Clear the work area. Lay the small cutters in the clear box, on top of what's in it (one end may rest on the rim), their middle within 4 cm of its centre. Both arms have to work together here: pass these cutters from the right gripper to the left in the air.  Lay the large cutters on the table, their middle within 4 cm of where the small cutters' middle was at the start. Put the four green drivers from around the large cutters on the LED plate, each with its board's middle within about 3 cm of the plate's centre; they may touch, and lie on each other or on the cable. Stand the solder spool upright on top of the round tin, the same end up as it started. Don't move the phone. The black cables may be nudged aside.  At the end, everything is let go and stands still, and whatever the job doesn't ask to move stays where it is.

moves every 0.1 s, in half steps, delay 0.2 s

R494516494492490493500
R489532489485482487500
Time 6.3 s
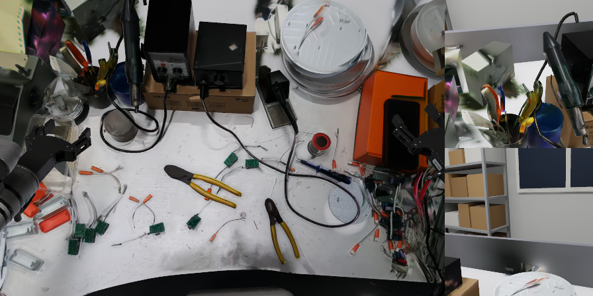C573 R596662317468525591594502533064e596656199 L437665308517560578597502477065e442653212

R487540487479476482500
R487544485477472480500e579470516
R487544483479472480500e577466522
R491542483479472480500
R487542483477472480500
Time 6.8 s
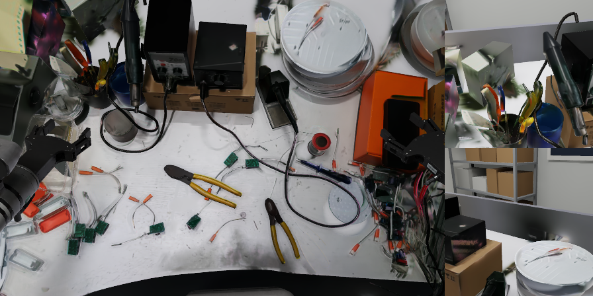C573 R592671313456542579587498549064e607652203 L437665308517560578597502477065e442653212

R487542485477472480500
R489544483479472480500
R491540485481474481500
R495524492487484487500
R494518496489486489500
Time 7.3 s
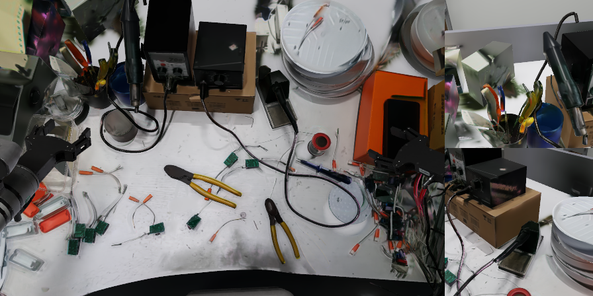C573 R589683309448564557572497569064e619644212 L437665308517560578597502477065e442653212

R495522492489486489500
R494520494491486489500
R496516494493490491500
R498510496494492496500
R498510496494494496500
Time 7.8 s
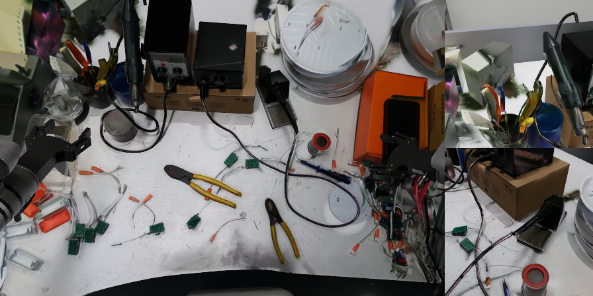C573 R587688307448573544562498578064e622640220 L437665308517560578597502477065e442653212

R496512496494492496500
R494512496492490493500
R496512496492492493500
R498506500496496496500
hold
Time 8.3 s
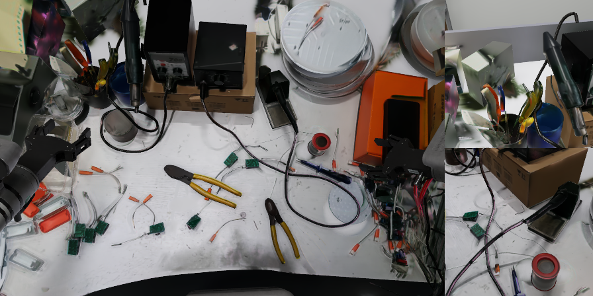C573 R586692305448578536557500582064e623638225 L437665308517560578597502477065e442653212

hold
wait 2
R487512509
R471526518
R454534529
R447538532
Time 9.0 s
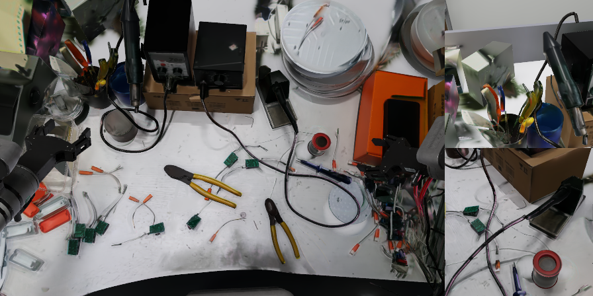C573 R585694306450579534556500583064e622638227 L437665308517560578597502477065e442653212

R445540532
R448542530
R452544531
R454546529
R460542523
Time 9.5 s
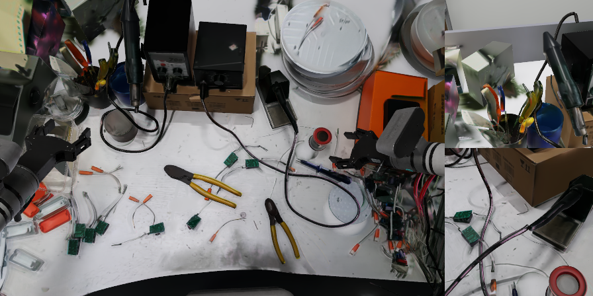C573 R573704314450579534556500583064e614642233 L437665308517560578597502477065e442653212

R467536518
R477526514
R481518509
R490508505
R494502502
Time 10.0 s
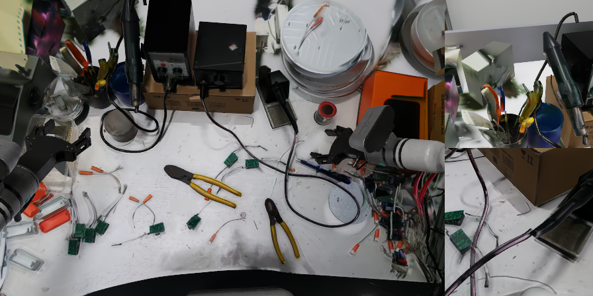C573 R566714318449579534556500583064e607643238 L437665308517560578597502477065e442653212

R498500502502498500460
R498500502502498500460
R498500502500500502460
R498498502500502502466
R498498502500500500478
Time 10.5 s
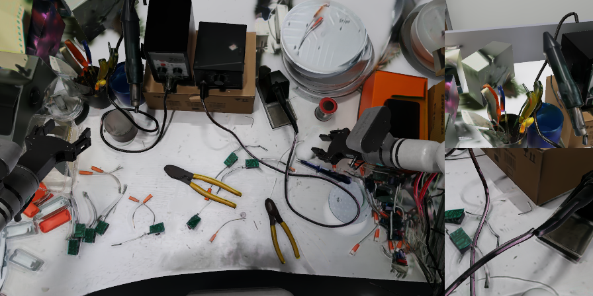C573 R566715318449579534555500583028e606643238 L437665308517560578597502477065e442653212

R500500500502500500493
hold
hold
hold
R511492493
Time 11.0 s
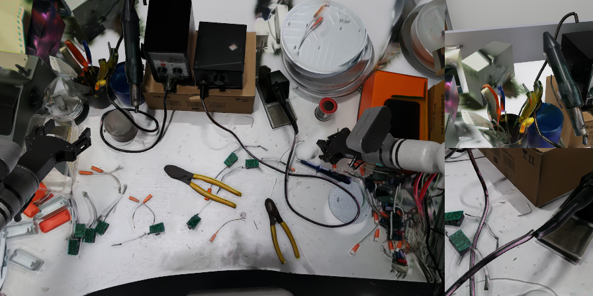C573 R565714319449579534556500583000e607643238 L437665308517560578597502477065e442653212

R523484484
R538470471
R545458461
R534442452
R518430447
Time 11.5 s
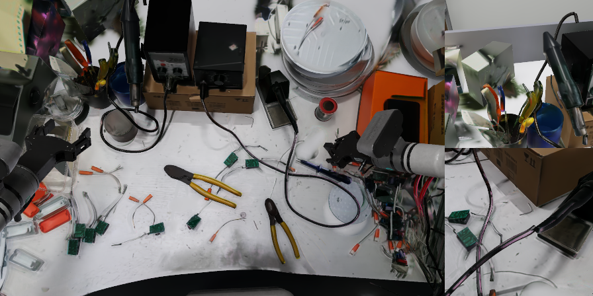C573 R569710315448578535556500583000e610644234 L437665308517560578597502477065e442653212

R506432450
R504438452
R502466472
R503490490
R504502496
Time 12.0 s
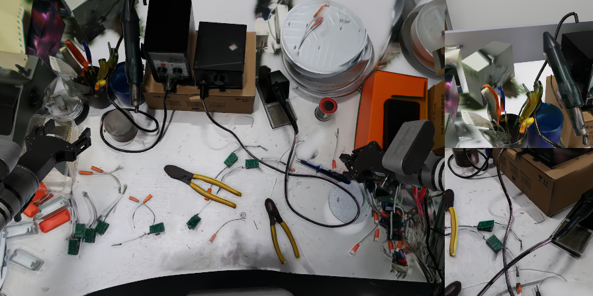C573 R572694304448578535556500583000e617643225 L437665308517560578597502477065e442653212

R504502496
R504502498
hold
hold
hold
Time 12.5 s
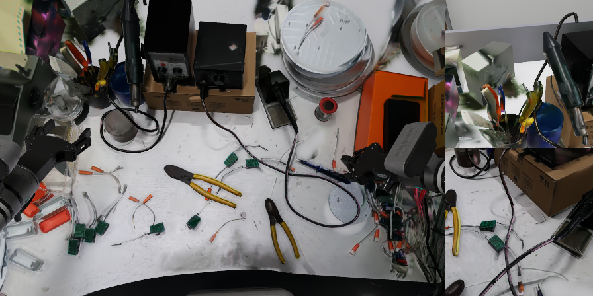C573 R572693303449578535556500583000e618643224 L437665308517560578597502477065e442653212

hold
R503498508498512498540
R507496519498524498540
R504496526500530500540
R506496531498532500536
R506496531498534498523
R504494532500534498512
R502494530500534498500
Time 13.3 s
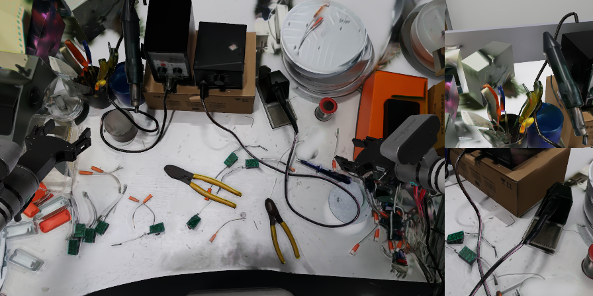C573 R575692308460580544575501567056e615645224 L437665308517560578597502477065e442653212

R502494530500530498500
R497496520500518500500
R499496514500514500500
R501496514498516500500
R499496516500516500500
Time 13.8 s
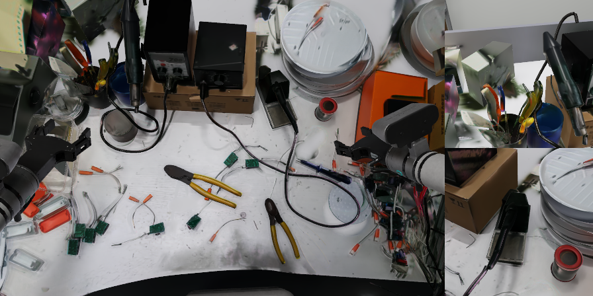C573 R577691315474581552589500545063e610647226 L437665308517560578597502477065e442653212

R497498516500516500500
R497498514498516500500
R497496514500514500500
R497498510500510500500
R496500504
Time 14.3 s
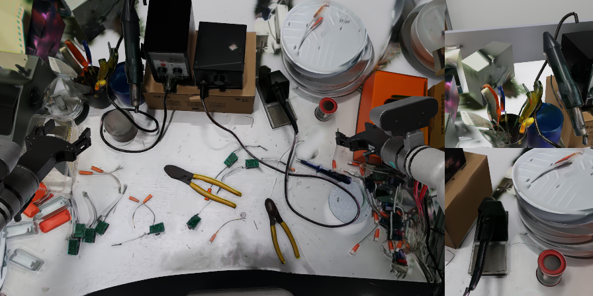C573 R578691318482582555595500531063e606648229 L437665308517560578597502477065e442653212

R494498502
hold
hold
R493514516
R490528533
R484538547
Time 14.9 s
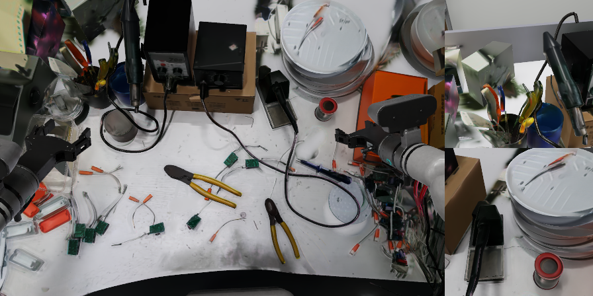C573 R578691320484582555596500528063e604648231 L437665308517560578597502477065e442653212

R480540553
R480542551
R480542551
R482544549e490484533
R482546547e489482535
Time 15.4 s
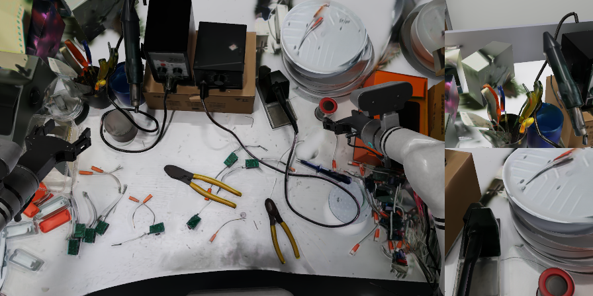C573 R575702331484582555596500528063e600647236 L437665308517560578597502477065e442653212

R491540539
R492534531
R490524521
R491516515
R495506510
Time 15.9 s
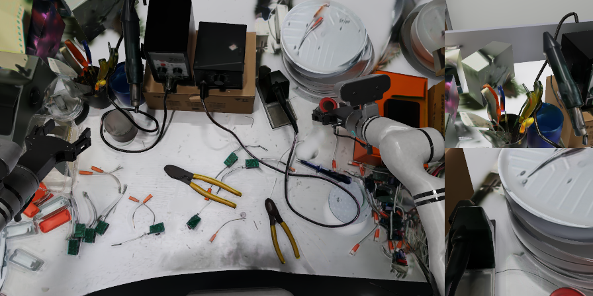C573 R572713340484582555596500528063e596644243 L437665308517560578597502477065e442653212

R496500504
R498498504500500500460
R498498502500500500460
R500498502500500500460
R500498502502500500460
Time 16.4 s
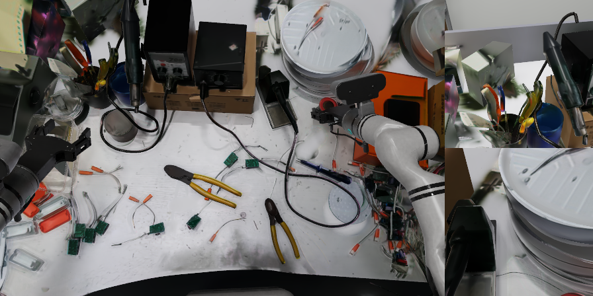C573 R571715341484582555596500528048e595643245 L437665308517560578597502477065e442653212

R500498502502500500460
R500498502500500500460
R502482494
R505466488
R510444473
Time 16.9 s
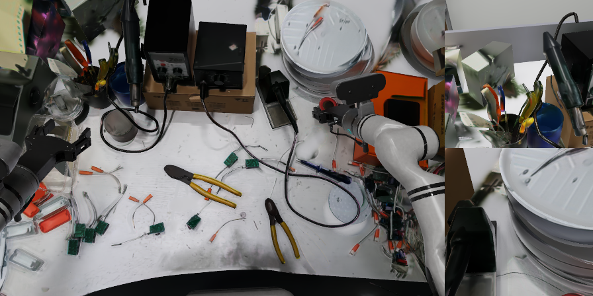C573 R571714341484582555596500528045e595643244 L437665308517560578597502477065e442653212

R511434457
R510432447e540506469
R508438440e538504471
R507440438
R505440438
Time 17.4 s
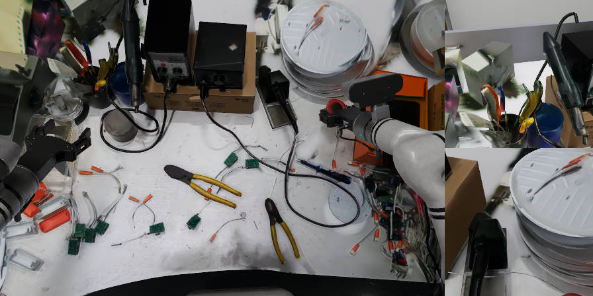C573 R571698332484582555596500528045e601645239 L437665308517560578597502477065e442653212

R504444442
R506446448
R504470470
R503492490
R504502498
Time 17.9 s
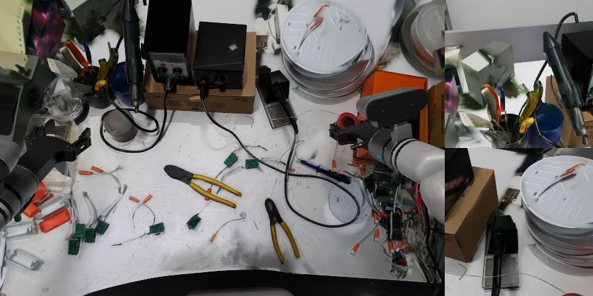C573 R571684319484582555596500528045e606645235 L437665308517560578597502477065e442653212

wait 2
R478506496500496500490
R452510494500490500490
R428510493500484500490
R426510495502484500490
R426510495502484502490
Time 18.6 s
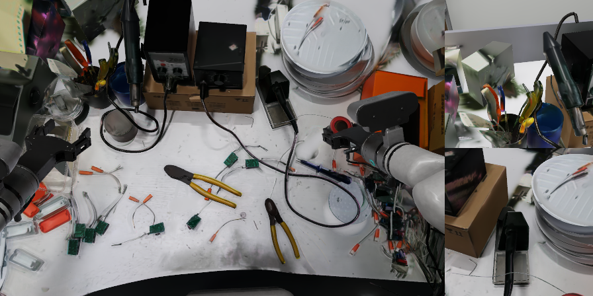C573 R566685317482582554595500532045e604646236 L437665308517560578597502477065e442653212

R426512495500484502490
R426510495500484500490
R424510492500482500490
R424510494500482500490e486492521
R424512494500484502490e488488523
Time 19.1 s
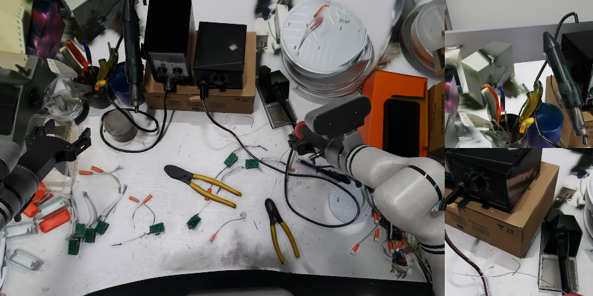C573 R548688315475582551589500545045e598647238 L437665308517560578597502477065e442653212

R426510495502484500490
R430510495502484500490
R424510492500482502490
R424510492500484502490e480484527
R423510490500484500490e480480531
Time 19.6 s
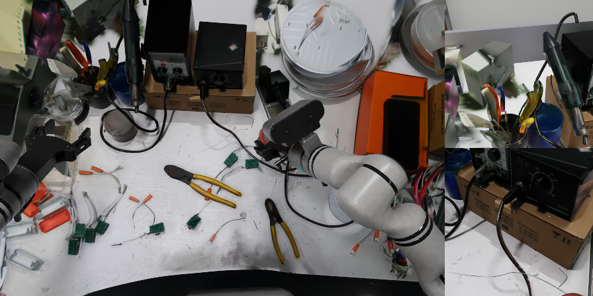C573 R531692314468582547582500558045e593645243 L437665308517560578597502477065e442653212

R426508495502482500490
R428508495502484500490
R423510488500482502490
R423512490500482500490e470476530
R425514490500484500490e470470532
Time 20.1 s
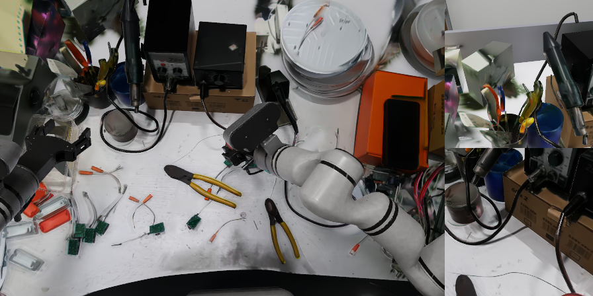C573 R513695312461582542573500568045e586642249 L437665308517560578597502477065e442653212

R430520495502484500490
R436532495500486502490
R449548490498488502490
R463556491500492500490e478492504
R480556493e488492505
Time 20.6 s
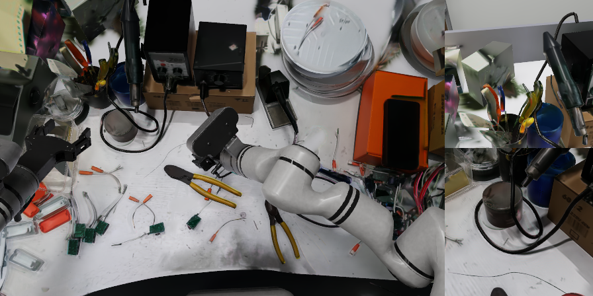C573 R496701311456582536563500578045e578638253 L437665308517560578597502477065e442653212

R490544499
R498532502
R494524496
R496512496
R496506496e503492508
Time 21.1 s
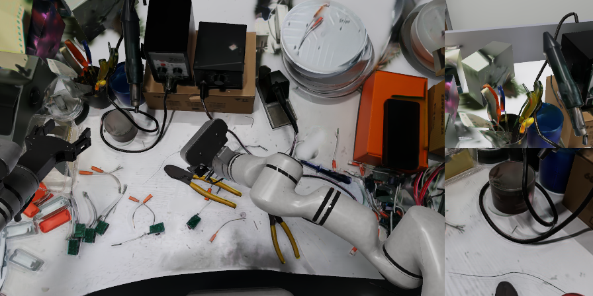C573 R493713310456582535561499579045e574637253 L437665308517560578597502477065e442653212

R496500498500500502519e505490508
R500496504502500502519
R500498504500500500516
hold
hold
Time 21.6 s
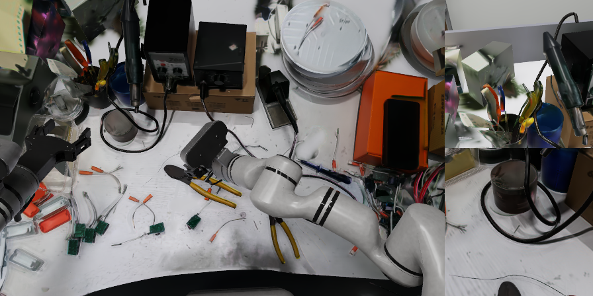C573 R493714310455582535561500579060e574637254 L437665308517560578597502477065e442653212

hold
hold
R506488494
R513474489
R529454488
R539440483
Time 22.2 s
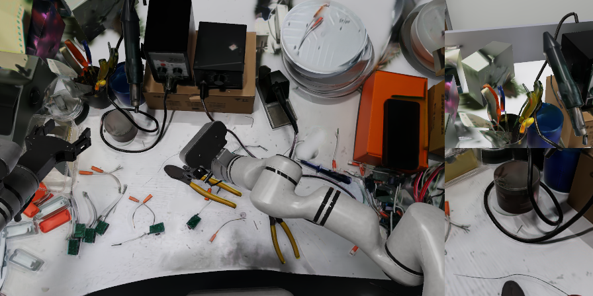C573 R493712308454582534561501579061e576636254 L437665308517560578597502477065e442653212

R541434483e557476518
R539438485e551472520
R526464496
R512490503
R506500502
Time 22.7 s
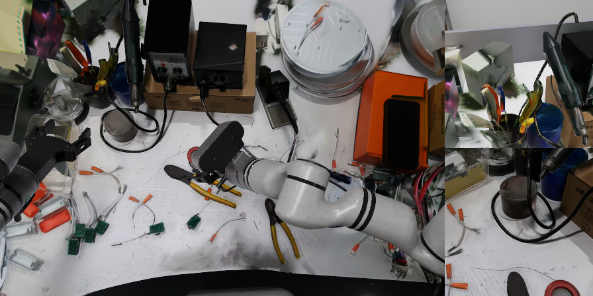C573 R499698303454582535561501579061e586633257 L437665308517560578597502477065e442653212

R504500502
R504500502
R504500502
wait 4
R515498483496506498500 L516510495496502502500
R533496466492512493500 L533518490494506502500
R543496457491514491500 L547524485492508501500
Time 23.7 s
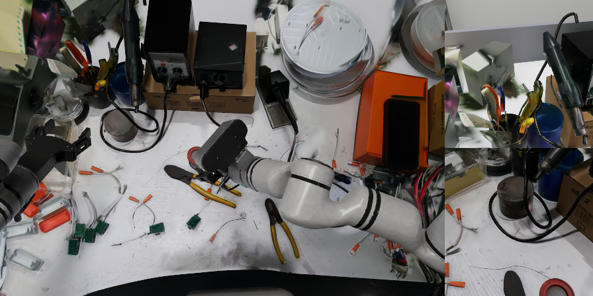C573 R501697303456583535562501578061e588633257 L438665308517560578597502477065e442653212

R548496453491514491500 L549526486490508503500
R550496452491516491500 L551530484488508503500e497500490
R550496452489516491500 L551528486490508503500e491498489
R548496451489514491500 L543526483490508505500
R548494451489516491500 L545526483490506505500
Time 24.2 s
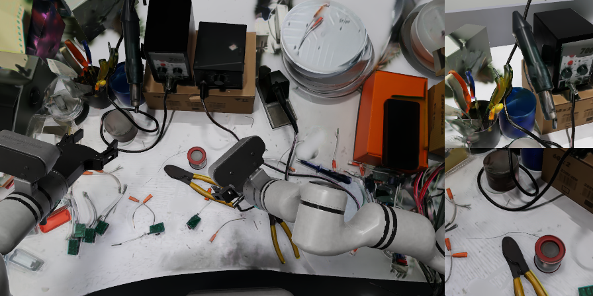C573 R512696291466588532572503569061e591634256 L450672305521567571595502470065e444653211

R546494451489516491500 L551526486490508503500
R546494451489514491500 L553526486490508503500e492498499
R546496449489514491500 L551526486490508503500e484494499
R548496449489516491500 L543526485490508505500
R546494449489516491500 L545526485490508505500
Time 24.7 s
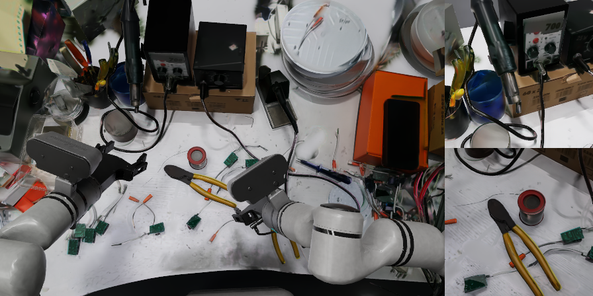C573 R524694278477594527582504557061e592634255 L463679301523574563593502463065e445654211

R544494447489516491500 L553526486490508503500
R542494447489514491500 L551526486490508503500e491494509
R540496451488514493500 L547526485490508503500e481492511
R524498470492508495500 L525514492496506504500
R520498473494506498500e509484511 L520512495496504502500
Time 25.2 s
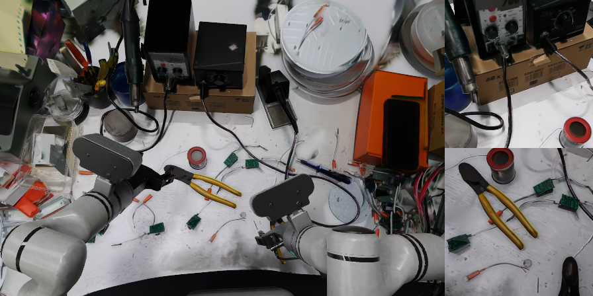C573 R537693266489597520590502544061e592636254 L475686297525581554590501457065e445653214

R520496471494508498500e513478517 L525514494496504502500e487492509
R524496478494506496500 L529514492496504502500e483490511
R519496481496504496500 L516510495496504502500
R511498489 L508504499
R509498491498504498500e509474517 L508504499
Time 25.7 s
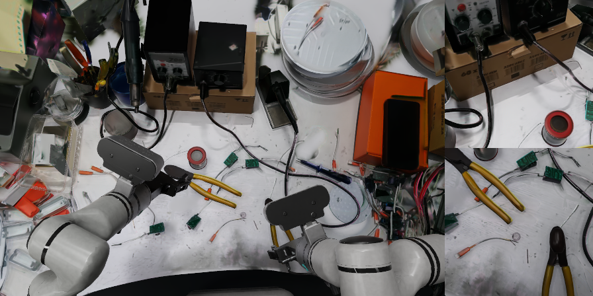C573 R542692259493599515593501537061e594634255 L482689295526583549589500454065e442652216

R509498489e510468521 L510506497498502502500e485492507
R509496493498502498500 L510506497e481490511
R509498491 L506504500
R509500491498502498500 L508504499
R509500491498504498500e507476513 L510504497498502500500
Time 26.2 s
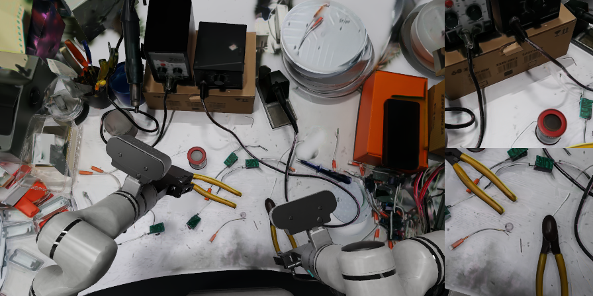C573 R545692256495599513594500534061e596630257 L484691294526584547588500452065e440651218

R505500492e507476515 L506502498e491494509
Le491494507
hold
hold
hold
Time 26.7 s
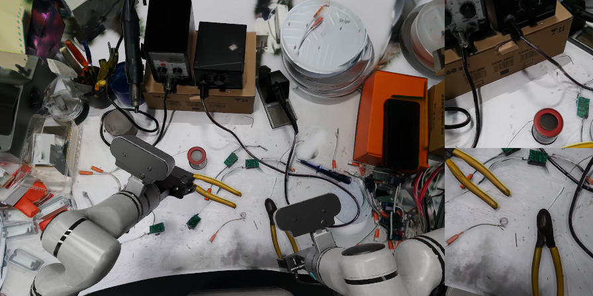C573 R547692254497599512595499532061e596627259 L485691294526585547587500452065e440650219

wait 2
L507514513
L514528523
L520540532
L523544538
L523546538e506494523
L525546536e502492526
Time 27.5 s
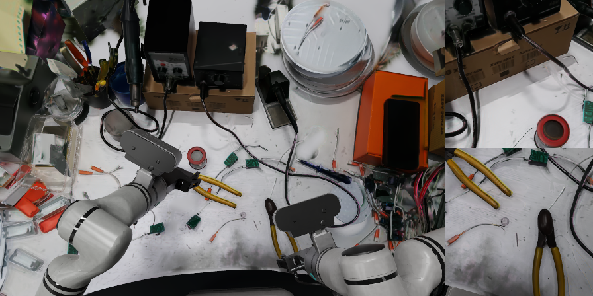C573 R546692254496599512595500532061e596627259 L487698299526585546588500452065e442650220

L517546535
L516546533
L518540525
L517534519
L513524515e495490520
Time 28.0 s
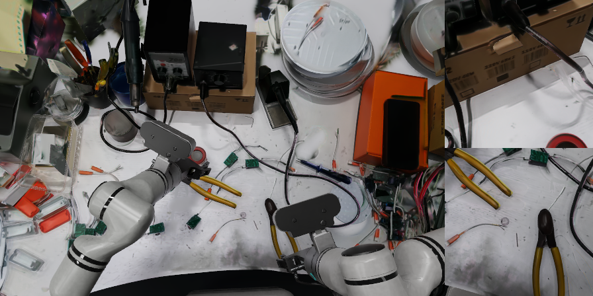C573 R546692254496599512595500532061e596627259 L492710307526585546588500452065e444650225

L509516509e489488519
L499506508
hold
L500500500500500500460
L500500500500500500460
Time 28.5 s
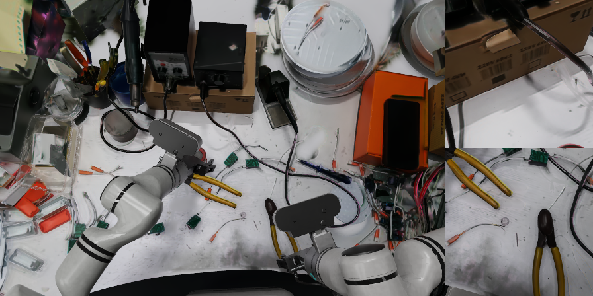C573 R546692254496599512595500532061e596627259 L494715310526585546587500452065e445649227

L500500500500500500460
L500500500500500500460
L500500500500500500460
L500500500500500500460
L500484498
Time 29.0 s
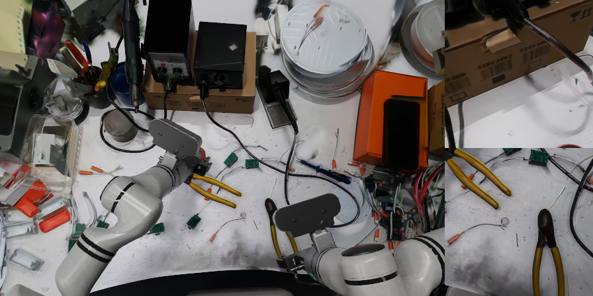C573 R546692254496599512595500532061e596627259 L494715310526585546587500451044e445649228

L500470496
L500444496
L496430494
L496424494
L494428494e482476527
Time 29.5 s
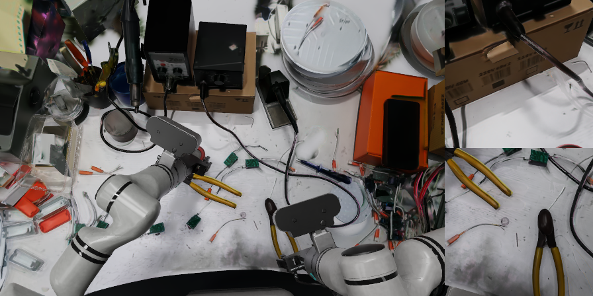C573 R546692254496599512595500532061e596627259 L494707309526585546588500452044e443647229

L498456498e489482519
L498484502
hold
hold
hold
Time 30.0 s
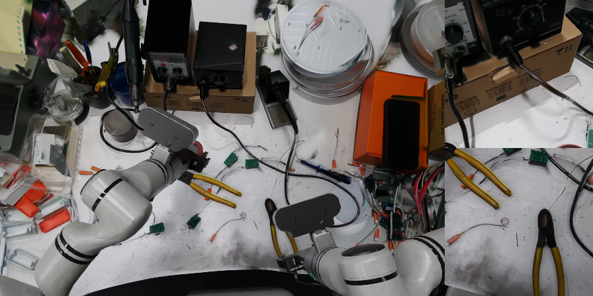C573 R546692254496599512595500532061e596627259 L493696308526585546587500451044e440644232

L478498504
L453500511
L431502515
L427502515
L425500514
L427500515
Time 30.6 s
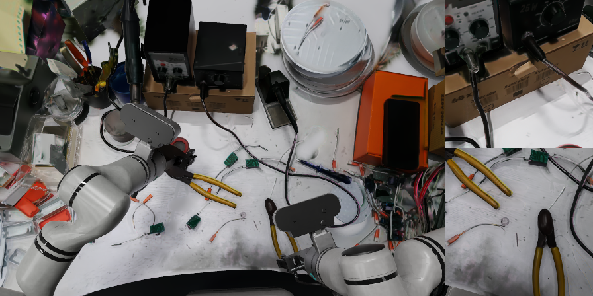C573 R546692254496599512595500532061e596627259 L484696310526585546587500451044e435642230

L427500515
L427500515
L425500514
L425500514
L427500515e486488497
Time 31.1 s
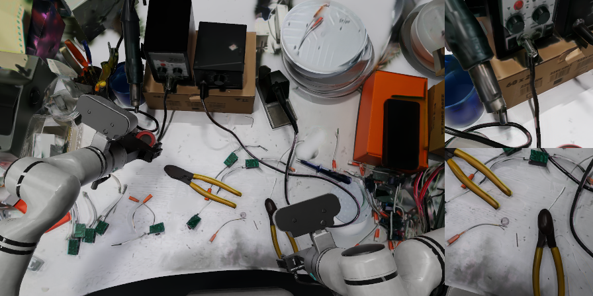C573 R546692254496599512595500532061e596627259 L466696313526585546587500451044e427638227

L429500515e488488499
L431502515
L430500521
L457502541
L482506557
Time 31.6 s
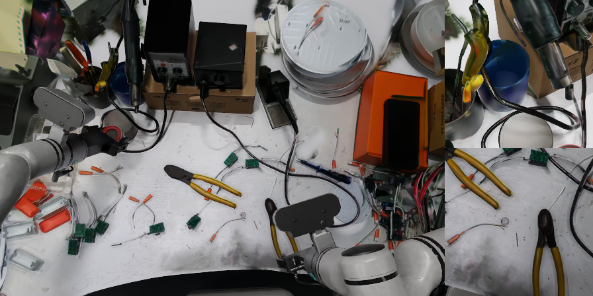C573 R546692254496599512595500532061e596627259 L448697317526585546587500451044e423634227

L510506555
L525508548
L524512530
L515514517
L506510506
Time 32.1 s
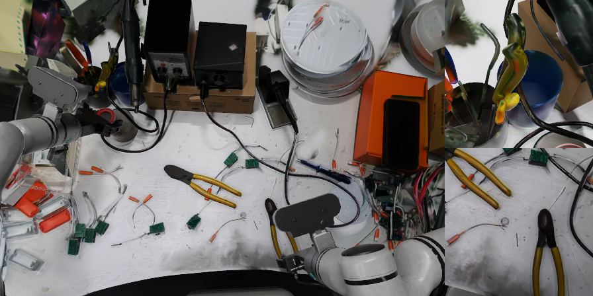C573 R546692254496599512595500532061e596627259 L445699328526585546588500452044e426631236

L504504502
L502500502500500502514
L502500502500500502514
L504498502500500500513
hold
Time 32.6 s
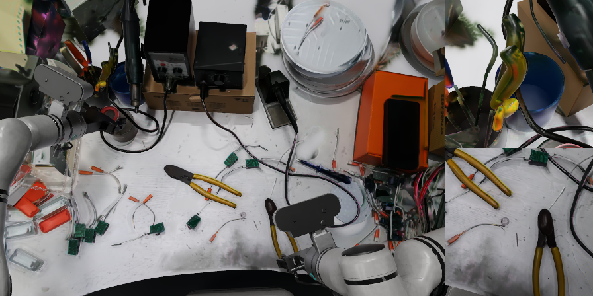C573 R546692254496599512595500532061e596627259 L446701329525585546588500452049e428631238

hold
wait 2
L495490492
L491480483
L480462472
L475450464
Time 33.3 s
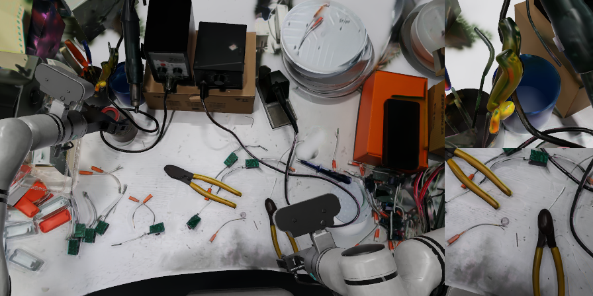C573 R546692254496599512595500532061e596627259 L447699328526585546588500452057e427630237

L469442460
L469442456
L471446458
L473450462
L482472477
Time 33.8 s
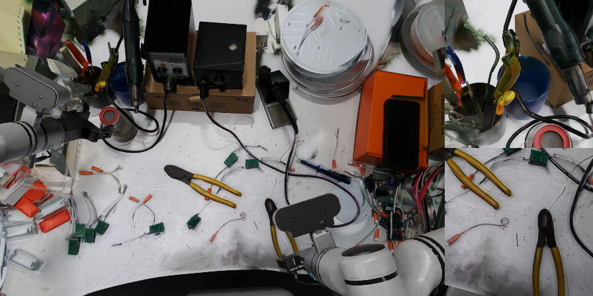C573 R546692254496599512595500532061e596627259 L442686319526585546588500452057e419628230

L491492491e498504494
hold
hold
hold
hold
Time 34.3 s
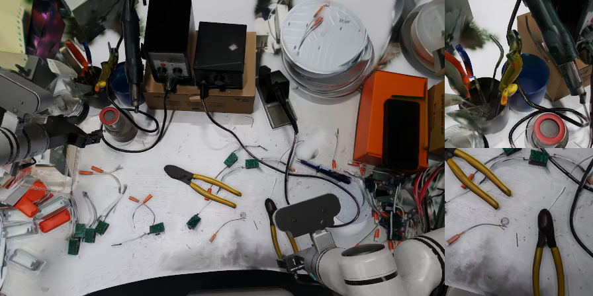C573 R546692254496599512595500532061e597627259 L439681315525585546588500452057e417626227

hold
R495516514504500502494
R490534525510500505494
R490548533516500505495
R487554535516500505500
R483556537516502507500
R483556537516502507500
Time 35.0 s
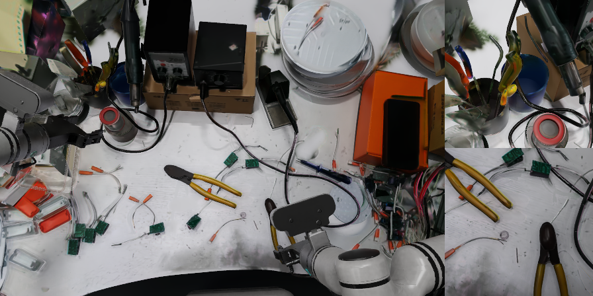C573 R545699260494598520594499533056e599630256 L439681315525585546588500452057e417627227

R486556531512500505500
R486558527510500505500
R488552521
R493544514
R493530510
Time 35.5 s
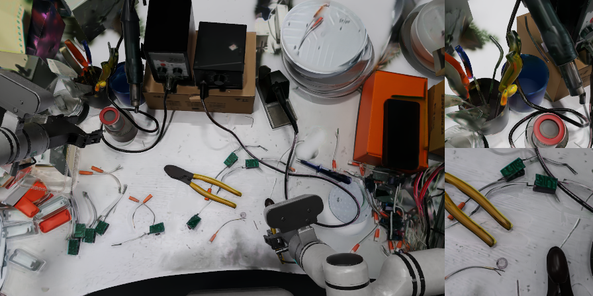C573 R541713268490595530594500533055e602635251 L439681315525585546588500452057e417627227

R496522506e497514488
R496512502e497510490
R498504500
R498500500500500500460
R498500500500500500460
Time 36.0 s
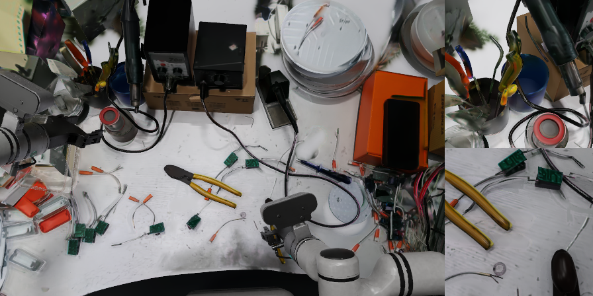C573 R541719270489595531594500533055e602638248 L439681315525585546588500452057e417627227

R498500500500500500460
R500500500500500500460
R500500500500500500460
R500500500500500500460
R500490500
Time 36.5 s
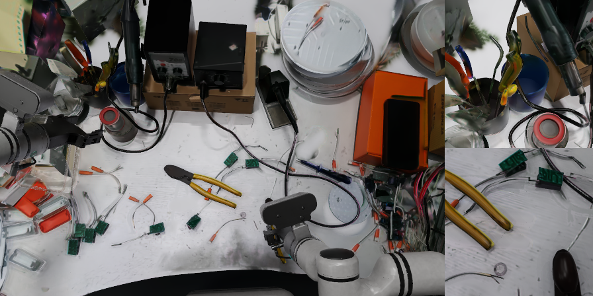C573 R541719270489595531594500533041e601637248 L439681315525585546588500452057e417627227

R500478500
R498456500
R502444502
R502440504
R504440504
R502464502
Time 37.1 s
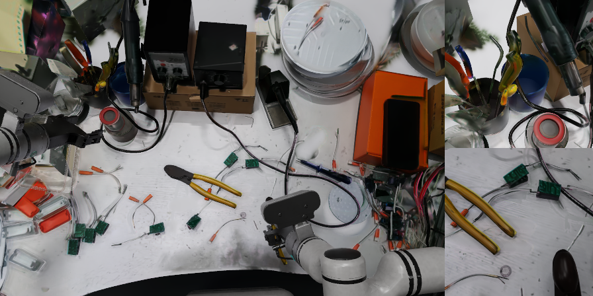C573 R540710270489595530594501533041e601635251 L439681315525585546588500452057e417627227

R502488502e498504498
Re501508492
hold
hold
hold
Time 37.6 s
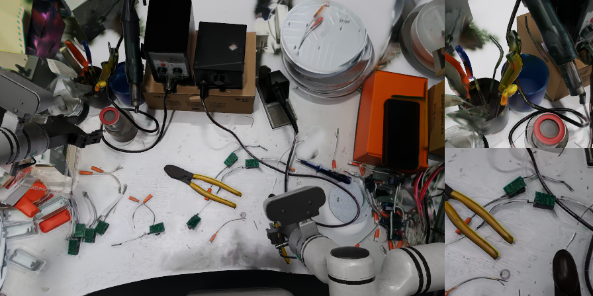C573 R540705270489595531594500533041e600634252 L439681315525585546588500452057e417627227

hold
R481498511500486500490 L515504493502514498489
R462496521500472500490 L531508484502528498489
R450494528500466500490 L542512477500532494492
R448494530500464500490 L548512475500536494500
R444494530500462502490 L550512476500538494500
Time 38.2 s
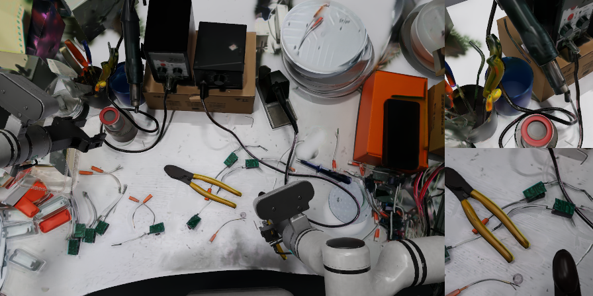C573 R535704272485595529589500546041e599632255 L443682313532584544580500441048e417627227

R446494530500464502490 L550510476500538494500
R446494530500464500490 L550510476500538494500
R444494530500462500490e469484518 L550510476502538496500
R442492528500462502490e467486514 L550510476502538496500
R440494524498464502490 L550512476500538494500
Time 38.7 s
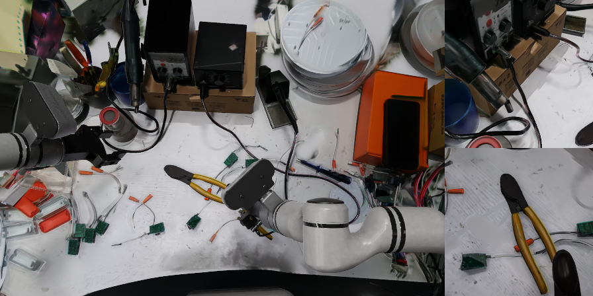C573 R522703280477595522568499574041e593625261 L454685307548582531555499416047e419627230

R440494526500464502490 L550510476500538494500
R438492525500462502490 L552508476500538494500
R440494524498462502490 L552510476500538496500
R438492525498464502490 L552512478502538496500
R440494524498466502490 L556518478502538496500
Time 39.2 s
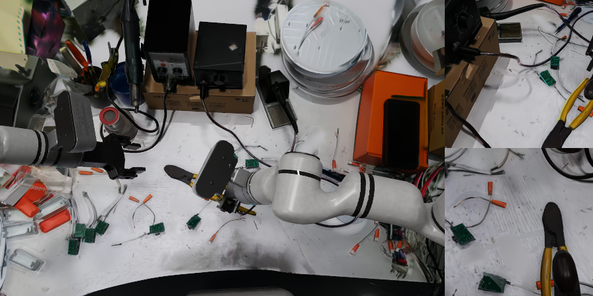C573 R508702287471595513537499593041e583620264 L466689300559580513523499403047e423626237

R445494518500470502490 L554522478500532496500
R465496507500482502490 L539516487500520496500
R476496502498488502490 L529518494500510498500
R484498505498490500490 L524522496
R486498505500494500490 L524524496500504500500
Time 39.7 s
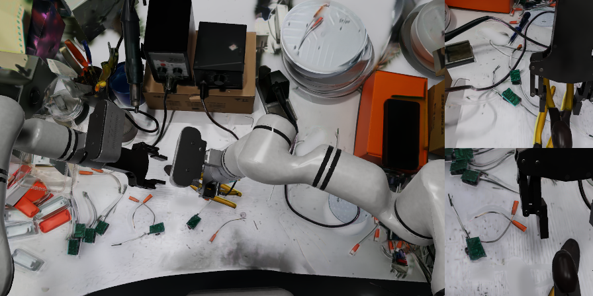C573 R497701293468595505513499599041e570617265 L477693295563578498497501400047e430626244

R488500501500494500490 L520520497
R490498501 L516516497498504500500
R492498499 L512512499
R494500498 L510510501
L510510501
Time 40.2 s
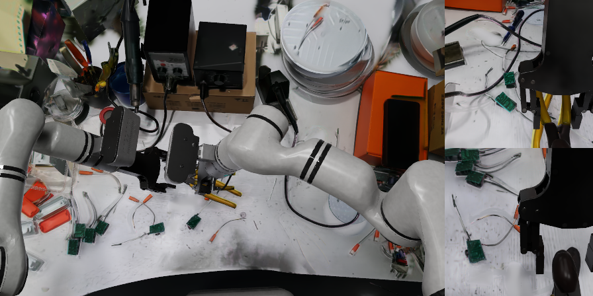C573 R495700294468595503507499600041e566616265 L482698294563578496493500400047e434628245

L510512501
L510512501
L506508500500500500460
L502502500502500500460
L500500500502500500465
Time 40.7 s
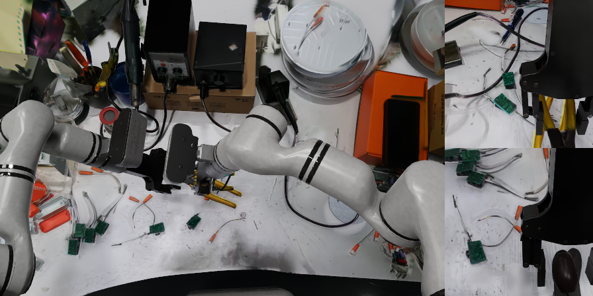C573 R494701294468595503507500600041e566616265 L484700294563578495493500400041e435629246

L500500502500498500475
L500500502500498500475
L500500502500498500475
hold
hold
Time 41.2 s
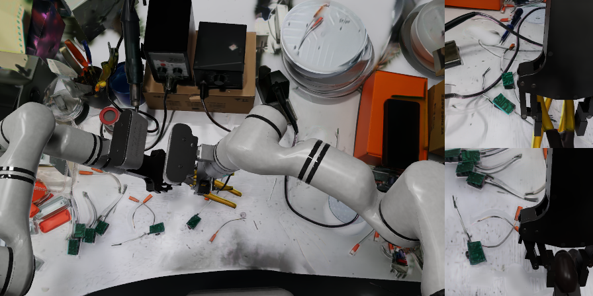C573 R494701294468595503507499600041e565616265 L484701294563578496493500400026e435629245

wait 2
R500500500500498500520
R500500500500498500520
R500500498498500500518
R504500502500500500505
hold
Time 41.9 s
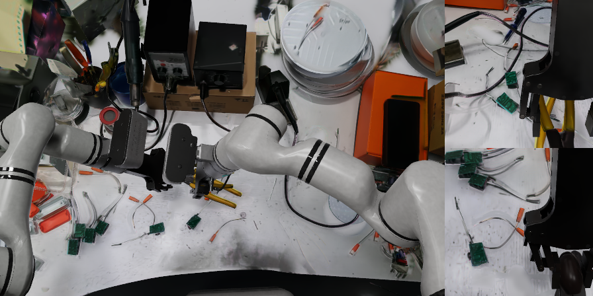C573 R494700293467594502507500600057e565615265 L484701295563578497494501400026e435630245

R504502502
R504502504
R522484502
R540466499
R558458502
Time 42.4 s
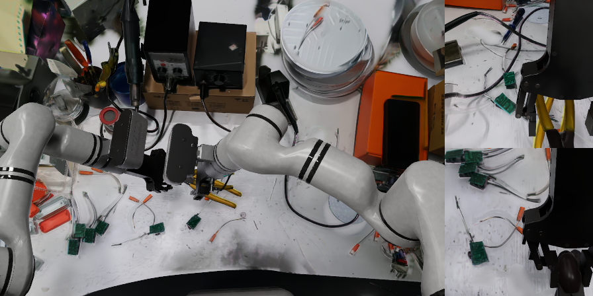C573 R494700293467594502506500600060e567615265 L484701294563578496494500400026e435630245

R562456503
R560456500 L484490501500488500490
R558454500 L468480502500476500490
R558456500 L448476502500466500490
R556458500 L444474502502462500490
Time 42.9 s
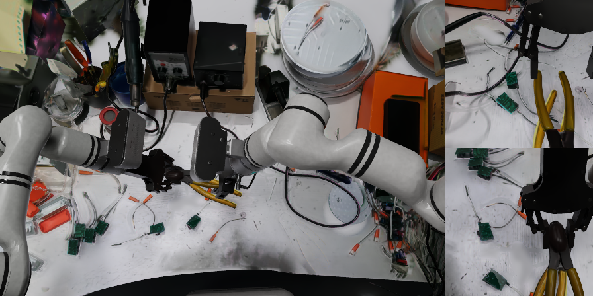C573 R507689292467594502506500600060e581612268 L483699294563578499499500400026e432631242

R534476501 L442478502502460500490
R512494501 L440482500500460500490
L440484502500460500490
L440486502502460500490
L442490502502460500490
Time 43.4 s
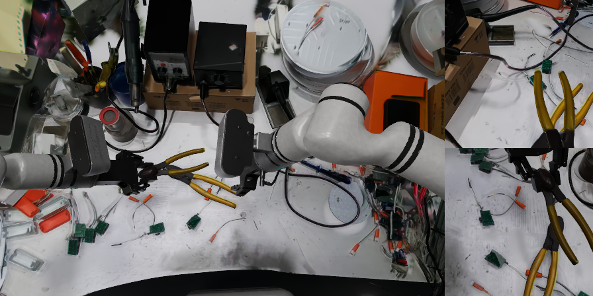C573 R515683293467594503507500600060e589609268 L470693295560578521533500405026e422634225

L440492500500460500490
L442494502500460500490
L442496502502460500490
L444498502502462500490
L444498502502460500490
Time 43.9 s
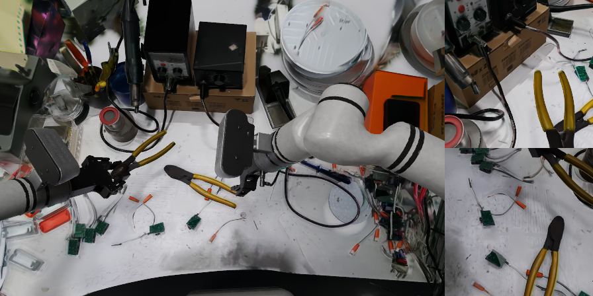C573 R515683292467594502507500600060e590609268 L455690295549577540564500423026e419637210

L444496502502460500490
L444496502502460500490
L442498502500460500490e520518469
L442498502502462500490e522520476
L440502504502462500490
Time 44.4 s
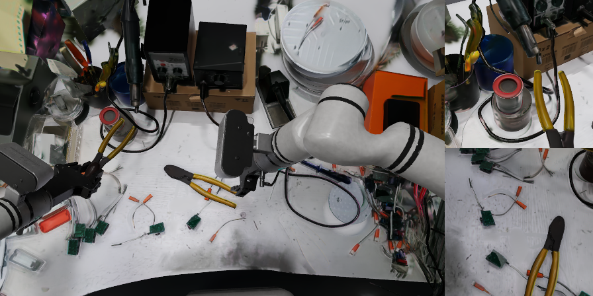C573 R515683292467594502507500600060e590609268 L441689295531577555587500450026e420639199

L435504505502460500490
L431508511502464500490
L433514513502470500490
L433520515502476498490
L437524517502480498490
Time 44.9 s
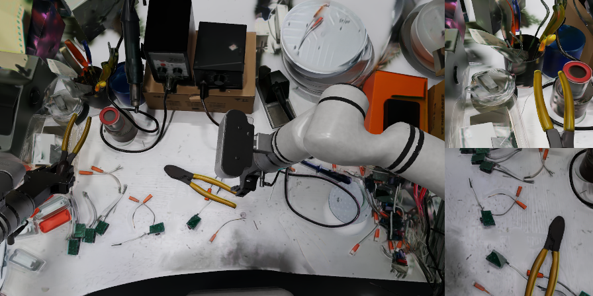C573 R515683292467594502507500600060e590609268 L424691296511577563598501481026e425643195

L447534518502484500490
L457544517502488500490
L477548510500494500490
L491544507
L501532508
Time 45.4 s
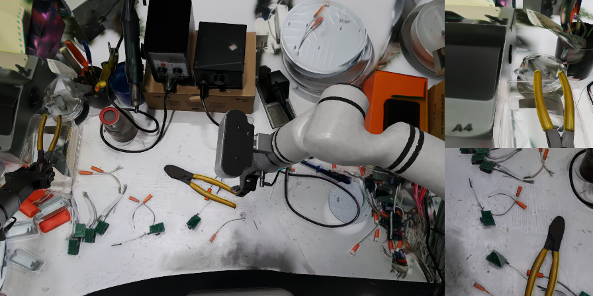C573 R515683292467594502507500600060e590609268 L410700298502577564600500496025e427644197

L502522506
L504508506
L502500504
L502498504502500500515
L502498504502500500515
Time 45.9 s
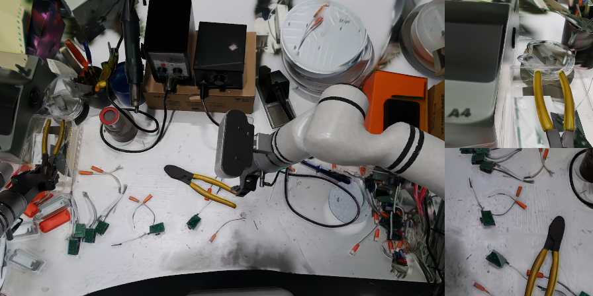C573 R515683292467594502507500600060e590609268 L410707299502577563600500496025e428646198

L500498504502500500514
hold
hold
hold
hold
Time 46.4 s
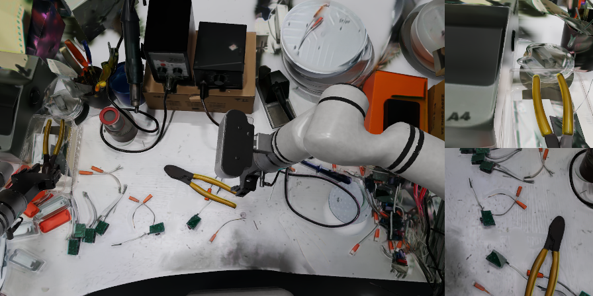C573 R515683292467594502507500600060e590609268 L410706300502577564600500496039e428646198

L500484494
L501468488
L497448480
L496444478
L495450480
L497468486
L497474488
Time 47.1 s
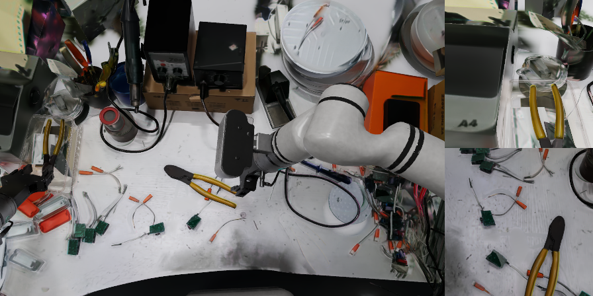C573 R515683292467594502507500600060e590609268 L410696296502576565600500496039e426644195

L499474488
L497476490
L499482492
L498484494e500500500
L498486494
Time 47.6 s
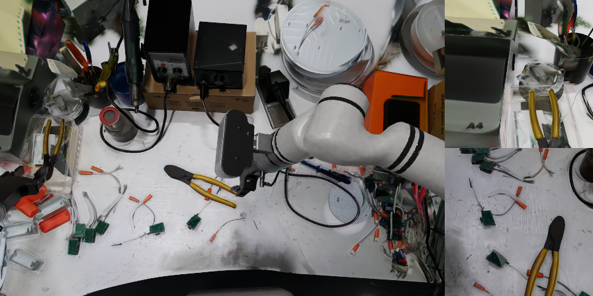C573 R515683292467594502507500600060e590609268 L410689294502576564600500496039e424641193

L500486496
L502486496
L500486494
L500492496
L498498498
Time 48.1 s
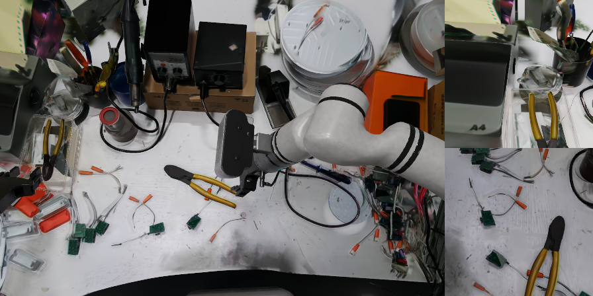C573 R515683292467594502507500600060e590609268 L410686292502576564600500496039e423641192

hold
hold
R490518501500508502500
R478540500502514504500
R470556498502518504500
R464560497502520506500
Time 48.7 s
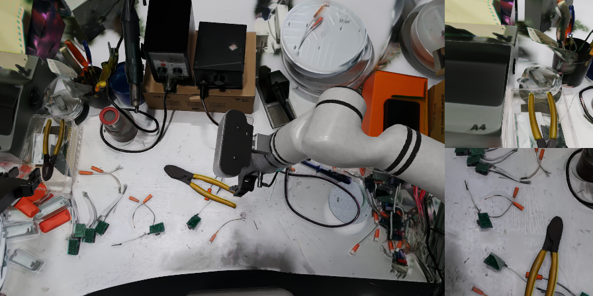C573 R514685293467594504511500599060e589611267 L410685292502576564600500496039e423641192

R462562499501522508500
R464562499501522508500
R464562499502520506500
R464562499502520506500
R464562501502516506500
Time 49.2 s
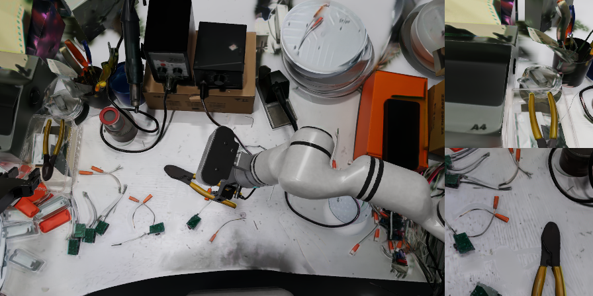C573 R506701293463592512530500595060e585621264 L410685292502576564600500496039e423640192

R468562504502512504500
R472554504502506502500
R476546504
R484530505
R488520503
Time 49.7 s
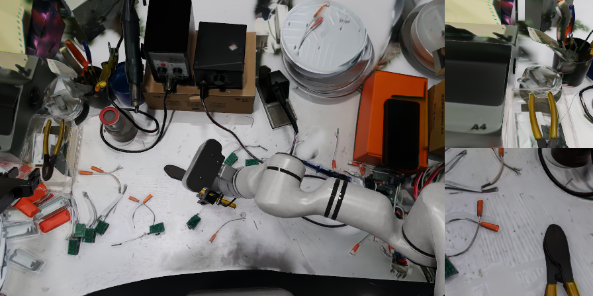C573 R499716294462591517541500591060e578629260 L410685292502577564600500496039e423640192

R492508501
R496502500
R498498502500500500460
R498498502500500500460
R498500502500500500460
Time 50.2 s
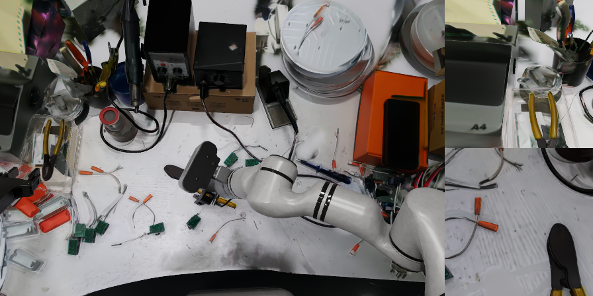C573 R497719294462591517541500591054e574631258 L410685292502577564600500496039e423640192

R498500502500500500460
R500500500500500500460
R500488500
R500476500
R500456506
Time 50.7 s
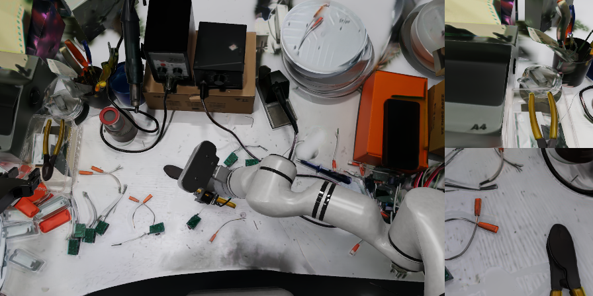C573 R496719294462591517541500591049e574630259 L410685292502577564600500496039e423640192

R499442508
R499436508e516460525
R501436508e514458523
R503460508
R501484508
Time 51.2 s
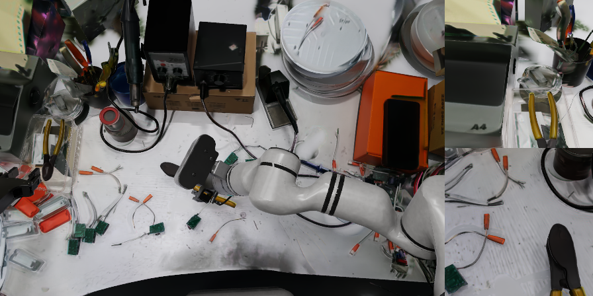C573 R496708293462591516541501591049e577625262 L410685292502577564600500496039e423640192

R502498504
R500498504
R500498504
R500498504
R500498504
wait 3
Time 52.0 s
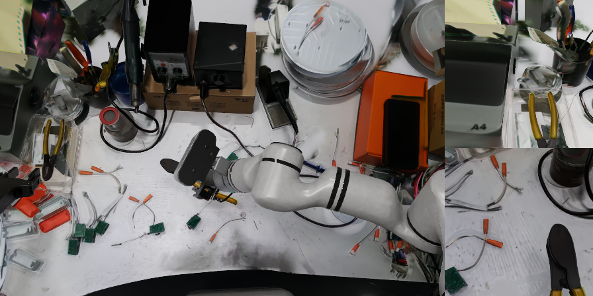C573 R497705294462591517541500591049e578623263 L410685292502577564600500496039e423640192

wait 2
R519500487500506500490
R540500475500510500490
R562504469500510498490
R568504469500512498490
R569504467500512498490
R569504467502512498490
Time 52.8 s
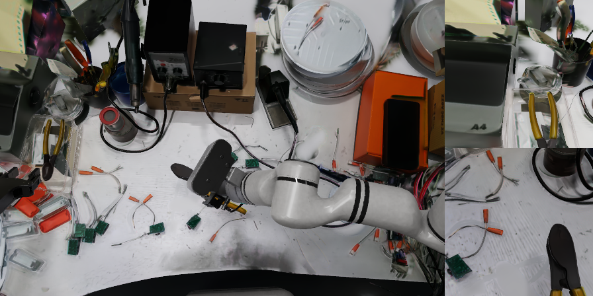C573 R504704289462591519547501588049e586624262 L410685292502577564600500496039e423640192

R569504467502512498490
R569504465500512498490
R567504467500512500490e557526460
R567502467500512500490e556526454
R567504465500514500490
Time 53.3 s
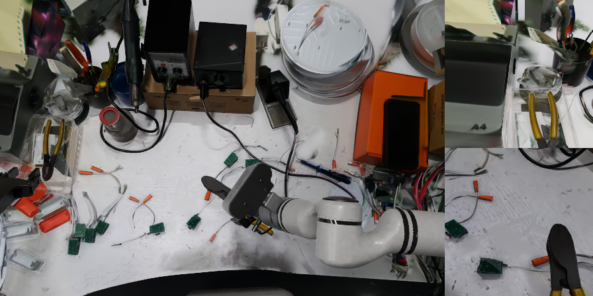C573 R520704280465591524556500583049e601628257 L410685292502577564600500496039e423640192

R567502465500514498490
R567510463500514498490
R565516465500512498490
R552538472498510498490
R535552483500508500490
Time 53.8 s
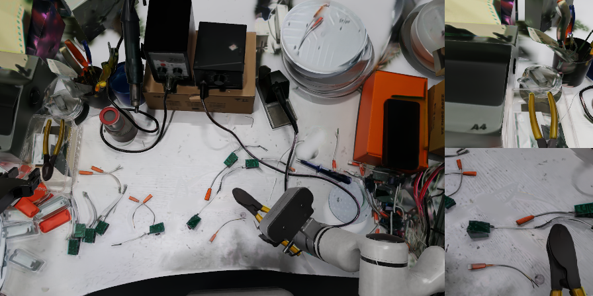C573 R535705271467590528565500576049e614632245 L410685292502577564600500496039e423640192

R517554489e510530451
R507550492e499528462
R496536496
R494524496
R494512498
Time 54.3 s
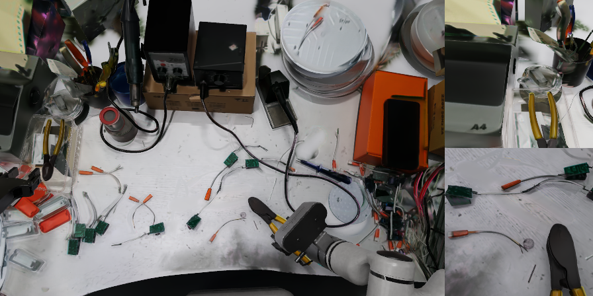C573 R542717268469591529568499573049e619637235 L410685292502577564600500496039e423640192

R496504496
R498500498500500500514
R498500498500500500511
R498500498500500500509
R498502496
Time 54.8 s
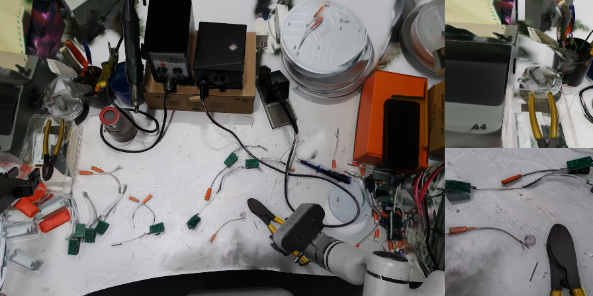C573 R542719268469591529568500573053e618638234 L410685292502577564600500496039e423640192

R500502496
R500502496
hold
R500484498
R500468500
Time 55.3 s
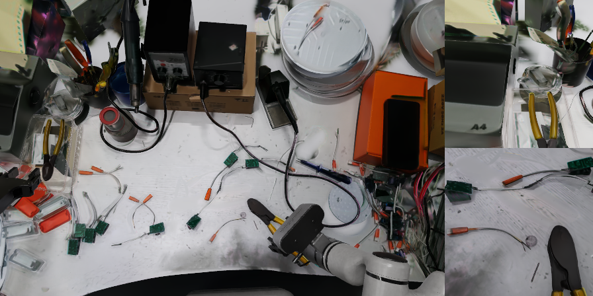C573 R541719268469591529568500573058e618638234 L410685292502577564600500496039e423640192

R495446514
R490434521
R482438533
R479452537e475488540
R486474523e482496521
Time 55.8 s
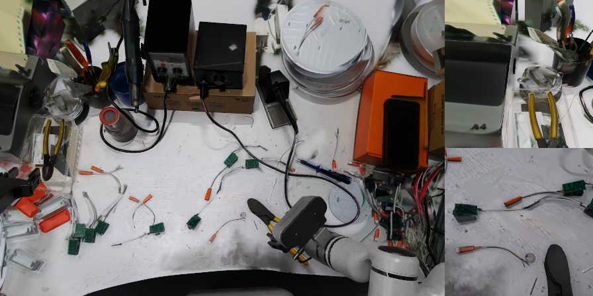C573 R539707270469591529568500573058e617635239 L410685292502577564600500496039e423640192

R494492504
hold
hold
hold
hold
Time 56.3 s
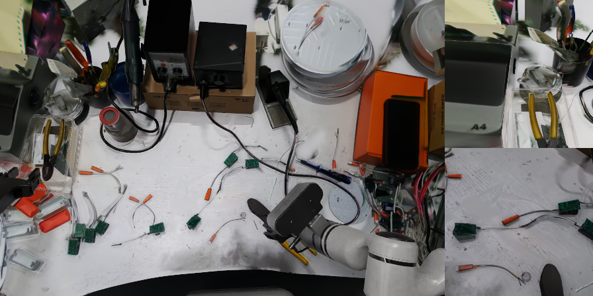C573 R537703274469591529568500573058e614633244 L410685292502577564600500496039e423640192

R495498512502486494482
R488496523505472488482
R485494535507466486487
R483492535507466486500
R483492535507466484500
R481492535507464484500
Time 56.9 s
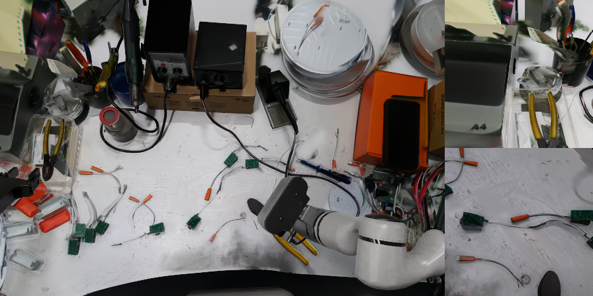C573 R535702278471592526552492585041e611628251 L410685292502577564600500496039e423640192

R484494533507464484500
R486494533507466486500e468476528
R484492533507464486500
R480492533507464486500
R480492531507464486500
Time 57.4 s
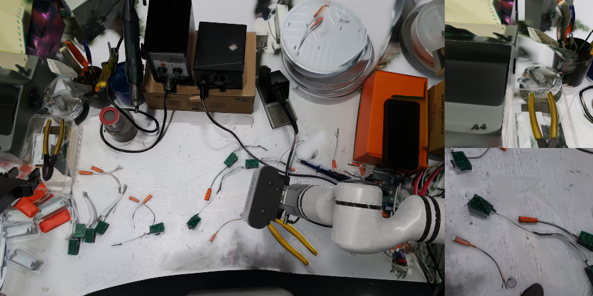C573 R532701286477594523520481596040e603620260 L410685292502577564600500496039e423640192

R482494531505466484500
R480494531505466484500
R478494530507464486500
R480496529507464486500
R482494531507464484500
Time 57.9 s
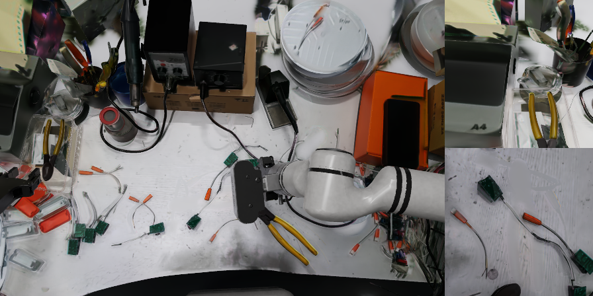C573 R528699295483596522484475596040e593613266 L410685292502577564600500496039e423640192

R480494531507464484500
R480494531507466486500
R480494529505466486500
R482494527505466486500
R487498515503480492500e474502500
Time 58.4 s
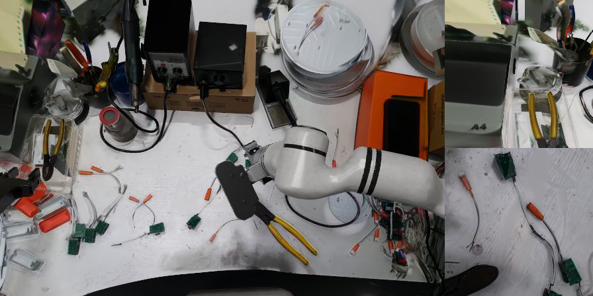C573 R524698303489597523451474583040e583609268 L410685292502577564600500496039e423640192

R489500513502484494500e478506498
R491500515505482492500
R491496517505482492500
R491498513502484494500
R491498511502486494500
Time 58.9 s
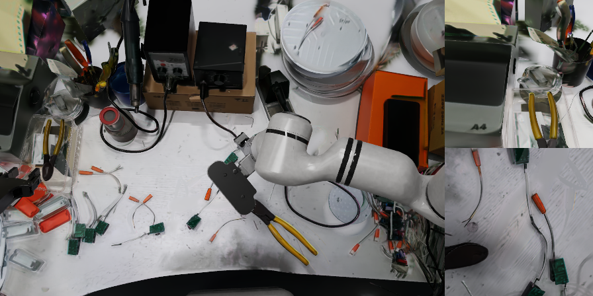C573 R522697308492597525433476570040e577608269 L410685292502577564600500496039e423640192

R491498511502486494500
R491498511502486494500
R493500510502490496500
R494502504
hold
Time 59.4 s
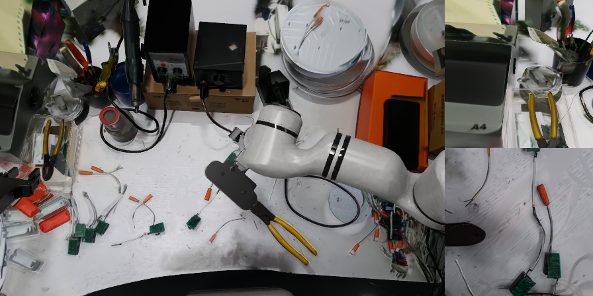C573 R520697311494596526423479561040e572607269 L410685292502577564600500496039e423640192

hold
hold
R490518495500498500500
R483534489500496500500
R475550484500494500500
R473558484500494500500
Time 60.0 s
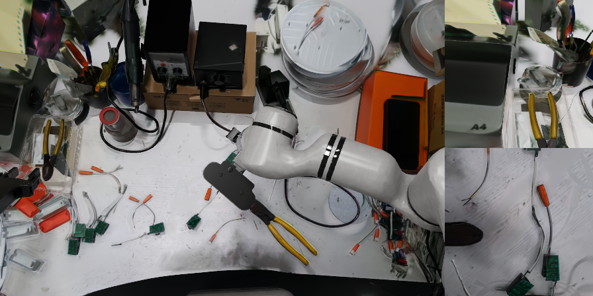C573 R519699311494596526422479559040e570608268 L410685292502577564600500496039e423640192

R477562490
R482562495
R490554501
R494546504
R496532504
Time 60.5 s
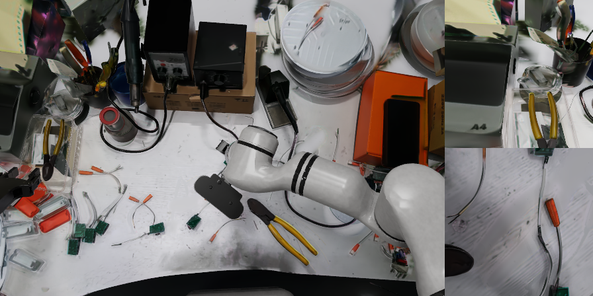C573 R514713309493596526420479556040e563616264 L410685292502577564600500496039e423640192

R494522500
R494510500
R496502500
R496500500500498500460
R498500500500498500460
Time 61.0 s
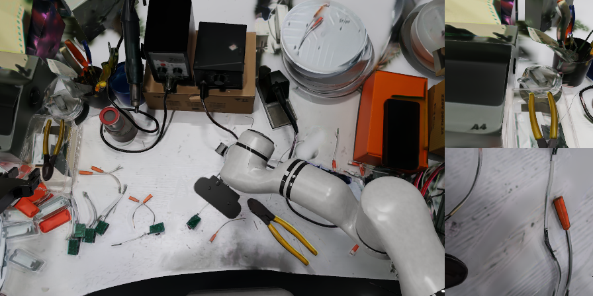C573 R513719310494596526420479556040e559619261 L410685292502577564600500496039e423640192

R498500498500500500472
R498500500500500500479
R500500500500500500479
R500500500500500500479
R500488500
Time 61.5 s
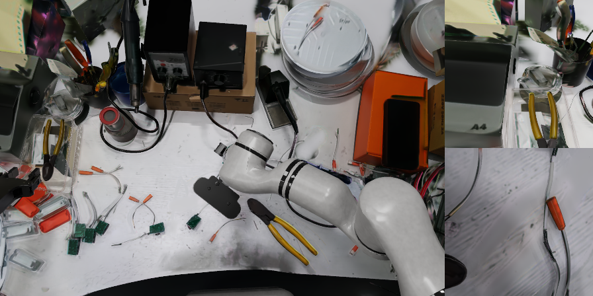C573 R513719310494596526420479556022e559619261 L410685292502577564600500496039e423640192

R502476500
R504454504
R506438506
R504430506
R504432506
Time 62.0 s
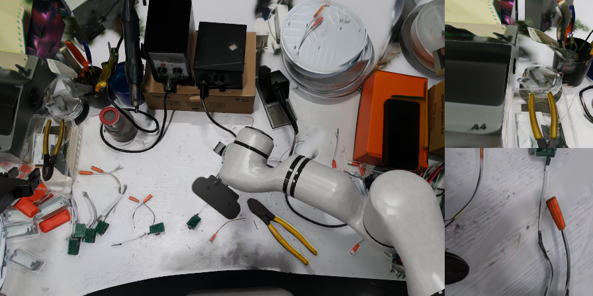C573 R512713309493596526420479556022e561616263 L410685292502577564600500496039e423640192

R504460506
R504486504
hold
hold
R504500502
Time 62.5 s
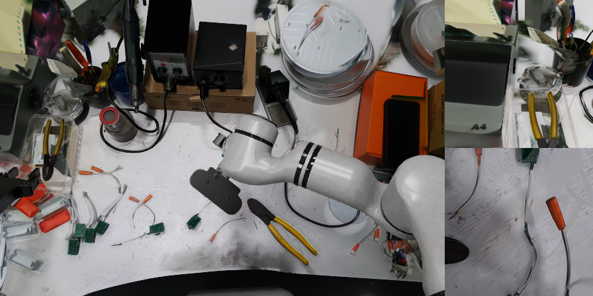C573 R512702310493596526420479556022e565610266 L410685292502577564600500496039e423640192

R504500502
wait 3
R525500494500512500490
R547502487500522500490
R565502485500526500490
R567502485500530500490
R569502485500530498490
R569502483500530498490
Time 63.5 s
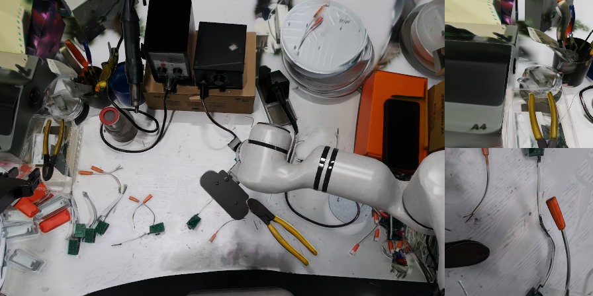C573 R522703307497596527430479568022e572610268 L410685292502577564600500496039e423640192

R569502483500530500490
R569502483500530500490
R571502483500532500490
R569502483500532500490
R569502483500530498490
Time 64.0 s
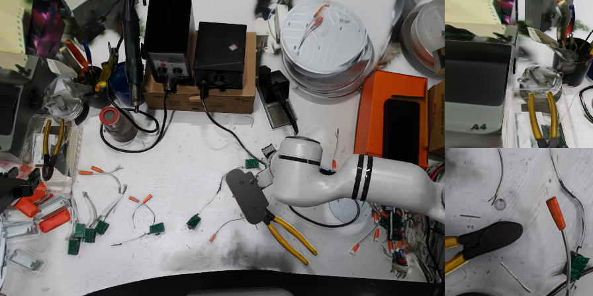C573 R539703302505596526452479585022e584611268 L410685292502577564600500496039e423640192

R569502483500530498490e547518487
R569502483502530500490e547518483
R568502481500532500490
R570502481500532500490
R568502481500532500490
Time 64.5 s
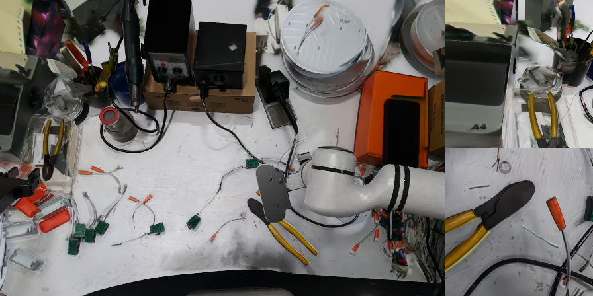C573 R556704297512596524478479595022e596613265 L410685292502577564600500496039e423640192

R570502481500530500490
R567500483500530500490
R569502483500532500490
R568502481500532500490
R568506479500532498490e540514471
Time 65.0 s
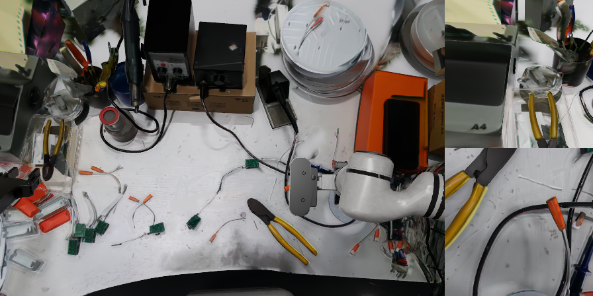C573 R573704292518596519506479598022e607614261 L410685292502577564600500496039e423640192

R566510481500532500490e538516469
R549530484500524500490
R537544491500516500490
R511550493500508502490
R496548496
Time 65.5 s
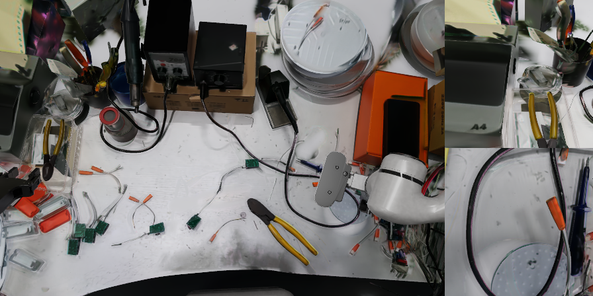C573 R589708288523596514529479593022e615617255 L410685292502577564600500496039e423640192

R488536497
R490524497
R492512499
R494504500
R496502500500498500514
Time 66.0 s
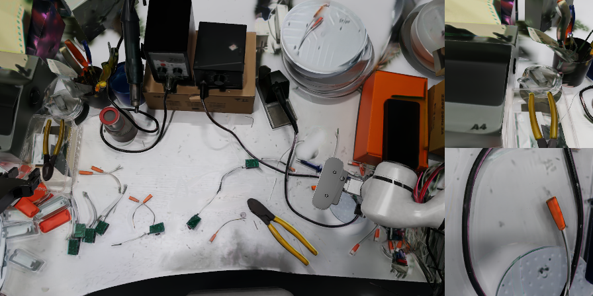C573 R589717287523596513532479592022e614622253 L410685292502577564600500496039e423640192

R496500500500498500506
R496500502
R496500502
hold
hold
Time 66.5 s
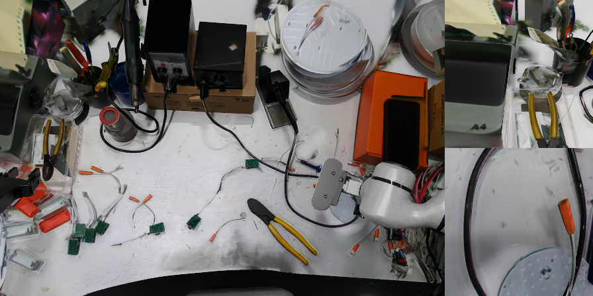C573 R589717287523596513531479593028e614622253 L410685292502577564600500496039e423640192

hold
R500484500
R500468500
R494446506
R483432509
R469436514
R463448515e470488524
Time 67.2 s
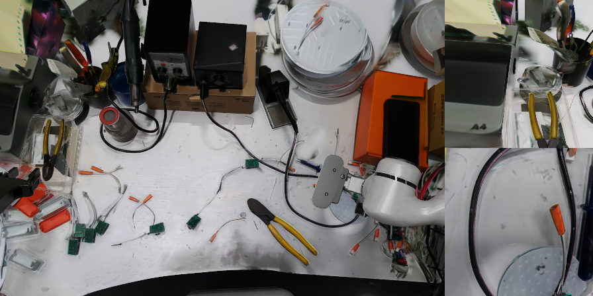C573 R587710287523596513531480593028e614619255 L410685292502577564600500496039e423640192

R475472508e479500512
R492494499
R504502496
R502502496
hold
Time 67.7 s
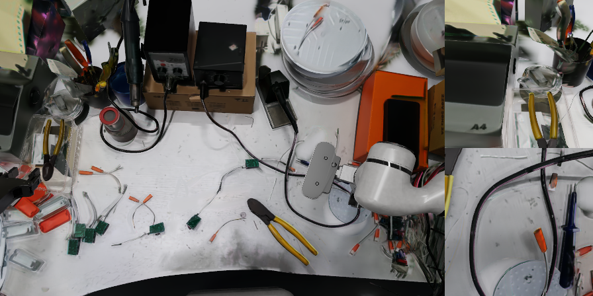C573 R581701290523596514531479593028e610616259 L410685292502577564600500496039e423640192

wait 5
R479500508499494508513
R458498519499488516513
R444498528498486522509
R442498530496484522500
R439498532496482524500
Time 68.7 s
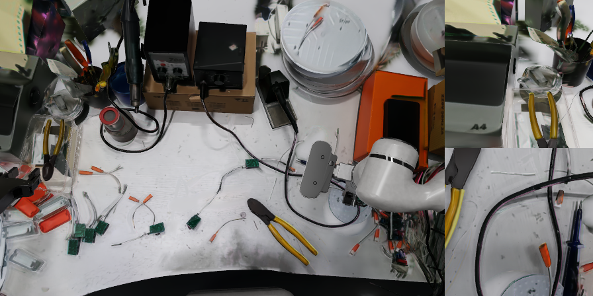C573 R576701291515598514526483595039e610616258 L410685292502577564600500496039e423640192

R436496531498482526500
R436496529498484526500
R436498529496484524500
R436498529496484524500
R436496527498484524500
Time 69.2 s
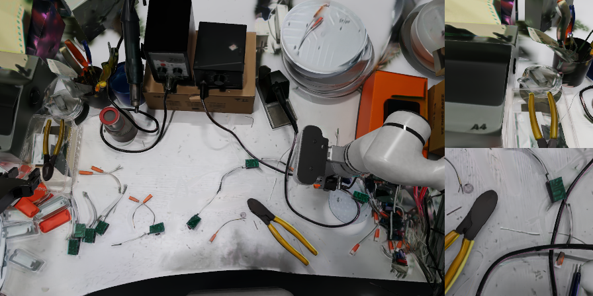C573 R561701298492599511513490599040e609616259 L410685292502577564600500496039e423640192

R459498517499490516500
R465498515499492512500
R465498515499492512500
R465496515499492512500
R473498512497494510500
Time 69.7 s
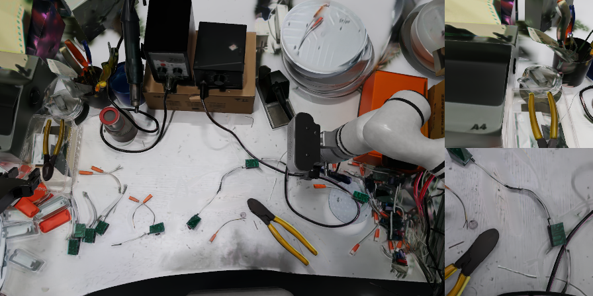C573 R549701303477597507502493600040e605618260 L410685292502577564600500496039e423640192

R479496510499496508500
R481496511500496506500
R483498511500496506500
R481498511502496506500
R481496509502496506500
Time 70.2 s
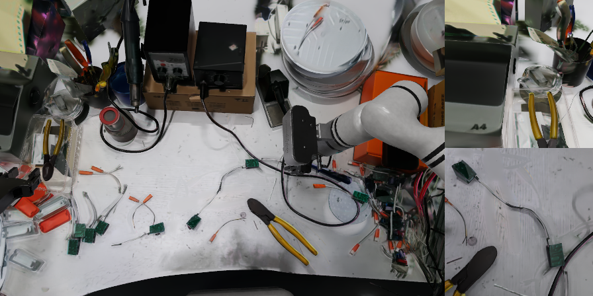C573 R544701305470595504497495600040e602619261 L410685292502577564600500496039e423640192

R481496509499496508500
R487496507
R492498505
R494498506
R496498506
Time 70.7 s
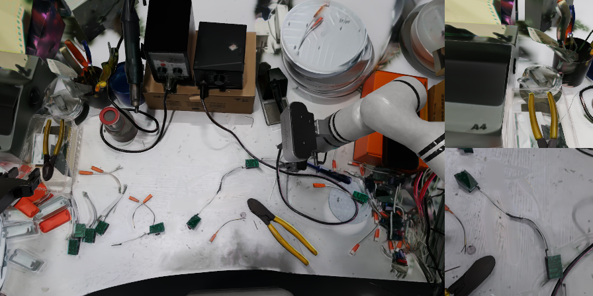C573 R541701307466594502495496600040e600619262 L410685292502577564600500496039e423640192

R498496504
R498496504
R498498504
hold
hold
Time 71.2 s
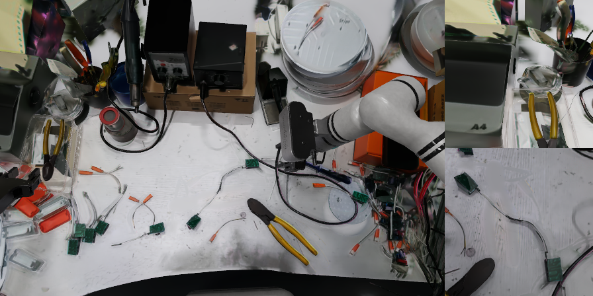C573 R540701307465594502494495600040e599619262 L410685292502577564600500496039e423640192

hold
hold
R484512501500500500492
R468524500500498500492
R452536494500496500494
R446542492
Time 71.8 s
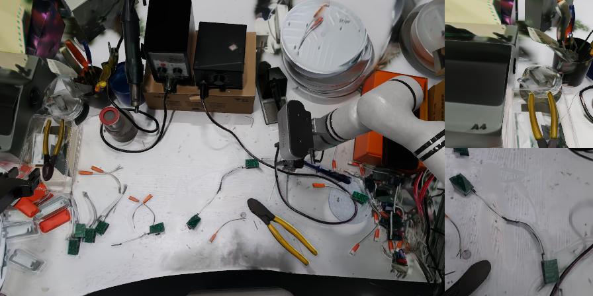C573 R539702308465594503495495600036e597620262 L410685292502577564600500496039e423640192

R450548492500496498500
R456552493
R468550494
R478544494
R486532495
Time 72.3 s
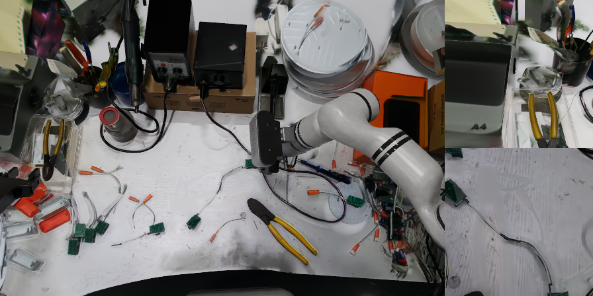C573 R528712308466594503493494600032e586623263 L410685292502577564600500496039e423640192

R488524493
R494514494
R497508492
R499506492498498500469
R499506492498498500469
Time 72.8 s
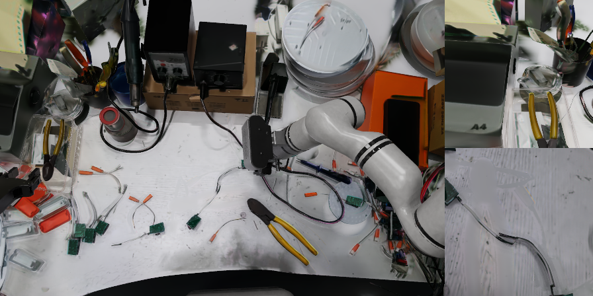C573 R525718308466594504493494600031e580625262 L410685292502577564600500496040e423640192

R501508488496500500481
R501508488496500500481
R501506486496498498481
R494496473
R489488463
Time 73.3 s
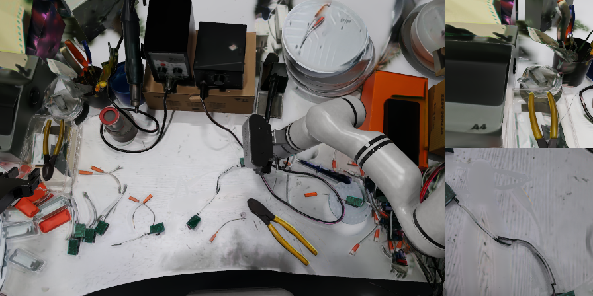C573 R525718309465594504493493600020e581625262 L410685292502577564600500496040e423640192

R490470451
R488454445
R491438459
R500432478
R507458492
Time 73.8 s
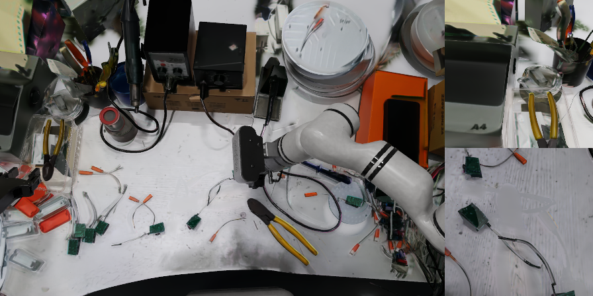C573 R520709299465594502493495600020e587625262 L410685292502577564600500496040e423640192

R504486498
R506502498
R504502498
R504502498
R504502496
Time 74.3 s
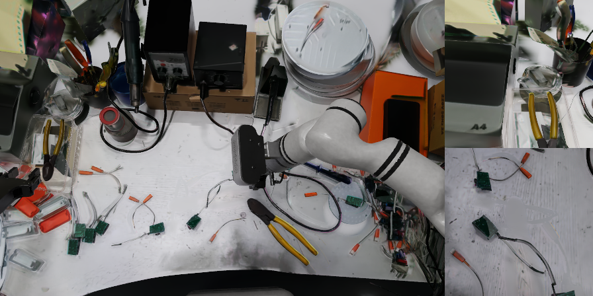C573 R520702297466594502492495600020e591622263 L410685292502577564600500496040e423640192

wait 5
R522500498500506500490
R546502495500510500490
R566504497502512500490
R571504495500514500490
R573504495500514500490
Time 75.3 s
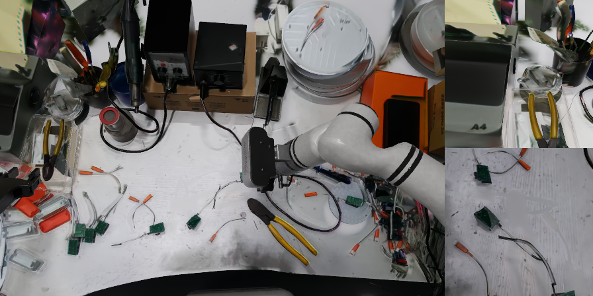C573 R526702296466594503496495600020e596622261 L410685292502577564600500496040e423640192

R572504497500514500490
R572502497502516500490
R570502497502516500490
R571502495500514500490
R570502497500514500490
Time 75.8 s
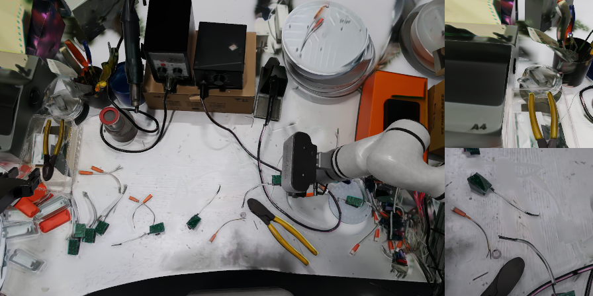C573 R544703294467594508509495599020e611623254 L410685292502577564600500496040e423640192

R571502495500514500490
R571502495500516500490e544506453
R571502495500516502490e540506451
R571506491500514500490
R571508491500514500490
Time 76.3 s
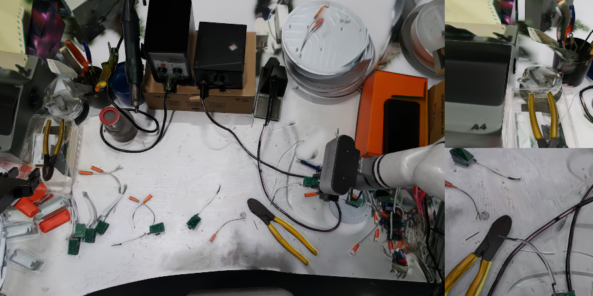C573 R561704293468594512521495598020e623623244 L410685292502577564600500496040e423640192

R567510495502514500490
R552528496500512500490
R536544497500508500490
R516548495
R504546494
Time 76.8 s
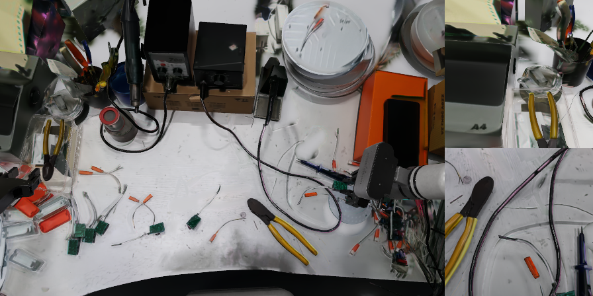C573 R577708291470594515531494595020e630624234 L410685292502577564600500496040e423640192

R498532498
R498522496
R498510500
R498506500
R498504500500500502514
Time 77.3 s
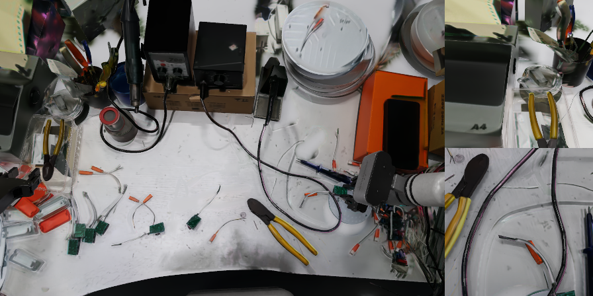C573 R579716290470594516532494594020e629628232 L410685292502577564600500496040e423640192

R498504500500500502506
hold
R496500502
R498498500
R498498500
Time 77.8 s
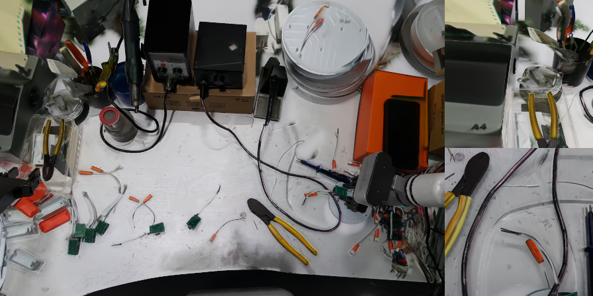C573 R579717290469594516532495594025e629628231 L410685292502577564600500496040e423640192

hold
R500484500
R500468500
R492446499
R482432497
R468436496
R462450493
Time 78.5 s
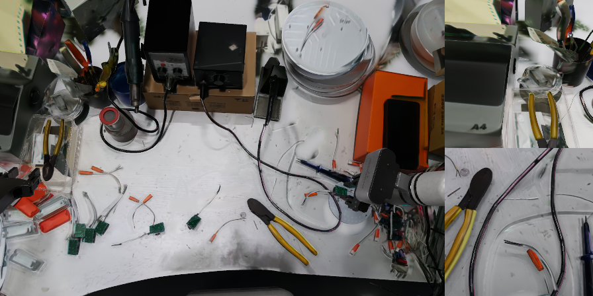C573 R577709289469594516533495594025e630625232 L410685292502577564600500496040e423640192

R476474496e493500512
R496490500e496506502
R504502496
hold
hold
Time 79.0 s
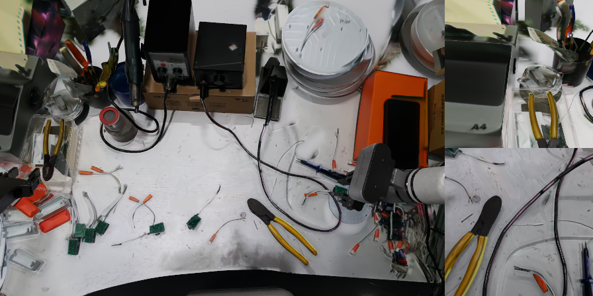C573 R572701288469594516533495594025e630623235 L410685292502577564600500496040e423640192

hold
R487488509502512498515
R477476518504524498515
R464464525506530500510
R462462527506534500500
R460464531506534500500
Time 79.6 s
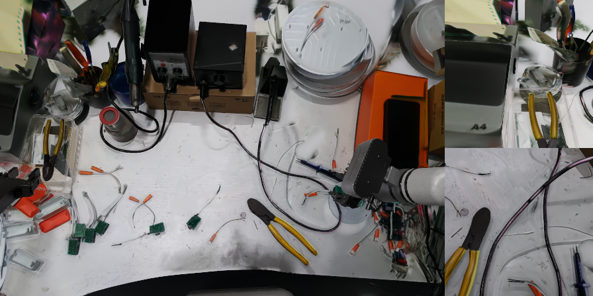C573 R569698291472594521545494589038e629623236 L410685292502577564600500496040e423640192

R460468531504534502500
R459472533504534504500
R459476533504534504500
R461482533504534506500
R461484533503534508500
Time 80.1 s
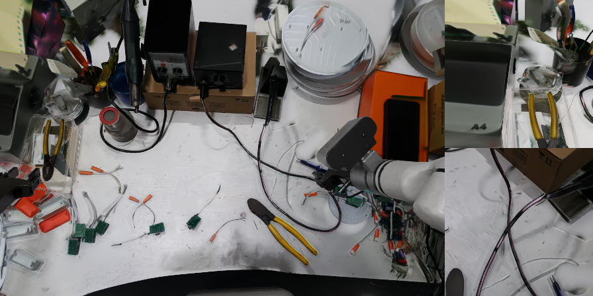C573 R560690298479592532573493568039e621625245 L410685292502577564600500496040e423640192

R463490533501536510500
R461492535501534510500
R463496533501534512500
R463498533501534512500e449526510
R465502534501534512500e447526508
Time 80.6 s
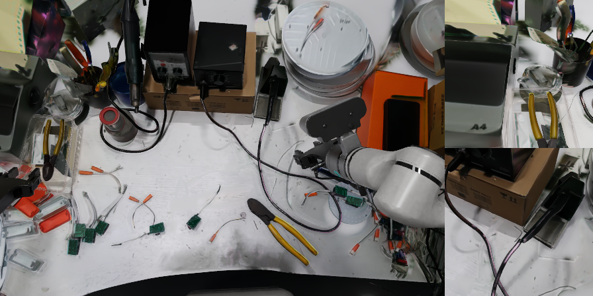C573 R551687307483590540592499540039e609629251 L410685292502577564600500496040e423640192

R463504533501536514500
R465502534501534514500
R468502532501532514500
R474500520501520508500
R479500516502514506500
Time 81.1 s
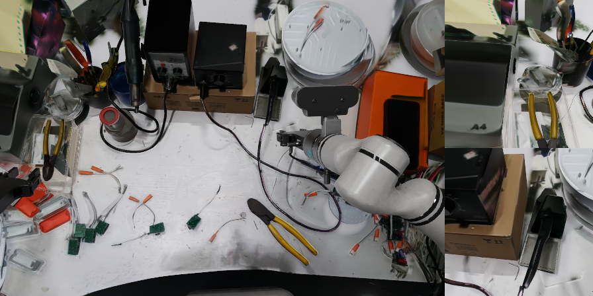C573 R544688316487588545599510508039e597634254 L410685292502577564600500496040e423640192

R483500519502516506500
R483500517501516508500
R483500513502514506500
R489500511500510504500
R489500511500508504500
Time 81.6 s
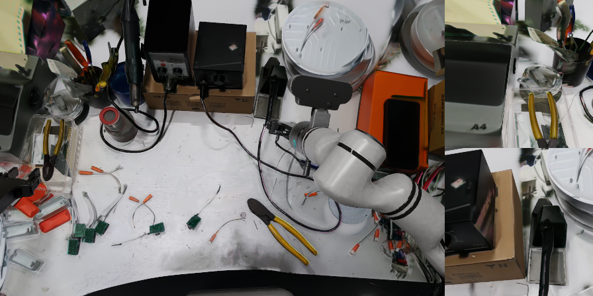C573 R540688320489587548598517493039e591635255 L410685292502577564600500496040e423640192

R489498511500510504500
R485500511502510504500
R487498509502508504500
R494500504e502492506
Re506490506
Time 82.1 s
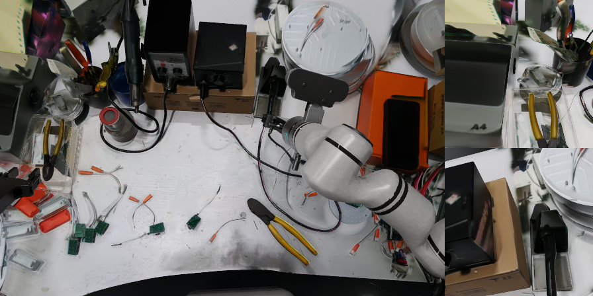C573 R537688323490587549597520484039e587634256 L410685292502577564600500496040e423640192

R502498504
R500498504
hold
hold
hold
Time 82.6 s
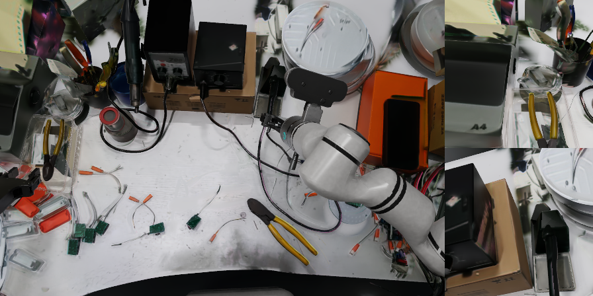C573 R537688323490586549596521483039e587633256 L410685292502577564600500496040e423640192

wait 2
R501512514
R500524528
R497534536500502500500
R493538542
R493542540
R491542535
R490538525
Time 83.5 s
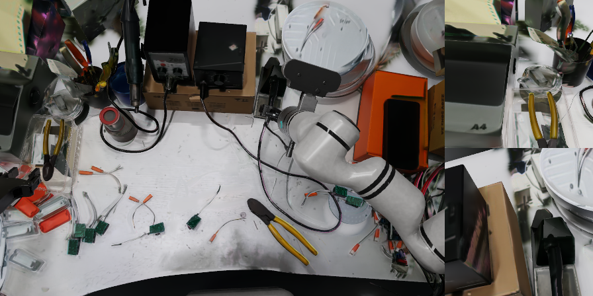C573 R537696332491586550596520482039e584632257 L410685292502577564600500496040e423640192

R489532519
R491524511e487488509
R492516505e493488510
R498504506
hold
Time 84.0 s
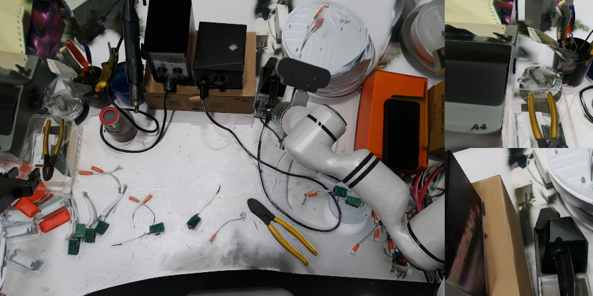C573 R536704337491586549596521482039e580631259 L410685292502577564600500496040e423640192

R500500500500502500461
R500500500500502500461
R500500500500500500473
R498500498500500500487
R498500498500500500488
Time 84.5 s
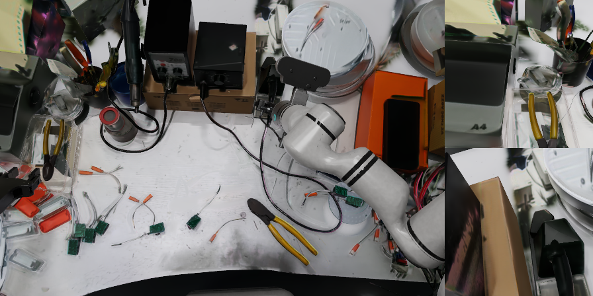C573 R536704338491586550596521482014e580630259 L410685292502577564600500496040e423640192

R498500500500500500488
R504500498500494500490
R508500495500488500490
R517500493500482500490
R523500492500478500490
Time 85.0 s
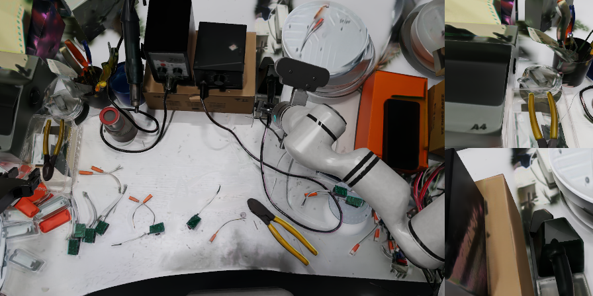C573 R535704337489586549597520485013e581631259 L410685292502577564600500496040e423640192

R529500492500474500490
R531500492498472500490
R516500495498486502490
R512498495500488502490
R514500495500482502490
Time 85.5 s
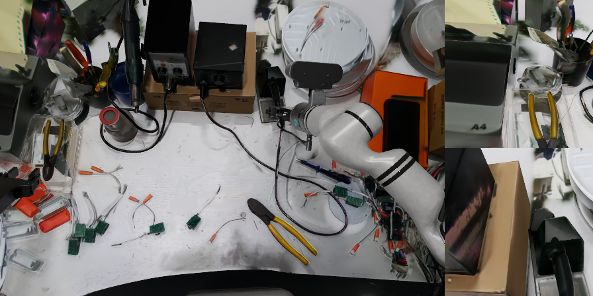C573 R541704335480587546598520507013e591631257 L410685292502577564600500496040e423640192

R514500495500482502490
R512498495500484502490
R510498495498482502490
R508498497498486502490
R504498498500492502490
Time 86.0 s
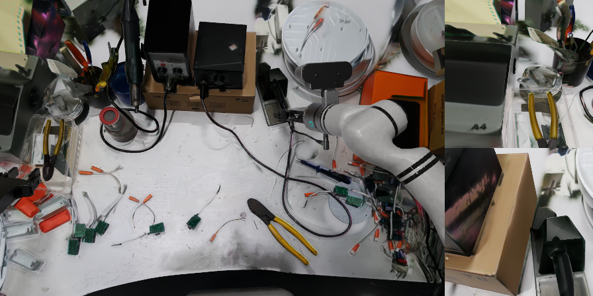C573 R545705334473587542596519522014e597630256 L410685292502577564600500496040e423640192

R504498498500492502490
hold
hold
R496498500
R496498500
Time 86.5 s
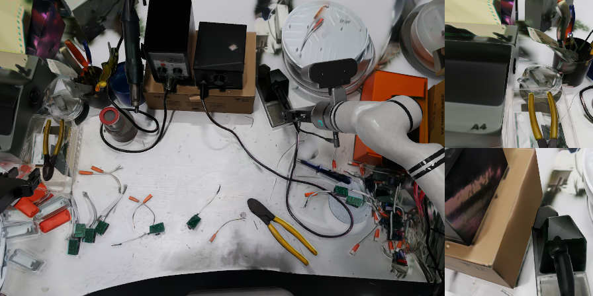C573 R546704334469587539594520529014e599629256 L410685292502577564600500496040e423640192

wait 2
R498500500500500500521
R498500500500500500521
R500500500500500500518
R504502500500500500505
hold
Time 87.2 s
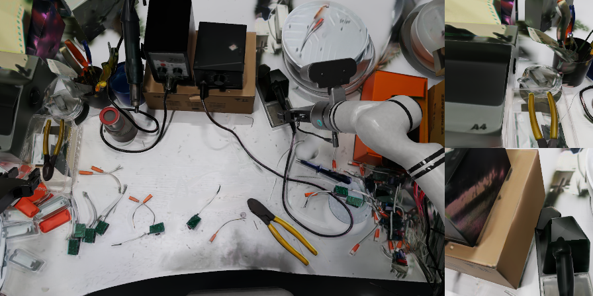C573 R546704334469586539593521529031e599629257 L410685292502577564600500496040e423640192

R504502500
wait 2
R509486493
R513470485
R524444476
R532426468
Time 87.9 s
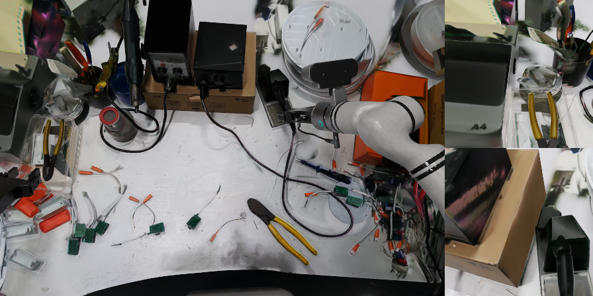C573 R546702333468586539593521529034e601629256 L410685292502577564600500496040e423640192

R541436461502492494500
R546456453501482490500
R548482443501474488500
R548492443501470488500
R549502439501468486500
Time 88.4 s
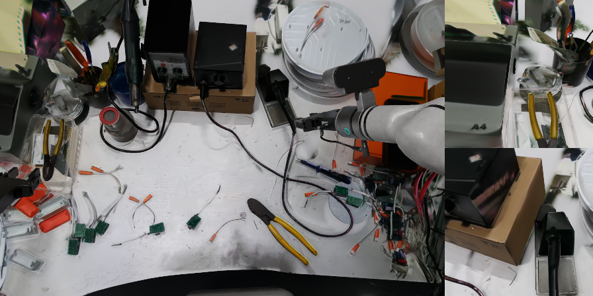C573 R553689323468587537591517538034e613625252 L410685292502577564600500496040e423640192

R548502441501468486500
R549506439501468486500
R548506441501468486500
R550508442499468488500
R554508444499468488500
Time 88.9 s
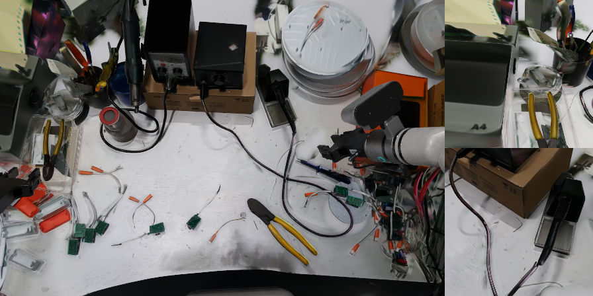C573 R565688308468590530577506564034e624622244 L410685292502577564600500496040e423640192

R556512448501470490500e531496458
R556514452501470492500e527500456
R558518452498472496500
R559518456496474496500
R563522461496476496500
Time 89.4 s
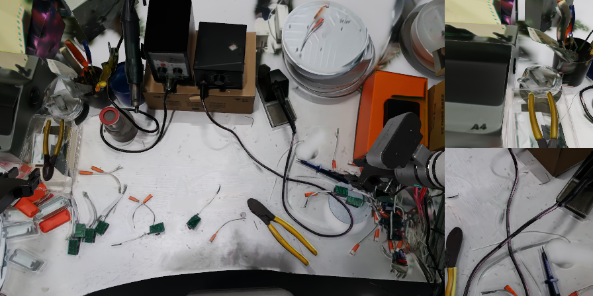C573 R577691295469593521555499584034e632619235 L410685292502577564600500496040e423640192

R557520466498478498500
R538514477498488500500
R529512482498490500500
R527510482500486500500
R529510482498488498500
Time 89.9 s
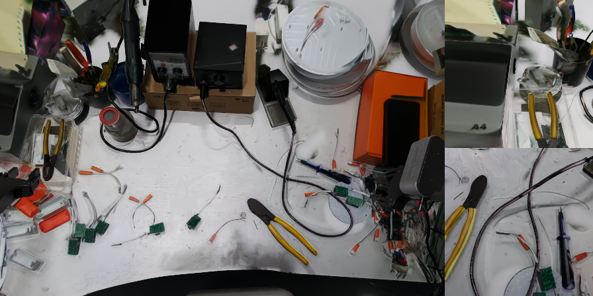C573 R590696287467594514537499593034e636618227 L410685292502577564600500496040e423640192

R523508486498492500500
R517506489498494500500
R515506489498494500500
R511504491500494500500
R513504491500496500500
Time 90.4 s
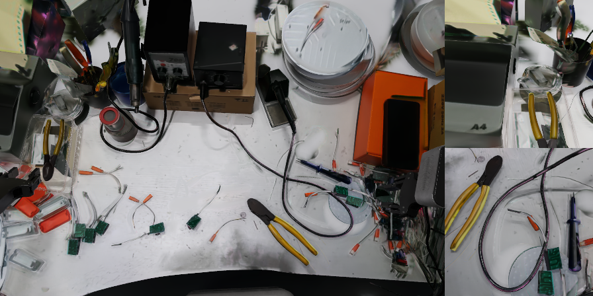C573 R596698284467594510529500596034e637617225 L410685292502577564600500496040e423640192

R513504491500494500500
R513504493
R508502495498498500500
R504500496
hold
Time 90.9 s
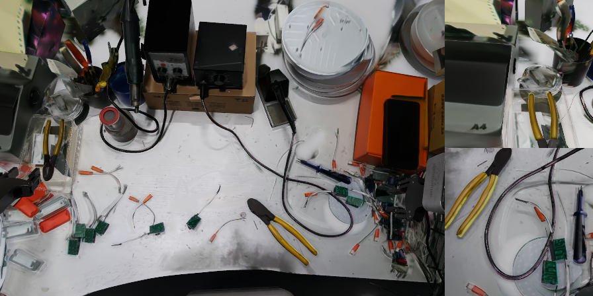C573 R598699282467594509525500597034e637617224 L410685292502577564600500496040e423640192

hold
hold
R482512503498500494500
R466524505499500490500
R449534512499500488500
R447540512497502486500
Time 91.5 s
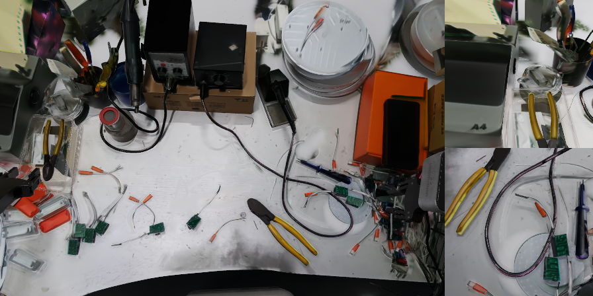C573 R597701282470595507526501597034e636618226 L410685292502577564600500496040e423640192

R449546512499500488500
R455552513501498490500
R469550508
R475544506
R488534503
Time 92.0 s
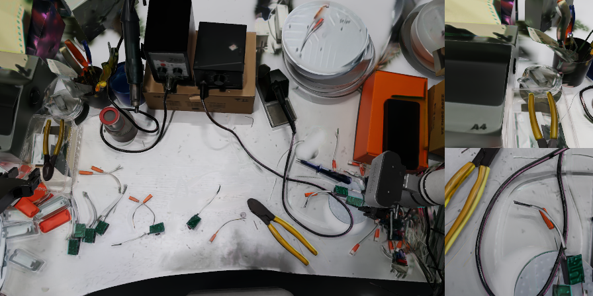C573 R587712284480598506527500596034e630624234 L410685292502577564600500496040e423640192

R490524501
R494510502
R496504502
R498502502500500500466
R498500502500500500466
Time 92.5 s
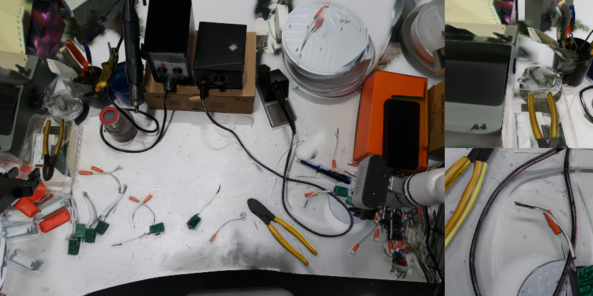C573 R585719285481598506527500596034e627628235 L410685292502577564600500496040e423640192

R498500500500500500478
R498500500500500500480
R498500500500500500480
R498500500500500502480
R508496505
R517494511
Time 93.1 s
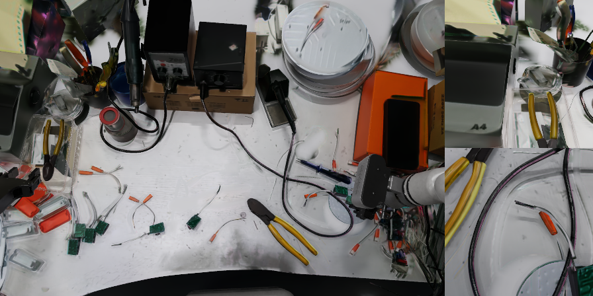C573 R585719285481598506527500596021e626628235 L410685292502577564600500496040e423640192

R523498514
R519502511
R512502507
R508500505
R506500502500500498514
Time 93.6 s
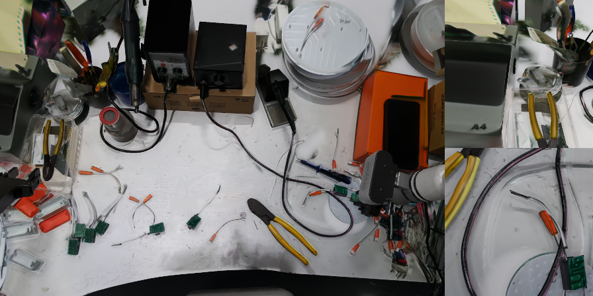C573 R588719286479598506527500596021e627627235 L410685292502577564600500496040e423640192

R506500502500500498507
R504500502500500498505
hold
hold
hold
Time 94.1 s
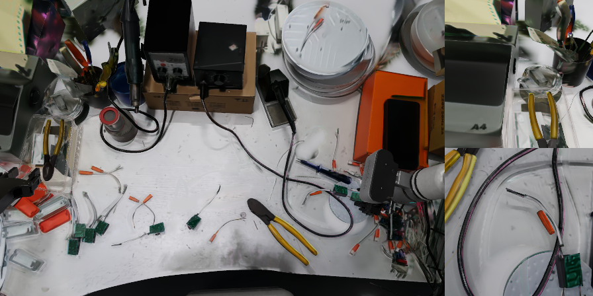C573 R588719287480598506527500596028e627627236 L410685292502577564600500496040e423640192

R500484500
R500468500
R481462509500500500478
R463464513500500500478
R440478520502498502487
R432492521
R428502519
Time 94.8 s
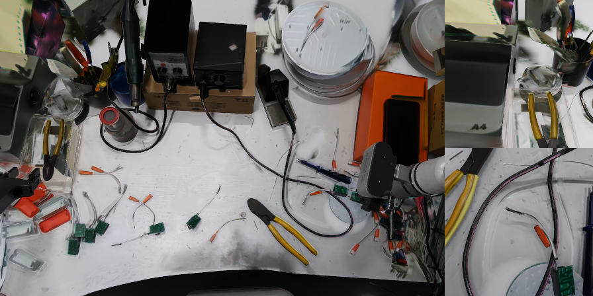C573 R584712289481598506528500596004e626625239 L410685292502577564600500496040e423640192

R430506519
R453528513e459528517
R471548506e466534503
R494538496
R505516492
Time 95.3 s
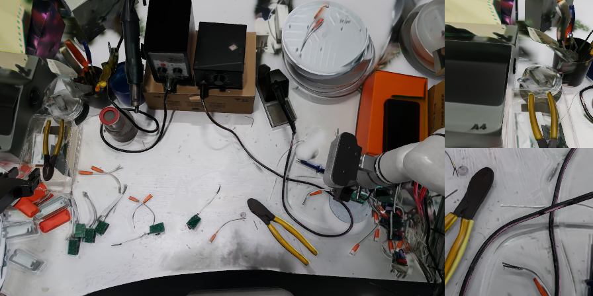C573 R571715293481598506527499596002e618628246 L410685292502577564600500496040e423640192

R512504495
R512500497
R508498499
R510498497
R504498498
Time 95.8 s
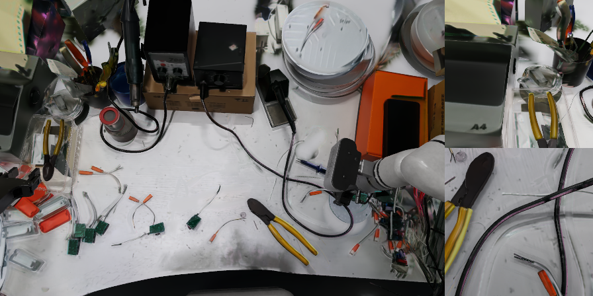C573 R573718292481598506527500596002e617630244 L410685292502577564600500496040e423640192

hold
R496484502
R494470502
R484448503
R476434500
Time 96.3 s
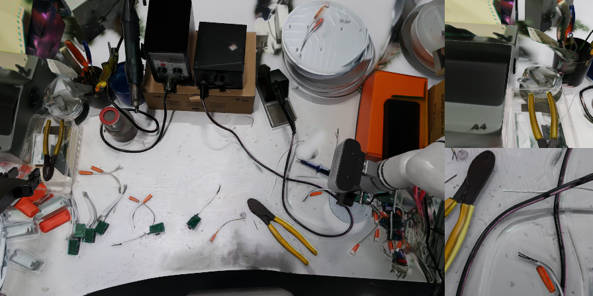C573 R574716291480598506527500596002e619629244 L410685292502577564600500496040e423640192

R464438497
R460450493
R472472494
R490490501
hold
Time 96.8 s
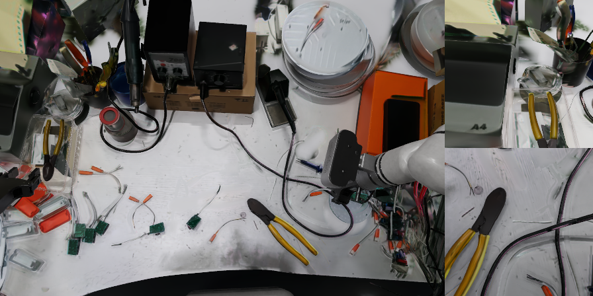C573 R567703291480598506527500596002e619625247 L410685292502577564600500496040e423640192

hold
hold
hold
R474498494500496502538
R451498488500490504538
R433500483502486506528
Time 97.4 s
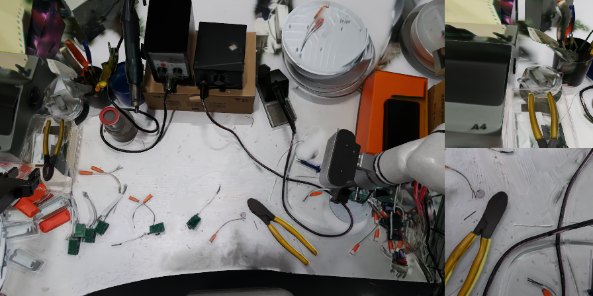C573 R566703291480598506527500596007e618625248 L410685292502577564600500496040e423640192

R431502483502486506509
R427502483502486506500
R425500482502486506500
R425500482502486506500
R425500482501486508500
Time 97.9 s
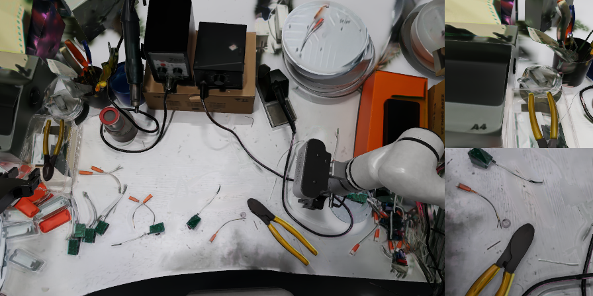C573 R551703287476597504516500599040e612627251 L410685292502577564600500496040e423640192

R425500482501486508500
R429502483502486506500
R427500483502486506500
R427500481500486506500
R427500481502486506500
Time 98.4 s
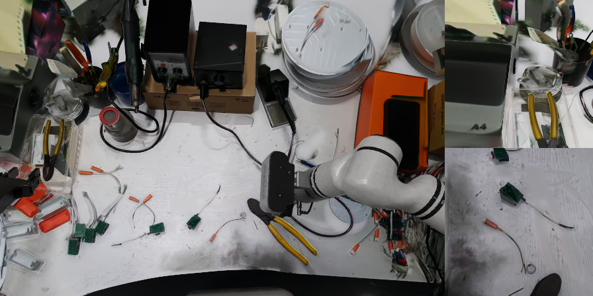C573 R533703283470595502504499600040e603630255 L410685292502577564600500496040e423640192

R427500481502486506500
R427500481502486506500
R425500480502486506500
R425500480500486506500e448510502
R427500481500486506500
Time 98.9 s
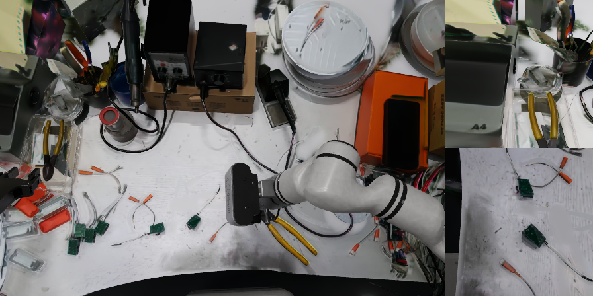C573 R516703279466594500493498600040e592631257 L410685292502577564600500496040e423640192

R427500479502486506500
R431500481502486506500
R455500487500492504500
R463500487500494504500
R461500489500492504500e479484510
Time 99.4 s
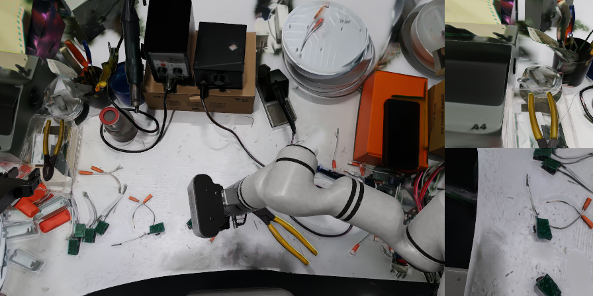C573 R500703275462592496482496598040e580631258 L410685292502577564600500496040e423640192

R459498487500492504500e479480512
R469498492502494504500
R484500497
R486502493
R484500495500498500500
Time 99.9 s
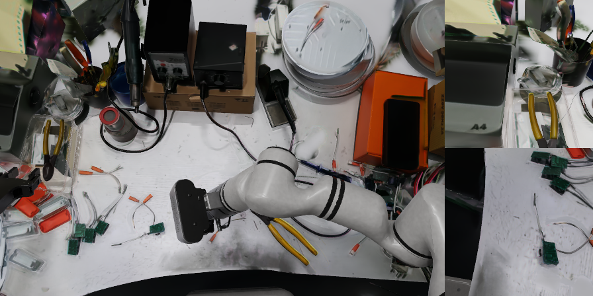C573 R492703273459591495477495597040e575629260 L410685292502577564600500496040e423640192

R480500493500496502500e487482509
R480498495e491480511
R484498499500498502500
R484498499
R490500495
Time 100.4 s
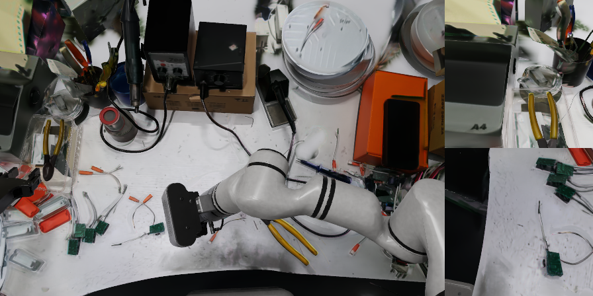C573 R488703272459591494475495597040e572627261 L410685292502577564600500496040e423640192

R492500495
R496500498
R496500498e500492504
R496500498
hold
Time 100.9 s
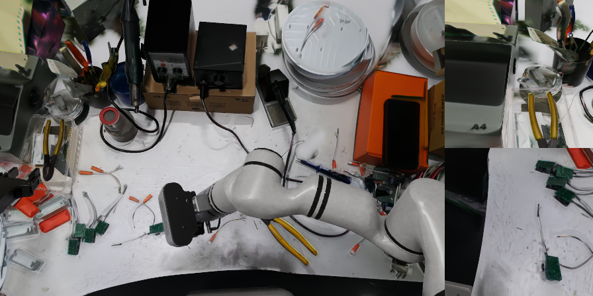C573 R487703272458591493474495596040e571626261 L410685292502577564600500496040e423640192

hold
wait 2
R484510495
R467518492
R449526482
R443530480502500500500
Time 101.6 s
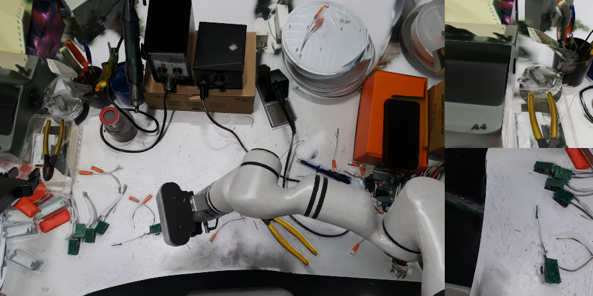C573 R485704272458591494475495597040e569626261 L410685292502577564600500496040e423640192

R447538482
R453544482e445496480
R465542485e455494483
R473534490
R482526493
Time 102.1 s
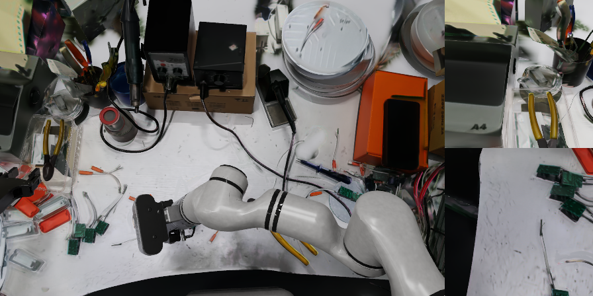C573 R474714269459591495475494597040e556626256 L410685292502577564600500496040e423640192

R486516497
R490504499
R494498498
R498500498500500502460
R500500500500500502460
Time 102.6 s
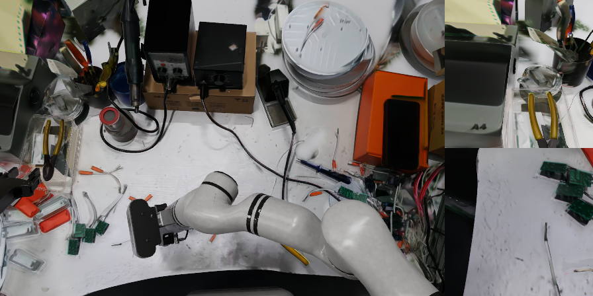C573 R471719268458591495475494597040e549622255 L410685292502577564600500496040e423640192

R502500502500500500473
R500500502500500500481
R500500500500500500481
R498500496498500500481
R498488498
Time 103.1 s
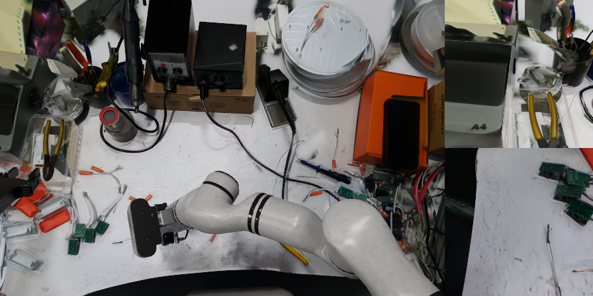C573 R471719269458591495475494597021e550622255 L410685292502577564600500496040e423640192

R500476500
R500454504
R503438508
R501432508
R503436510
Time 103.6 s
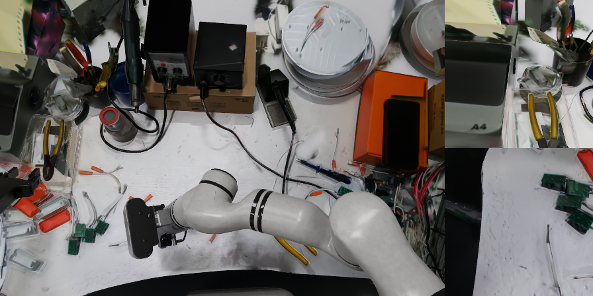C573 R470712267458590493476496597021e551619258 L410685292502577564600500496040e423640192

R503462508
R501486510
R502498504
hold
hold
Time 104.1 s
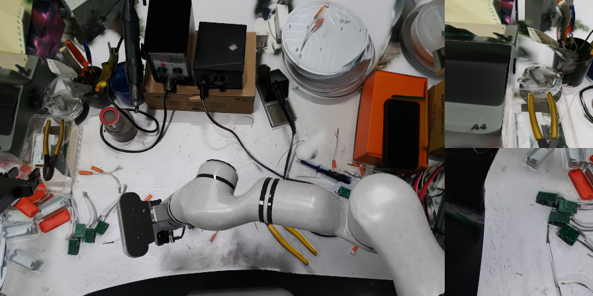C573 R470703268458591494475495597021e555612262 L410685292502577564600500496040e423640192

hold
R526500504502504500490
R552500508502508500490
R571502517502510500490
R573500521500512500490
R575502520500512500490
R573500519502512500490
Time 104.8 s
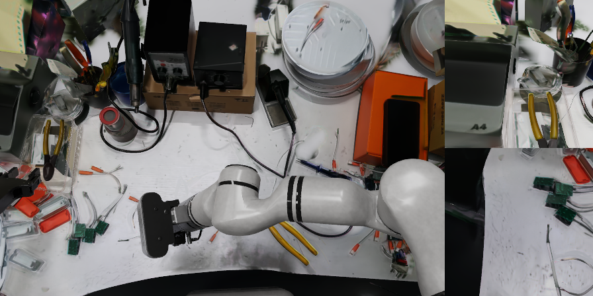C573 R480703268458591496481495598021e564610266 L410685292502577564600500496040e423640192

R575502518502512500490
R573500517502512500490
R575502516502512500490
R573500515502510502490e579508492
R577502516500510500490e579512486
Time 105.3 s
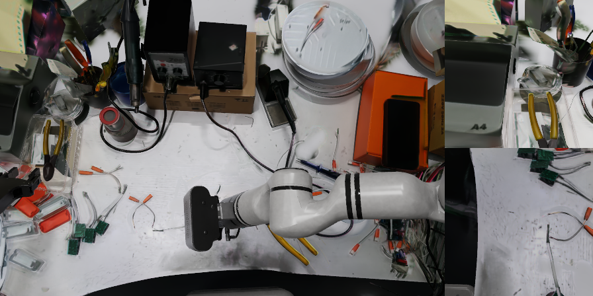C573 R499703271458591501491495599021e582608269 L410685292502577564600500496040e423640192

R577504516500512500490
R577504514500512500490
R575504514500514500490
R577502514500514498490
R575502512500512500490
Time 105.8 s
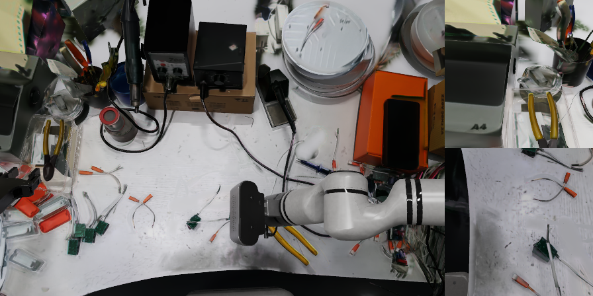C573 R517703274458590505500495600021e600608265 L410685292502577564600500496040e423640192

R575502514500512500490e569504463
R577504512500512500490e567506459
R577504510500512500490
R577504510500514498490
R575502512500514500490
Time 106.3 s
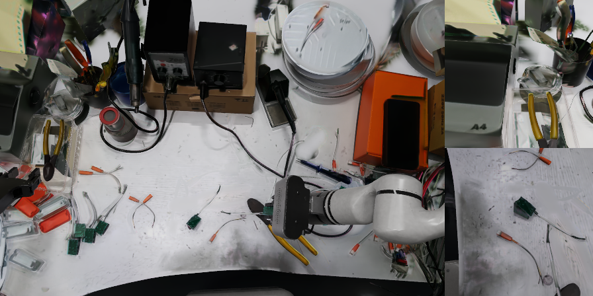C573 R535704277458590509510495599021e616607258 L410685292502577564600500496040e423640192

R575502512500512500490
R579504510500514500490
R577502510500514500490
R578504508498512500490
R577502512498514500490e535492454
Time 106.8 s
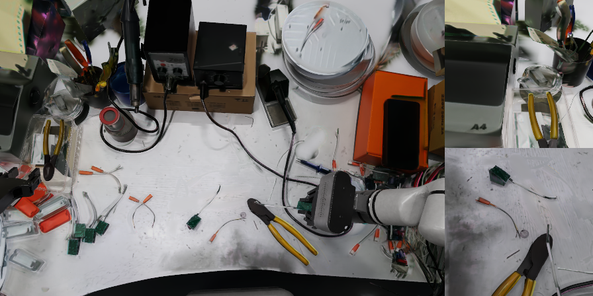C573 R554704279459590514520494598021e628602248 L410685292502577564600500496040e423640192

R577506512498516500490e534498452
R578512506498514498490
R564528505500512500490
R548540508500510500490
R526550502498506500490
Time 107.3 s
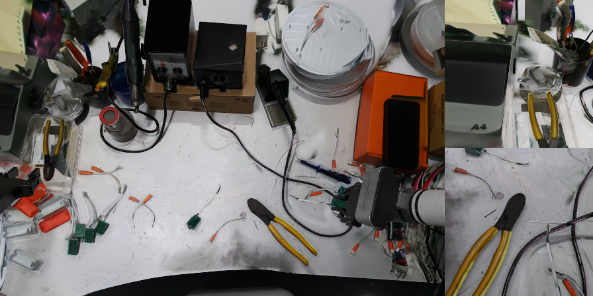C573 R572706282461591517529494596021e635601239 L410685292502577564600500496040e423640192

R506550500
R500538498
R500526498
R500514500
R498506500
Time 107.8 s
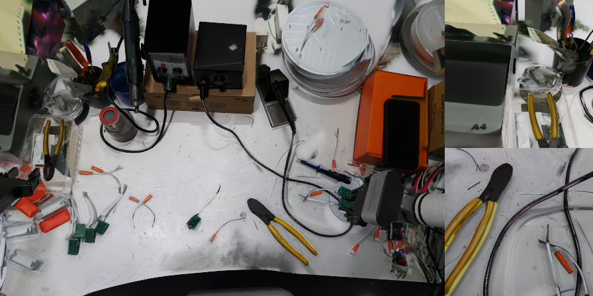C573 R578716283462591518531494595021e635607236 L410685292502577564600500496040e423640192

R498502500500502502514
R498500500500500502506
hold
hold
hold
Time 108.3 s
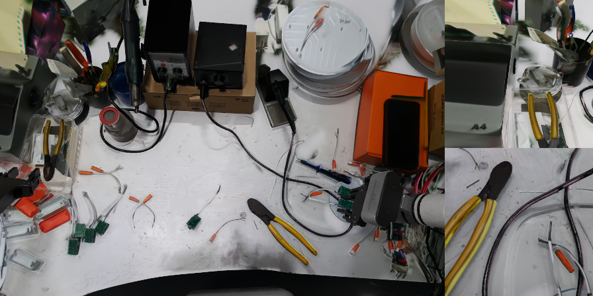C573 R578717283462590518532494595027e635609236 L410685292502577564600500496040e423640192

hold
hold
R500486498
R500470498
R492444501
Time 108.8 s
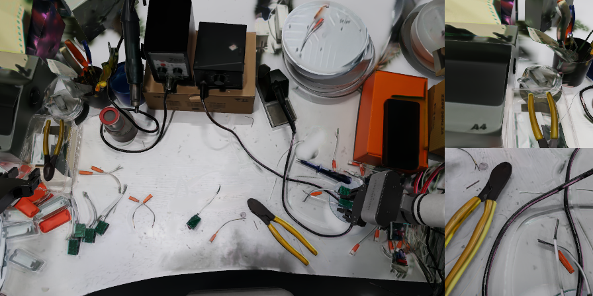C573 R577717283461590518532495595026e635608236 L410685292502577564600500496040e423640192

R482428503
R470434504
R464448501e497474510
R476472500e498492504
R494492502
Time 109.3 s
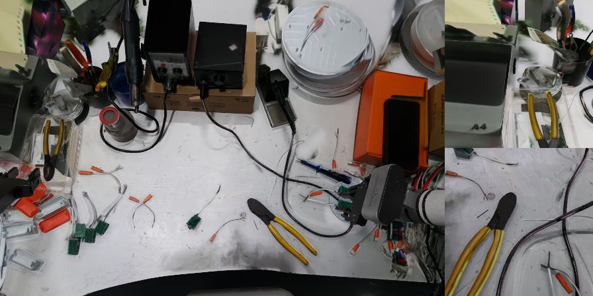C573 R572703282461590518533496594026e636599237 L410685292502577564600500496040e423640192

hold
hold
hold
R478500500502490498514
R454500501502478498514
R432498499502470498510
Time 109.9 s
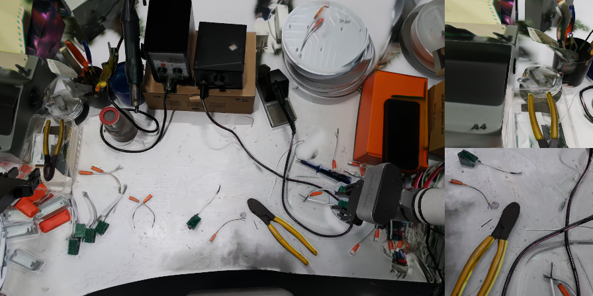C573 R570701282461591518531495595028e635599239 L410685292502577564600500496040e423640192

R428500499502470498500
R426500499502466498500
R426500499502466498500
R424498498502468500500
R424500496502468498500
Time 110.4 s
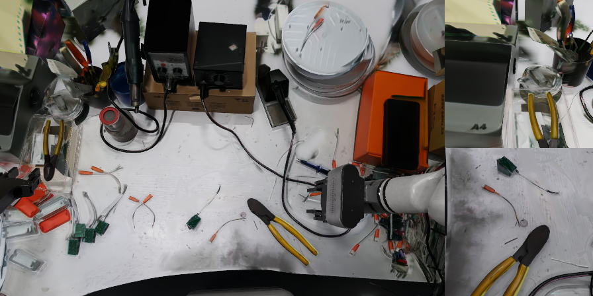C573 R554701282460591510505492600040e627602249 L410685292502577564600500496040e423640192

R426500497500468498500
R424500496500468498500e439528538
R424498498500470498500e435528533
R424500494502466500500
R424500494502468500500
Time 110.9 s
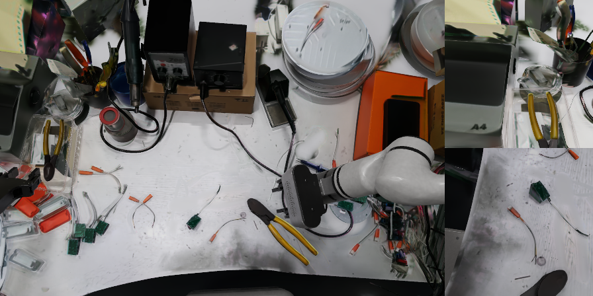C573 R537702282461592500477491597040e613607260 L410685292502577564600500496040e423640192

R424500494500470498500
R422498494500468498500
R428498495500470498500
R452498492500480500500
R460498493500484500500
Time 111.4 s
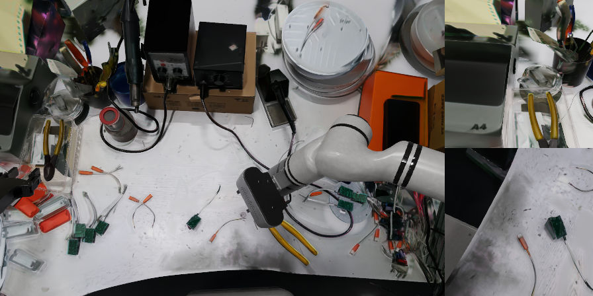C573 R519702282464593491451490586040e594610267 L410685292502577564600500496040e423640192

R464500497500484500500
R458498497500484500500
R468500494500488500500
R478498494500492500500
R482498497500494500500
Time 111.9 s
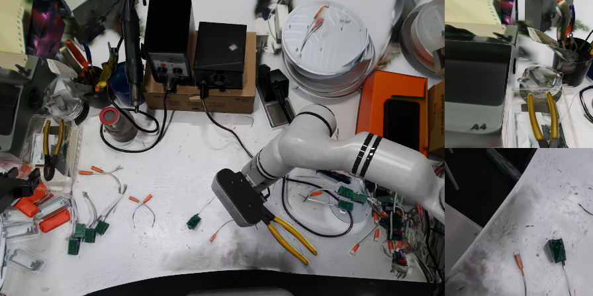C573 R510702282467593486438489578040e582611268 L410685292502577564600500496040e423640192

R482498499500492500500
R480498497500492500500
R482500497500494500500
R482498497500494500500
R484498497500494500500
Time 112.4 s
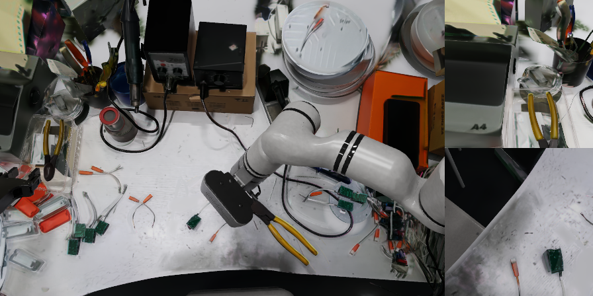C573 R506702282468594485433489574040e576611268 L410685292502577564600500496040e423640192

R488498497
R494500498
hold
hold
hold
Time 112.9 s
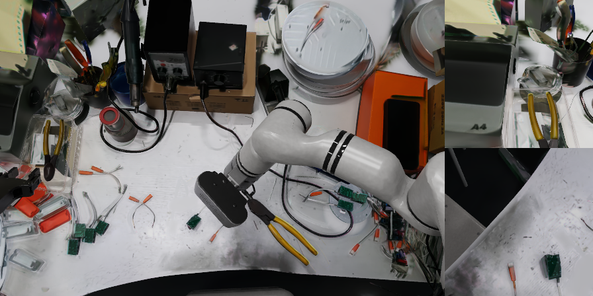C573 R504702282469594484431489572040e572612267 L410685292502577564600500496040e423640192

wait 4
R487510489500498500500
R474520478500494500500
R462532469500492500500
R460538467500492500500
R462544467500494500500
R466548471500496500500
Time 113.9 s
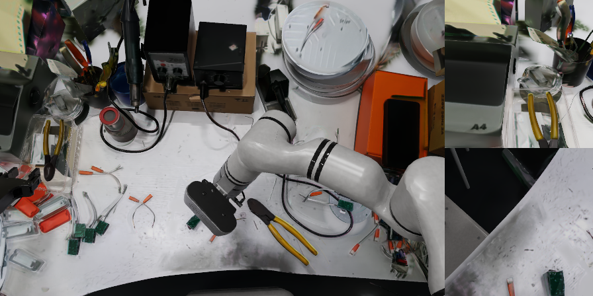C573 R498706277469593482429489569040e567614266 L410685292502577564600500496040e423640192

R475546480
R483542487
R488530493
R491520491
R494510496
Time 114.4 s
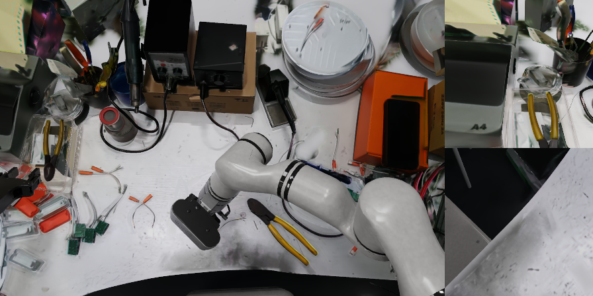C573 R492717273470594482427490567040e558620261 L410685292502577564600500496040e423640192

R498504500
R498500502500500500460
R498500502500500500460
R500500500500500500473
R500500500500500500479
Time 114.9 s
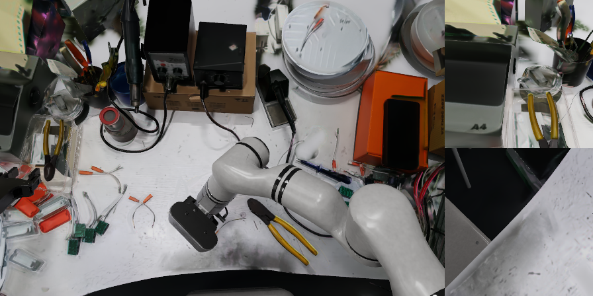C573 R491719272470594482427490567025e556621259 L410685292502577564600500496040e423640192

R502500502500500500479
R502500504500500500479
R500488502
R500474498
R502454500
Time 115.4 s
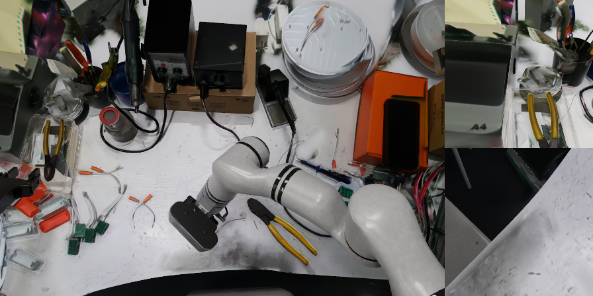C573 R491718272470593481427490567022e556620259 L410685292502577564600500496040e423640192

R504440506
R503434508
R502434506
R502460504
R500486506
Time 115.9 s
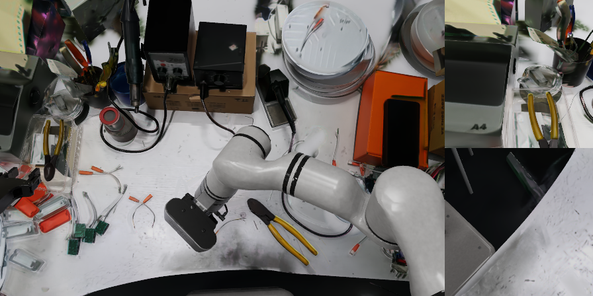C573 R491706271470593481427490567022e561615264 L410685292502577564600500496040e423640192

hold
hold
R498500496
R498500496
hold
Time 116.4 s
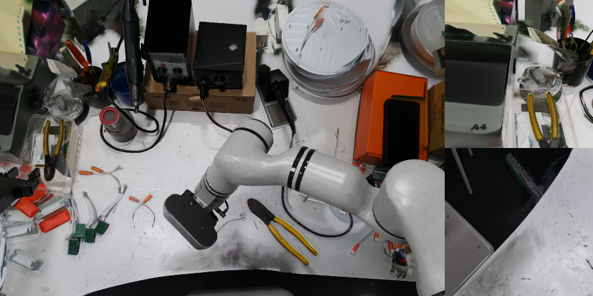C573 R491702272470593482427490567022e563612265 L410685292502577564600500496040e423640192

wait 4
R526500502500508500490
R550502504500516500490
R571504517502522498490
R573502519502526500490
R575502516502526500490
R579502518502524500490
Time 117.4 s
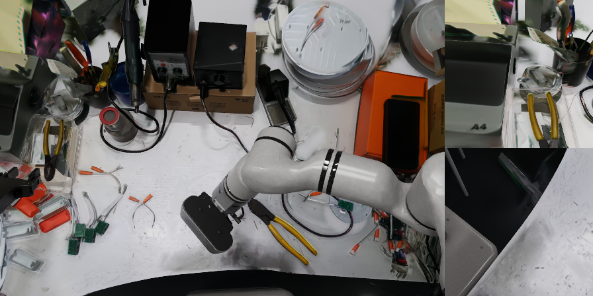C573 R500703271468593484435491575022e575612267 L410685292502577564600500496040e423640192

R577502516502524500490
R577504516502526498490
R575504514502526498490
R575502516502524500490e578504476
R577502514502524500490e578506470
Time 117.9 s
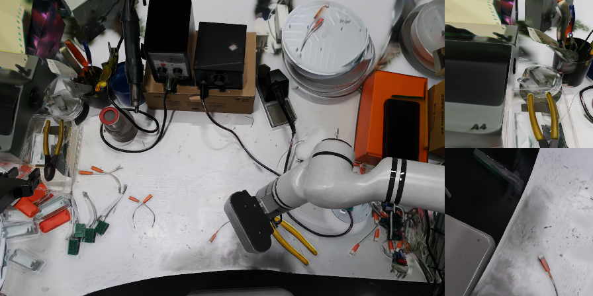C573 R518703273465593492453491588022e595610266 L410685292502577564600500496040e423640192

R579504512502526498490
R577504512502526500490
R577504512502524500490
R579504510500526498490
R577504510500526498490
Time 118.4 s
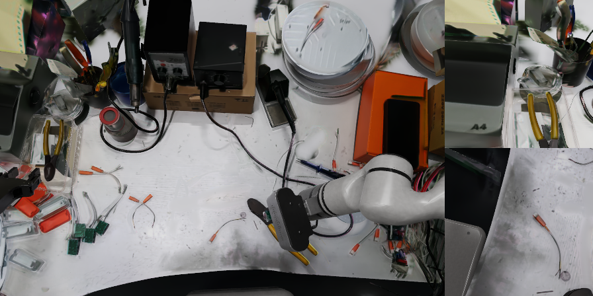C573 R536703275464593500473489596022e613609259 L410685292502577564600500496040e423640192

R577504510500524500490
R577502510502526500490
R577502510500526498490
R575502510500524498490e544494447
R575502510502526500490e542496445
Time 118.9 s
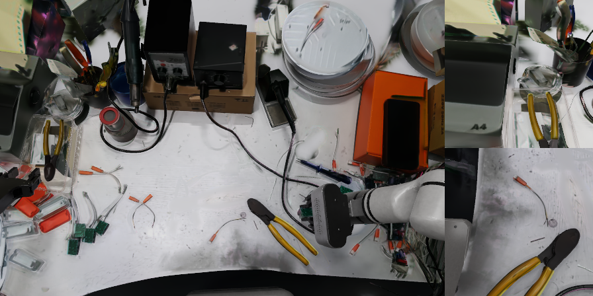C573 R554704276465593507494490599022e627606249 L410685292502577564600500496040e423640192

R580506502500526498490
R580504506500526498490
R576500508500526500490
R576506506500526500490
R578510508500526498490
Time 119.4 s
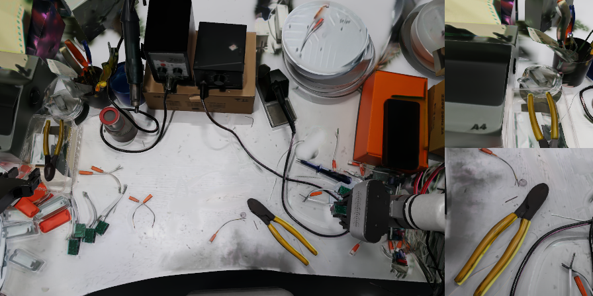C573 R572705278468593515515490598022e636604237 L410685292502577564600500496040e423640192

R562528505500520498490
R548544504500514500490e506532472
R520550501500508500490e499544484
R502548500
R492536503
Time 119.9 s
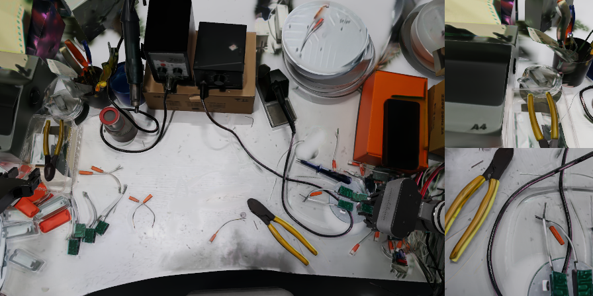C573 R587711279471594520531489594022e639605229 L410685292502577564600500496040e423640192

R496526504
R498512504
R500504502
R502500502500500500514
R502500502500500500506
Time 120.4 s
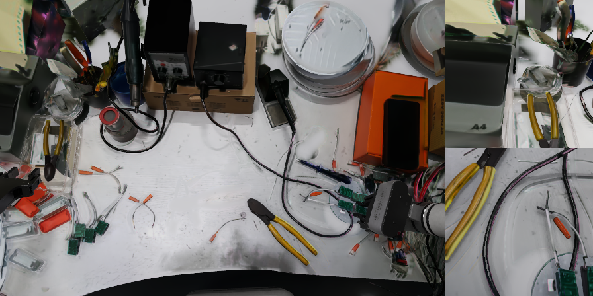C573 R586718280471594520532490594022e638611229 L410685292502577564600500496040e423640192

hold
hold
hold
hold
hold
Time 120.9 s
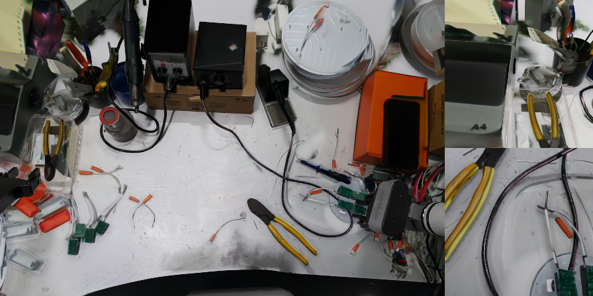C573 R586718280471594520532490594027e638610229 L410685292502577564600500496040e423640192

R500486500
R500474500
R508450501
R516436499
R536434499
R548438496
R557442492
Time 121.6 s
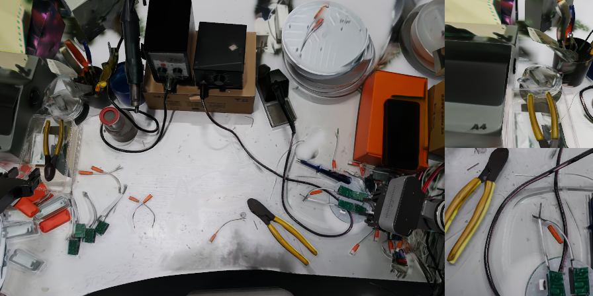C573 R588707280470593520532489594027e640603228 L410685292502577564600500496040e423640192

R555444492
R551450492e509464463
R549454492e507470464
R529476490
R513494493
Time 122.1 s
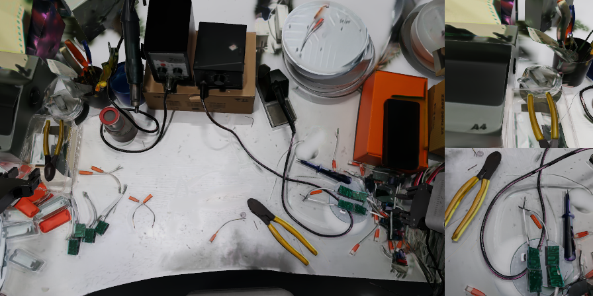C573 R600693279471593521531489594027e643591220 L410685292502577564600500496040e423640192

hold
hold
hold
hold
hold
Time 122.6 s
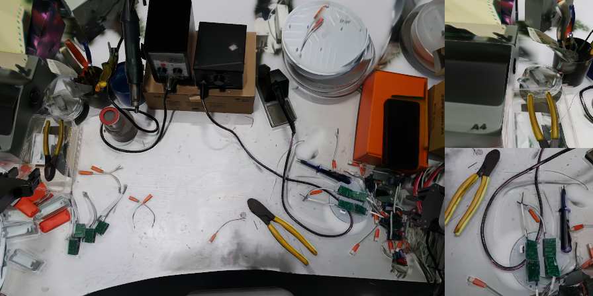C573 R602691278471594520532489594027e643589218 L410685292502577564600500496040e423640192

hold
hold
hold
hold
hold
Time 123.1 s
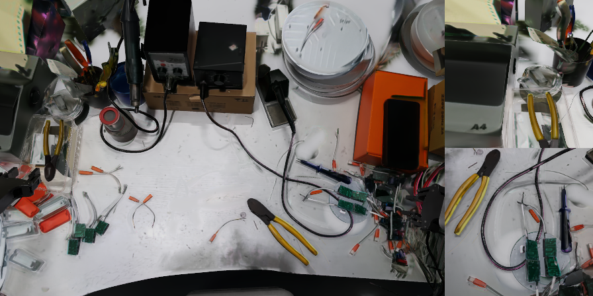C573 R602691278471594520532490594027e643589218 L410685292502577564600500496040e423640192

hold
hold
hold
hold
hold
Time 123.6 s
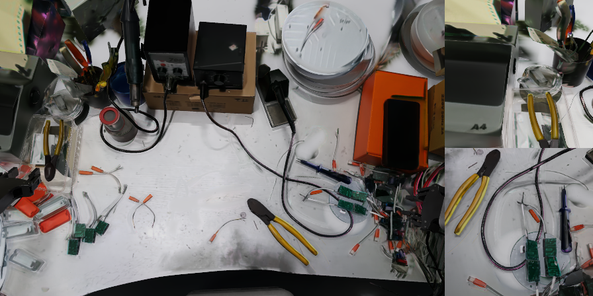C573 R602691278471594520532490594027e643589218 L410685292502577564600500496040e423640192

done
